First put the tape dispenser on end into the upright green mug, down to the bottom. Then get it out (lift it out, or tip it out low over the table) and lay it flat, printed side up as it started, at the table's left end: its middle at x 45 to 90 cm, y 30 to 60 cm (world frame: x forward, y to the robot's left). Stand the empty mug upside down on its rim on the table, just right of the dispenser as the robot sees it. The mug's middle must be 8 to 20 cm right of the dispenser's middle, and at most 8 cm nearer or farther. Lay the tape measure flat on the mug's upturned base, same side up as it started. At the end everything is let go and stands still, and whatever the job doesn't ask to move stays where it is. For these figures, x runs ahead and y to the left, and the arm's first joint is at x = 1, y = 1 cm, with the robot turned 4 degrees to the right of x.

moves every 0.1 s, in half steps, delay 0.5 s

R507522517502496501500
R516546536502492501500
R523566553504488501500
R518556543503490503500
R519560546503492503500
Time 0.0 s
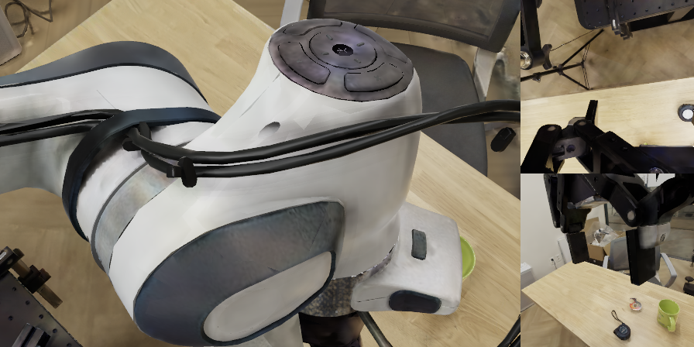C562 R510646280501597476442520579084e405550245

R522560551505490504500
R525568560508488502500
R521556548505490504500
R522560549505490504500
R525562554505490504500
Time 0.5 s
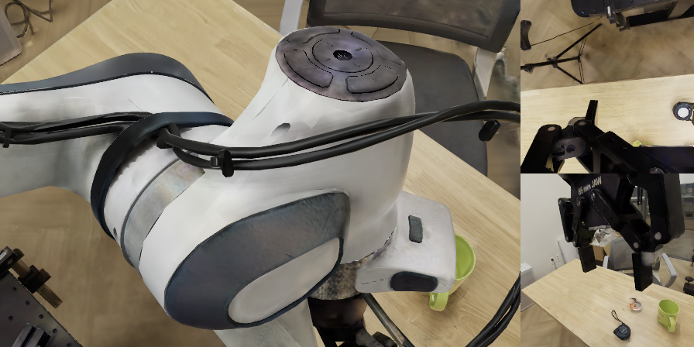C562 R513654286502597477438520576084e411548249

R531566562507488504500
R526552550505490504500
R530556551505488504500
R535558557505488504500
R537566564505486504500
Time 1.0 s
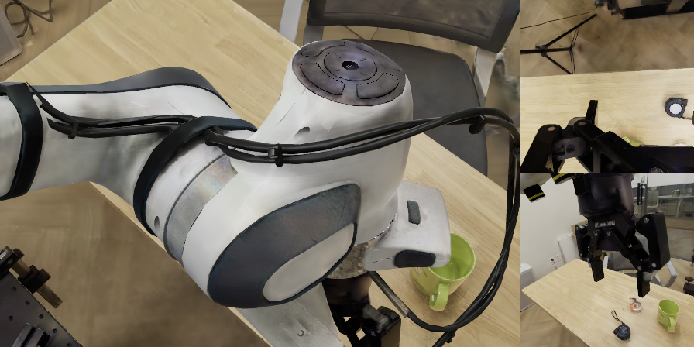C562 R515664293503598478434518573084e420546254

R532554552505490504500
R531558554505490504500
R535560557505488504500
R536566566505486504500
R531554556503488503500
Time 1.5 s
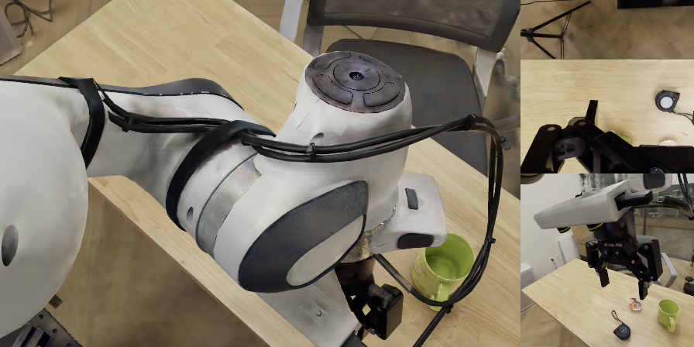C562 R519676303503598482428515568084e432546263

R532560558503488503500
R533562561506488502500
R536570566506488502500
R531558554506490502500
R533560556505490504500
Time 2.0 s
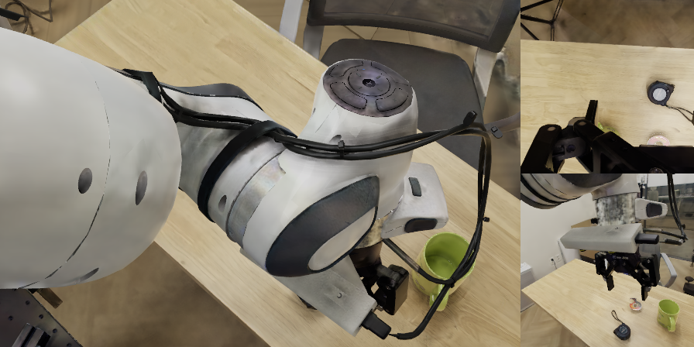C562 R523687311503599484424512564084e442549271

R533564561505488504500
R538568566506486502500
R533558556506488502500
R533562556506488502500
R534564559505488504500
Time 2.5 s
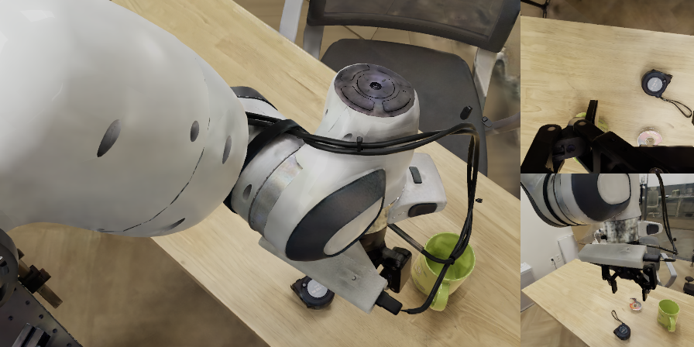C562 R527699321503599486419510558084e453554282

R538570566505488504500
R533558554506490502500
R535564557508490502500
R537566557508488502500
R539572564508488502500
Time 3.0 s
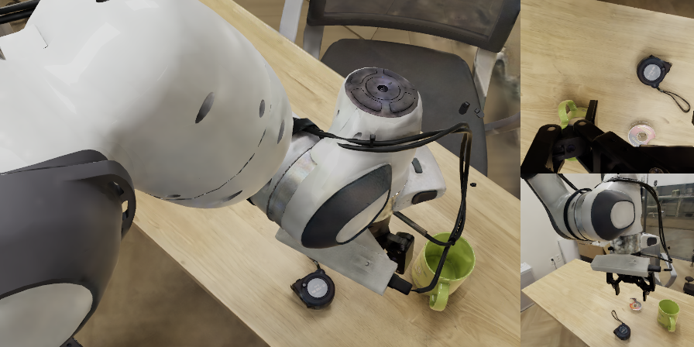C562 R530710330502599489415508552084e462561290

R536560553508490502500
R535564557508490502500
R536566559508488502500
R540572567508488502500
R535560557508490502500
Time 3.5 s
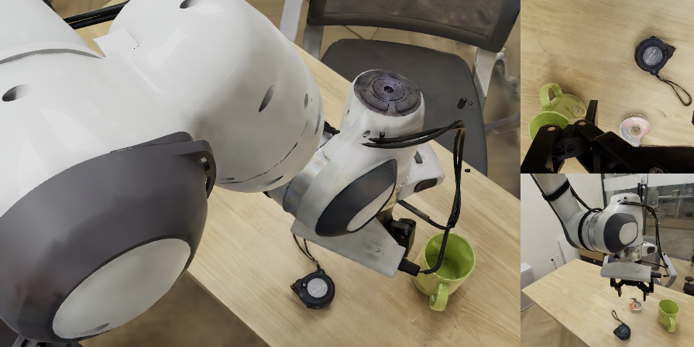C562 R534721339502600491412506546084e470571297

R537564557508490502500
R538566560508488502500
R539570564508488502500
R535560555508490502500
R533556550508490502500
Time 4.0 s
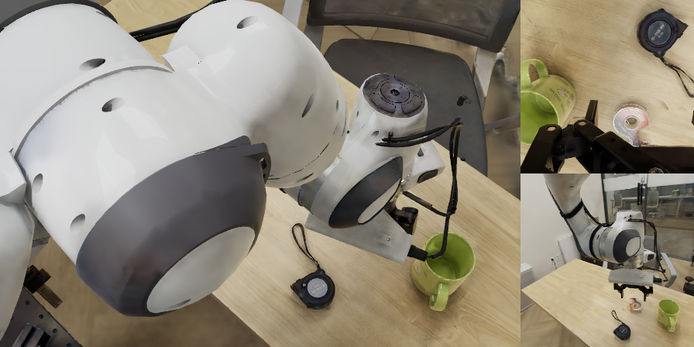C562 R538733348501600493408504540084e477581302

R530548545505492504500
R529542541505492504500
R524536537505494504500
R520530529503494503500
R518524524503494503500
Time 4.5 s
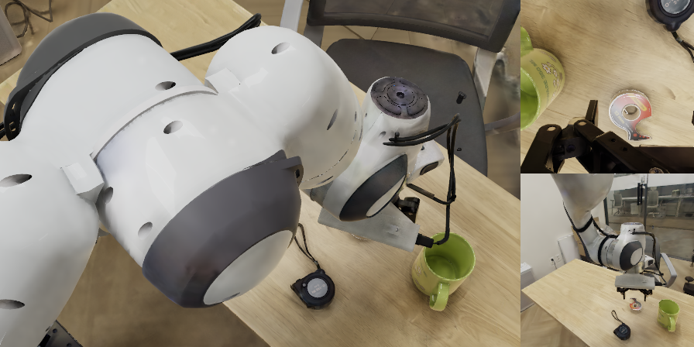C562 R542744357501600495406502534084e482593307

R514518521501496504500
R513516519501496504500
R513514519501496504500
R514514517501496504500
R510512514
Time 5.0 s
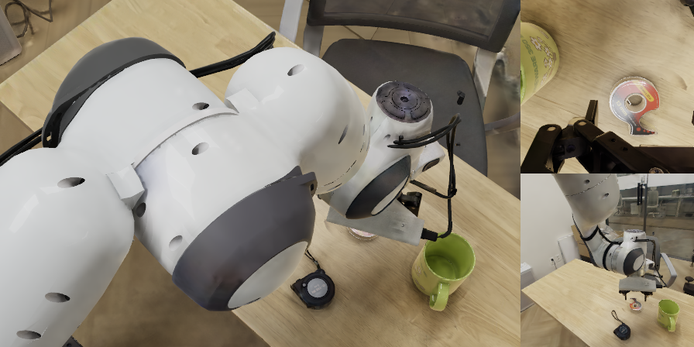C562 R545751363501600498405502530084e485602309

R510508509
R506504506
R505502506
R505500504
R505498504
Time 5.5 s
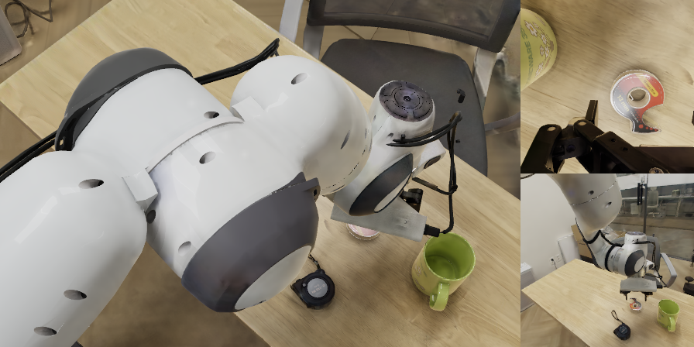C562 R546754365501600498404501529084e486606310

R505498504
hold
hold
hold
hold
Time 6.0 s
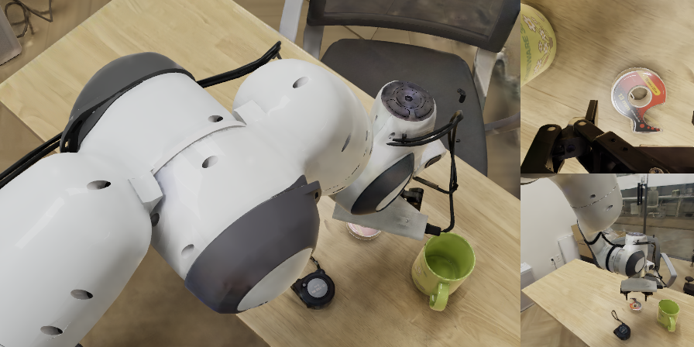C562 R547755366500600498404501528084e486608310

hold
hold
hold
hold
R497524503501496498500
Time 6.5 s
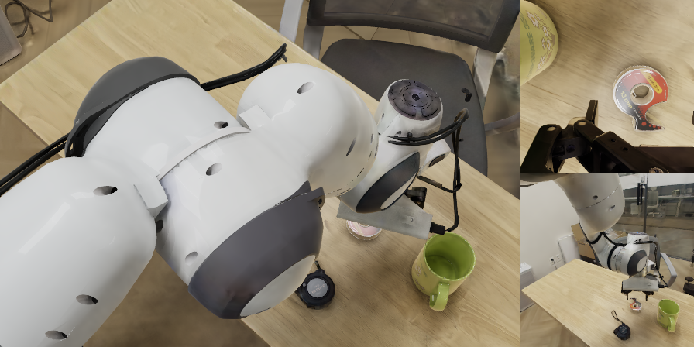C562 R547755366499600499404500528084e487608309

R496544505501492498500
R496558507501492498500
R500550508503494499500
R505546510503494497500
R509538511504496495500
R511534512504496495500
R509530511502496494500
R510526509502498494500
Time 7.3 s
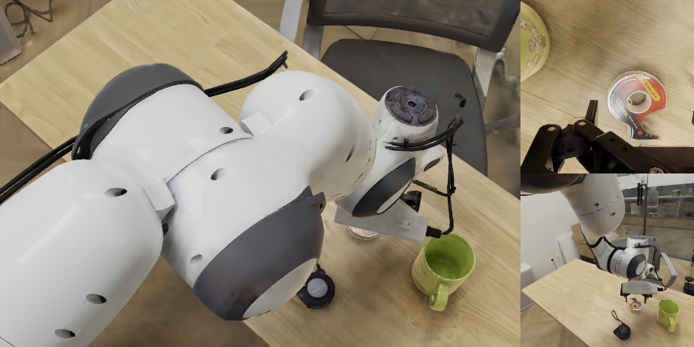C562 R546760366498600498403498525084e487612310

R510524509502498494500
R508524509502498494500
R508524509502498494500
R508522509502498494500
R508516507502498494500
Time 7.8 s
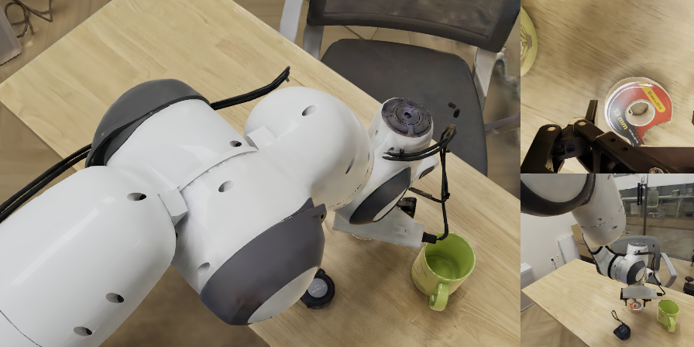C562 R545766366497600498403497524084e488617310

R508510507502498494500
R508506507502498492460
R508504507502498492460
R506504506502498494460
R503504503499498496460
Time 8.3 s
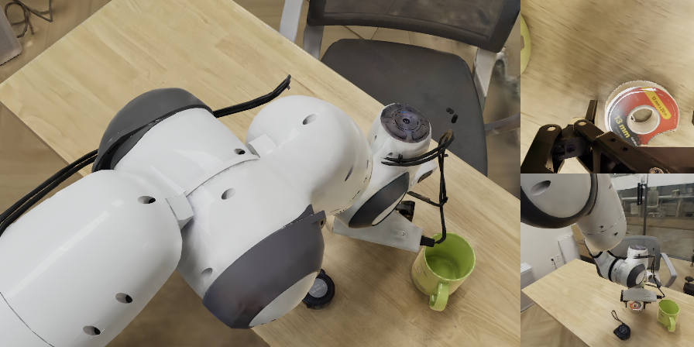C562 R545770366497600498403497524084e488621310

R499502497499498496460
R499502497499498496460
R499502497499498497460
R499502496
R499502496
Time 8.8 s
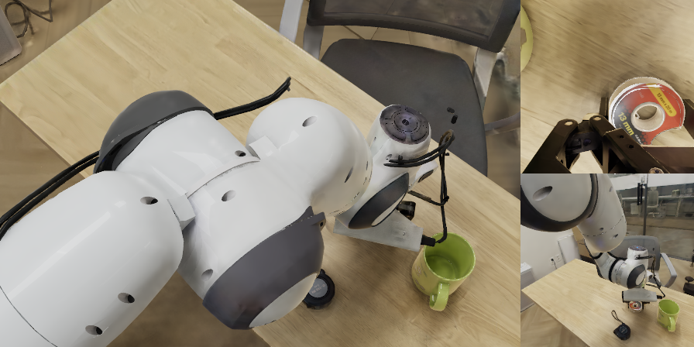C562 R546770367498600499403498524066e488622311

R499502496
R499502496
R499502496
R500502494
R500502494
R500502494
R500502494
R500502494
R500502494
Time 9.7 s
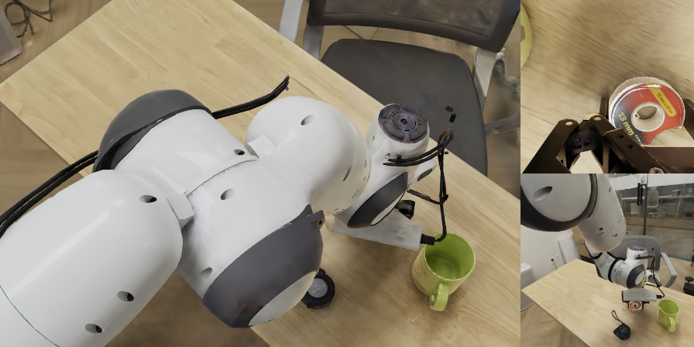C562 R546770368499600500403499523065e488622311

R500502494
R500502494
R500502494
R500502494
R500502494
R500502494
R500470494
R500440494
R483424493501508498490
R467414492498516499490
R437426489497534501490
R414442486497546501490
R398456485499554502490
R393464481499558502490
R393464479499560502490
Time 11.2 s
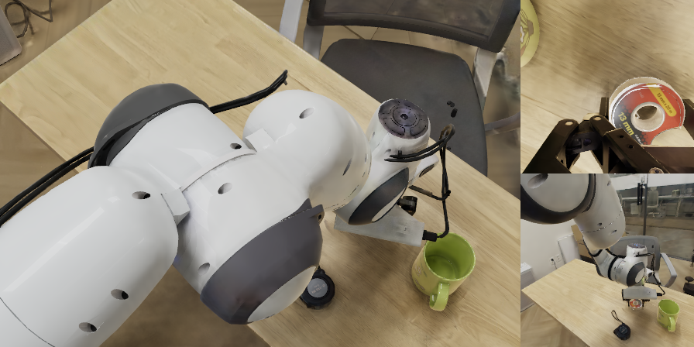C562 R547767369500600500403500523065e488620311

R397464481499560502490
R399462481499560502490
R401464482499562502490
R401466482499562502490
R401468482501562503490
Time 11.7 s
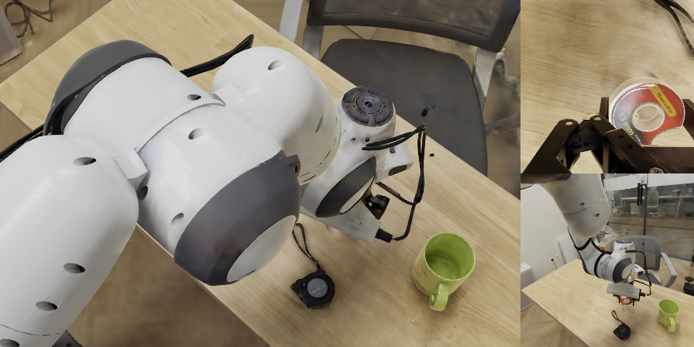C562 R533761369500600500412500548065e481608315

R401470482501560503490
R401472482499560502490
R403472482499560502490
R402474484499562502490
R402476484499562502490
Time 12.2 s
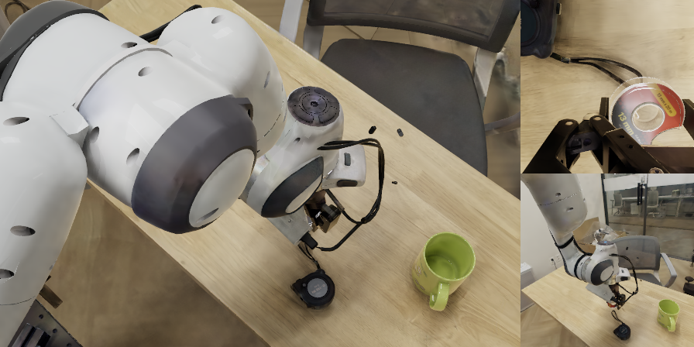C562 R516760368500600500435500576065e472601321

R404478485499560502490
R404480485499560502490
R406482485501560503490
R410486487501558503490
R416488488501554503490
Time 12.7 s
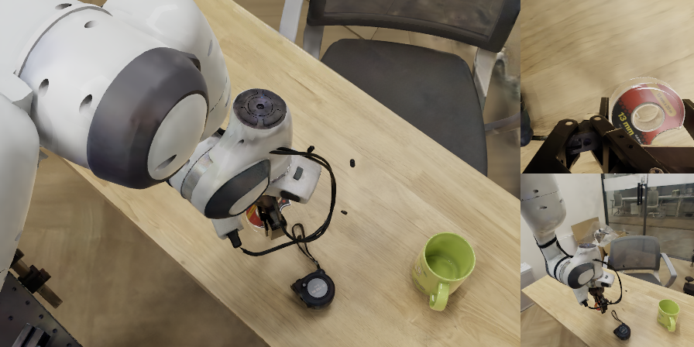C562 R498760368500600500465500594065e462597326

R438486491501540503490
R458496493501528503490
R475508494501520503490
R483520495501514504490
R487526496501510504490
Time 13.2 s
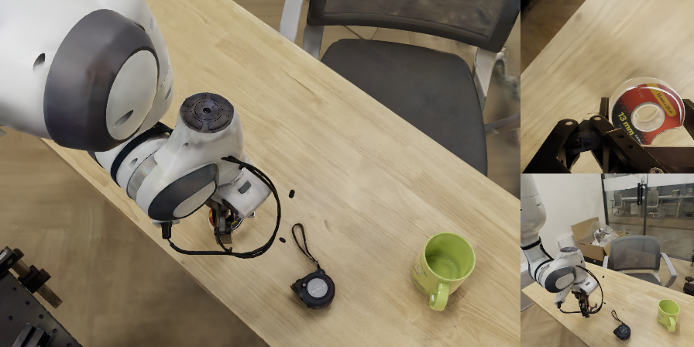C562 R482761367501600500498500600065e453596330

R487530500501510504490
R490522505503508505490
R493520510503508505490
R493518510503508505490
R495516511503508503490
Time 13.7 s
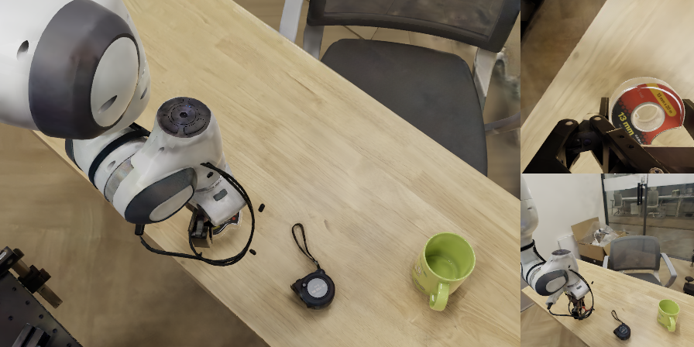C562 R476762366501600500510500599065e449596332

R493518510503508503490
R493520510503508505490
R491518510503508505490
R493512510503508505490
R493506510505508506490
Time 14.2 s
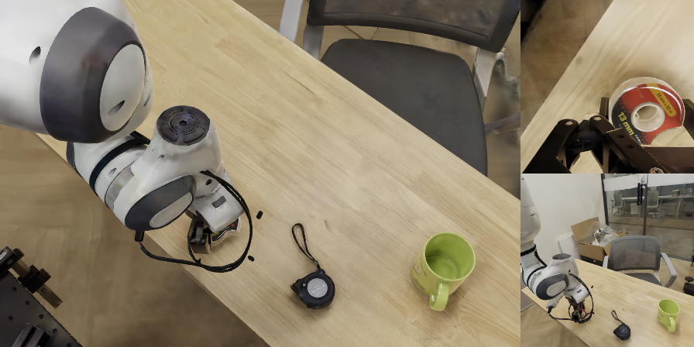C562 R476766364501600499510501599065e450600334

R492504512505508506490
R491502510503508505490
R493500510503508505520
R493500508503506505520
R494500505501504504520
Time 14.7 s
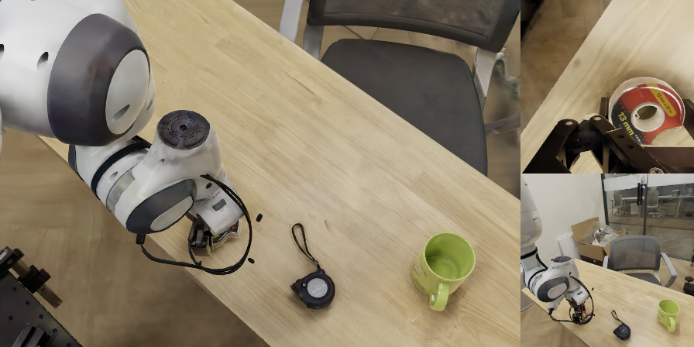C562 R476769364502600499510501599065e450602334

R496500501499504502513
R497500497499502502505
R496500499
R496500499
hold
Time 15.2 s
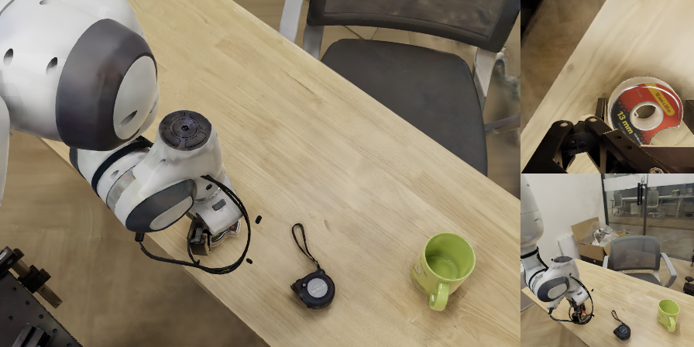C562 R475769366500600501513499599076e451603334

hold
hold
hold
hold
hold
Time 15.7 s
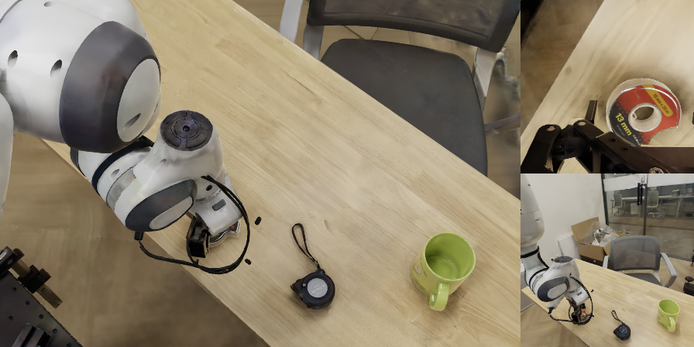C562 R475769366500600501514499599085e452603334

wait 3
R501454498
R501410498
R507370498501498511500
R509344492502498520500
R515342486504498535493
R523354480505498544493
R526384477507496550490
R530412478507496550495
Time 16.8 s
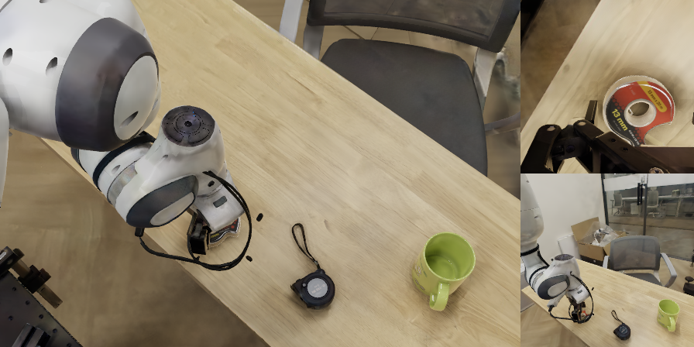C562 R475767367499600501514499599085e452601333

R527454487507496550491
R523486499508496549495
R523526507510496549492
R521556513509498547500
R518564516508498536500
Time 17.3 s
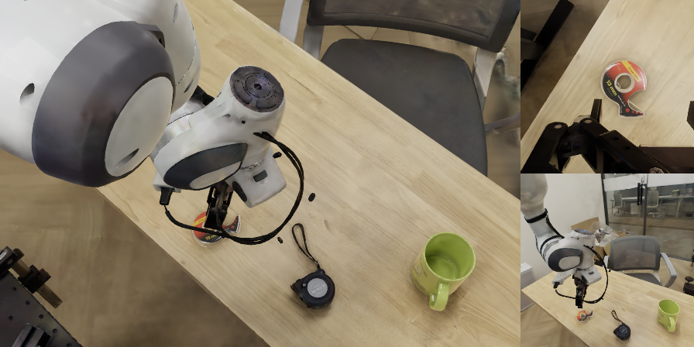C562 R480742367475597504516500599076e461582317

R514568517506500529496
R509562518506500523500
R507554519505500518500
R507546517503500516500
R507538513502500513500
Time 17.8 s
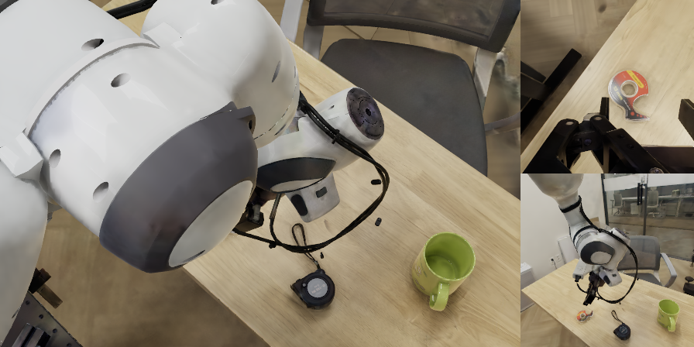C562 R486738365446584508514500599065e475585308

R507534511501500511500
R506532508501498509500
R505530506501498509500
R505532504501498509500
R504528501500498506500
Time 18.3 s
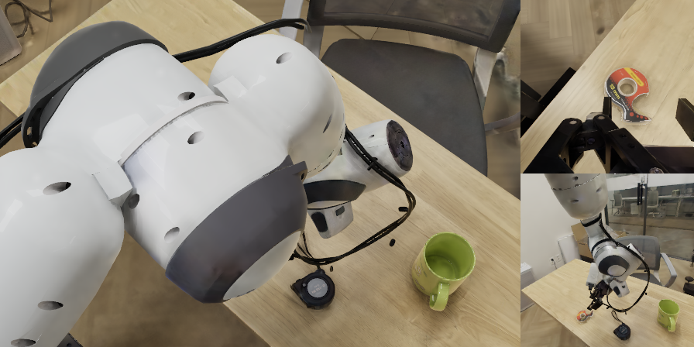C562 R488746366435576510515500599061e483598309

R502522501
R500518500
R498512499
R499510497
R499510497
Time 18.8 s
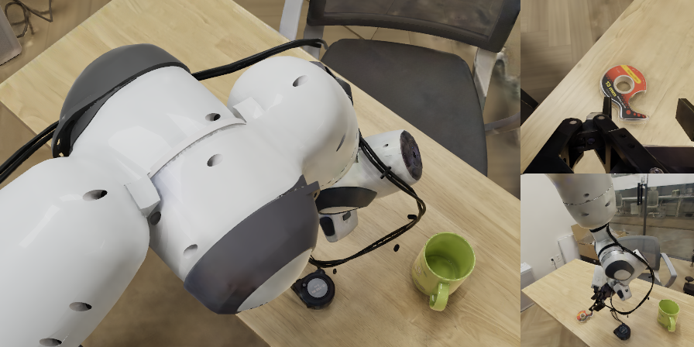C562 R489749367431571511514499599061e486605309

R497510495
R499510496
R499506496
R501504496
hold
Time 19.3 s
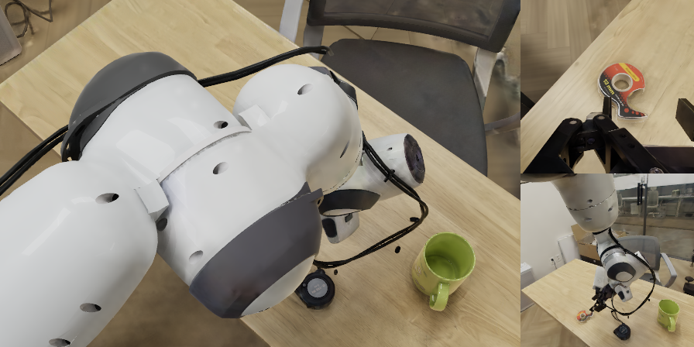C562 R489751367430570511515499599061e487607309

hold
hold
hold
hold
R494520500
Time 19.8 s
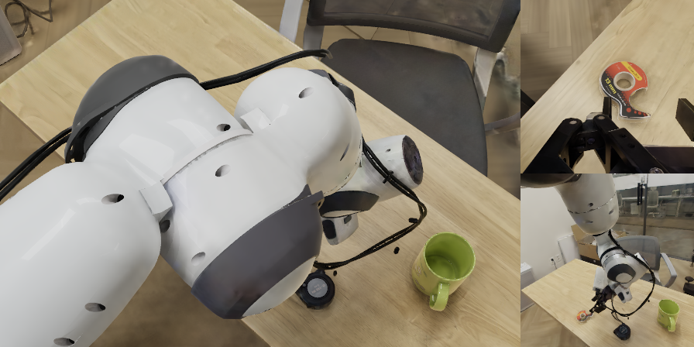C562 R489752367429570510514499599061e487609309

R490540499
R489546501
R491552501
R494550505
R498544506
R502538507
R504534508
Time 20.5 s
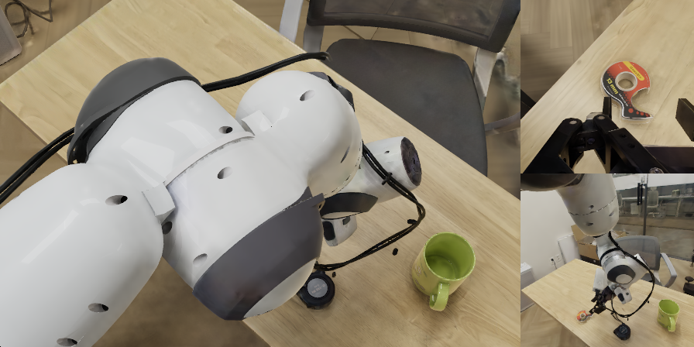C562 R488754366429569510513500599061e487610309

R504530508
R503530505
R503530505
R501532504
R503526505
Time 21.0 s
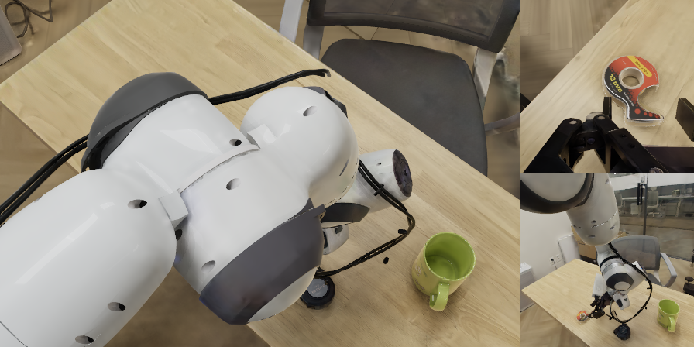C562 R486761366428569510514501599061e488616310

R503522505
R505516504
R505512504502500494460
R505512504502500494460
R503510503502500494460
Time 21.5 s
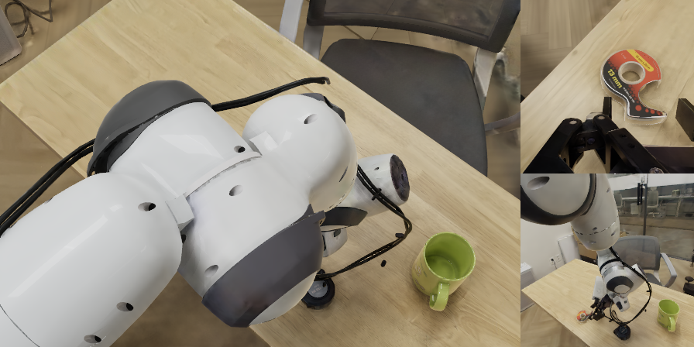C562 R486764366428568510514501599061e488619310

R501508503501500496460
R499506502501498498461
R499506502501498498461
R500506500501500498461
R500506500
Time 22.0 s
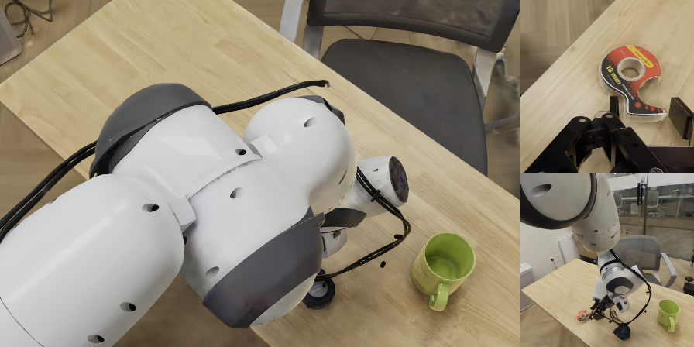C562 R486765367428569510515501599044e488620310

R501506498
R501506498
R501506498
R501506498
R501506498
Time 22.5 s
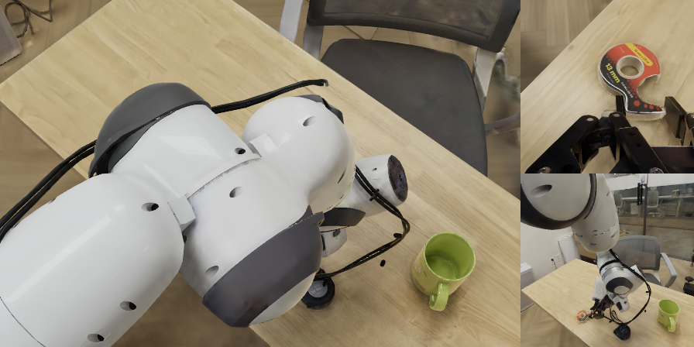C562 R486765367429569510514500599039e488619311

R501506498
R501506498
R501506498
R501506498
R501506498
R501506498
R501506498
R501506498
R501506498
R501506498
R501506498
R501468498497502495490
R501430498497504491490
R501392498497506489490
R495356494495508490490
R497334489492510491490
R497330482490512491490
R526346477488518484490
R553364470486522479490
R568390469486522477490
R571408468486522477490
R570424470486520477490
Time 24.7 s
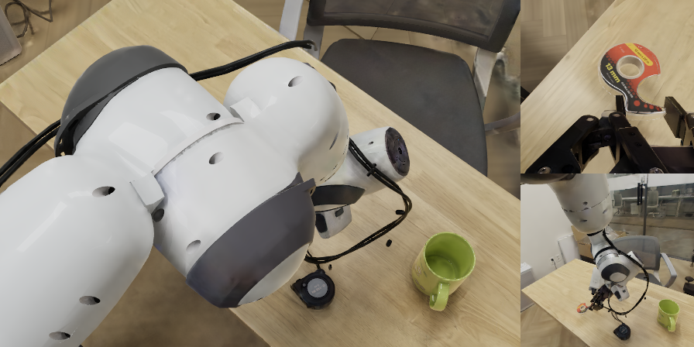C562 R489752370435575511515499599039e485605310

R544444472488516486490
R544448474488514486490
R552450474486516483490
R567446473486518479490
R549452476488514486490
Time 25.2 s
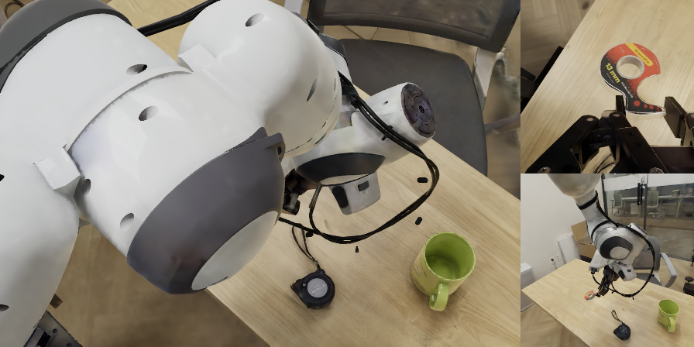C562 R502733370449585514525500597039e478588307

R553450477488514484490
R562452477487516481490
R574452479486518479490
R554458481488514486490
R557460484490516484490
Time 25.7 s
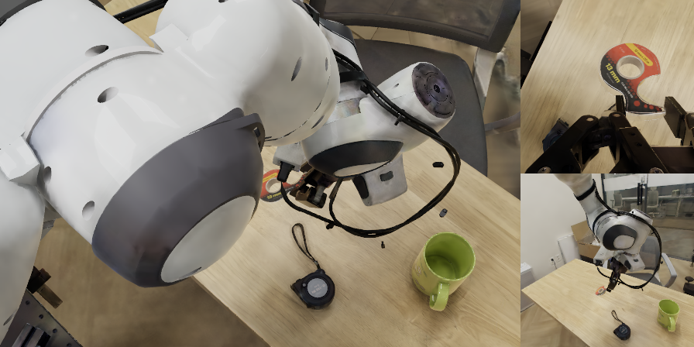C562 R516727368463592514534500594039e475583307

R568462483489516482490
R581460481488518479490
R560466483490516484490
R565468485490516484490
R572474485489518482490
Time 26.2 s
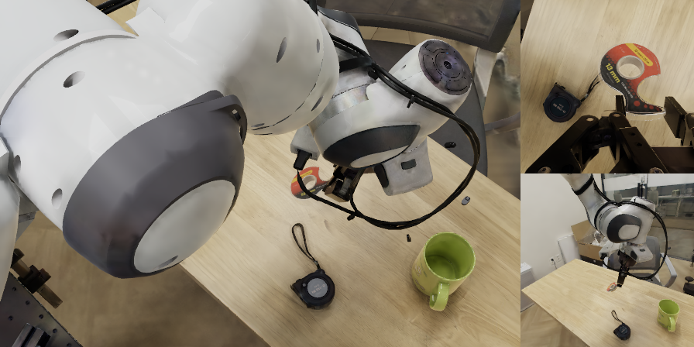C562 R527723367475596511540499592039e472581307

R587474483486520477490
R567482487488516484490
R571490488488518484490
R579494487489518482490
R595494485488520477490
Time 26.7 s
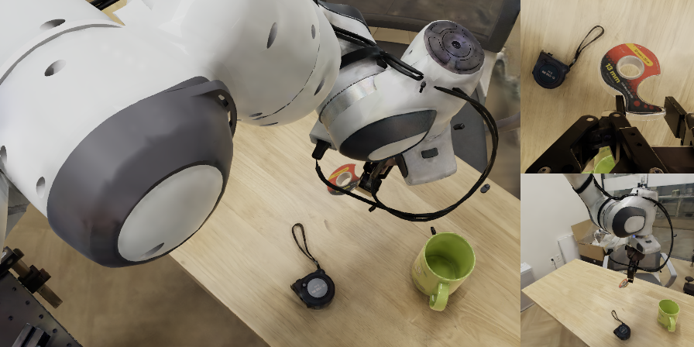C562 R542718366491599509547497588039e471580308

R574496485489516482490
R576498486489518482490
R584500486489520480490
R593500485488520477490
R578502486489518482490
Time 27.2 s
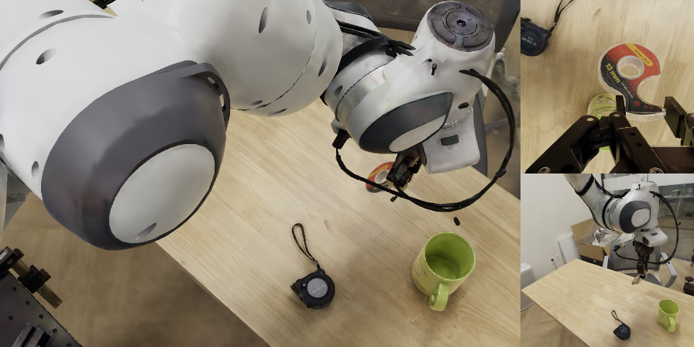C562 R556714366506600504554494584039e470583311

R569504486490516484490
R563504486492516487490
R559502485492514487490
R553502485493514489490
R545502485495512490490
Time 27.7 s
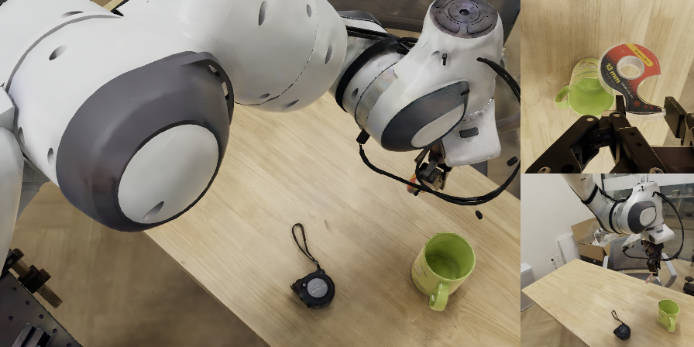C562 R570714365520598498560489579039e470589316

R538500485494512492490
R534500483494512494490
R531498482494512494490
R531500482495510496490
R529500480495510496490
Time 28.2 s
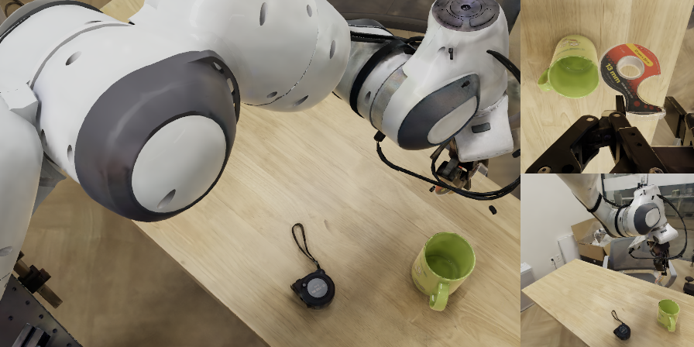C562 R580714365529596494563486577039e471595319

R523500480494510498490
R517498478496510499490
R512498481496508501490
R508498480496508501490
R508498480497508501490
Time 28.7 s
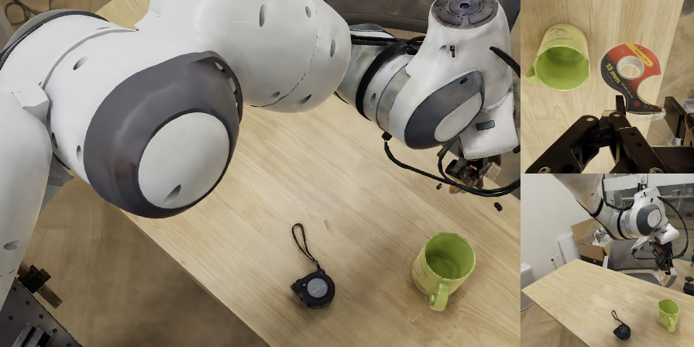C562 R585715365533594492564484575039e472599321

R507498479497508501490
R506498481497506503490
R502500486497504503490
R500500492
hold
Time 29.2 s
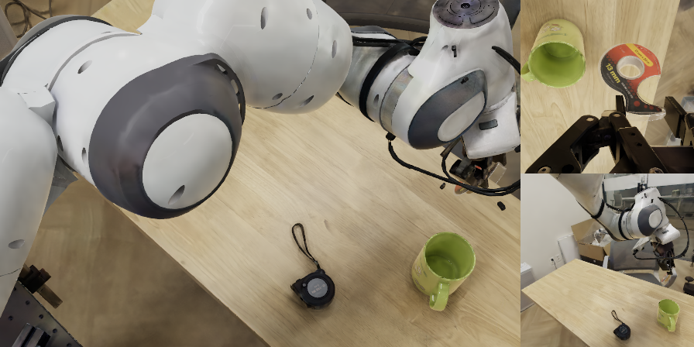C562 R586715365535593491564483575039e472600321

hold
hold
R497502503
hold
hold
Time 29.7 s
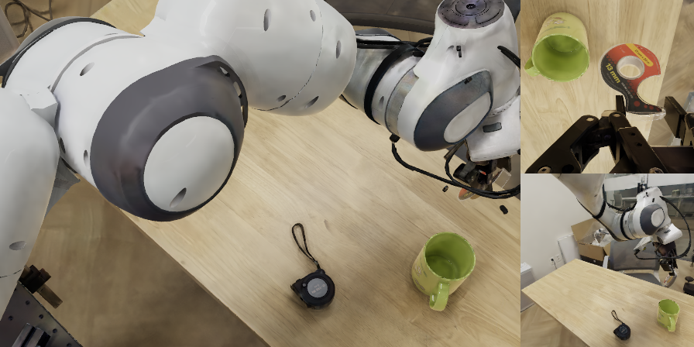C562 R588714363535593489566484573039e472600321

hold
hold
hold
hold
R487508475492500491490
R474520450485500481490
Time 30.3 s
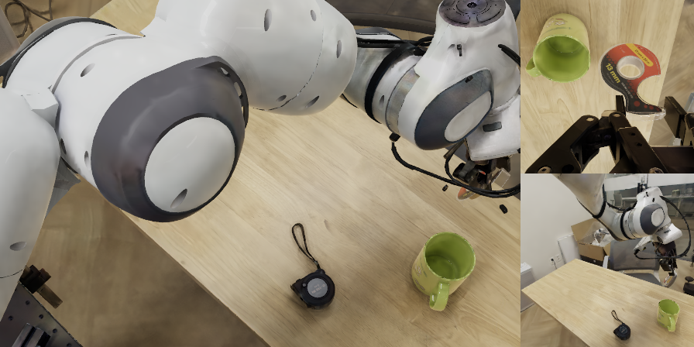C562 R587715363534593489567485573039e472600321

R470520447485500481490
R459524437483500474490
R456522428480500471490
R464512434483500474490
R464516434485500474490
R468518435485498474490
R479526447490498478490
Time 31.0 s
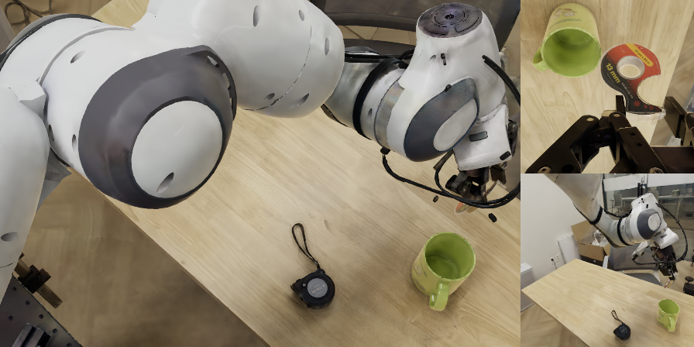C562 R585718358539591483566486574039e469601323

R488532465495498484490
R498536480497498489490
R508538488500498492490
R513540493500498492490
R515544500502498492490
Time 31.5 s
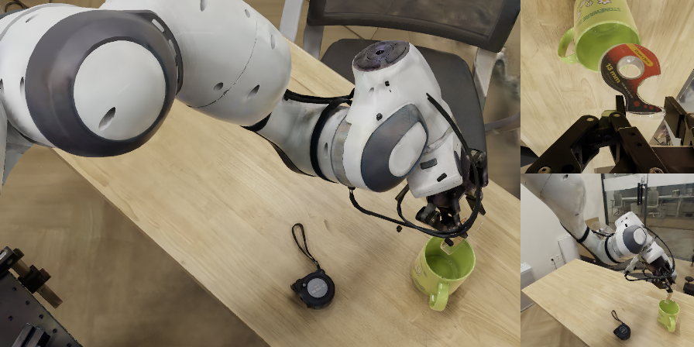C562 R578725348550582473564486575039e459604331

R514532502504498493490
R513534504504500495490
R513532504506500495490
R513528506506500495490
R513524506505500497490
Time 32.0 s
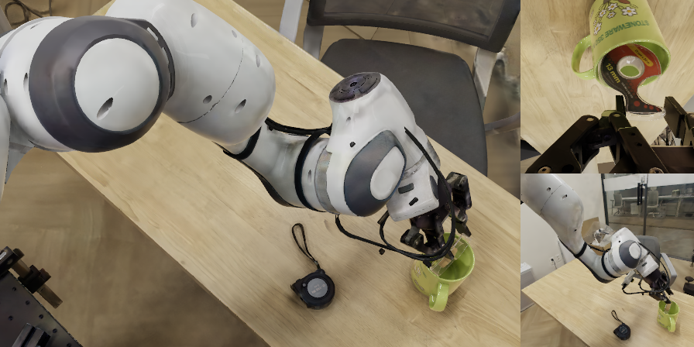C562 R576735344553580470563486576039e457612334

R513520506505498497490
R512516508506498495490
R513510506506500495490
R512508508508500496490
R512508508508500496490
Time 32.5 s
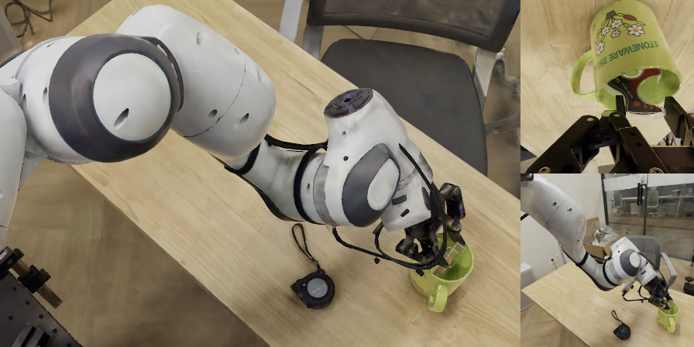C562 R576743343554579470563486576039e458619335

R512508508507500498490
R513504506507500498490
R513502506507500498490
R511502505507500498490
R509502505505500497490
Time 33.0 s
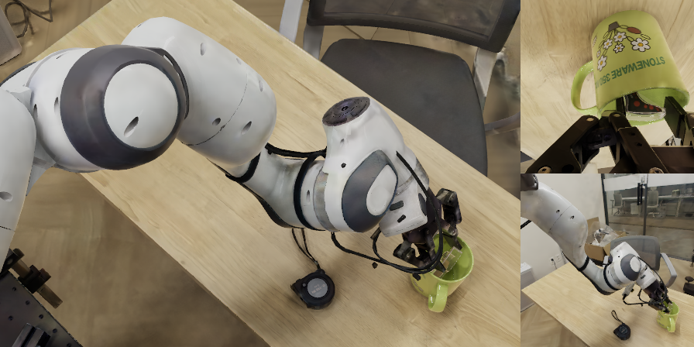C562 R576747343554579469563486576039e458623335

R509502505505500497490
R508502507505500497514
R506502506505498497512
R506502506503496497512
R505500504503496499506
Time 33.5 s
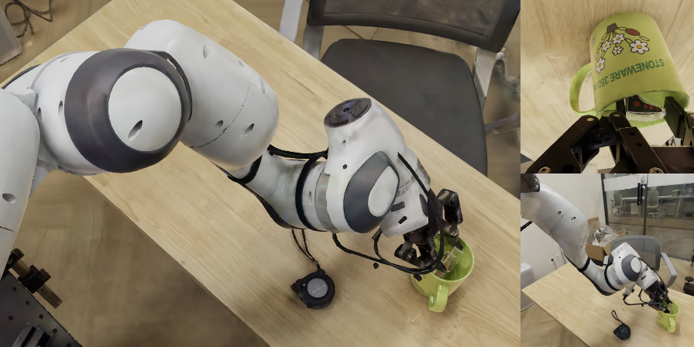C562 R576748343554579470563486576039e459623335

hold
R497504501
R497504501
R496504501
R496504501
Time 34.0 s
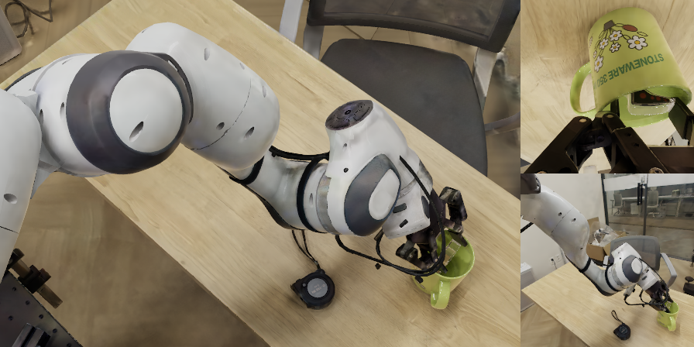C562 R578748344555579471563483575048e459624335

R496504501
R496504501
R496504501
R496504501
R496504501
R496504501
R496504501
R496504501
R496504501
R496504501
R496504501
R496504501
R496504501
R496504501
R496504501
R496476501
R496450501
R496444501498486508500
R492442498494476513500
R489448495492466519500
R485460489491460522500
R481468488492456527500
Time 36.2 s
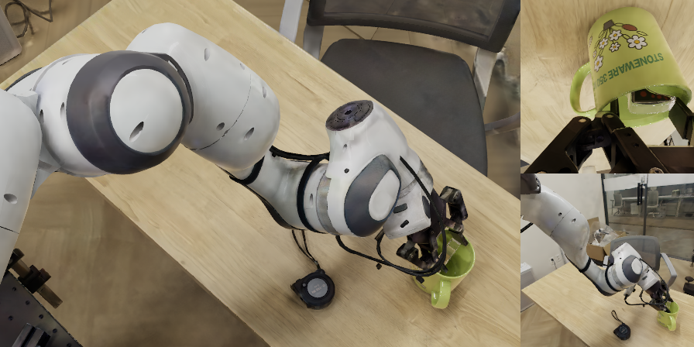C562 R578747344555579472563483576049e460624334

R478470489492452527500
R478468491491452529500
R475466494491450529500
R474466496490450526500
R473466498490450526500
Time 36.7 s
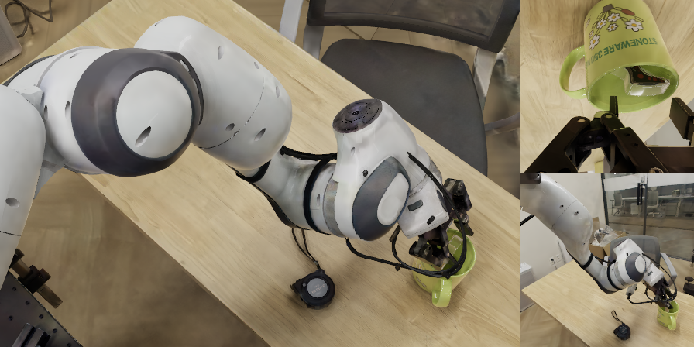C562 R580743346556580478552487585050e462620333

R472468495490450526500
R470472495490448526500
R471472493488448526500
R471472491486448525500
R473474492486448525500
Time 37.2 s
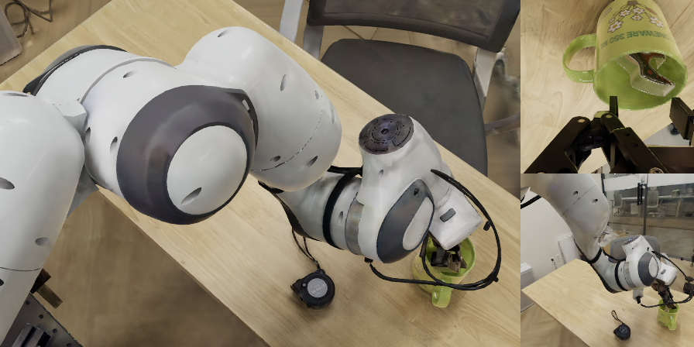C562 R581743345547587490523498597050e475610322

R475474492484448524500
R477476493484448524500
R480478492484448524500
R480480492484446524496
R480482492482446524500
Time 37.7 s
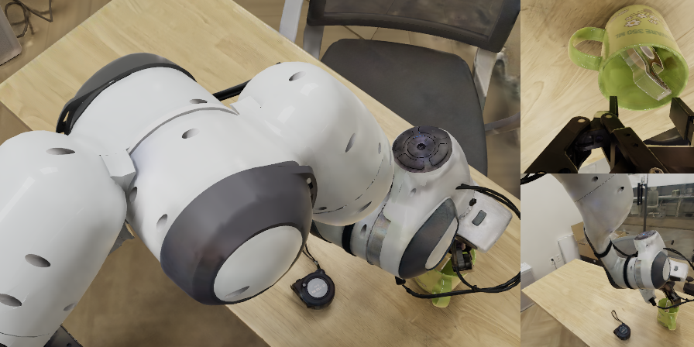C562 R580742346537593501493502600050e486604308

R480484492483444522500
R479486493483444522500
R481492494483444522500
R483496495483446522500
R485500495485446522500
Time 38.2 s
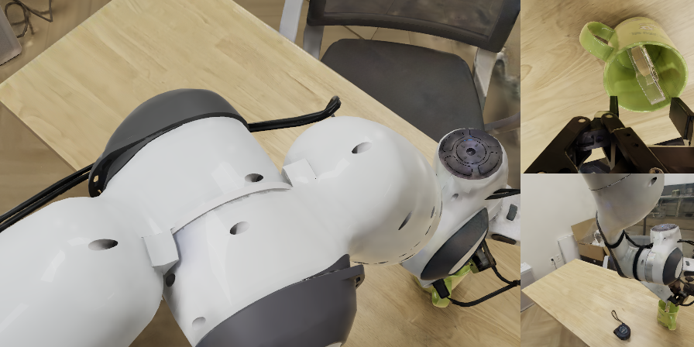C562 R580740346522597506463503593048e493602295

R485504495485446522500
R487506496487458515500
R488506498489474509500
R486506498490484505500
R482506497491488503500
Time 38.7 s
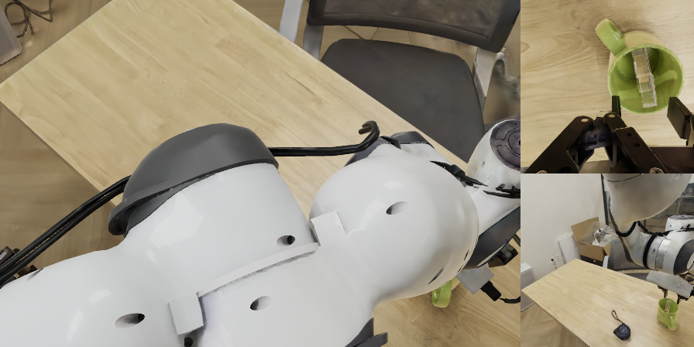C562 R579737345508600505436501577046e497602287

R482504497491490503500
R481502494489490503500
R485500495491492501500
R490498497494496500500
R495498496
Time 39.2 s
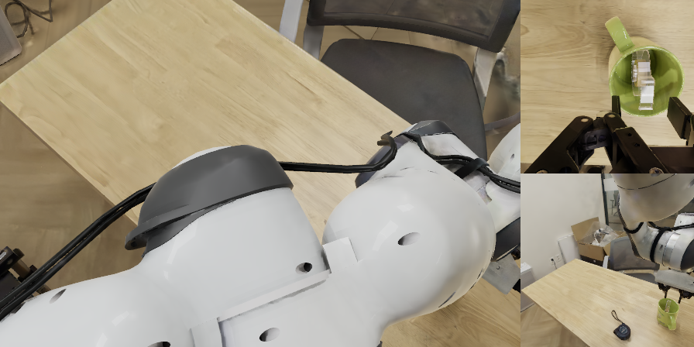C562 R579737345501600504424498565046e499606285

R497498497
R499496497
R501496498
R501496496
R501496496
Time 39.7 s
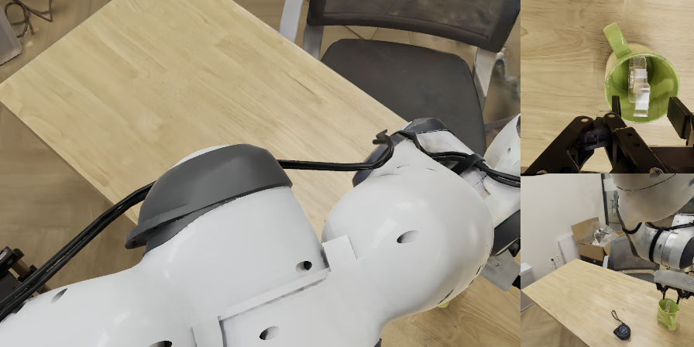C562 R577738345499600500421499562046e498606286

R501496496
R499496496
R499496497
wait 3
R496500499
R496500499
R495520503
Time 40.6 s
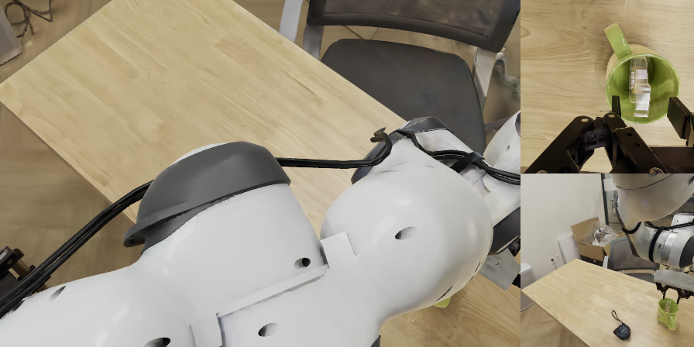C562 R577738345499600500421500562046e498606286

R494536506
R493542508
R496550511
R503550511
R510548514
R516540515
R520536517506500495500
R520536517506500495500
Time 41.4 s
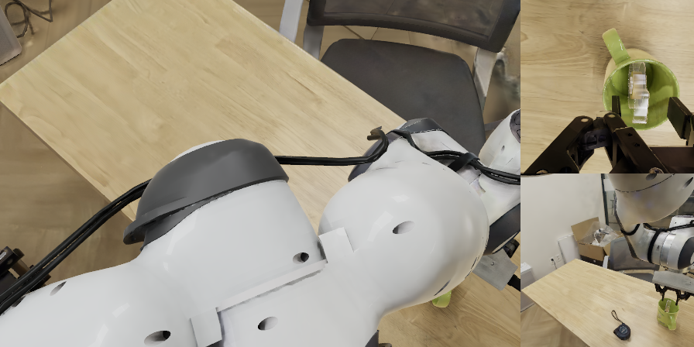C562 R576739344499600498421500562046e498607287

R522536517506500495500
R522538517506500495500
R520536517506500495500
R518532516506500495500
R516528515506500495500
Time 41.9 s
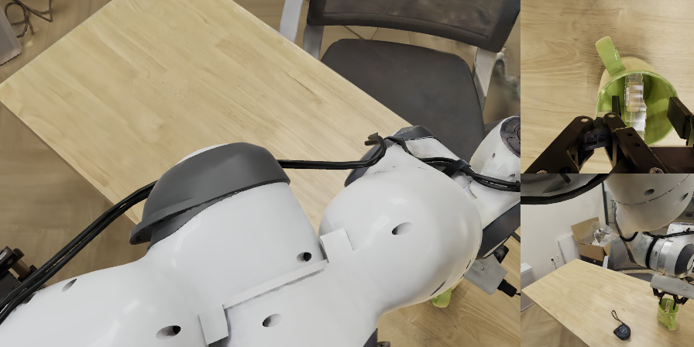C562 R574745344497600497421500562046e499610288

R516524515506498495460
R514524517505498497460
R514522517505498497460
R516520515506498495466
R515518513505498497475
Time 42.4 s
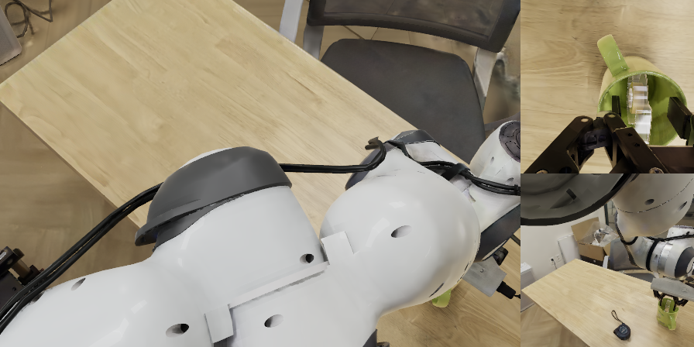C562 R575747344497600497422500562046e499612288

R512514508505500497483
R506514506503498499484
R503514505503498499484
R499514504
R497514503
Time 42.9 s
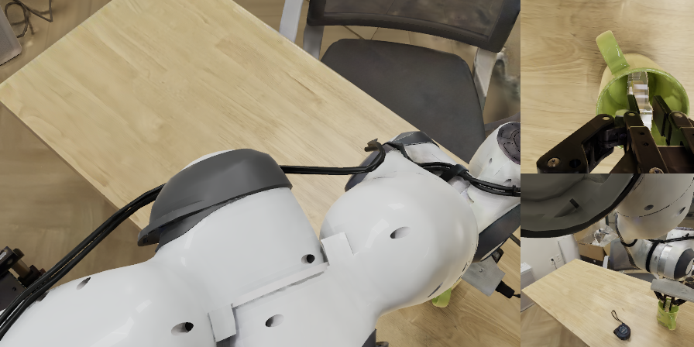C562 R575748345498600498422500562017e499614289

R497514503
R497514503
R497514503
R495514503
R495514503
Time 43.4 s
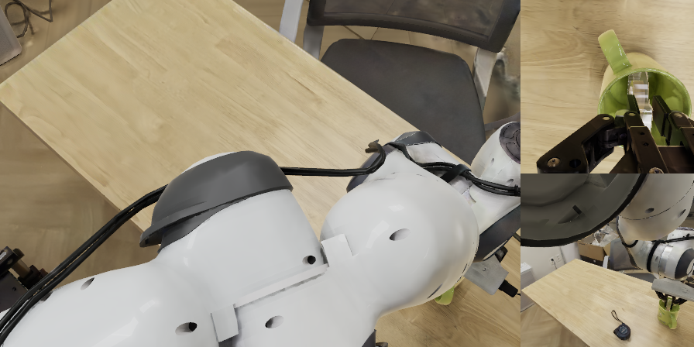C562 R577748346499600498422501562017e499614289

R496514501
R496514501
R496514501
R496514501
R496514501
R496514501
R496514501
R496514501
R496514501
R496514501
R492502500
R490492499
R487474496
R485454495
R481432492
R480408490
R476388488
R473378485
R470374482498500506490
R465374479498502508490
R445386487500502513490
R426398494502500515490
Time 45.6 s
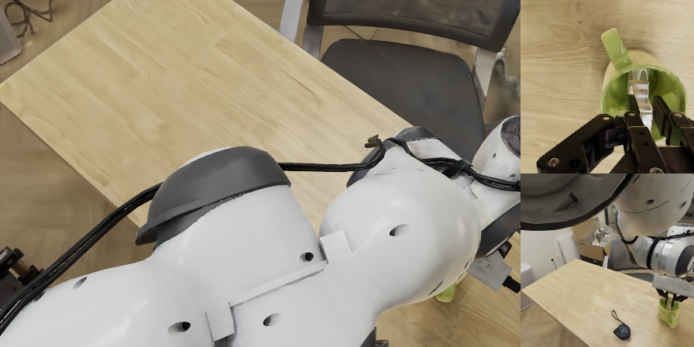C562 R578745346501600499421501562017e499613289

R401426507504500520490
R384448516504498522490
R374462521506496523490
R395470509504496520490
R395470509505498518490
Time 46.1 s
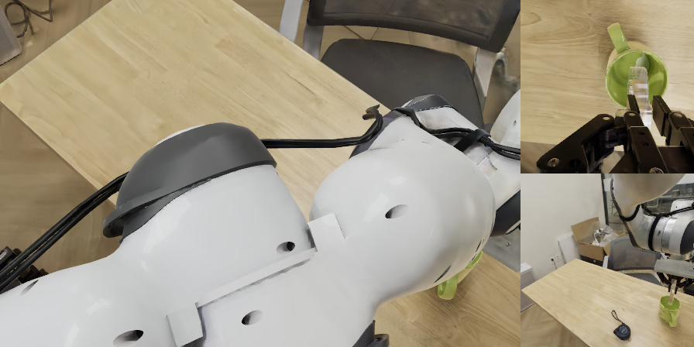C562 R579727348503600501421502561017e496600286

R395468509507498519490
R388466517508498521490
R407466511505498516490
R404466512505496516490
R400468513507496517490
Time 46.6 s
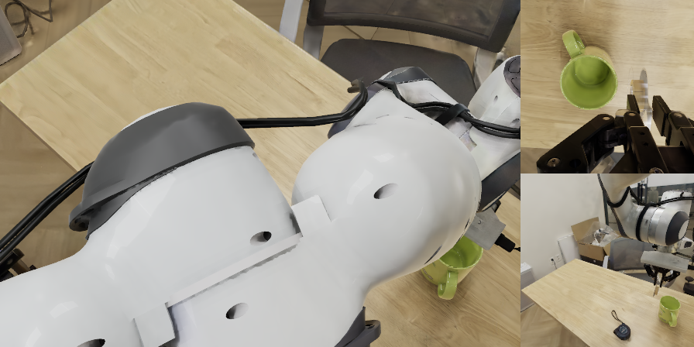C562 R567722355495600504420494560017e494594286

R390470518509496518490
R409470509506498514490
R409474511506498514490
R403476514506498514490
R395480520507498517490
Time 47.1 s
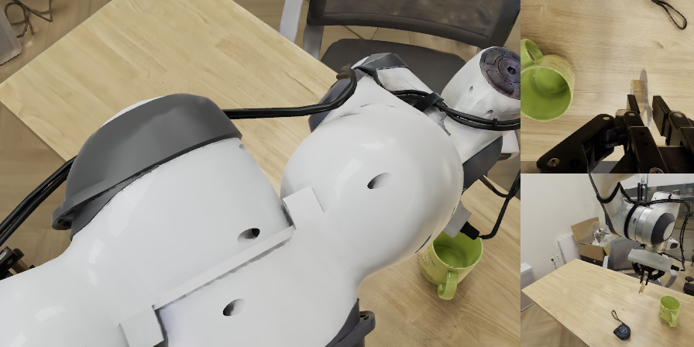C562 R552722362486599508420484558017e492591286

R413478511506498514490
R413480511508498515490
R409482516508498515490
R399484521510496516490
R414484513507498513490
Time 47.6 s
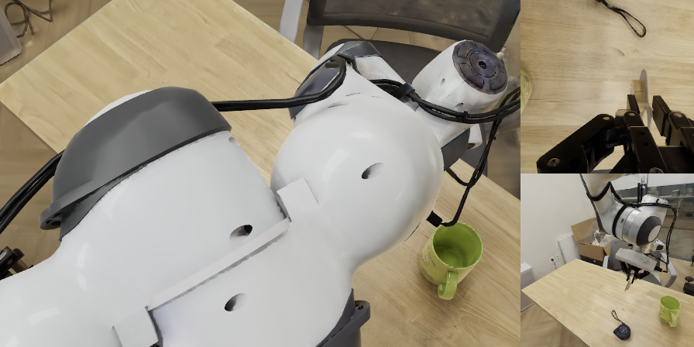C562 R538723369478597512421475556017e491589286

R413488517508498513490
R410492520508498515490
R400494525509498518490
R417494518508498515490
R416498520508498515490
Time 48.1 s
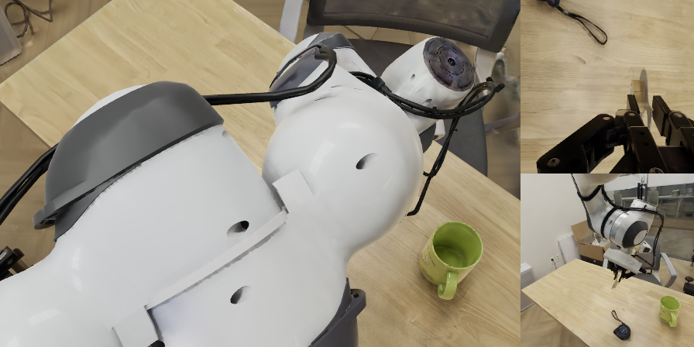C562 R524723375470594516422467553017e491589287

R414500521508498515490
R403504529509496518490
R418500521506498514490
R418502523508498515490
R414504526508498515490
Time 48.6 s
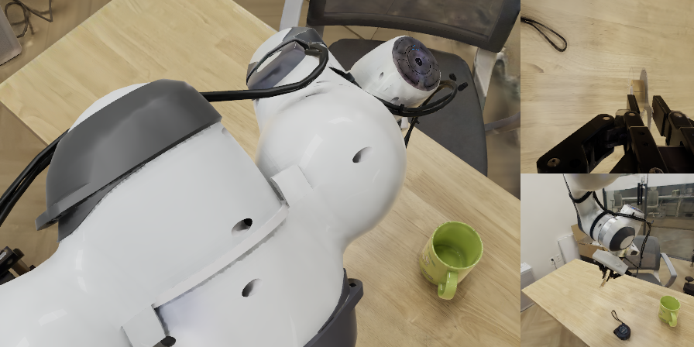C562 R512724381464591519424459550017e491590288

R405506529510496516490
R420502521507496513490
R418504523507496513490
R414504526506498514490
R407504530508498515490
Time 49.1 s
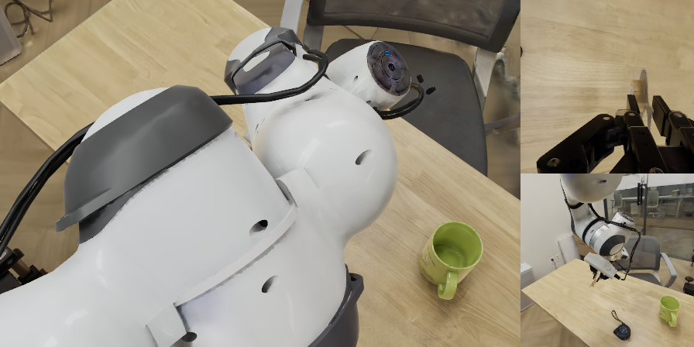C562 R498728388456587523427451547017e492594289

R424500522507498513490
R421504524506498514490
R419508525508496515490
R413512531510496516490
R429508526508498513490
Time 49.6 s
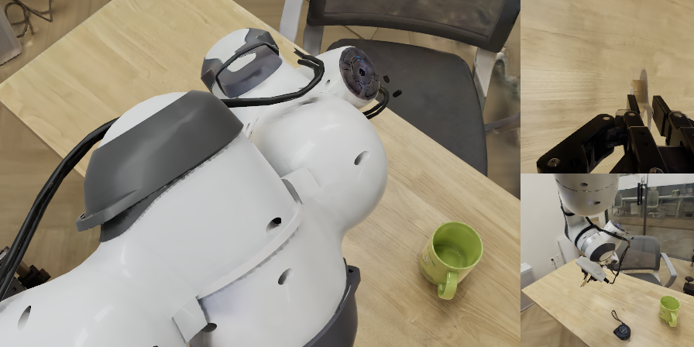C562 R485732394450583526429444543017e494600292

R428510530508498515490
R427512534508498515490
R418514541508498515490
R433508534507498513490
R430510537506498514490
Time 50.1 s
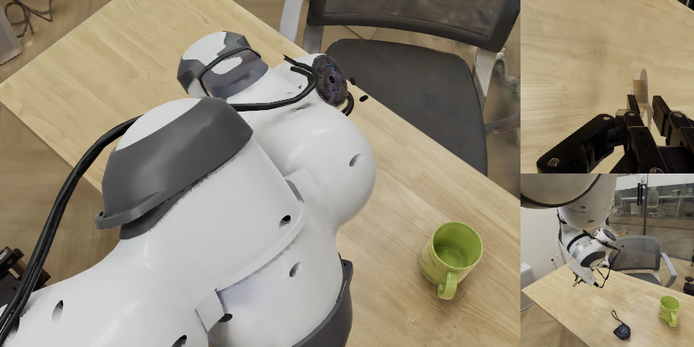C562 R471736400444578528433437539017e494606296

R427510538508496515490
R422512541510496516490
R435508534508498513490
R442512530507498513490
R452514527507498513490
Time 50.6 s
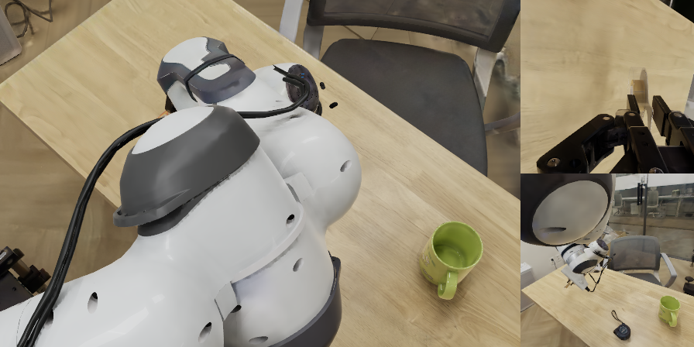C562 R459741406438573530437431536017e494615300

R461510524505498510490
R471512518504500508490
R481510513503500505490
R489506509
R492504506
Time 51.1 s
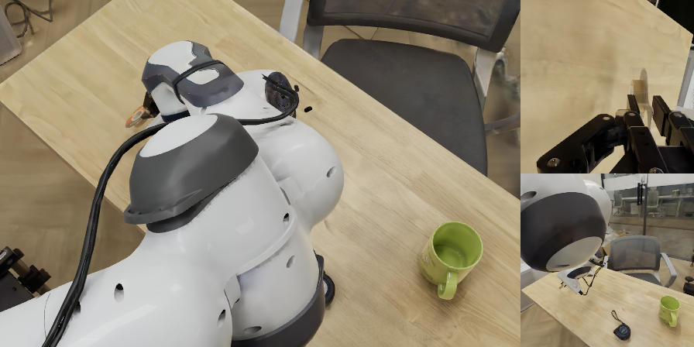C562 R447747411433567532441426532017e493625304

R493504502
R494502500
R492502500
R492502500
R492500500
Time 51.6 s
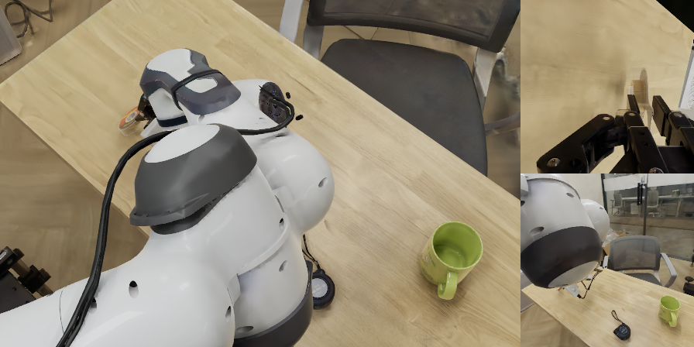C562 R444752414432565533443424531017e492632305

R492496500
R492496498e491482516
R492496498e491482514
R492494498
R493494496497496501540
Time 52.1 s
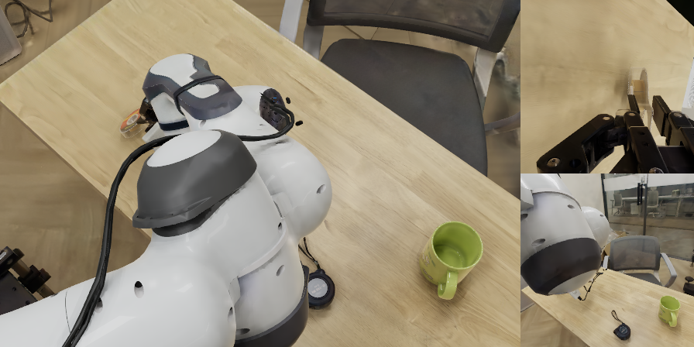C562 R444755414432565534443424531017e491635306

R494494494497496501540
R494494494498496499540
R495488494498496499540
R499484496500496500540
R502484494499498502540
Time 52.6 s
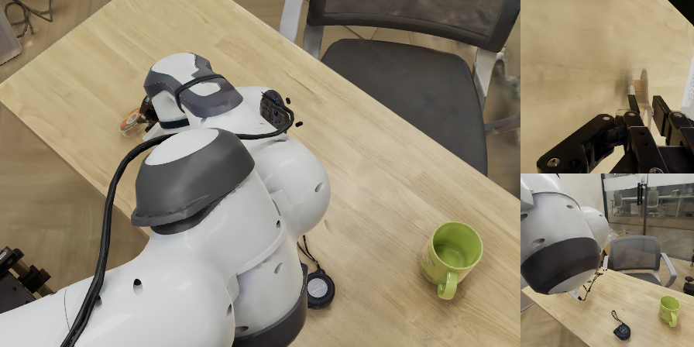C562 R444756415431564535444423531017e491635306

R502488492497498501533
R500492492497498501524
R498496493500500500515
R495500494500500500507
R494500494
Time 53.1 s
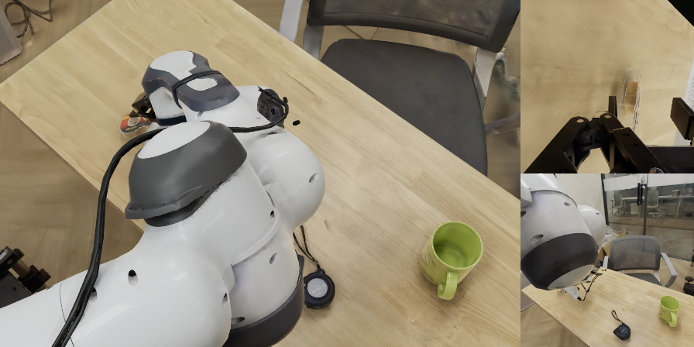C562 R443756415431564534443423530052e490634308

R497500497
hold
hold
R504500501
R503500503
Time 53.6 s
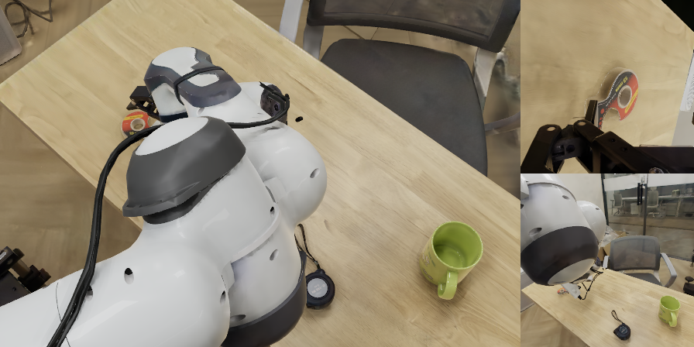C562 R444755414431564533443423530085e490632308

hold
hold
hold
hold
hold
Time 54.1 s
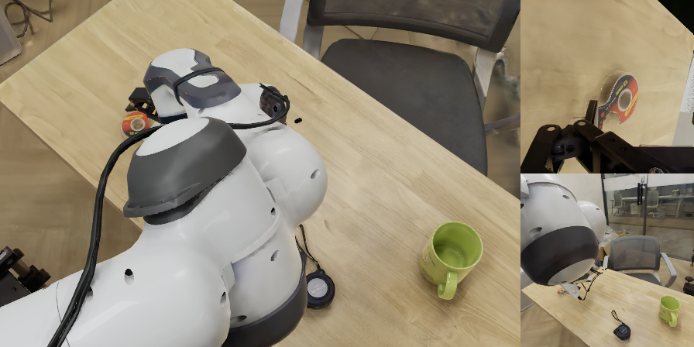C562 R443755414430564532443423530085e490632308

hold
R514458494
R529416486
R559400464499500496500
R585400443495498490500
R589422429492496487495
R582440425490494486495
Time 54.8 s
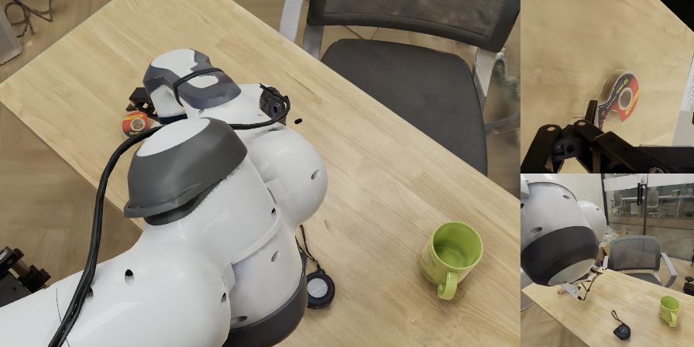C562 R443755414431564533443423530085e491631307

R573456426490494484500
R547476443491494489500
R547478443492494487500
R553478443492492487500
R567474439492492485500
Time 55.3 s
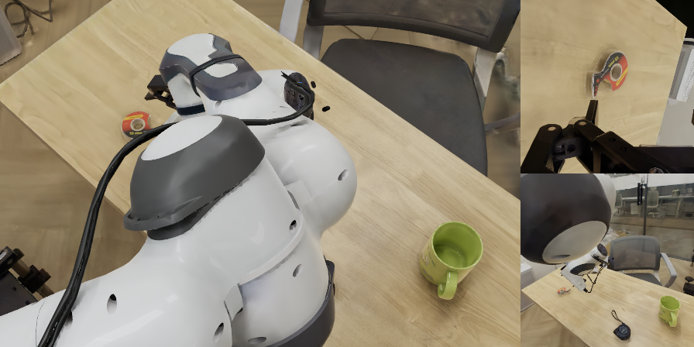C562 R456740410435567535440426529082e495619300

R553478450493492487500
R558476447493492487500
R562478444494492486500
R571476440493490483500
R579478435493490483493
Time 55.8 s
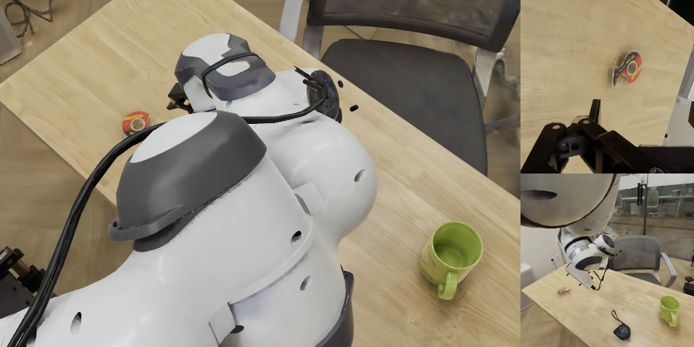C562 R468734401440572534434431531080e496608294

R583478434493490483493
R583480434493490481494
R558486449494492486500
R555488450493492487500
R560488448494490486500
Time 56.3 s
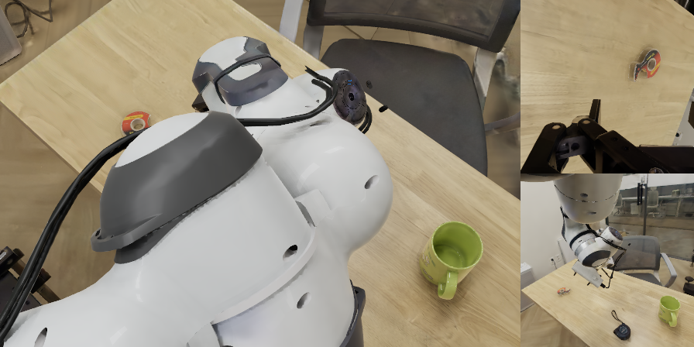C562 R480730394446578532429437531079e495600289

R572488443495490484500
R556488455495490488500
R559488451493492487495
R562488448493490487495
R574490443495490484500
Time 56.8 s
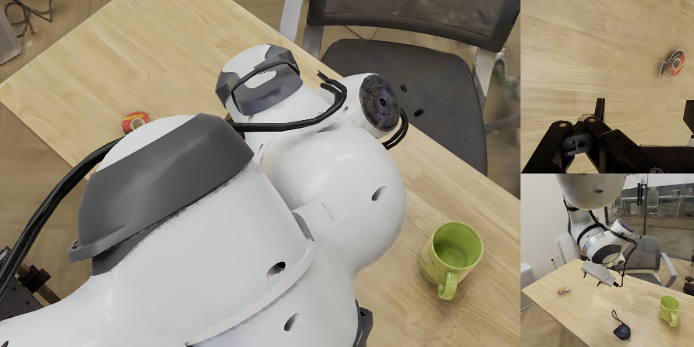C562 R493728385452583530423444532072e494594284

R556490455495492488500
R559494453493492487500
R564498451493492487500
R574500445492490485500
R584502445495490484495
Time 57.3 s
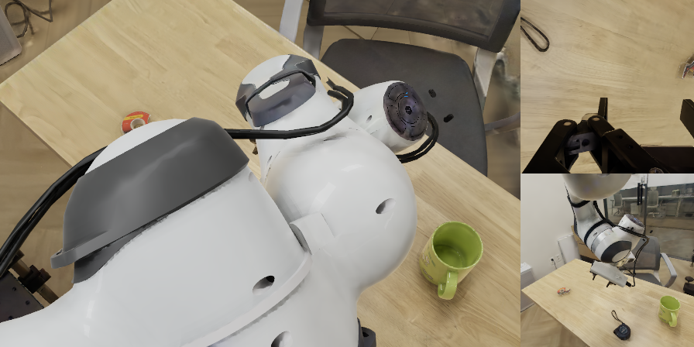C562 R506727377460587528418452531067e493590281

R591504444495492482495
R594506448495492482500e501500496
R570504465496494486500
R570506470496492486500
R575508469497492484500
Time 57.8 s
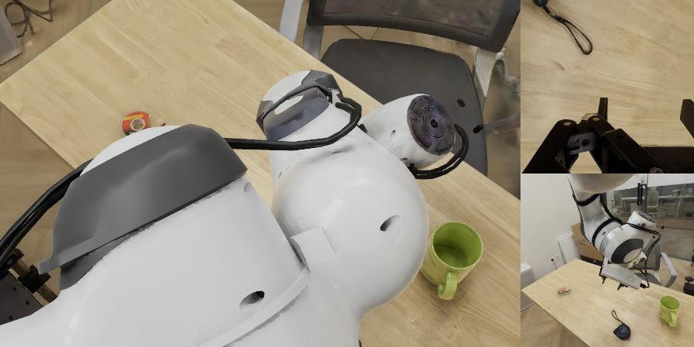C562 R516726369466590526414459531067e493588278

R587510462497492482500
R569508473498494485500
R572512472498494485496
R577518469498494485500
R587524462497492482500
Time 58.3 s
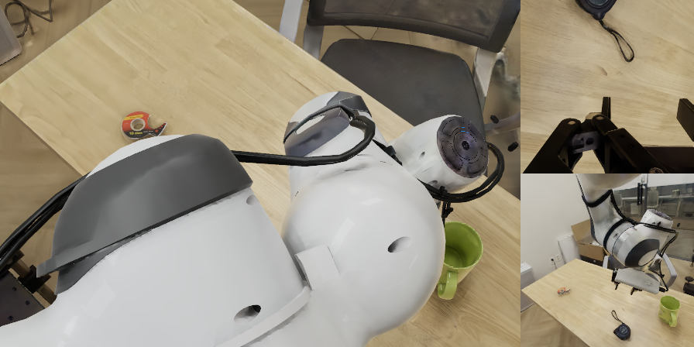C562 R530728358474594523410468530062e493587276

R595530458497492482500
R596538461497494482500
R595544463499494483500
R571540480500494487500
R571542480500494487495
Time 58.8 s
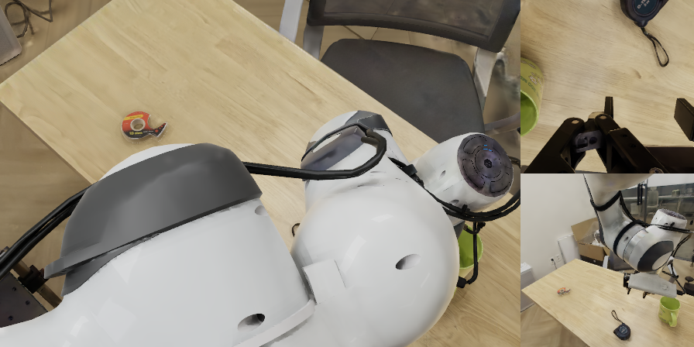C562 R542729350482596521407476529058e493587274

R578542478500494485495
R584544474498492485495
R572540478500494487500
R564538482499494489500
R559536487499494489500
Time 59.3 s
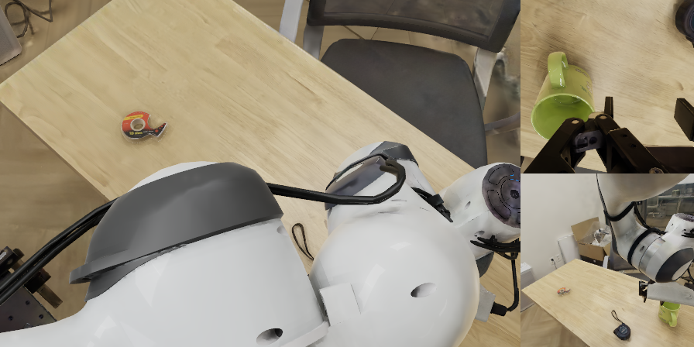C562 R556733341491598519405486528058e495590273

R555534490499494491500
R551532491499494491500
R546530493500494492500
R539528495500494494500
R537526497500494494500
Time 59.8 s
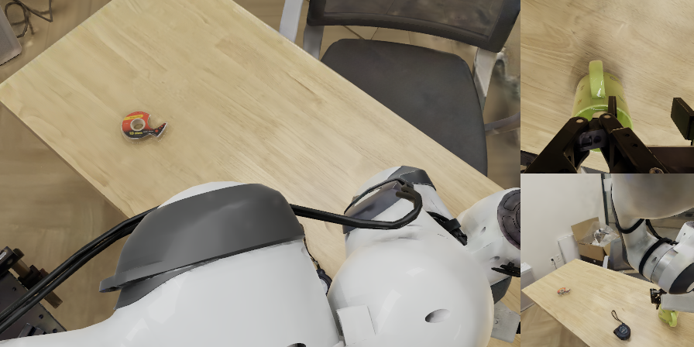C562 R566736335497598518404492527052e497595272

R534524498500496494500
R534524498500496494500
R532524497500496494500
R528524498499496496500
R523522501499496496500
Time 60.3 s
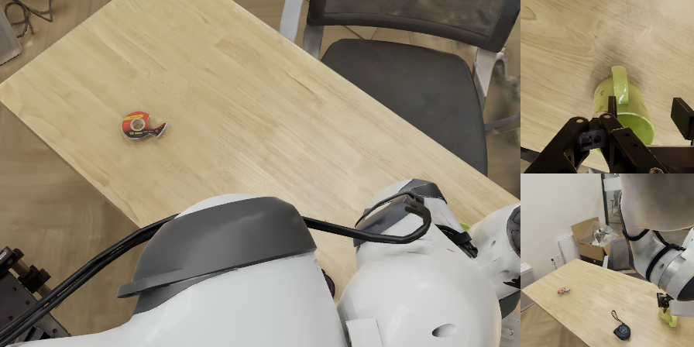C562 R572739332501598518404496526052e499598271

R520520504499494497500
R517518505499494497500
R517518505
R515518505
R513516506
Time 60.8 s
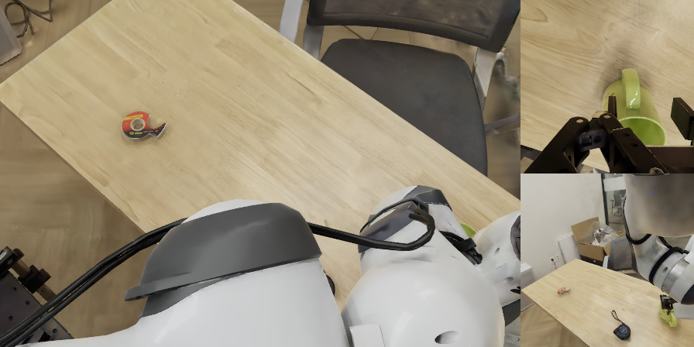C562 R575740330503598518404498527052e500600271

R509512505
R505506506
R501500504
R497496503
R495496503
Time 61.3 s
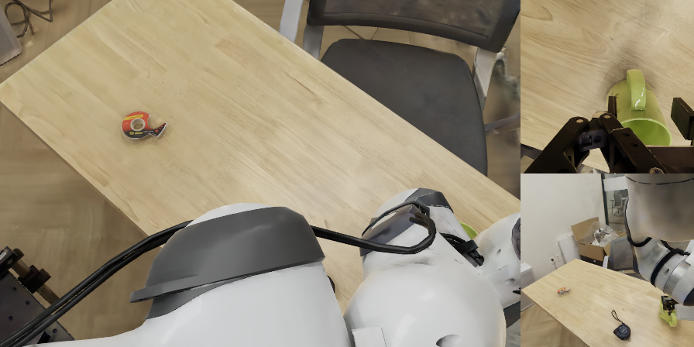C562 R576741330504598518403500525052e500601271

R494496500
R496496499
R497496497
R497496497
R497496497
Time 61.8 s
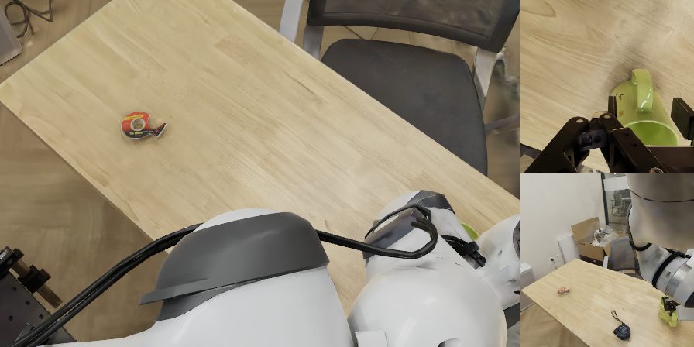C562 R578743331505598518403500524052e501604272

R499496497
R499496497
R493520502
R490540505500498500500
R489546507
R493556508
R503556509
R512552510
R516540509502498494500
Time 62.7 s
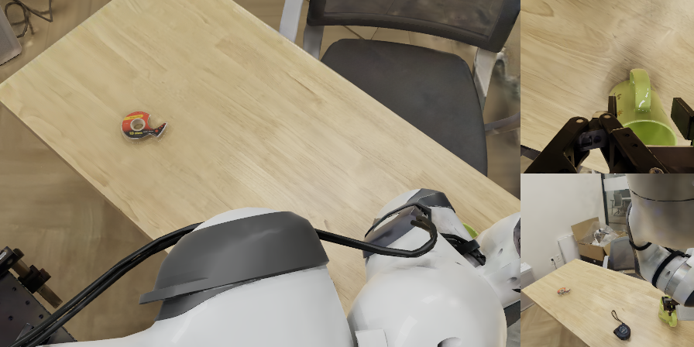C562 R577743331504598518403499524052e501604272

R518536510502498494500
R519534508502498492500
R519534508502500492500
R517536507502500494500
R516536509500500494500
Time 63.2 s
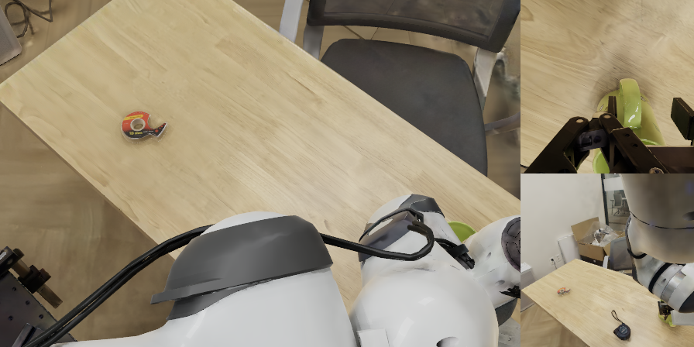C562 R574750332501599517403497523052e502608273

R516534509500500494500
R515528507500498494500
R515522507502500494500
R513518504502500494500
R514516502502500494500
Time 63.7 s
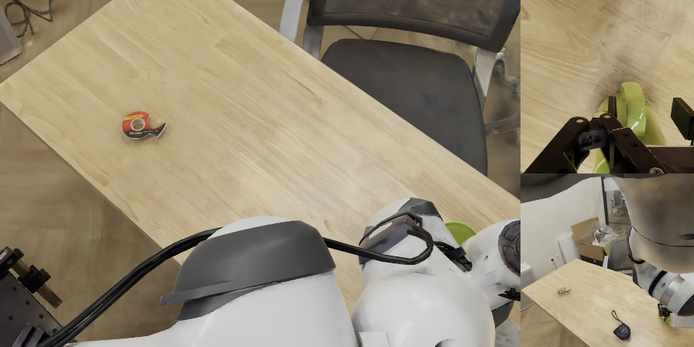C562 R574754333501598517403497523052e503611273

R512516502502500494460
R512516502502500494460
R510514503502500494460
R507512504501500496460
R503506503501498498469
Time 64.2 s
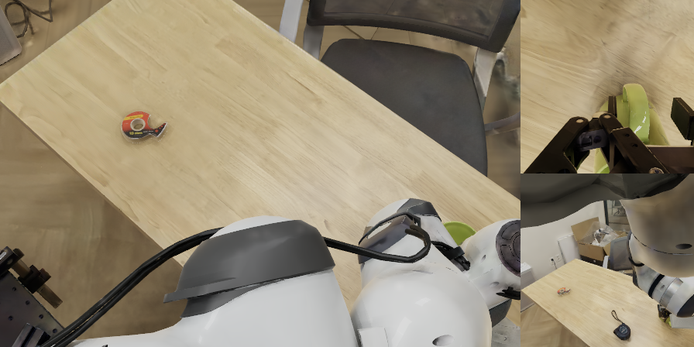C562 R575756333501599517403497522052e503614274

R504500501501498498478
R500498500500500500483
R500498500500500500483
R500498500500500500483
hold
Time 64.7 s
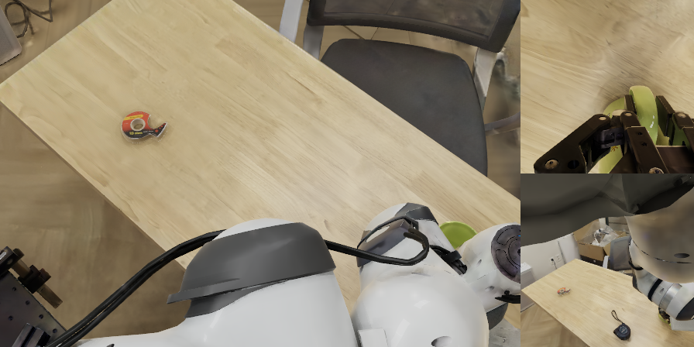C562 R576758334503598518403499523020e503615275

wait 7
R497454501498506506490
R496412501497510510490
R484384505493516517490
R467366511492522525490
R439384521489530534490
R414410528487536542490
R400434532486538546490
R396448537488540546490
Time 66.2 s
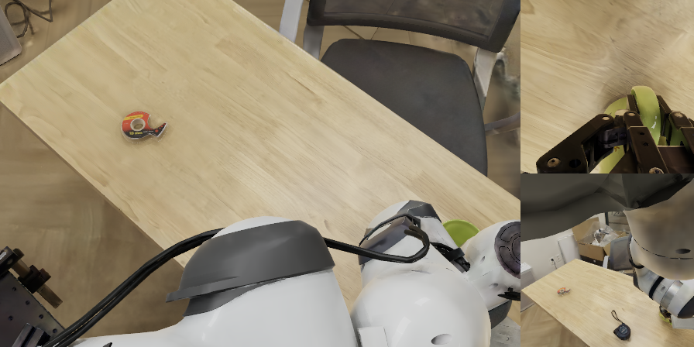C562 R577755334503598517403499523018e503614275

R402450539488540546490
R408448539488542546490
R414448540488542546490
R417448543488542545490
R420452548488542545490
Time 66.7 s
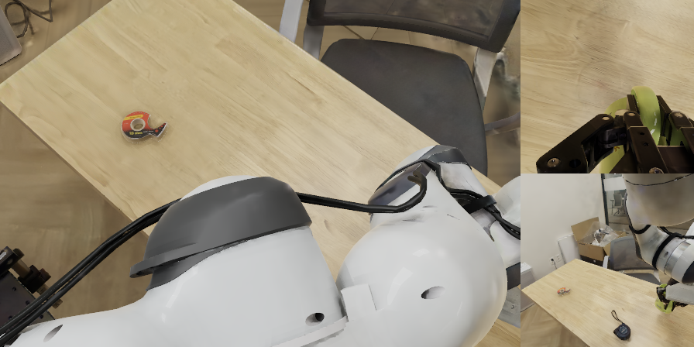C562 R569740338487599510410484540018e500603278

R421458553488542546490
R421466557488542546490
R423472560490542547490
R424476562489542549490
R426474563491542550490
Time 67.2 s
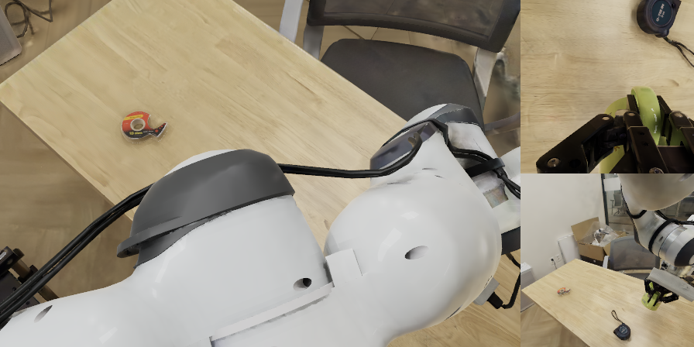C562 R554734344464593507429468562018e498603283

R428472563491542550490
R428470563491542550490
R428468563491540550490
R428466563491540550490
R427462565491540550490
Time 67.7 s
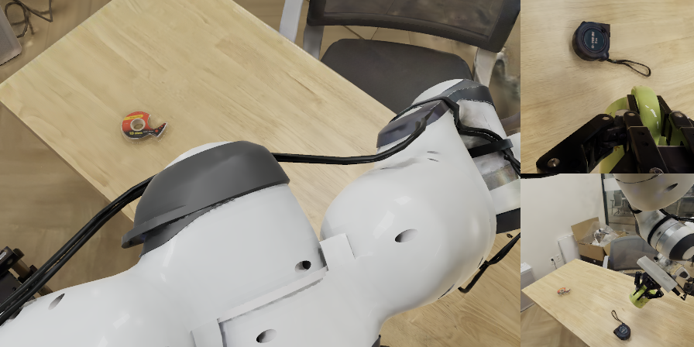C562 R540731352445583510455461580018e498607286

R427460565490542551490
R426458563490542551490
R427456561490542551490
R430458556491540550490
R432460550491538550490
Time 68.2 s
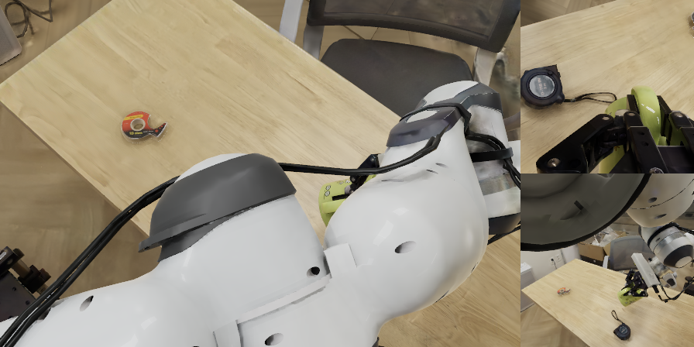C562 R528731361429568519486460591018e499614288

R440466544493536548490
R448474540494536546490
R455480538495536544490
R458482539495536544490
R462484541495536542490e507518485
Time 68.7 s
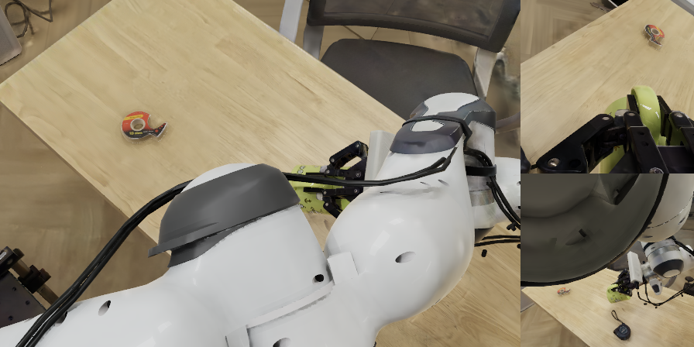C562 R517730371421552532518469593018e500619288

R464484543495536542490e504518487
R464484541493534542490
R468486536493532537490
R475480528496526532490
R483480522499520525490
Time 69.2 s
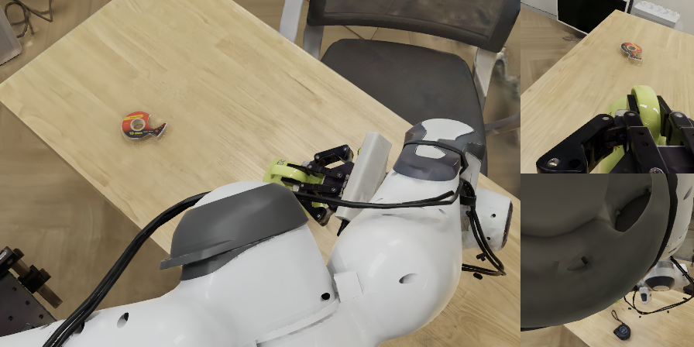C562 R509733376418537545541482590018e501624287

R490478518500514519490
R495478517502512515490
R497478518503510516490
R497480518503510516490
R498482518503510516490
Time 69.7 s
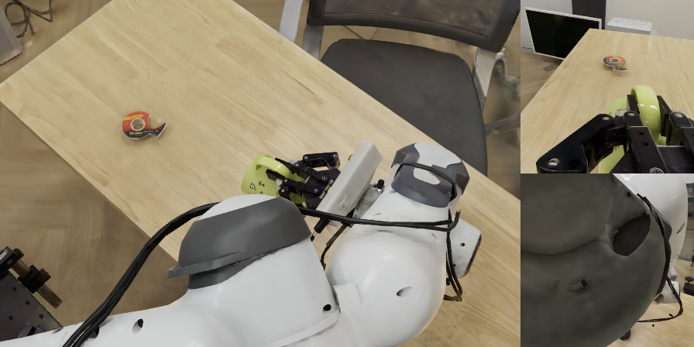C562 R503737381421526556557495582018e501629286

R500480519504510514490
R505476518505510512490
R505472518505508512490
R507468519505508512490
R505466518505508512490
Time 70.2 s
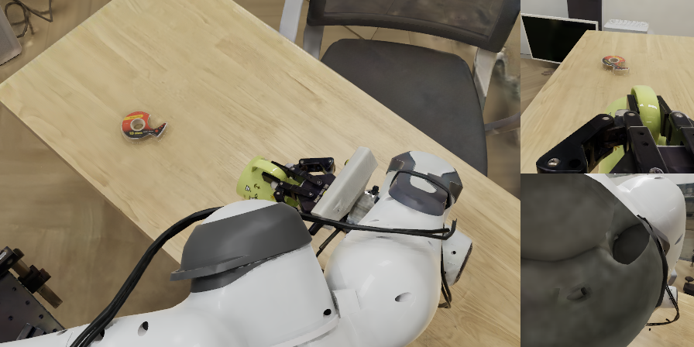C562 R502740381422525557559498581018e501631286

R505464518505508512490
R503464518505508512490
R502468513505506510490
R500474508503502509490
R497482501502500507490
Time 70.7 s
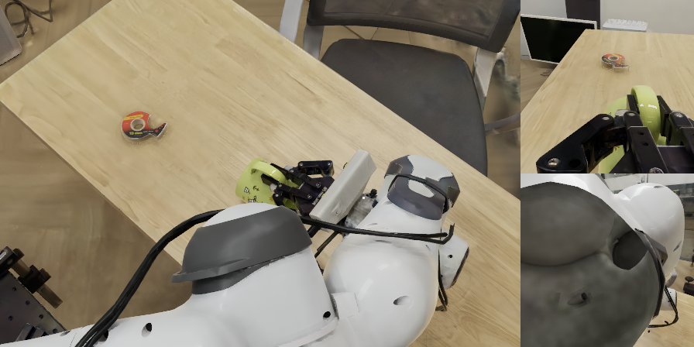C562 R502741381422525558560499580018e501632286

R497490497
R499496497
hold
hold
hold
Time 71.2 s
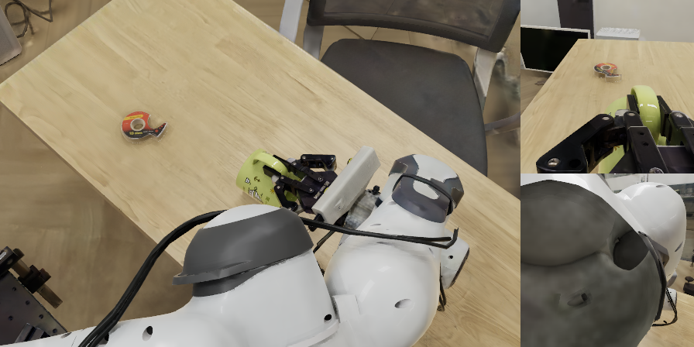C562 R503738383424521561562500578018e501632285

hold
R497510501
R497518501
R497524501
R499528502
R501530503
R501526503
R501526503
R499528502
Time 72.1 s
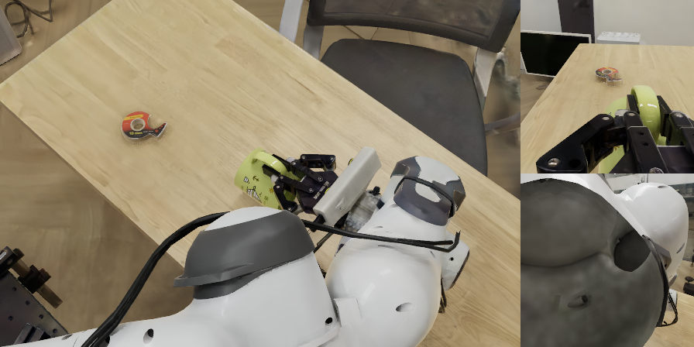C562 R502737383423519561562501578018e501633285

R500524500
R500520500
R499516497
R499514497499496496490
R499512497499496496490
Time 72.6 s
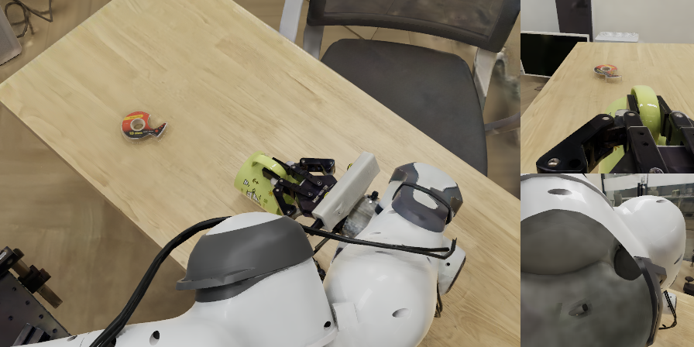C562 R502740383424518562563501577018e501635285

R499512497499496496533
R499512497499496496533
R497512497501496496532e495502515
R499514496499496496524
R499516496499498496515
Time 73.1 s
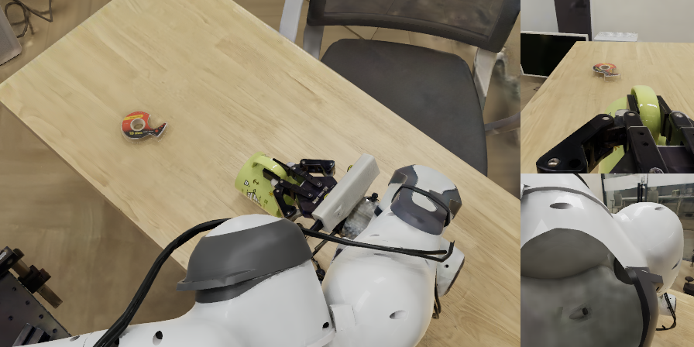C562 R502741384424518562564501577018e501637285

R500510500501502498506
R502504501
hold
hold
hold
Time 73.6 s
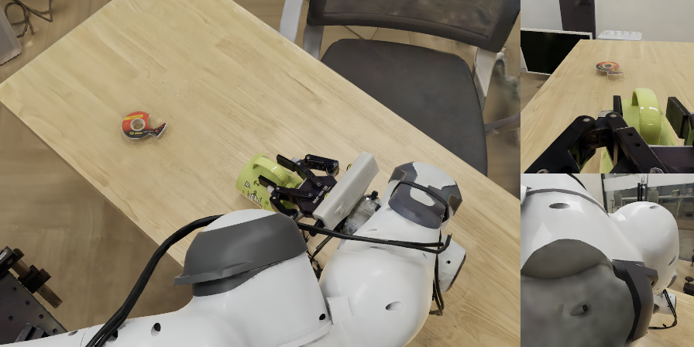C562 R502742383422519560561500579047e500637287

hold
hold
hold
hold
hold
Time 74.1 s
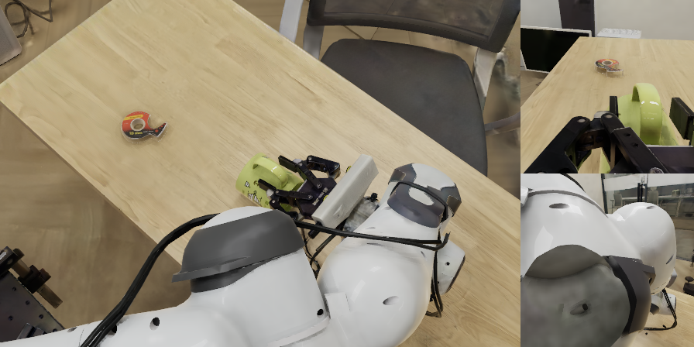C562 R502743383423519561562500579050e500638287

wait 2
R498496499490500486500
R497492501479500474500
R496486501470498463500
R492474498465496458500
R488470492460496454500
R486472483458496453500
R486476477455498455500
R487480473457498455500
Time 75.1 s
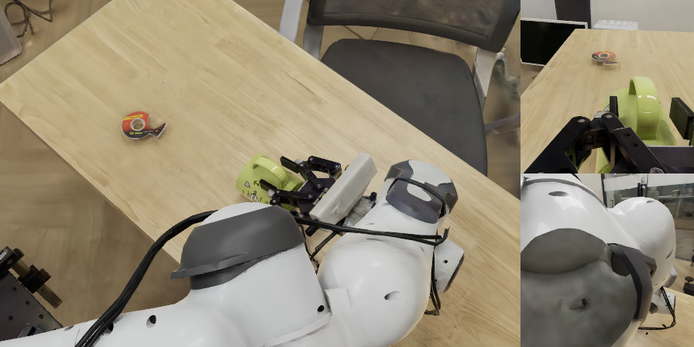C562 R503745384425523562563500577050e500636288

R489480474457500455500
R491482474457500455500
R493480477458500453500
R494480477458500453500
R494480479458498453500
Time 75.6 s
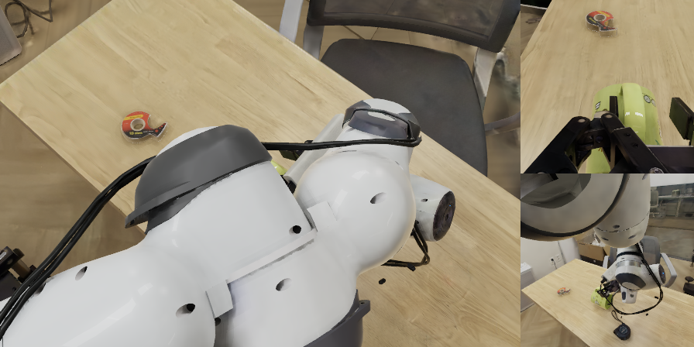C562 R503743387436557552562498578050e496613296

R496480480460498454500
R497480482460498454500
R498480485462498455500
R500480487462498453500
R499482491464500453500
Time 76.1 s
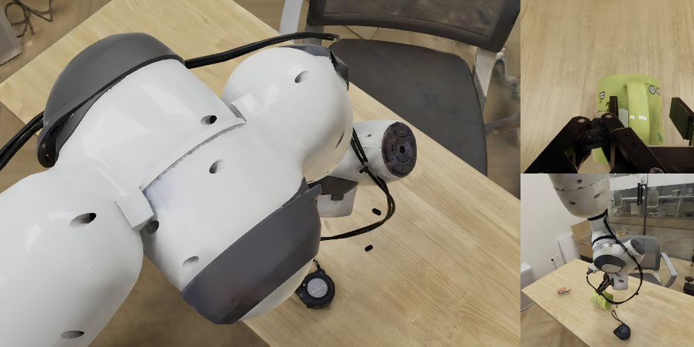C562 R502744386456582536563499578050e484598307

R498484493464500453500
R497486495466500454500
R499488496466500454500
R501492498466498454500
R503500497464498453500
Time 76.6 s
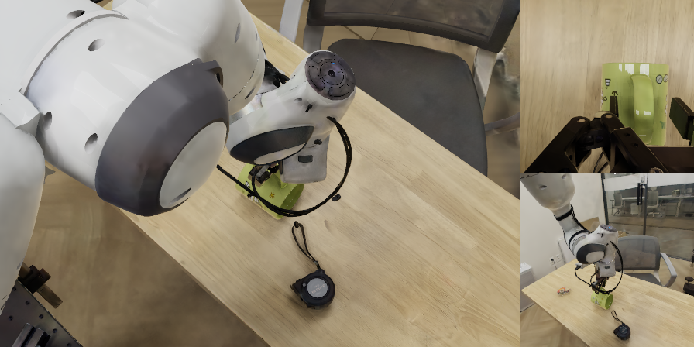C562 R502744384479596516562501579050e468591319

R503504497464498453500
R506508502464498455500
R510508507466498456500
R513514510473498466500
R515520511482498476500
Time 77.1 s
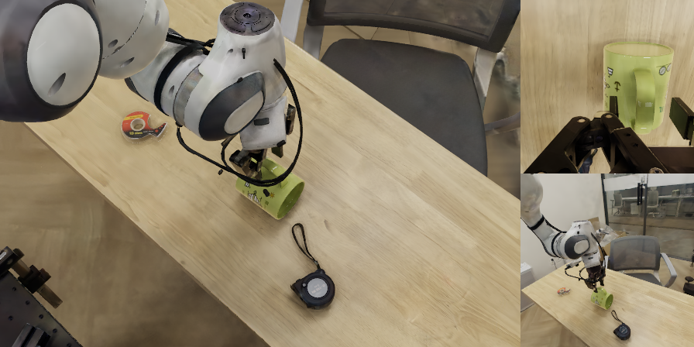C562 R502741384507600495562500578050e444590331

R516524509488498486500
R517522507490498491500
R515514507494498494500
R510508509495498494500
R505504510495498496500
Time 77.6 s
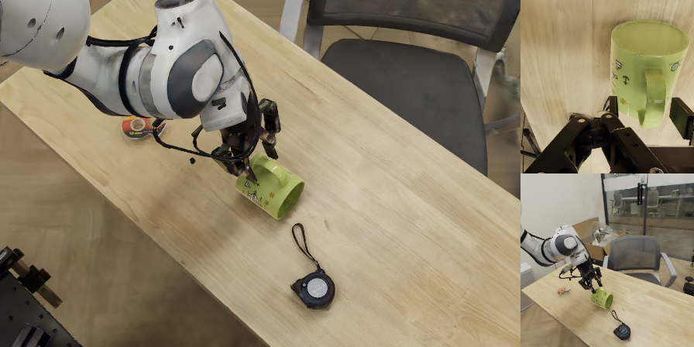C562 R500742382532591474562500578050e422600338

R503502509
R501500509497498497460
R501500509497498497460
R500502506496498499460
R499504504498498499462
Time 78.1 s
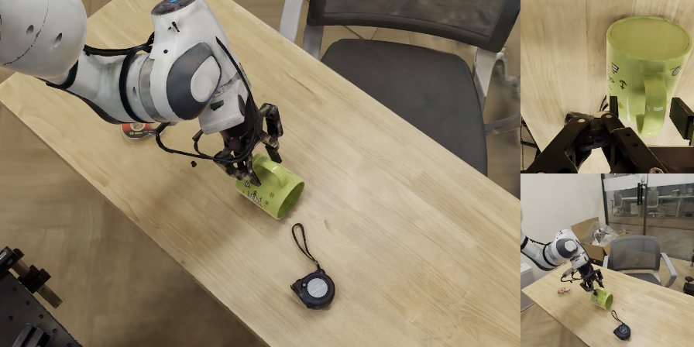C562 R502745382536589472563500578050e420605340

R499504504497500501471
R497504501499500502481
R498504499499500502483
R498504499502500501483
R498504499502500501483
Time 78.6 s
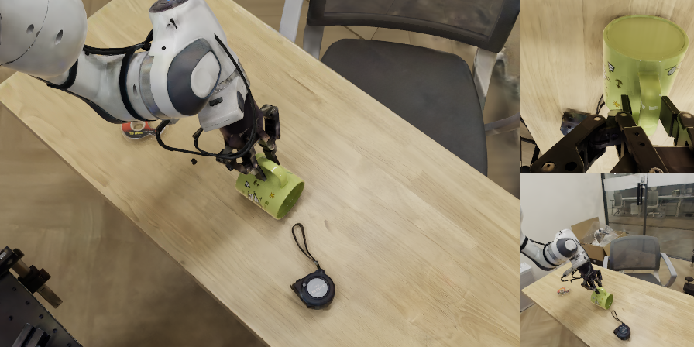C562 R503745383537588471562500579024e420606340

R498504499
R498504499
R498504499
R498504499
R498504499
R498504499
R498504499
R498504499
R498504499
R498504499
R498504499
R498504499
R498504499
R498504499
R498504499
R498504499
R498504499
R501464498503500505490
R501422498506500508490
R501390496508498513490
R497364495511496518490
R486378491516494528490
R475404486522494538490
R465432485526494546490
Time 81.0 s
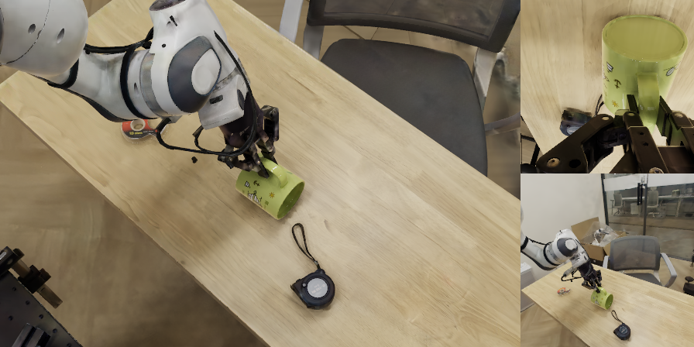C562 R503744383537588470562500579018e421605340

R462452488530492551490
R460460494533492550490
R459464498533492548490
R456468499533492548490
R453474502532492546490
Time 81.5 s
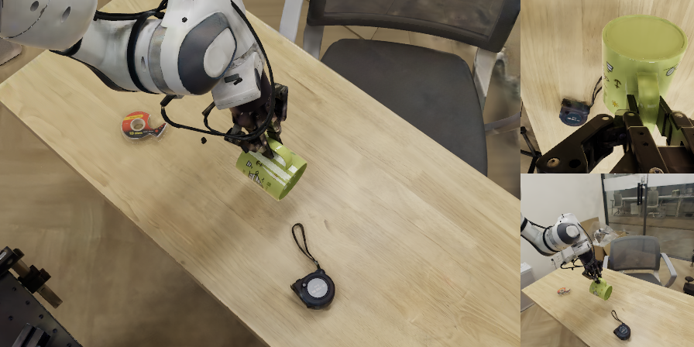C562 R504731385530593477561500579018e426592335

R453482502532492546490
R451486502532492546490
R448490500531492547490
R447492502529492547490
R450492507531492547490
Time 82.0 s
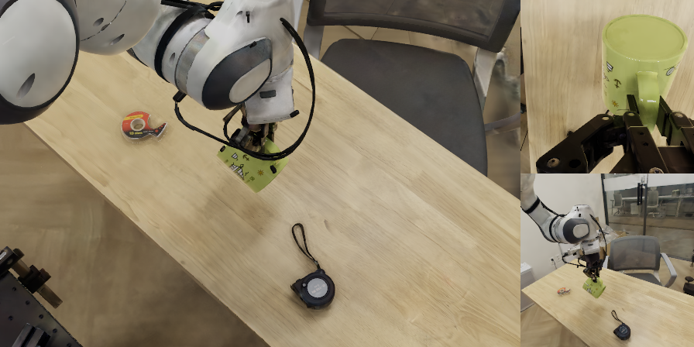C562 R499728385498600496558505581018e445581325

R452494512531492547490
R455500517531492547490
R457508518531494547490
R457514522531494547490
R457518524533494550490
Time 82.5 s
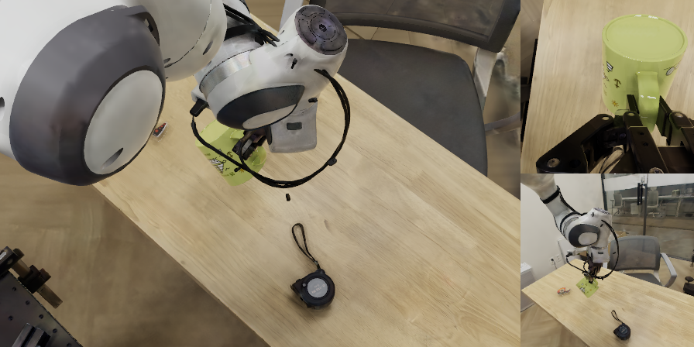C562 R493728386471595513554505584018e459581318

R458520527531494547490
R463520526529496542490
R467518525526498537490
R472510523519500527490
R474508523516500524490
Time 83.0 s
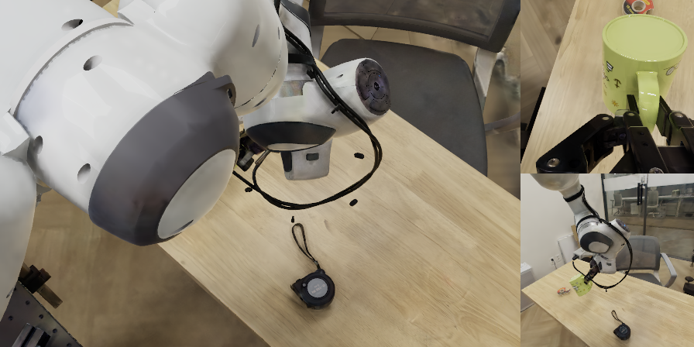C562 R487729387445579527549504587018e472586312

R472504523516498522490
R468504522518498524490
R469506518519498527490
R472506514516500524490
R479504512513500519490
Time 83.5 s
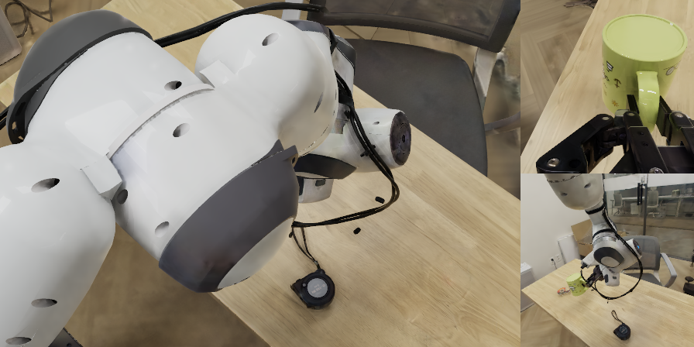C562 R483732389430562535546503589018e482597310

R482500511508500513490
R482494511507500511490
R481492509505500510490
R479492506505500510490
R482496505504500508490
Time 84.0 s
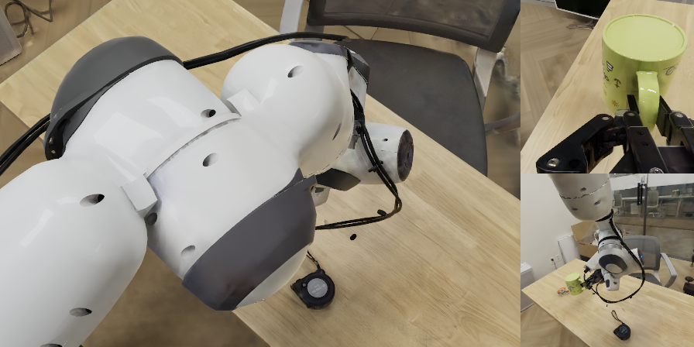C562 R481734390424552537545501589018e485603309

R489502501
R494504498
R499504497
hold
hold
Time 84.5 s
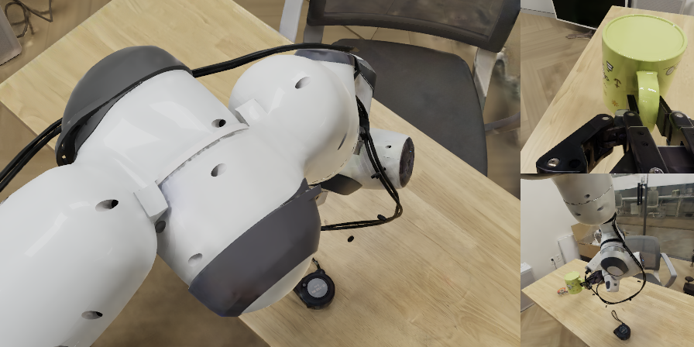C562 R479733392421548539545500589018e486606309

hold
hold
hold
hold
R501528498
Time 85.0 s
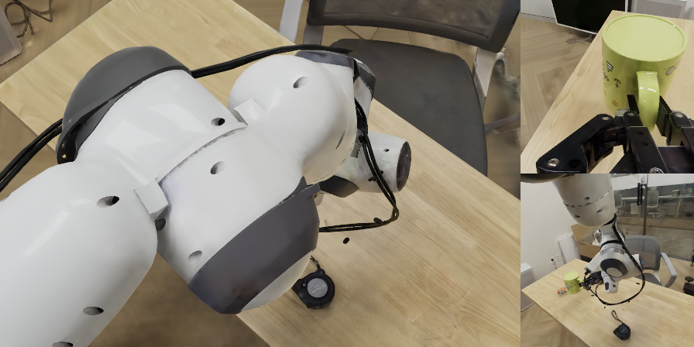C562 R478734392421546540545500589018e486607310

R501556498
R500562500
R499574502
R503572505499500497490
R505568506
R506550506
R506544506
R506538506
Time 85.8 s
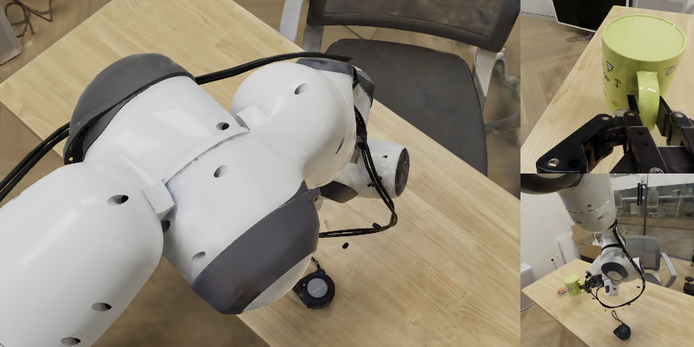C562 R478739391420546539545501589018e486610310

R507538504
R506536502
R506536502
R504532499
R504532499
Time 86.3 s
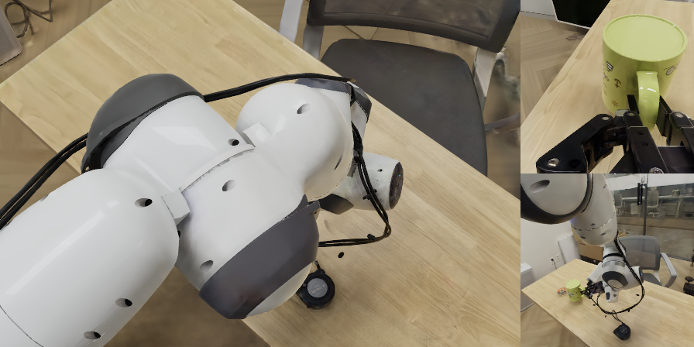C562 R478747391420545539545502589018e487618312

R504532499
R504528499
R504524499
R503520499
R503516499
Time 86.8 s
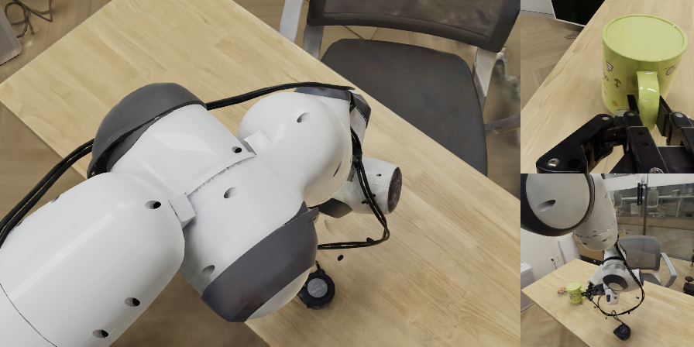C562 R478751392420545540545501589018e487622312

R503514499
R503514499499498496534
R501514498499498496534
R501510498499498496534
R501510496499498496526
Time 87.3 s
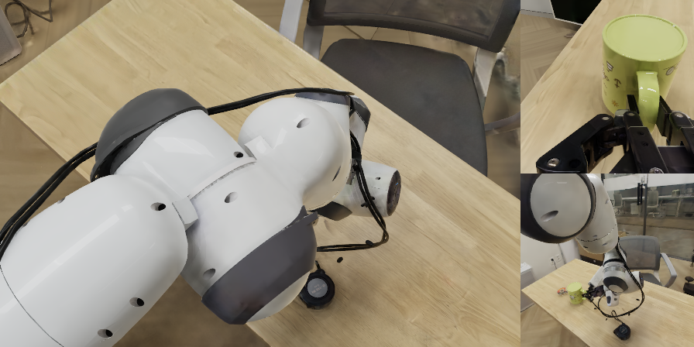C562 R478753392420545540546501589018e487624312

R501510498499500497517
R501508498499500497508
R499506497
hold
hold
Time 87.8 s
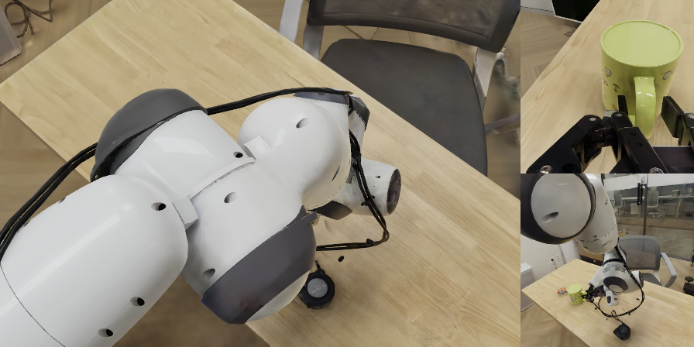C562 R478754392421546540545501589035e487625312

hold
hold
hold
hold
hold
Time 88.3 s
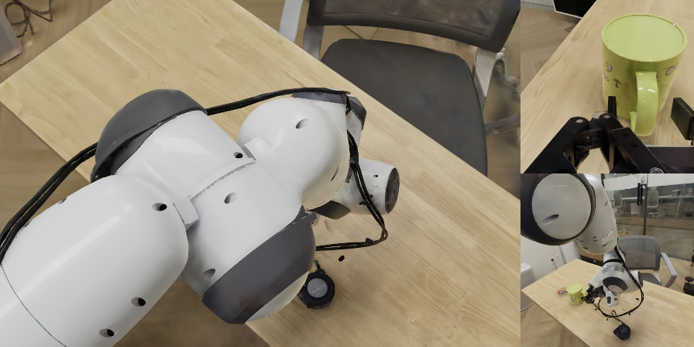C562 R478755392421548539544500590053e487625312

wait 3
R520472489
R538446480
R554424469501498498500
R557404457499494496500
R550402440498486487500
R541408429496478478500
R531416420497470470506
R526422416497466463506
R527436414498466460509
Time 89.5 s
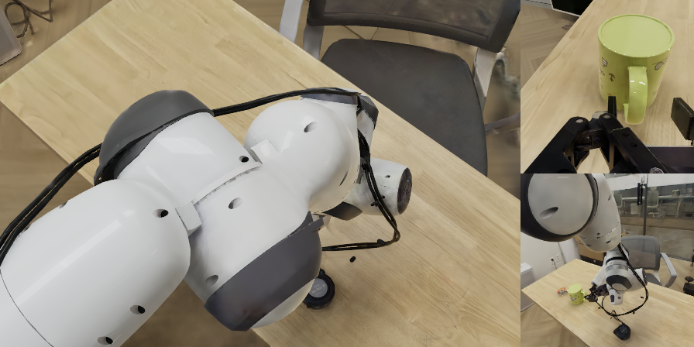C562 R484751390422549540545498589053e488622310

R528444417497466455500
R528456417497464455506
R529462415497464455500
R531472415499464456506
R531480415499466456500
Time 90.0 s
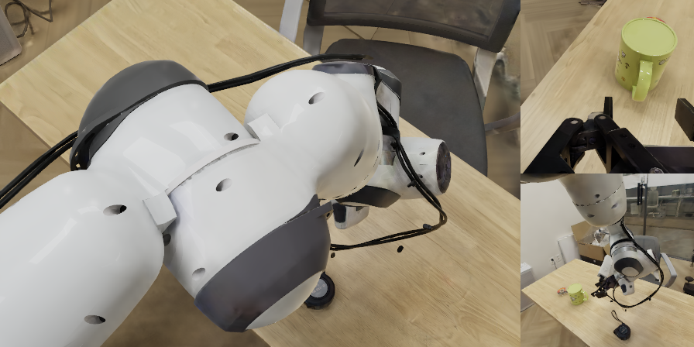C562 R495738379426561530532492595059e488606307

R532488416499466456507
R532496418499466458500
R534504418500466458506
R535510421500466458500
R536520419499466458505
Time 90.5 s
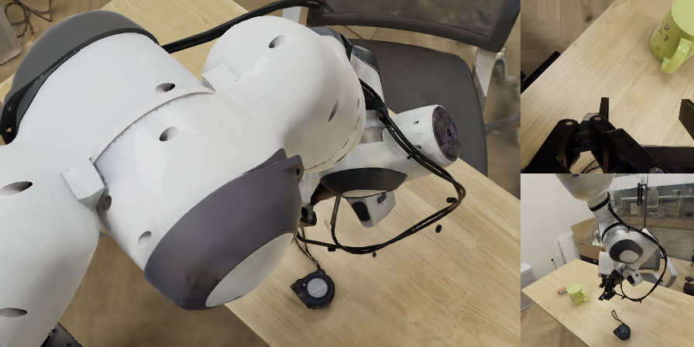C562 R503734366441580515508487599067e481591306

R538528420499464458500
R536534425498466460506
R531532434499470464500
R528530444499474470500
R521520460498482480500
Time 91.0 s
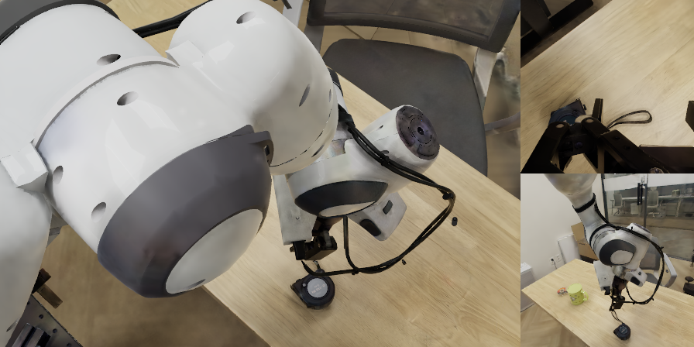C562 R511738352463593505484488598076e476584305

R521520467499486483500
R523518472498488485500
R523518474498488485500
R523518474498488487500
R520516477497490489500
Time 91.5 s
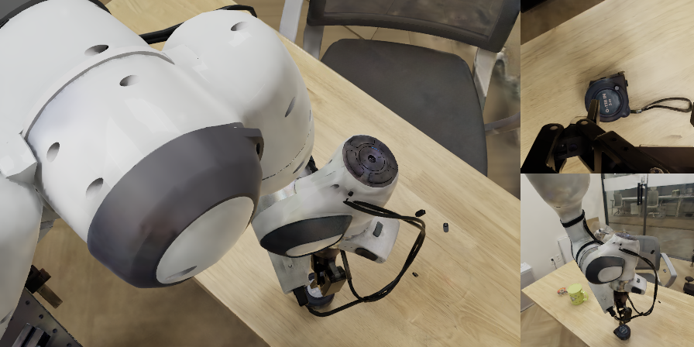C562 R516745341483599501466493594082e475583306

R519514479497490489500
R519512479497492489500
R519512479497492489500
R519510479497492491500
R516506482498494493500
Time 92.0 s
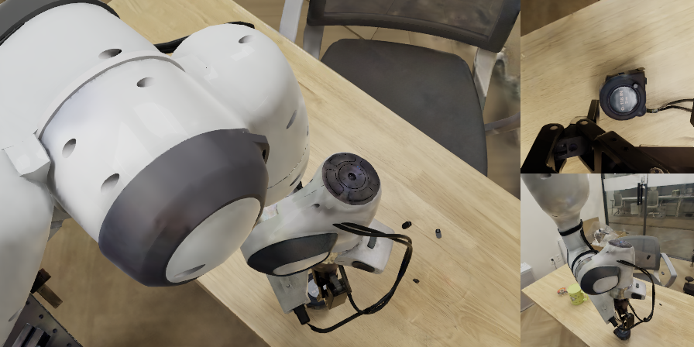C562 R519749337493600500458496591082e476586307

R515502486497496495500
R512500489
R512498489
R512498489
R512498489
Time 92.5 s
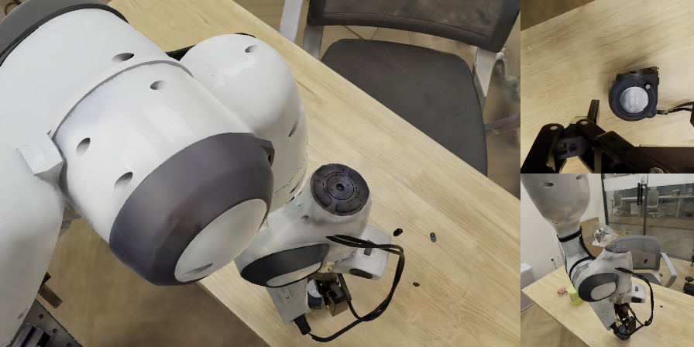C562 R520752334498600500455499589082e477587308

R509498492
R506500495
hold
hold
hold
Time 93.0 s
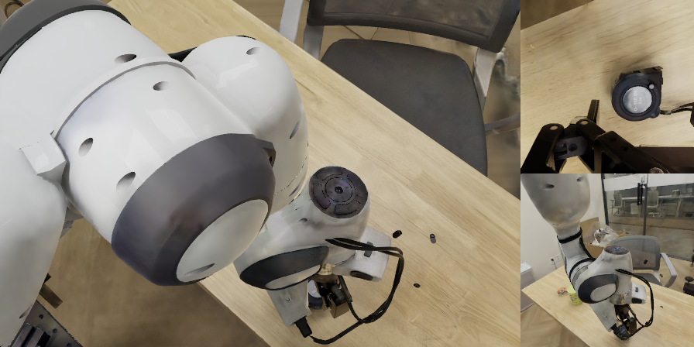C562 R521752334499600500454499589082e477588308

hold
hold
hold
R504526508500494500500
R506546514500490500500
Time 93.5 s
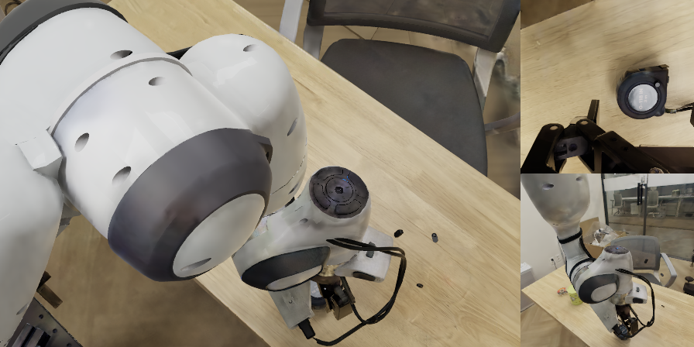C562 R522752333500600499453501588082e477588309

R509552518502490501500
R509558519502492501500
R509556519
R509550518
R510536516
R510530516
R508526515
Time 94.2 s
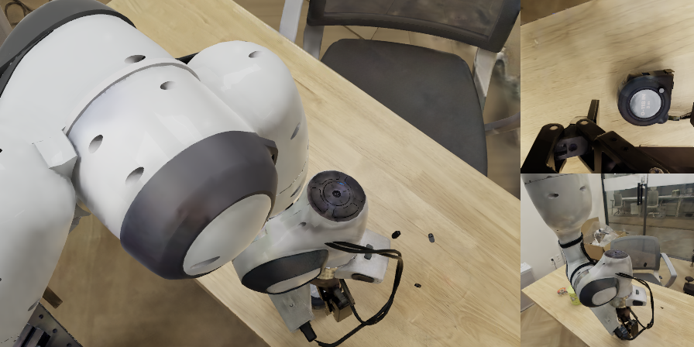C562 R522756333500600498450501587082e478591310

R508524515
R507526513
R507526513
R507526513
R507520513
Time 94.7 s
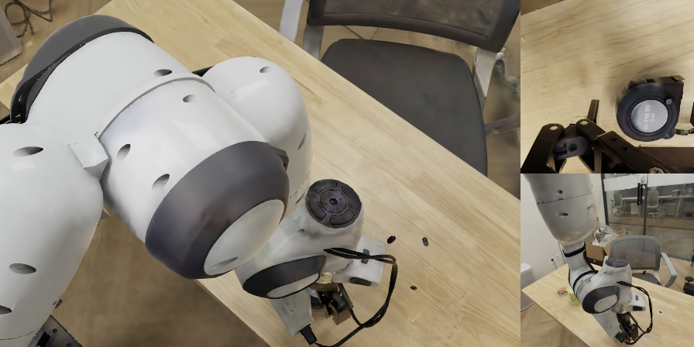C562 R522763333500600498449502586082e480598312

R507514513
R507508513
R504504514
R505504510504500501460
R503502505501500503460
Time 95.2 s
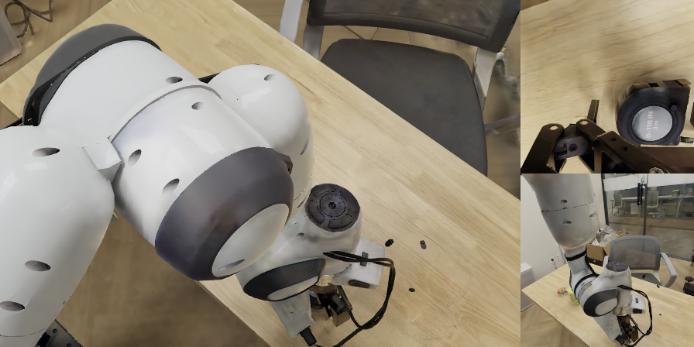C562 R522767333500600497449502586082e481601313

R499502502501500503460
R497502501499500502460
R496500501499500502460
R496500501499500502460
R496500501499500502460
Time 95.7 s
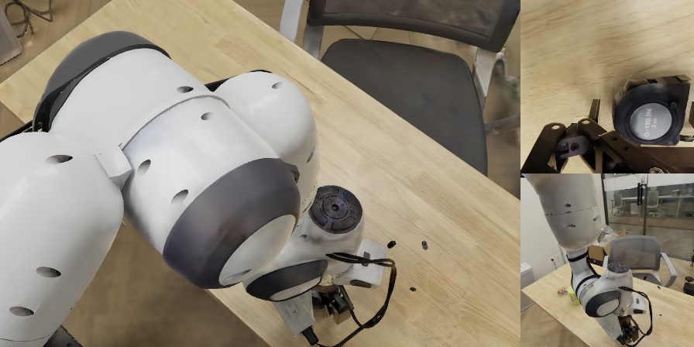C562 R523768335500600499449501586080e482603312

R496500501
R496500501
R496500501
R496500501
R496500501
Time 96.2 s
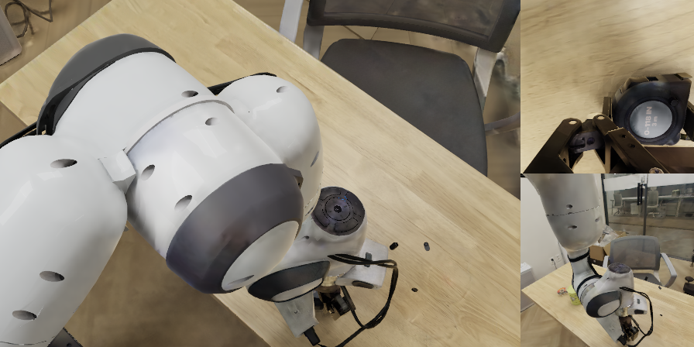C562 R523768335500600500449500586061e483603311

R496500501
R496500501
R496500501
R496500499
R496500499
R496500499
R496500499
R496500499
R496500499
R496500499
R496500499
R496500499
R496462499
R496426499
R499388497
R503356497
R502340494
R499336491
R477350512497504495490
R461366532498506493490
R447392550498510493490
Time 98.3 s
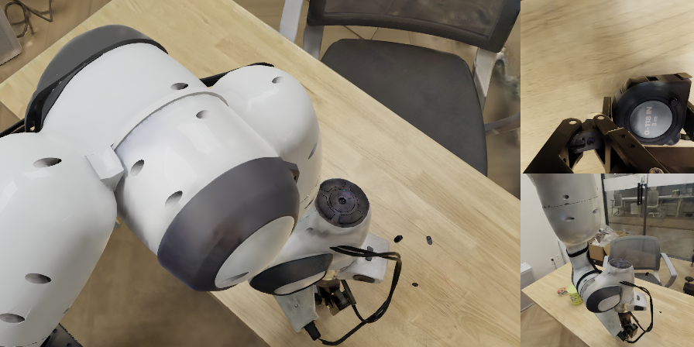C562 R522763336497600500448499586061e481598311

R442414559500510494490
R444428558500512494490
R451440556500512494490
R455448557500514494490
R456450560500514494490
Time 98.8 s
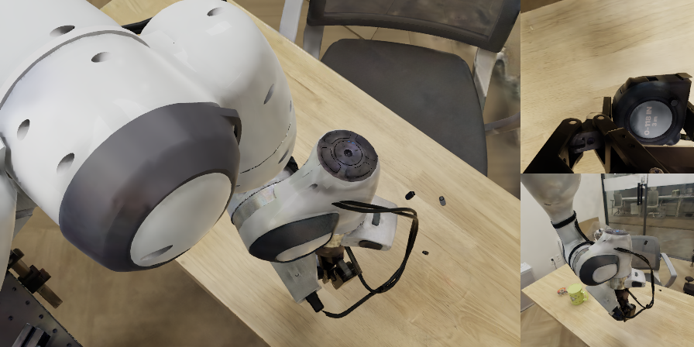C562 R520740341497600499448499585061e470580308

R457458564502514494490
R458464569502512494490
R458468573502512494490
R462478576502514494490
R464484581502514494490
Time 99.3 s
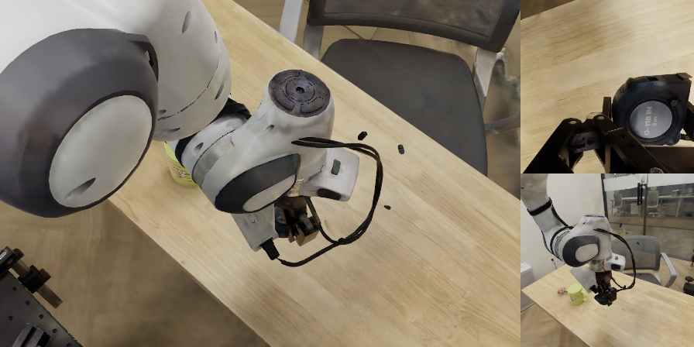C562 R507732354497600499451500587061e458574312

R470492577502512494490
R485496560502510494490
R495504551502510494490
R500508546502510492490
R503508545502510492490
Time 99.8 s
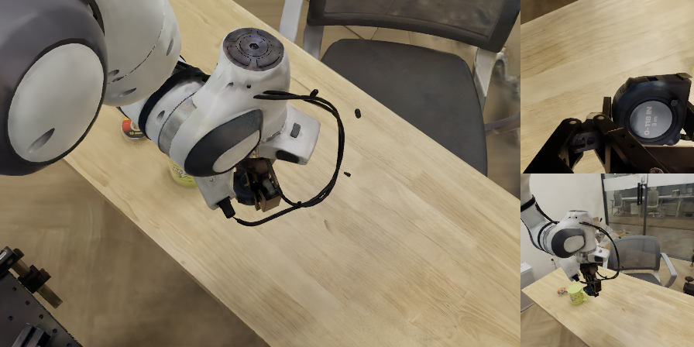C562 R494729367497600499456500590061e451573315

R503506543502508494490
R505504539502508494490
R508500536502508494490
R509498532502508494490
R509498530502508494490
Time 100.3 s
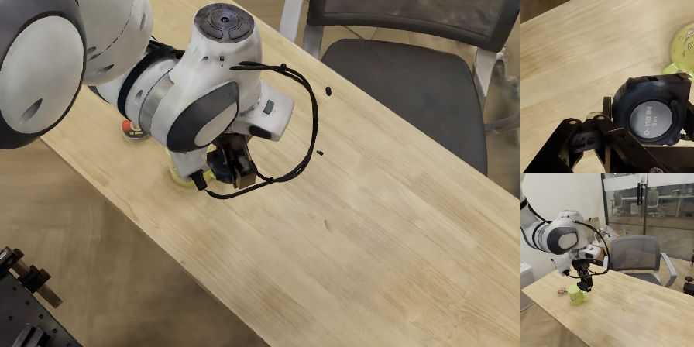C562 R487729376497600499458500591061e447574319

R509498530502506494490
R509498530504506493490
R513496525504506493490
R516494522504506493490
R519492519504506493490
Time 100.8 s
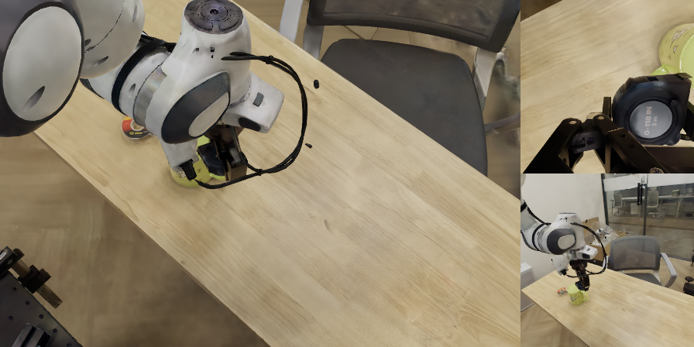C562 R484732380497600498460501592061e445577322

R522490517504506493490
R522490517504506493490
R520490517504506495490
R516492515504504495490
R511496512
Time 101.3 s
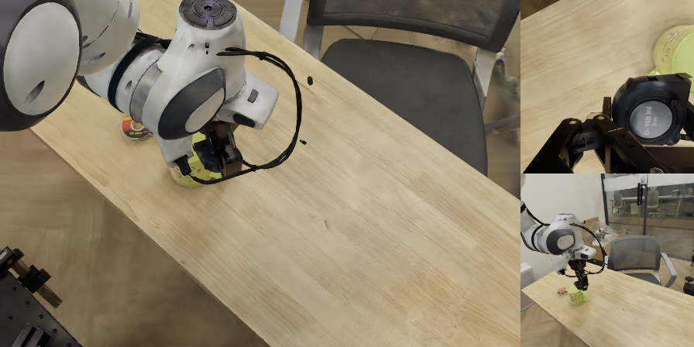C562 R482733382497600498461501592061e444578323

R506500506
R503502503
hold
hold
hold
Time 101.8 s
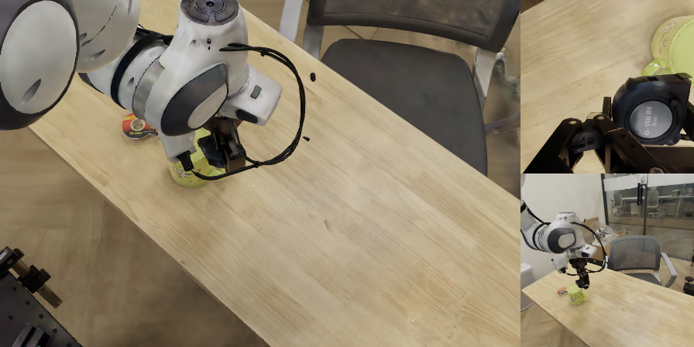C562 R484731384499600499462501593061e444578323

hold
hold
R476508516
R454516532
R435524549
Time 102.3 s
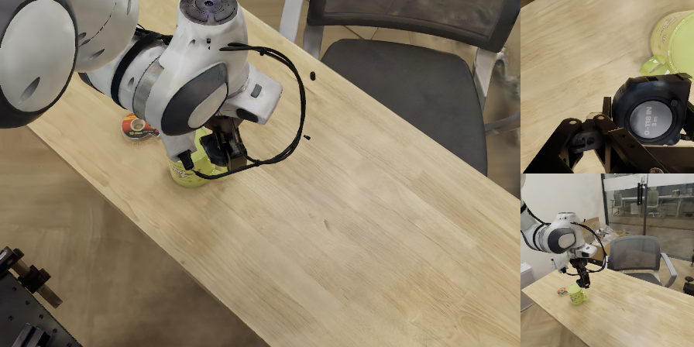C562 R485732384500600499463500593061e443578323

R426528557
R445524543
R453524538
R463520532
R465518533
R471514527
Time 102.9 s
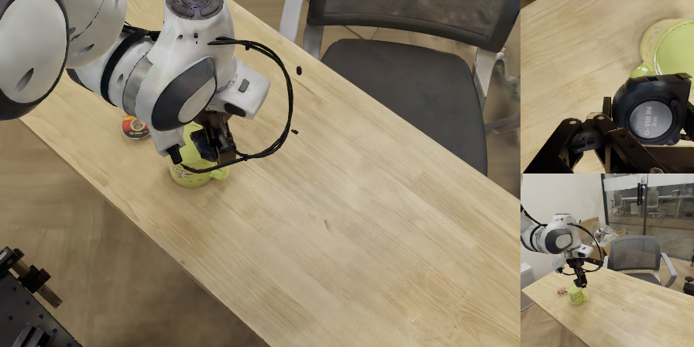C562 R479733388500600499463501593061e441580325

R477520520
R481524513
R486526510
R489526507
R491524508
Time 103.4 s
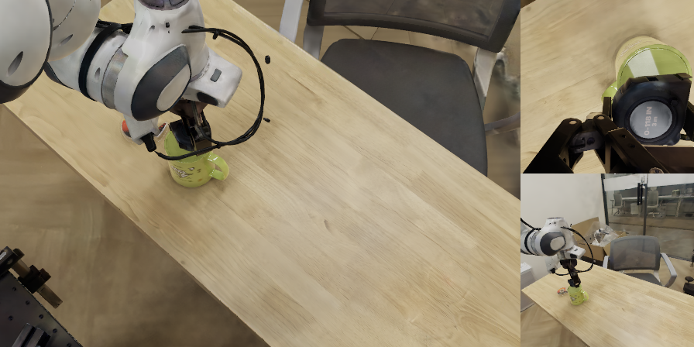C562 R470737395501600500462501593061e436584329

R494518506
R494518506
R494518506
R492514504
R492510504
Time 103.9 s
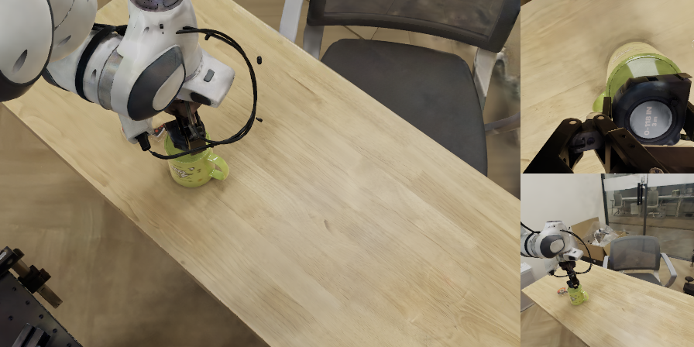C562 R468740397501600499462501593061e435587331

R492506504
R492504504
R492502504
R494502505501502504524
R499502502501502503524
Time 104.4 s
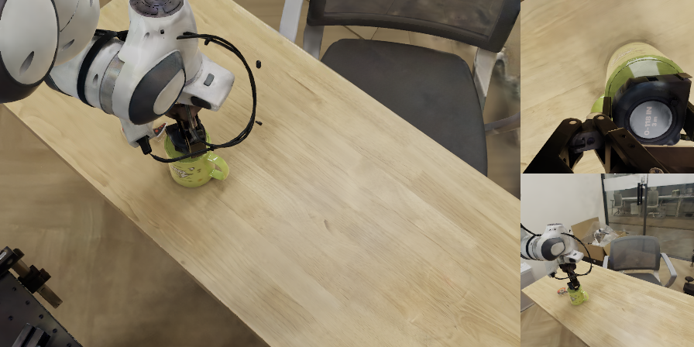C562 R468743397501600499462502592061e435589332

R502502501499500502524
R501502498499500502517
R499502497499500502509
R497502497
hold
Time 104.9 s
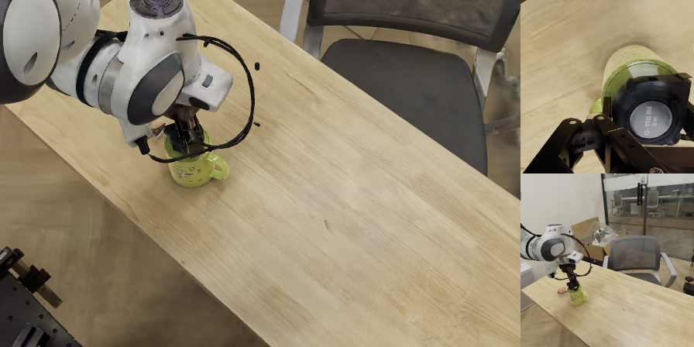C562 R467744398500600499463501593064e436589332

hold
hold
hold
hold
hold
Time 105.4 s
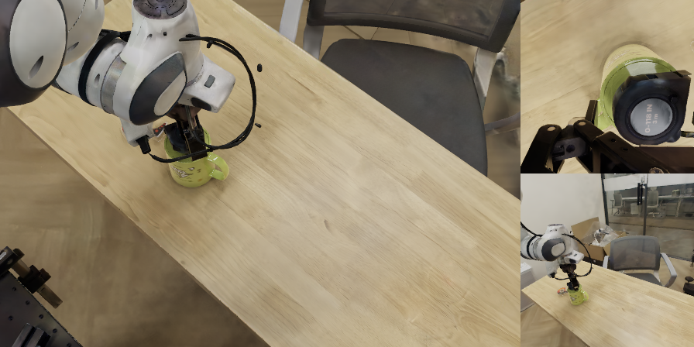C562 R467744398499600500464500593085e437590332

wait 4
R501470498
R501442498
R501414498
R499394496
R497384489
R494384479
R493414475
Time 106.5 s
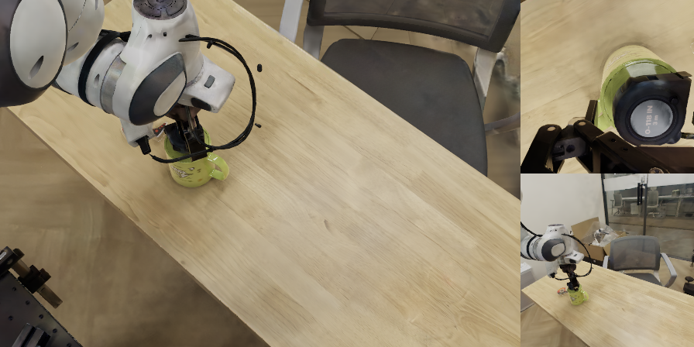C562 R467743398499600500464500593085e436589332

R494446471495498494500
R497472470495498494500
R498488472495498494500
R501492475495500494500
R502490480497500495500
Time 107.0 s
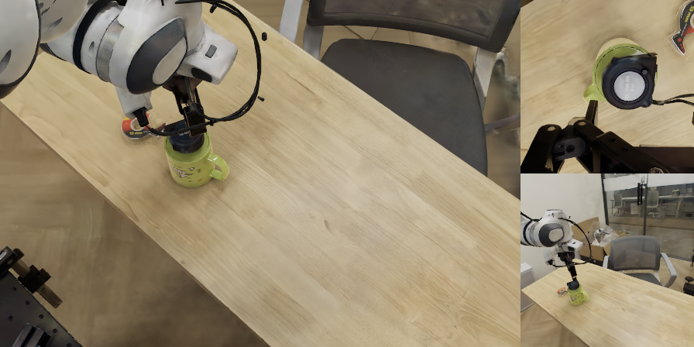C562 R468729401497600501464498593085e435581327

R500488485
R499488491
R499490496
R500496500
R502500501
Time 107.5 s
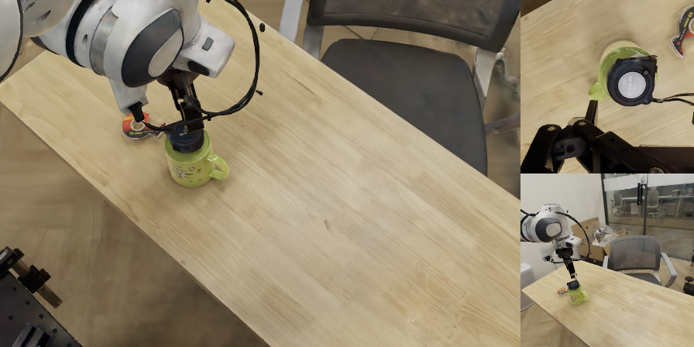C562 R467724399498600500463499593085e434577324

R503502503
R503504503
R503504505
R503504505
R503504505
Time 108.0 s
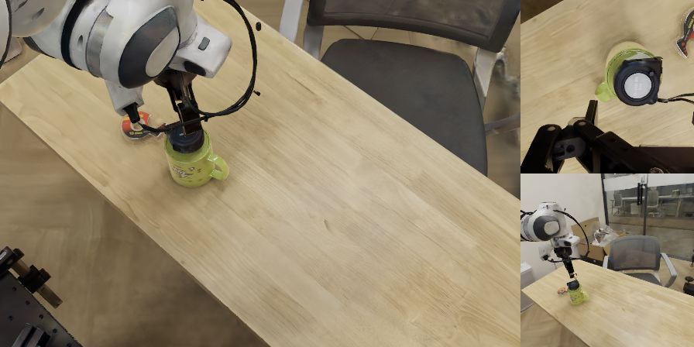C562 R467722397499600499463500593085e433575323

R501504503
R501504503
R501504503
R501504503
R501504503
R501504503
R501504503
R501504503
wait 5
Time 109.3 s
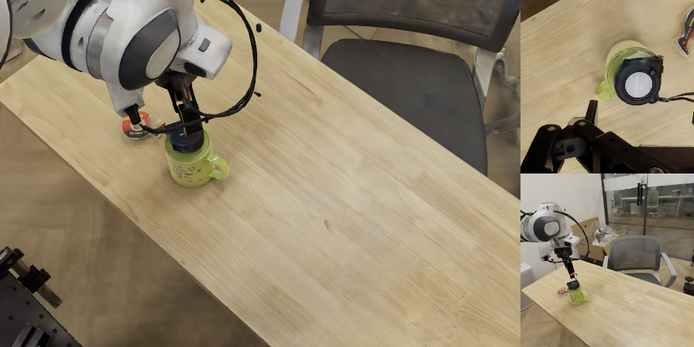C562 R467723397499600500463500593085e433575323

done
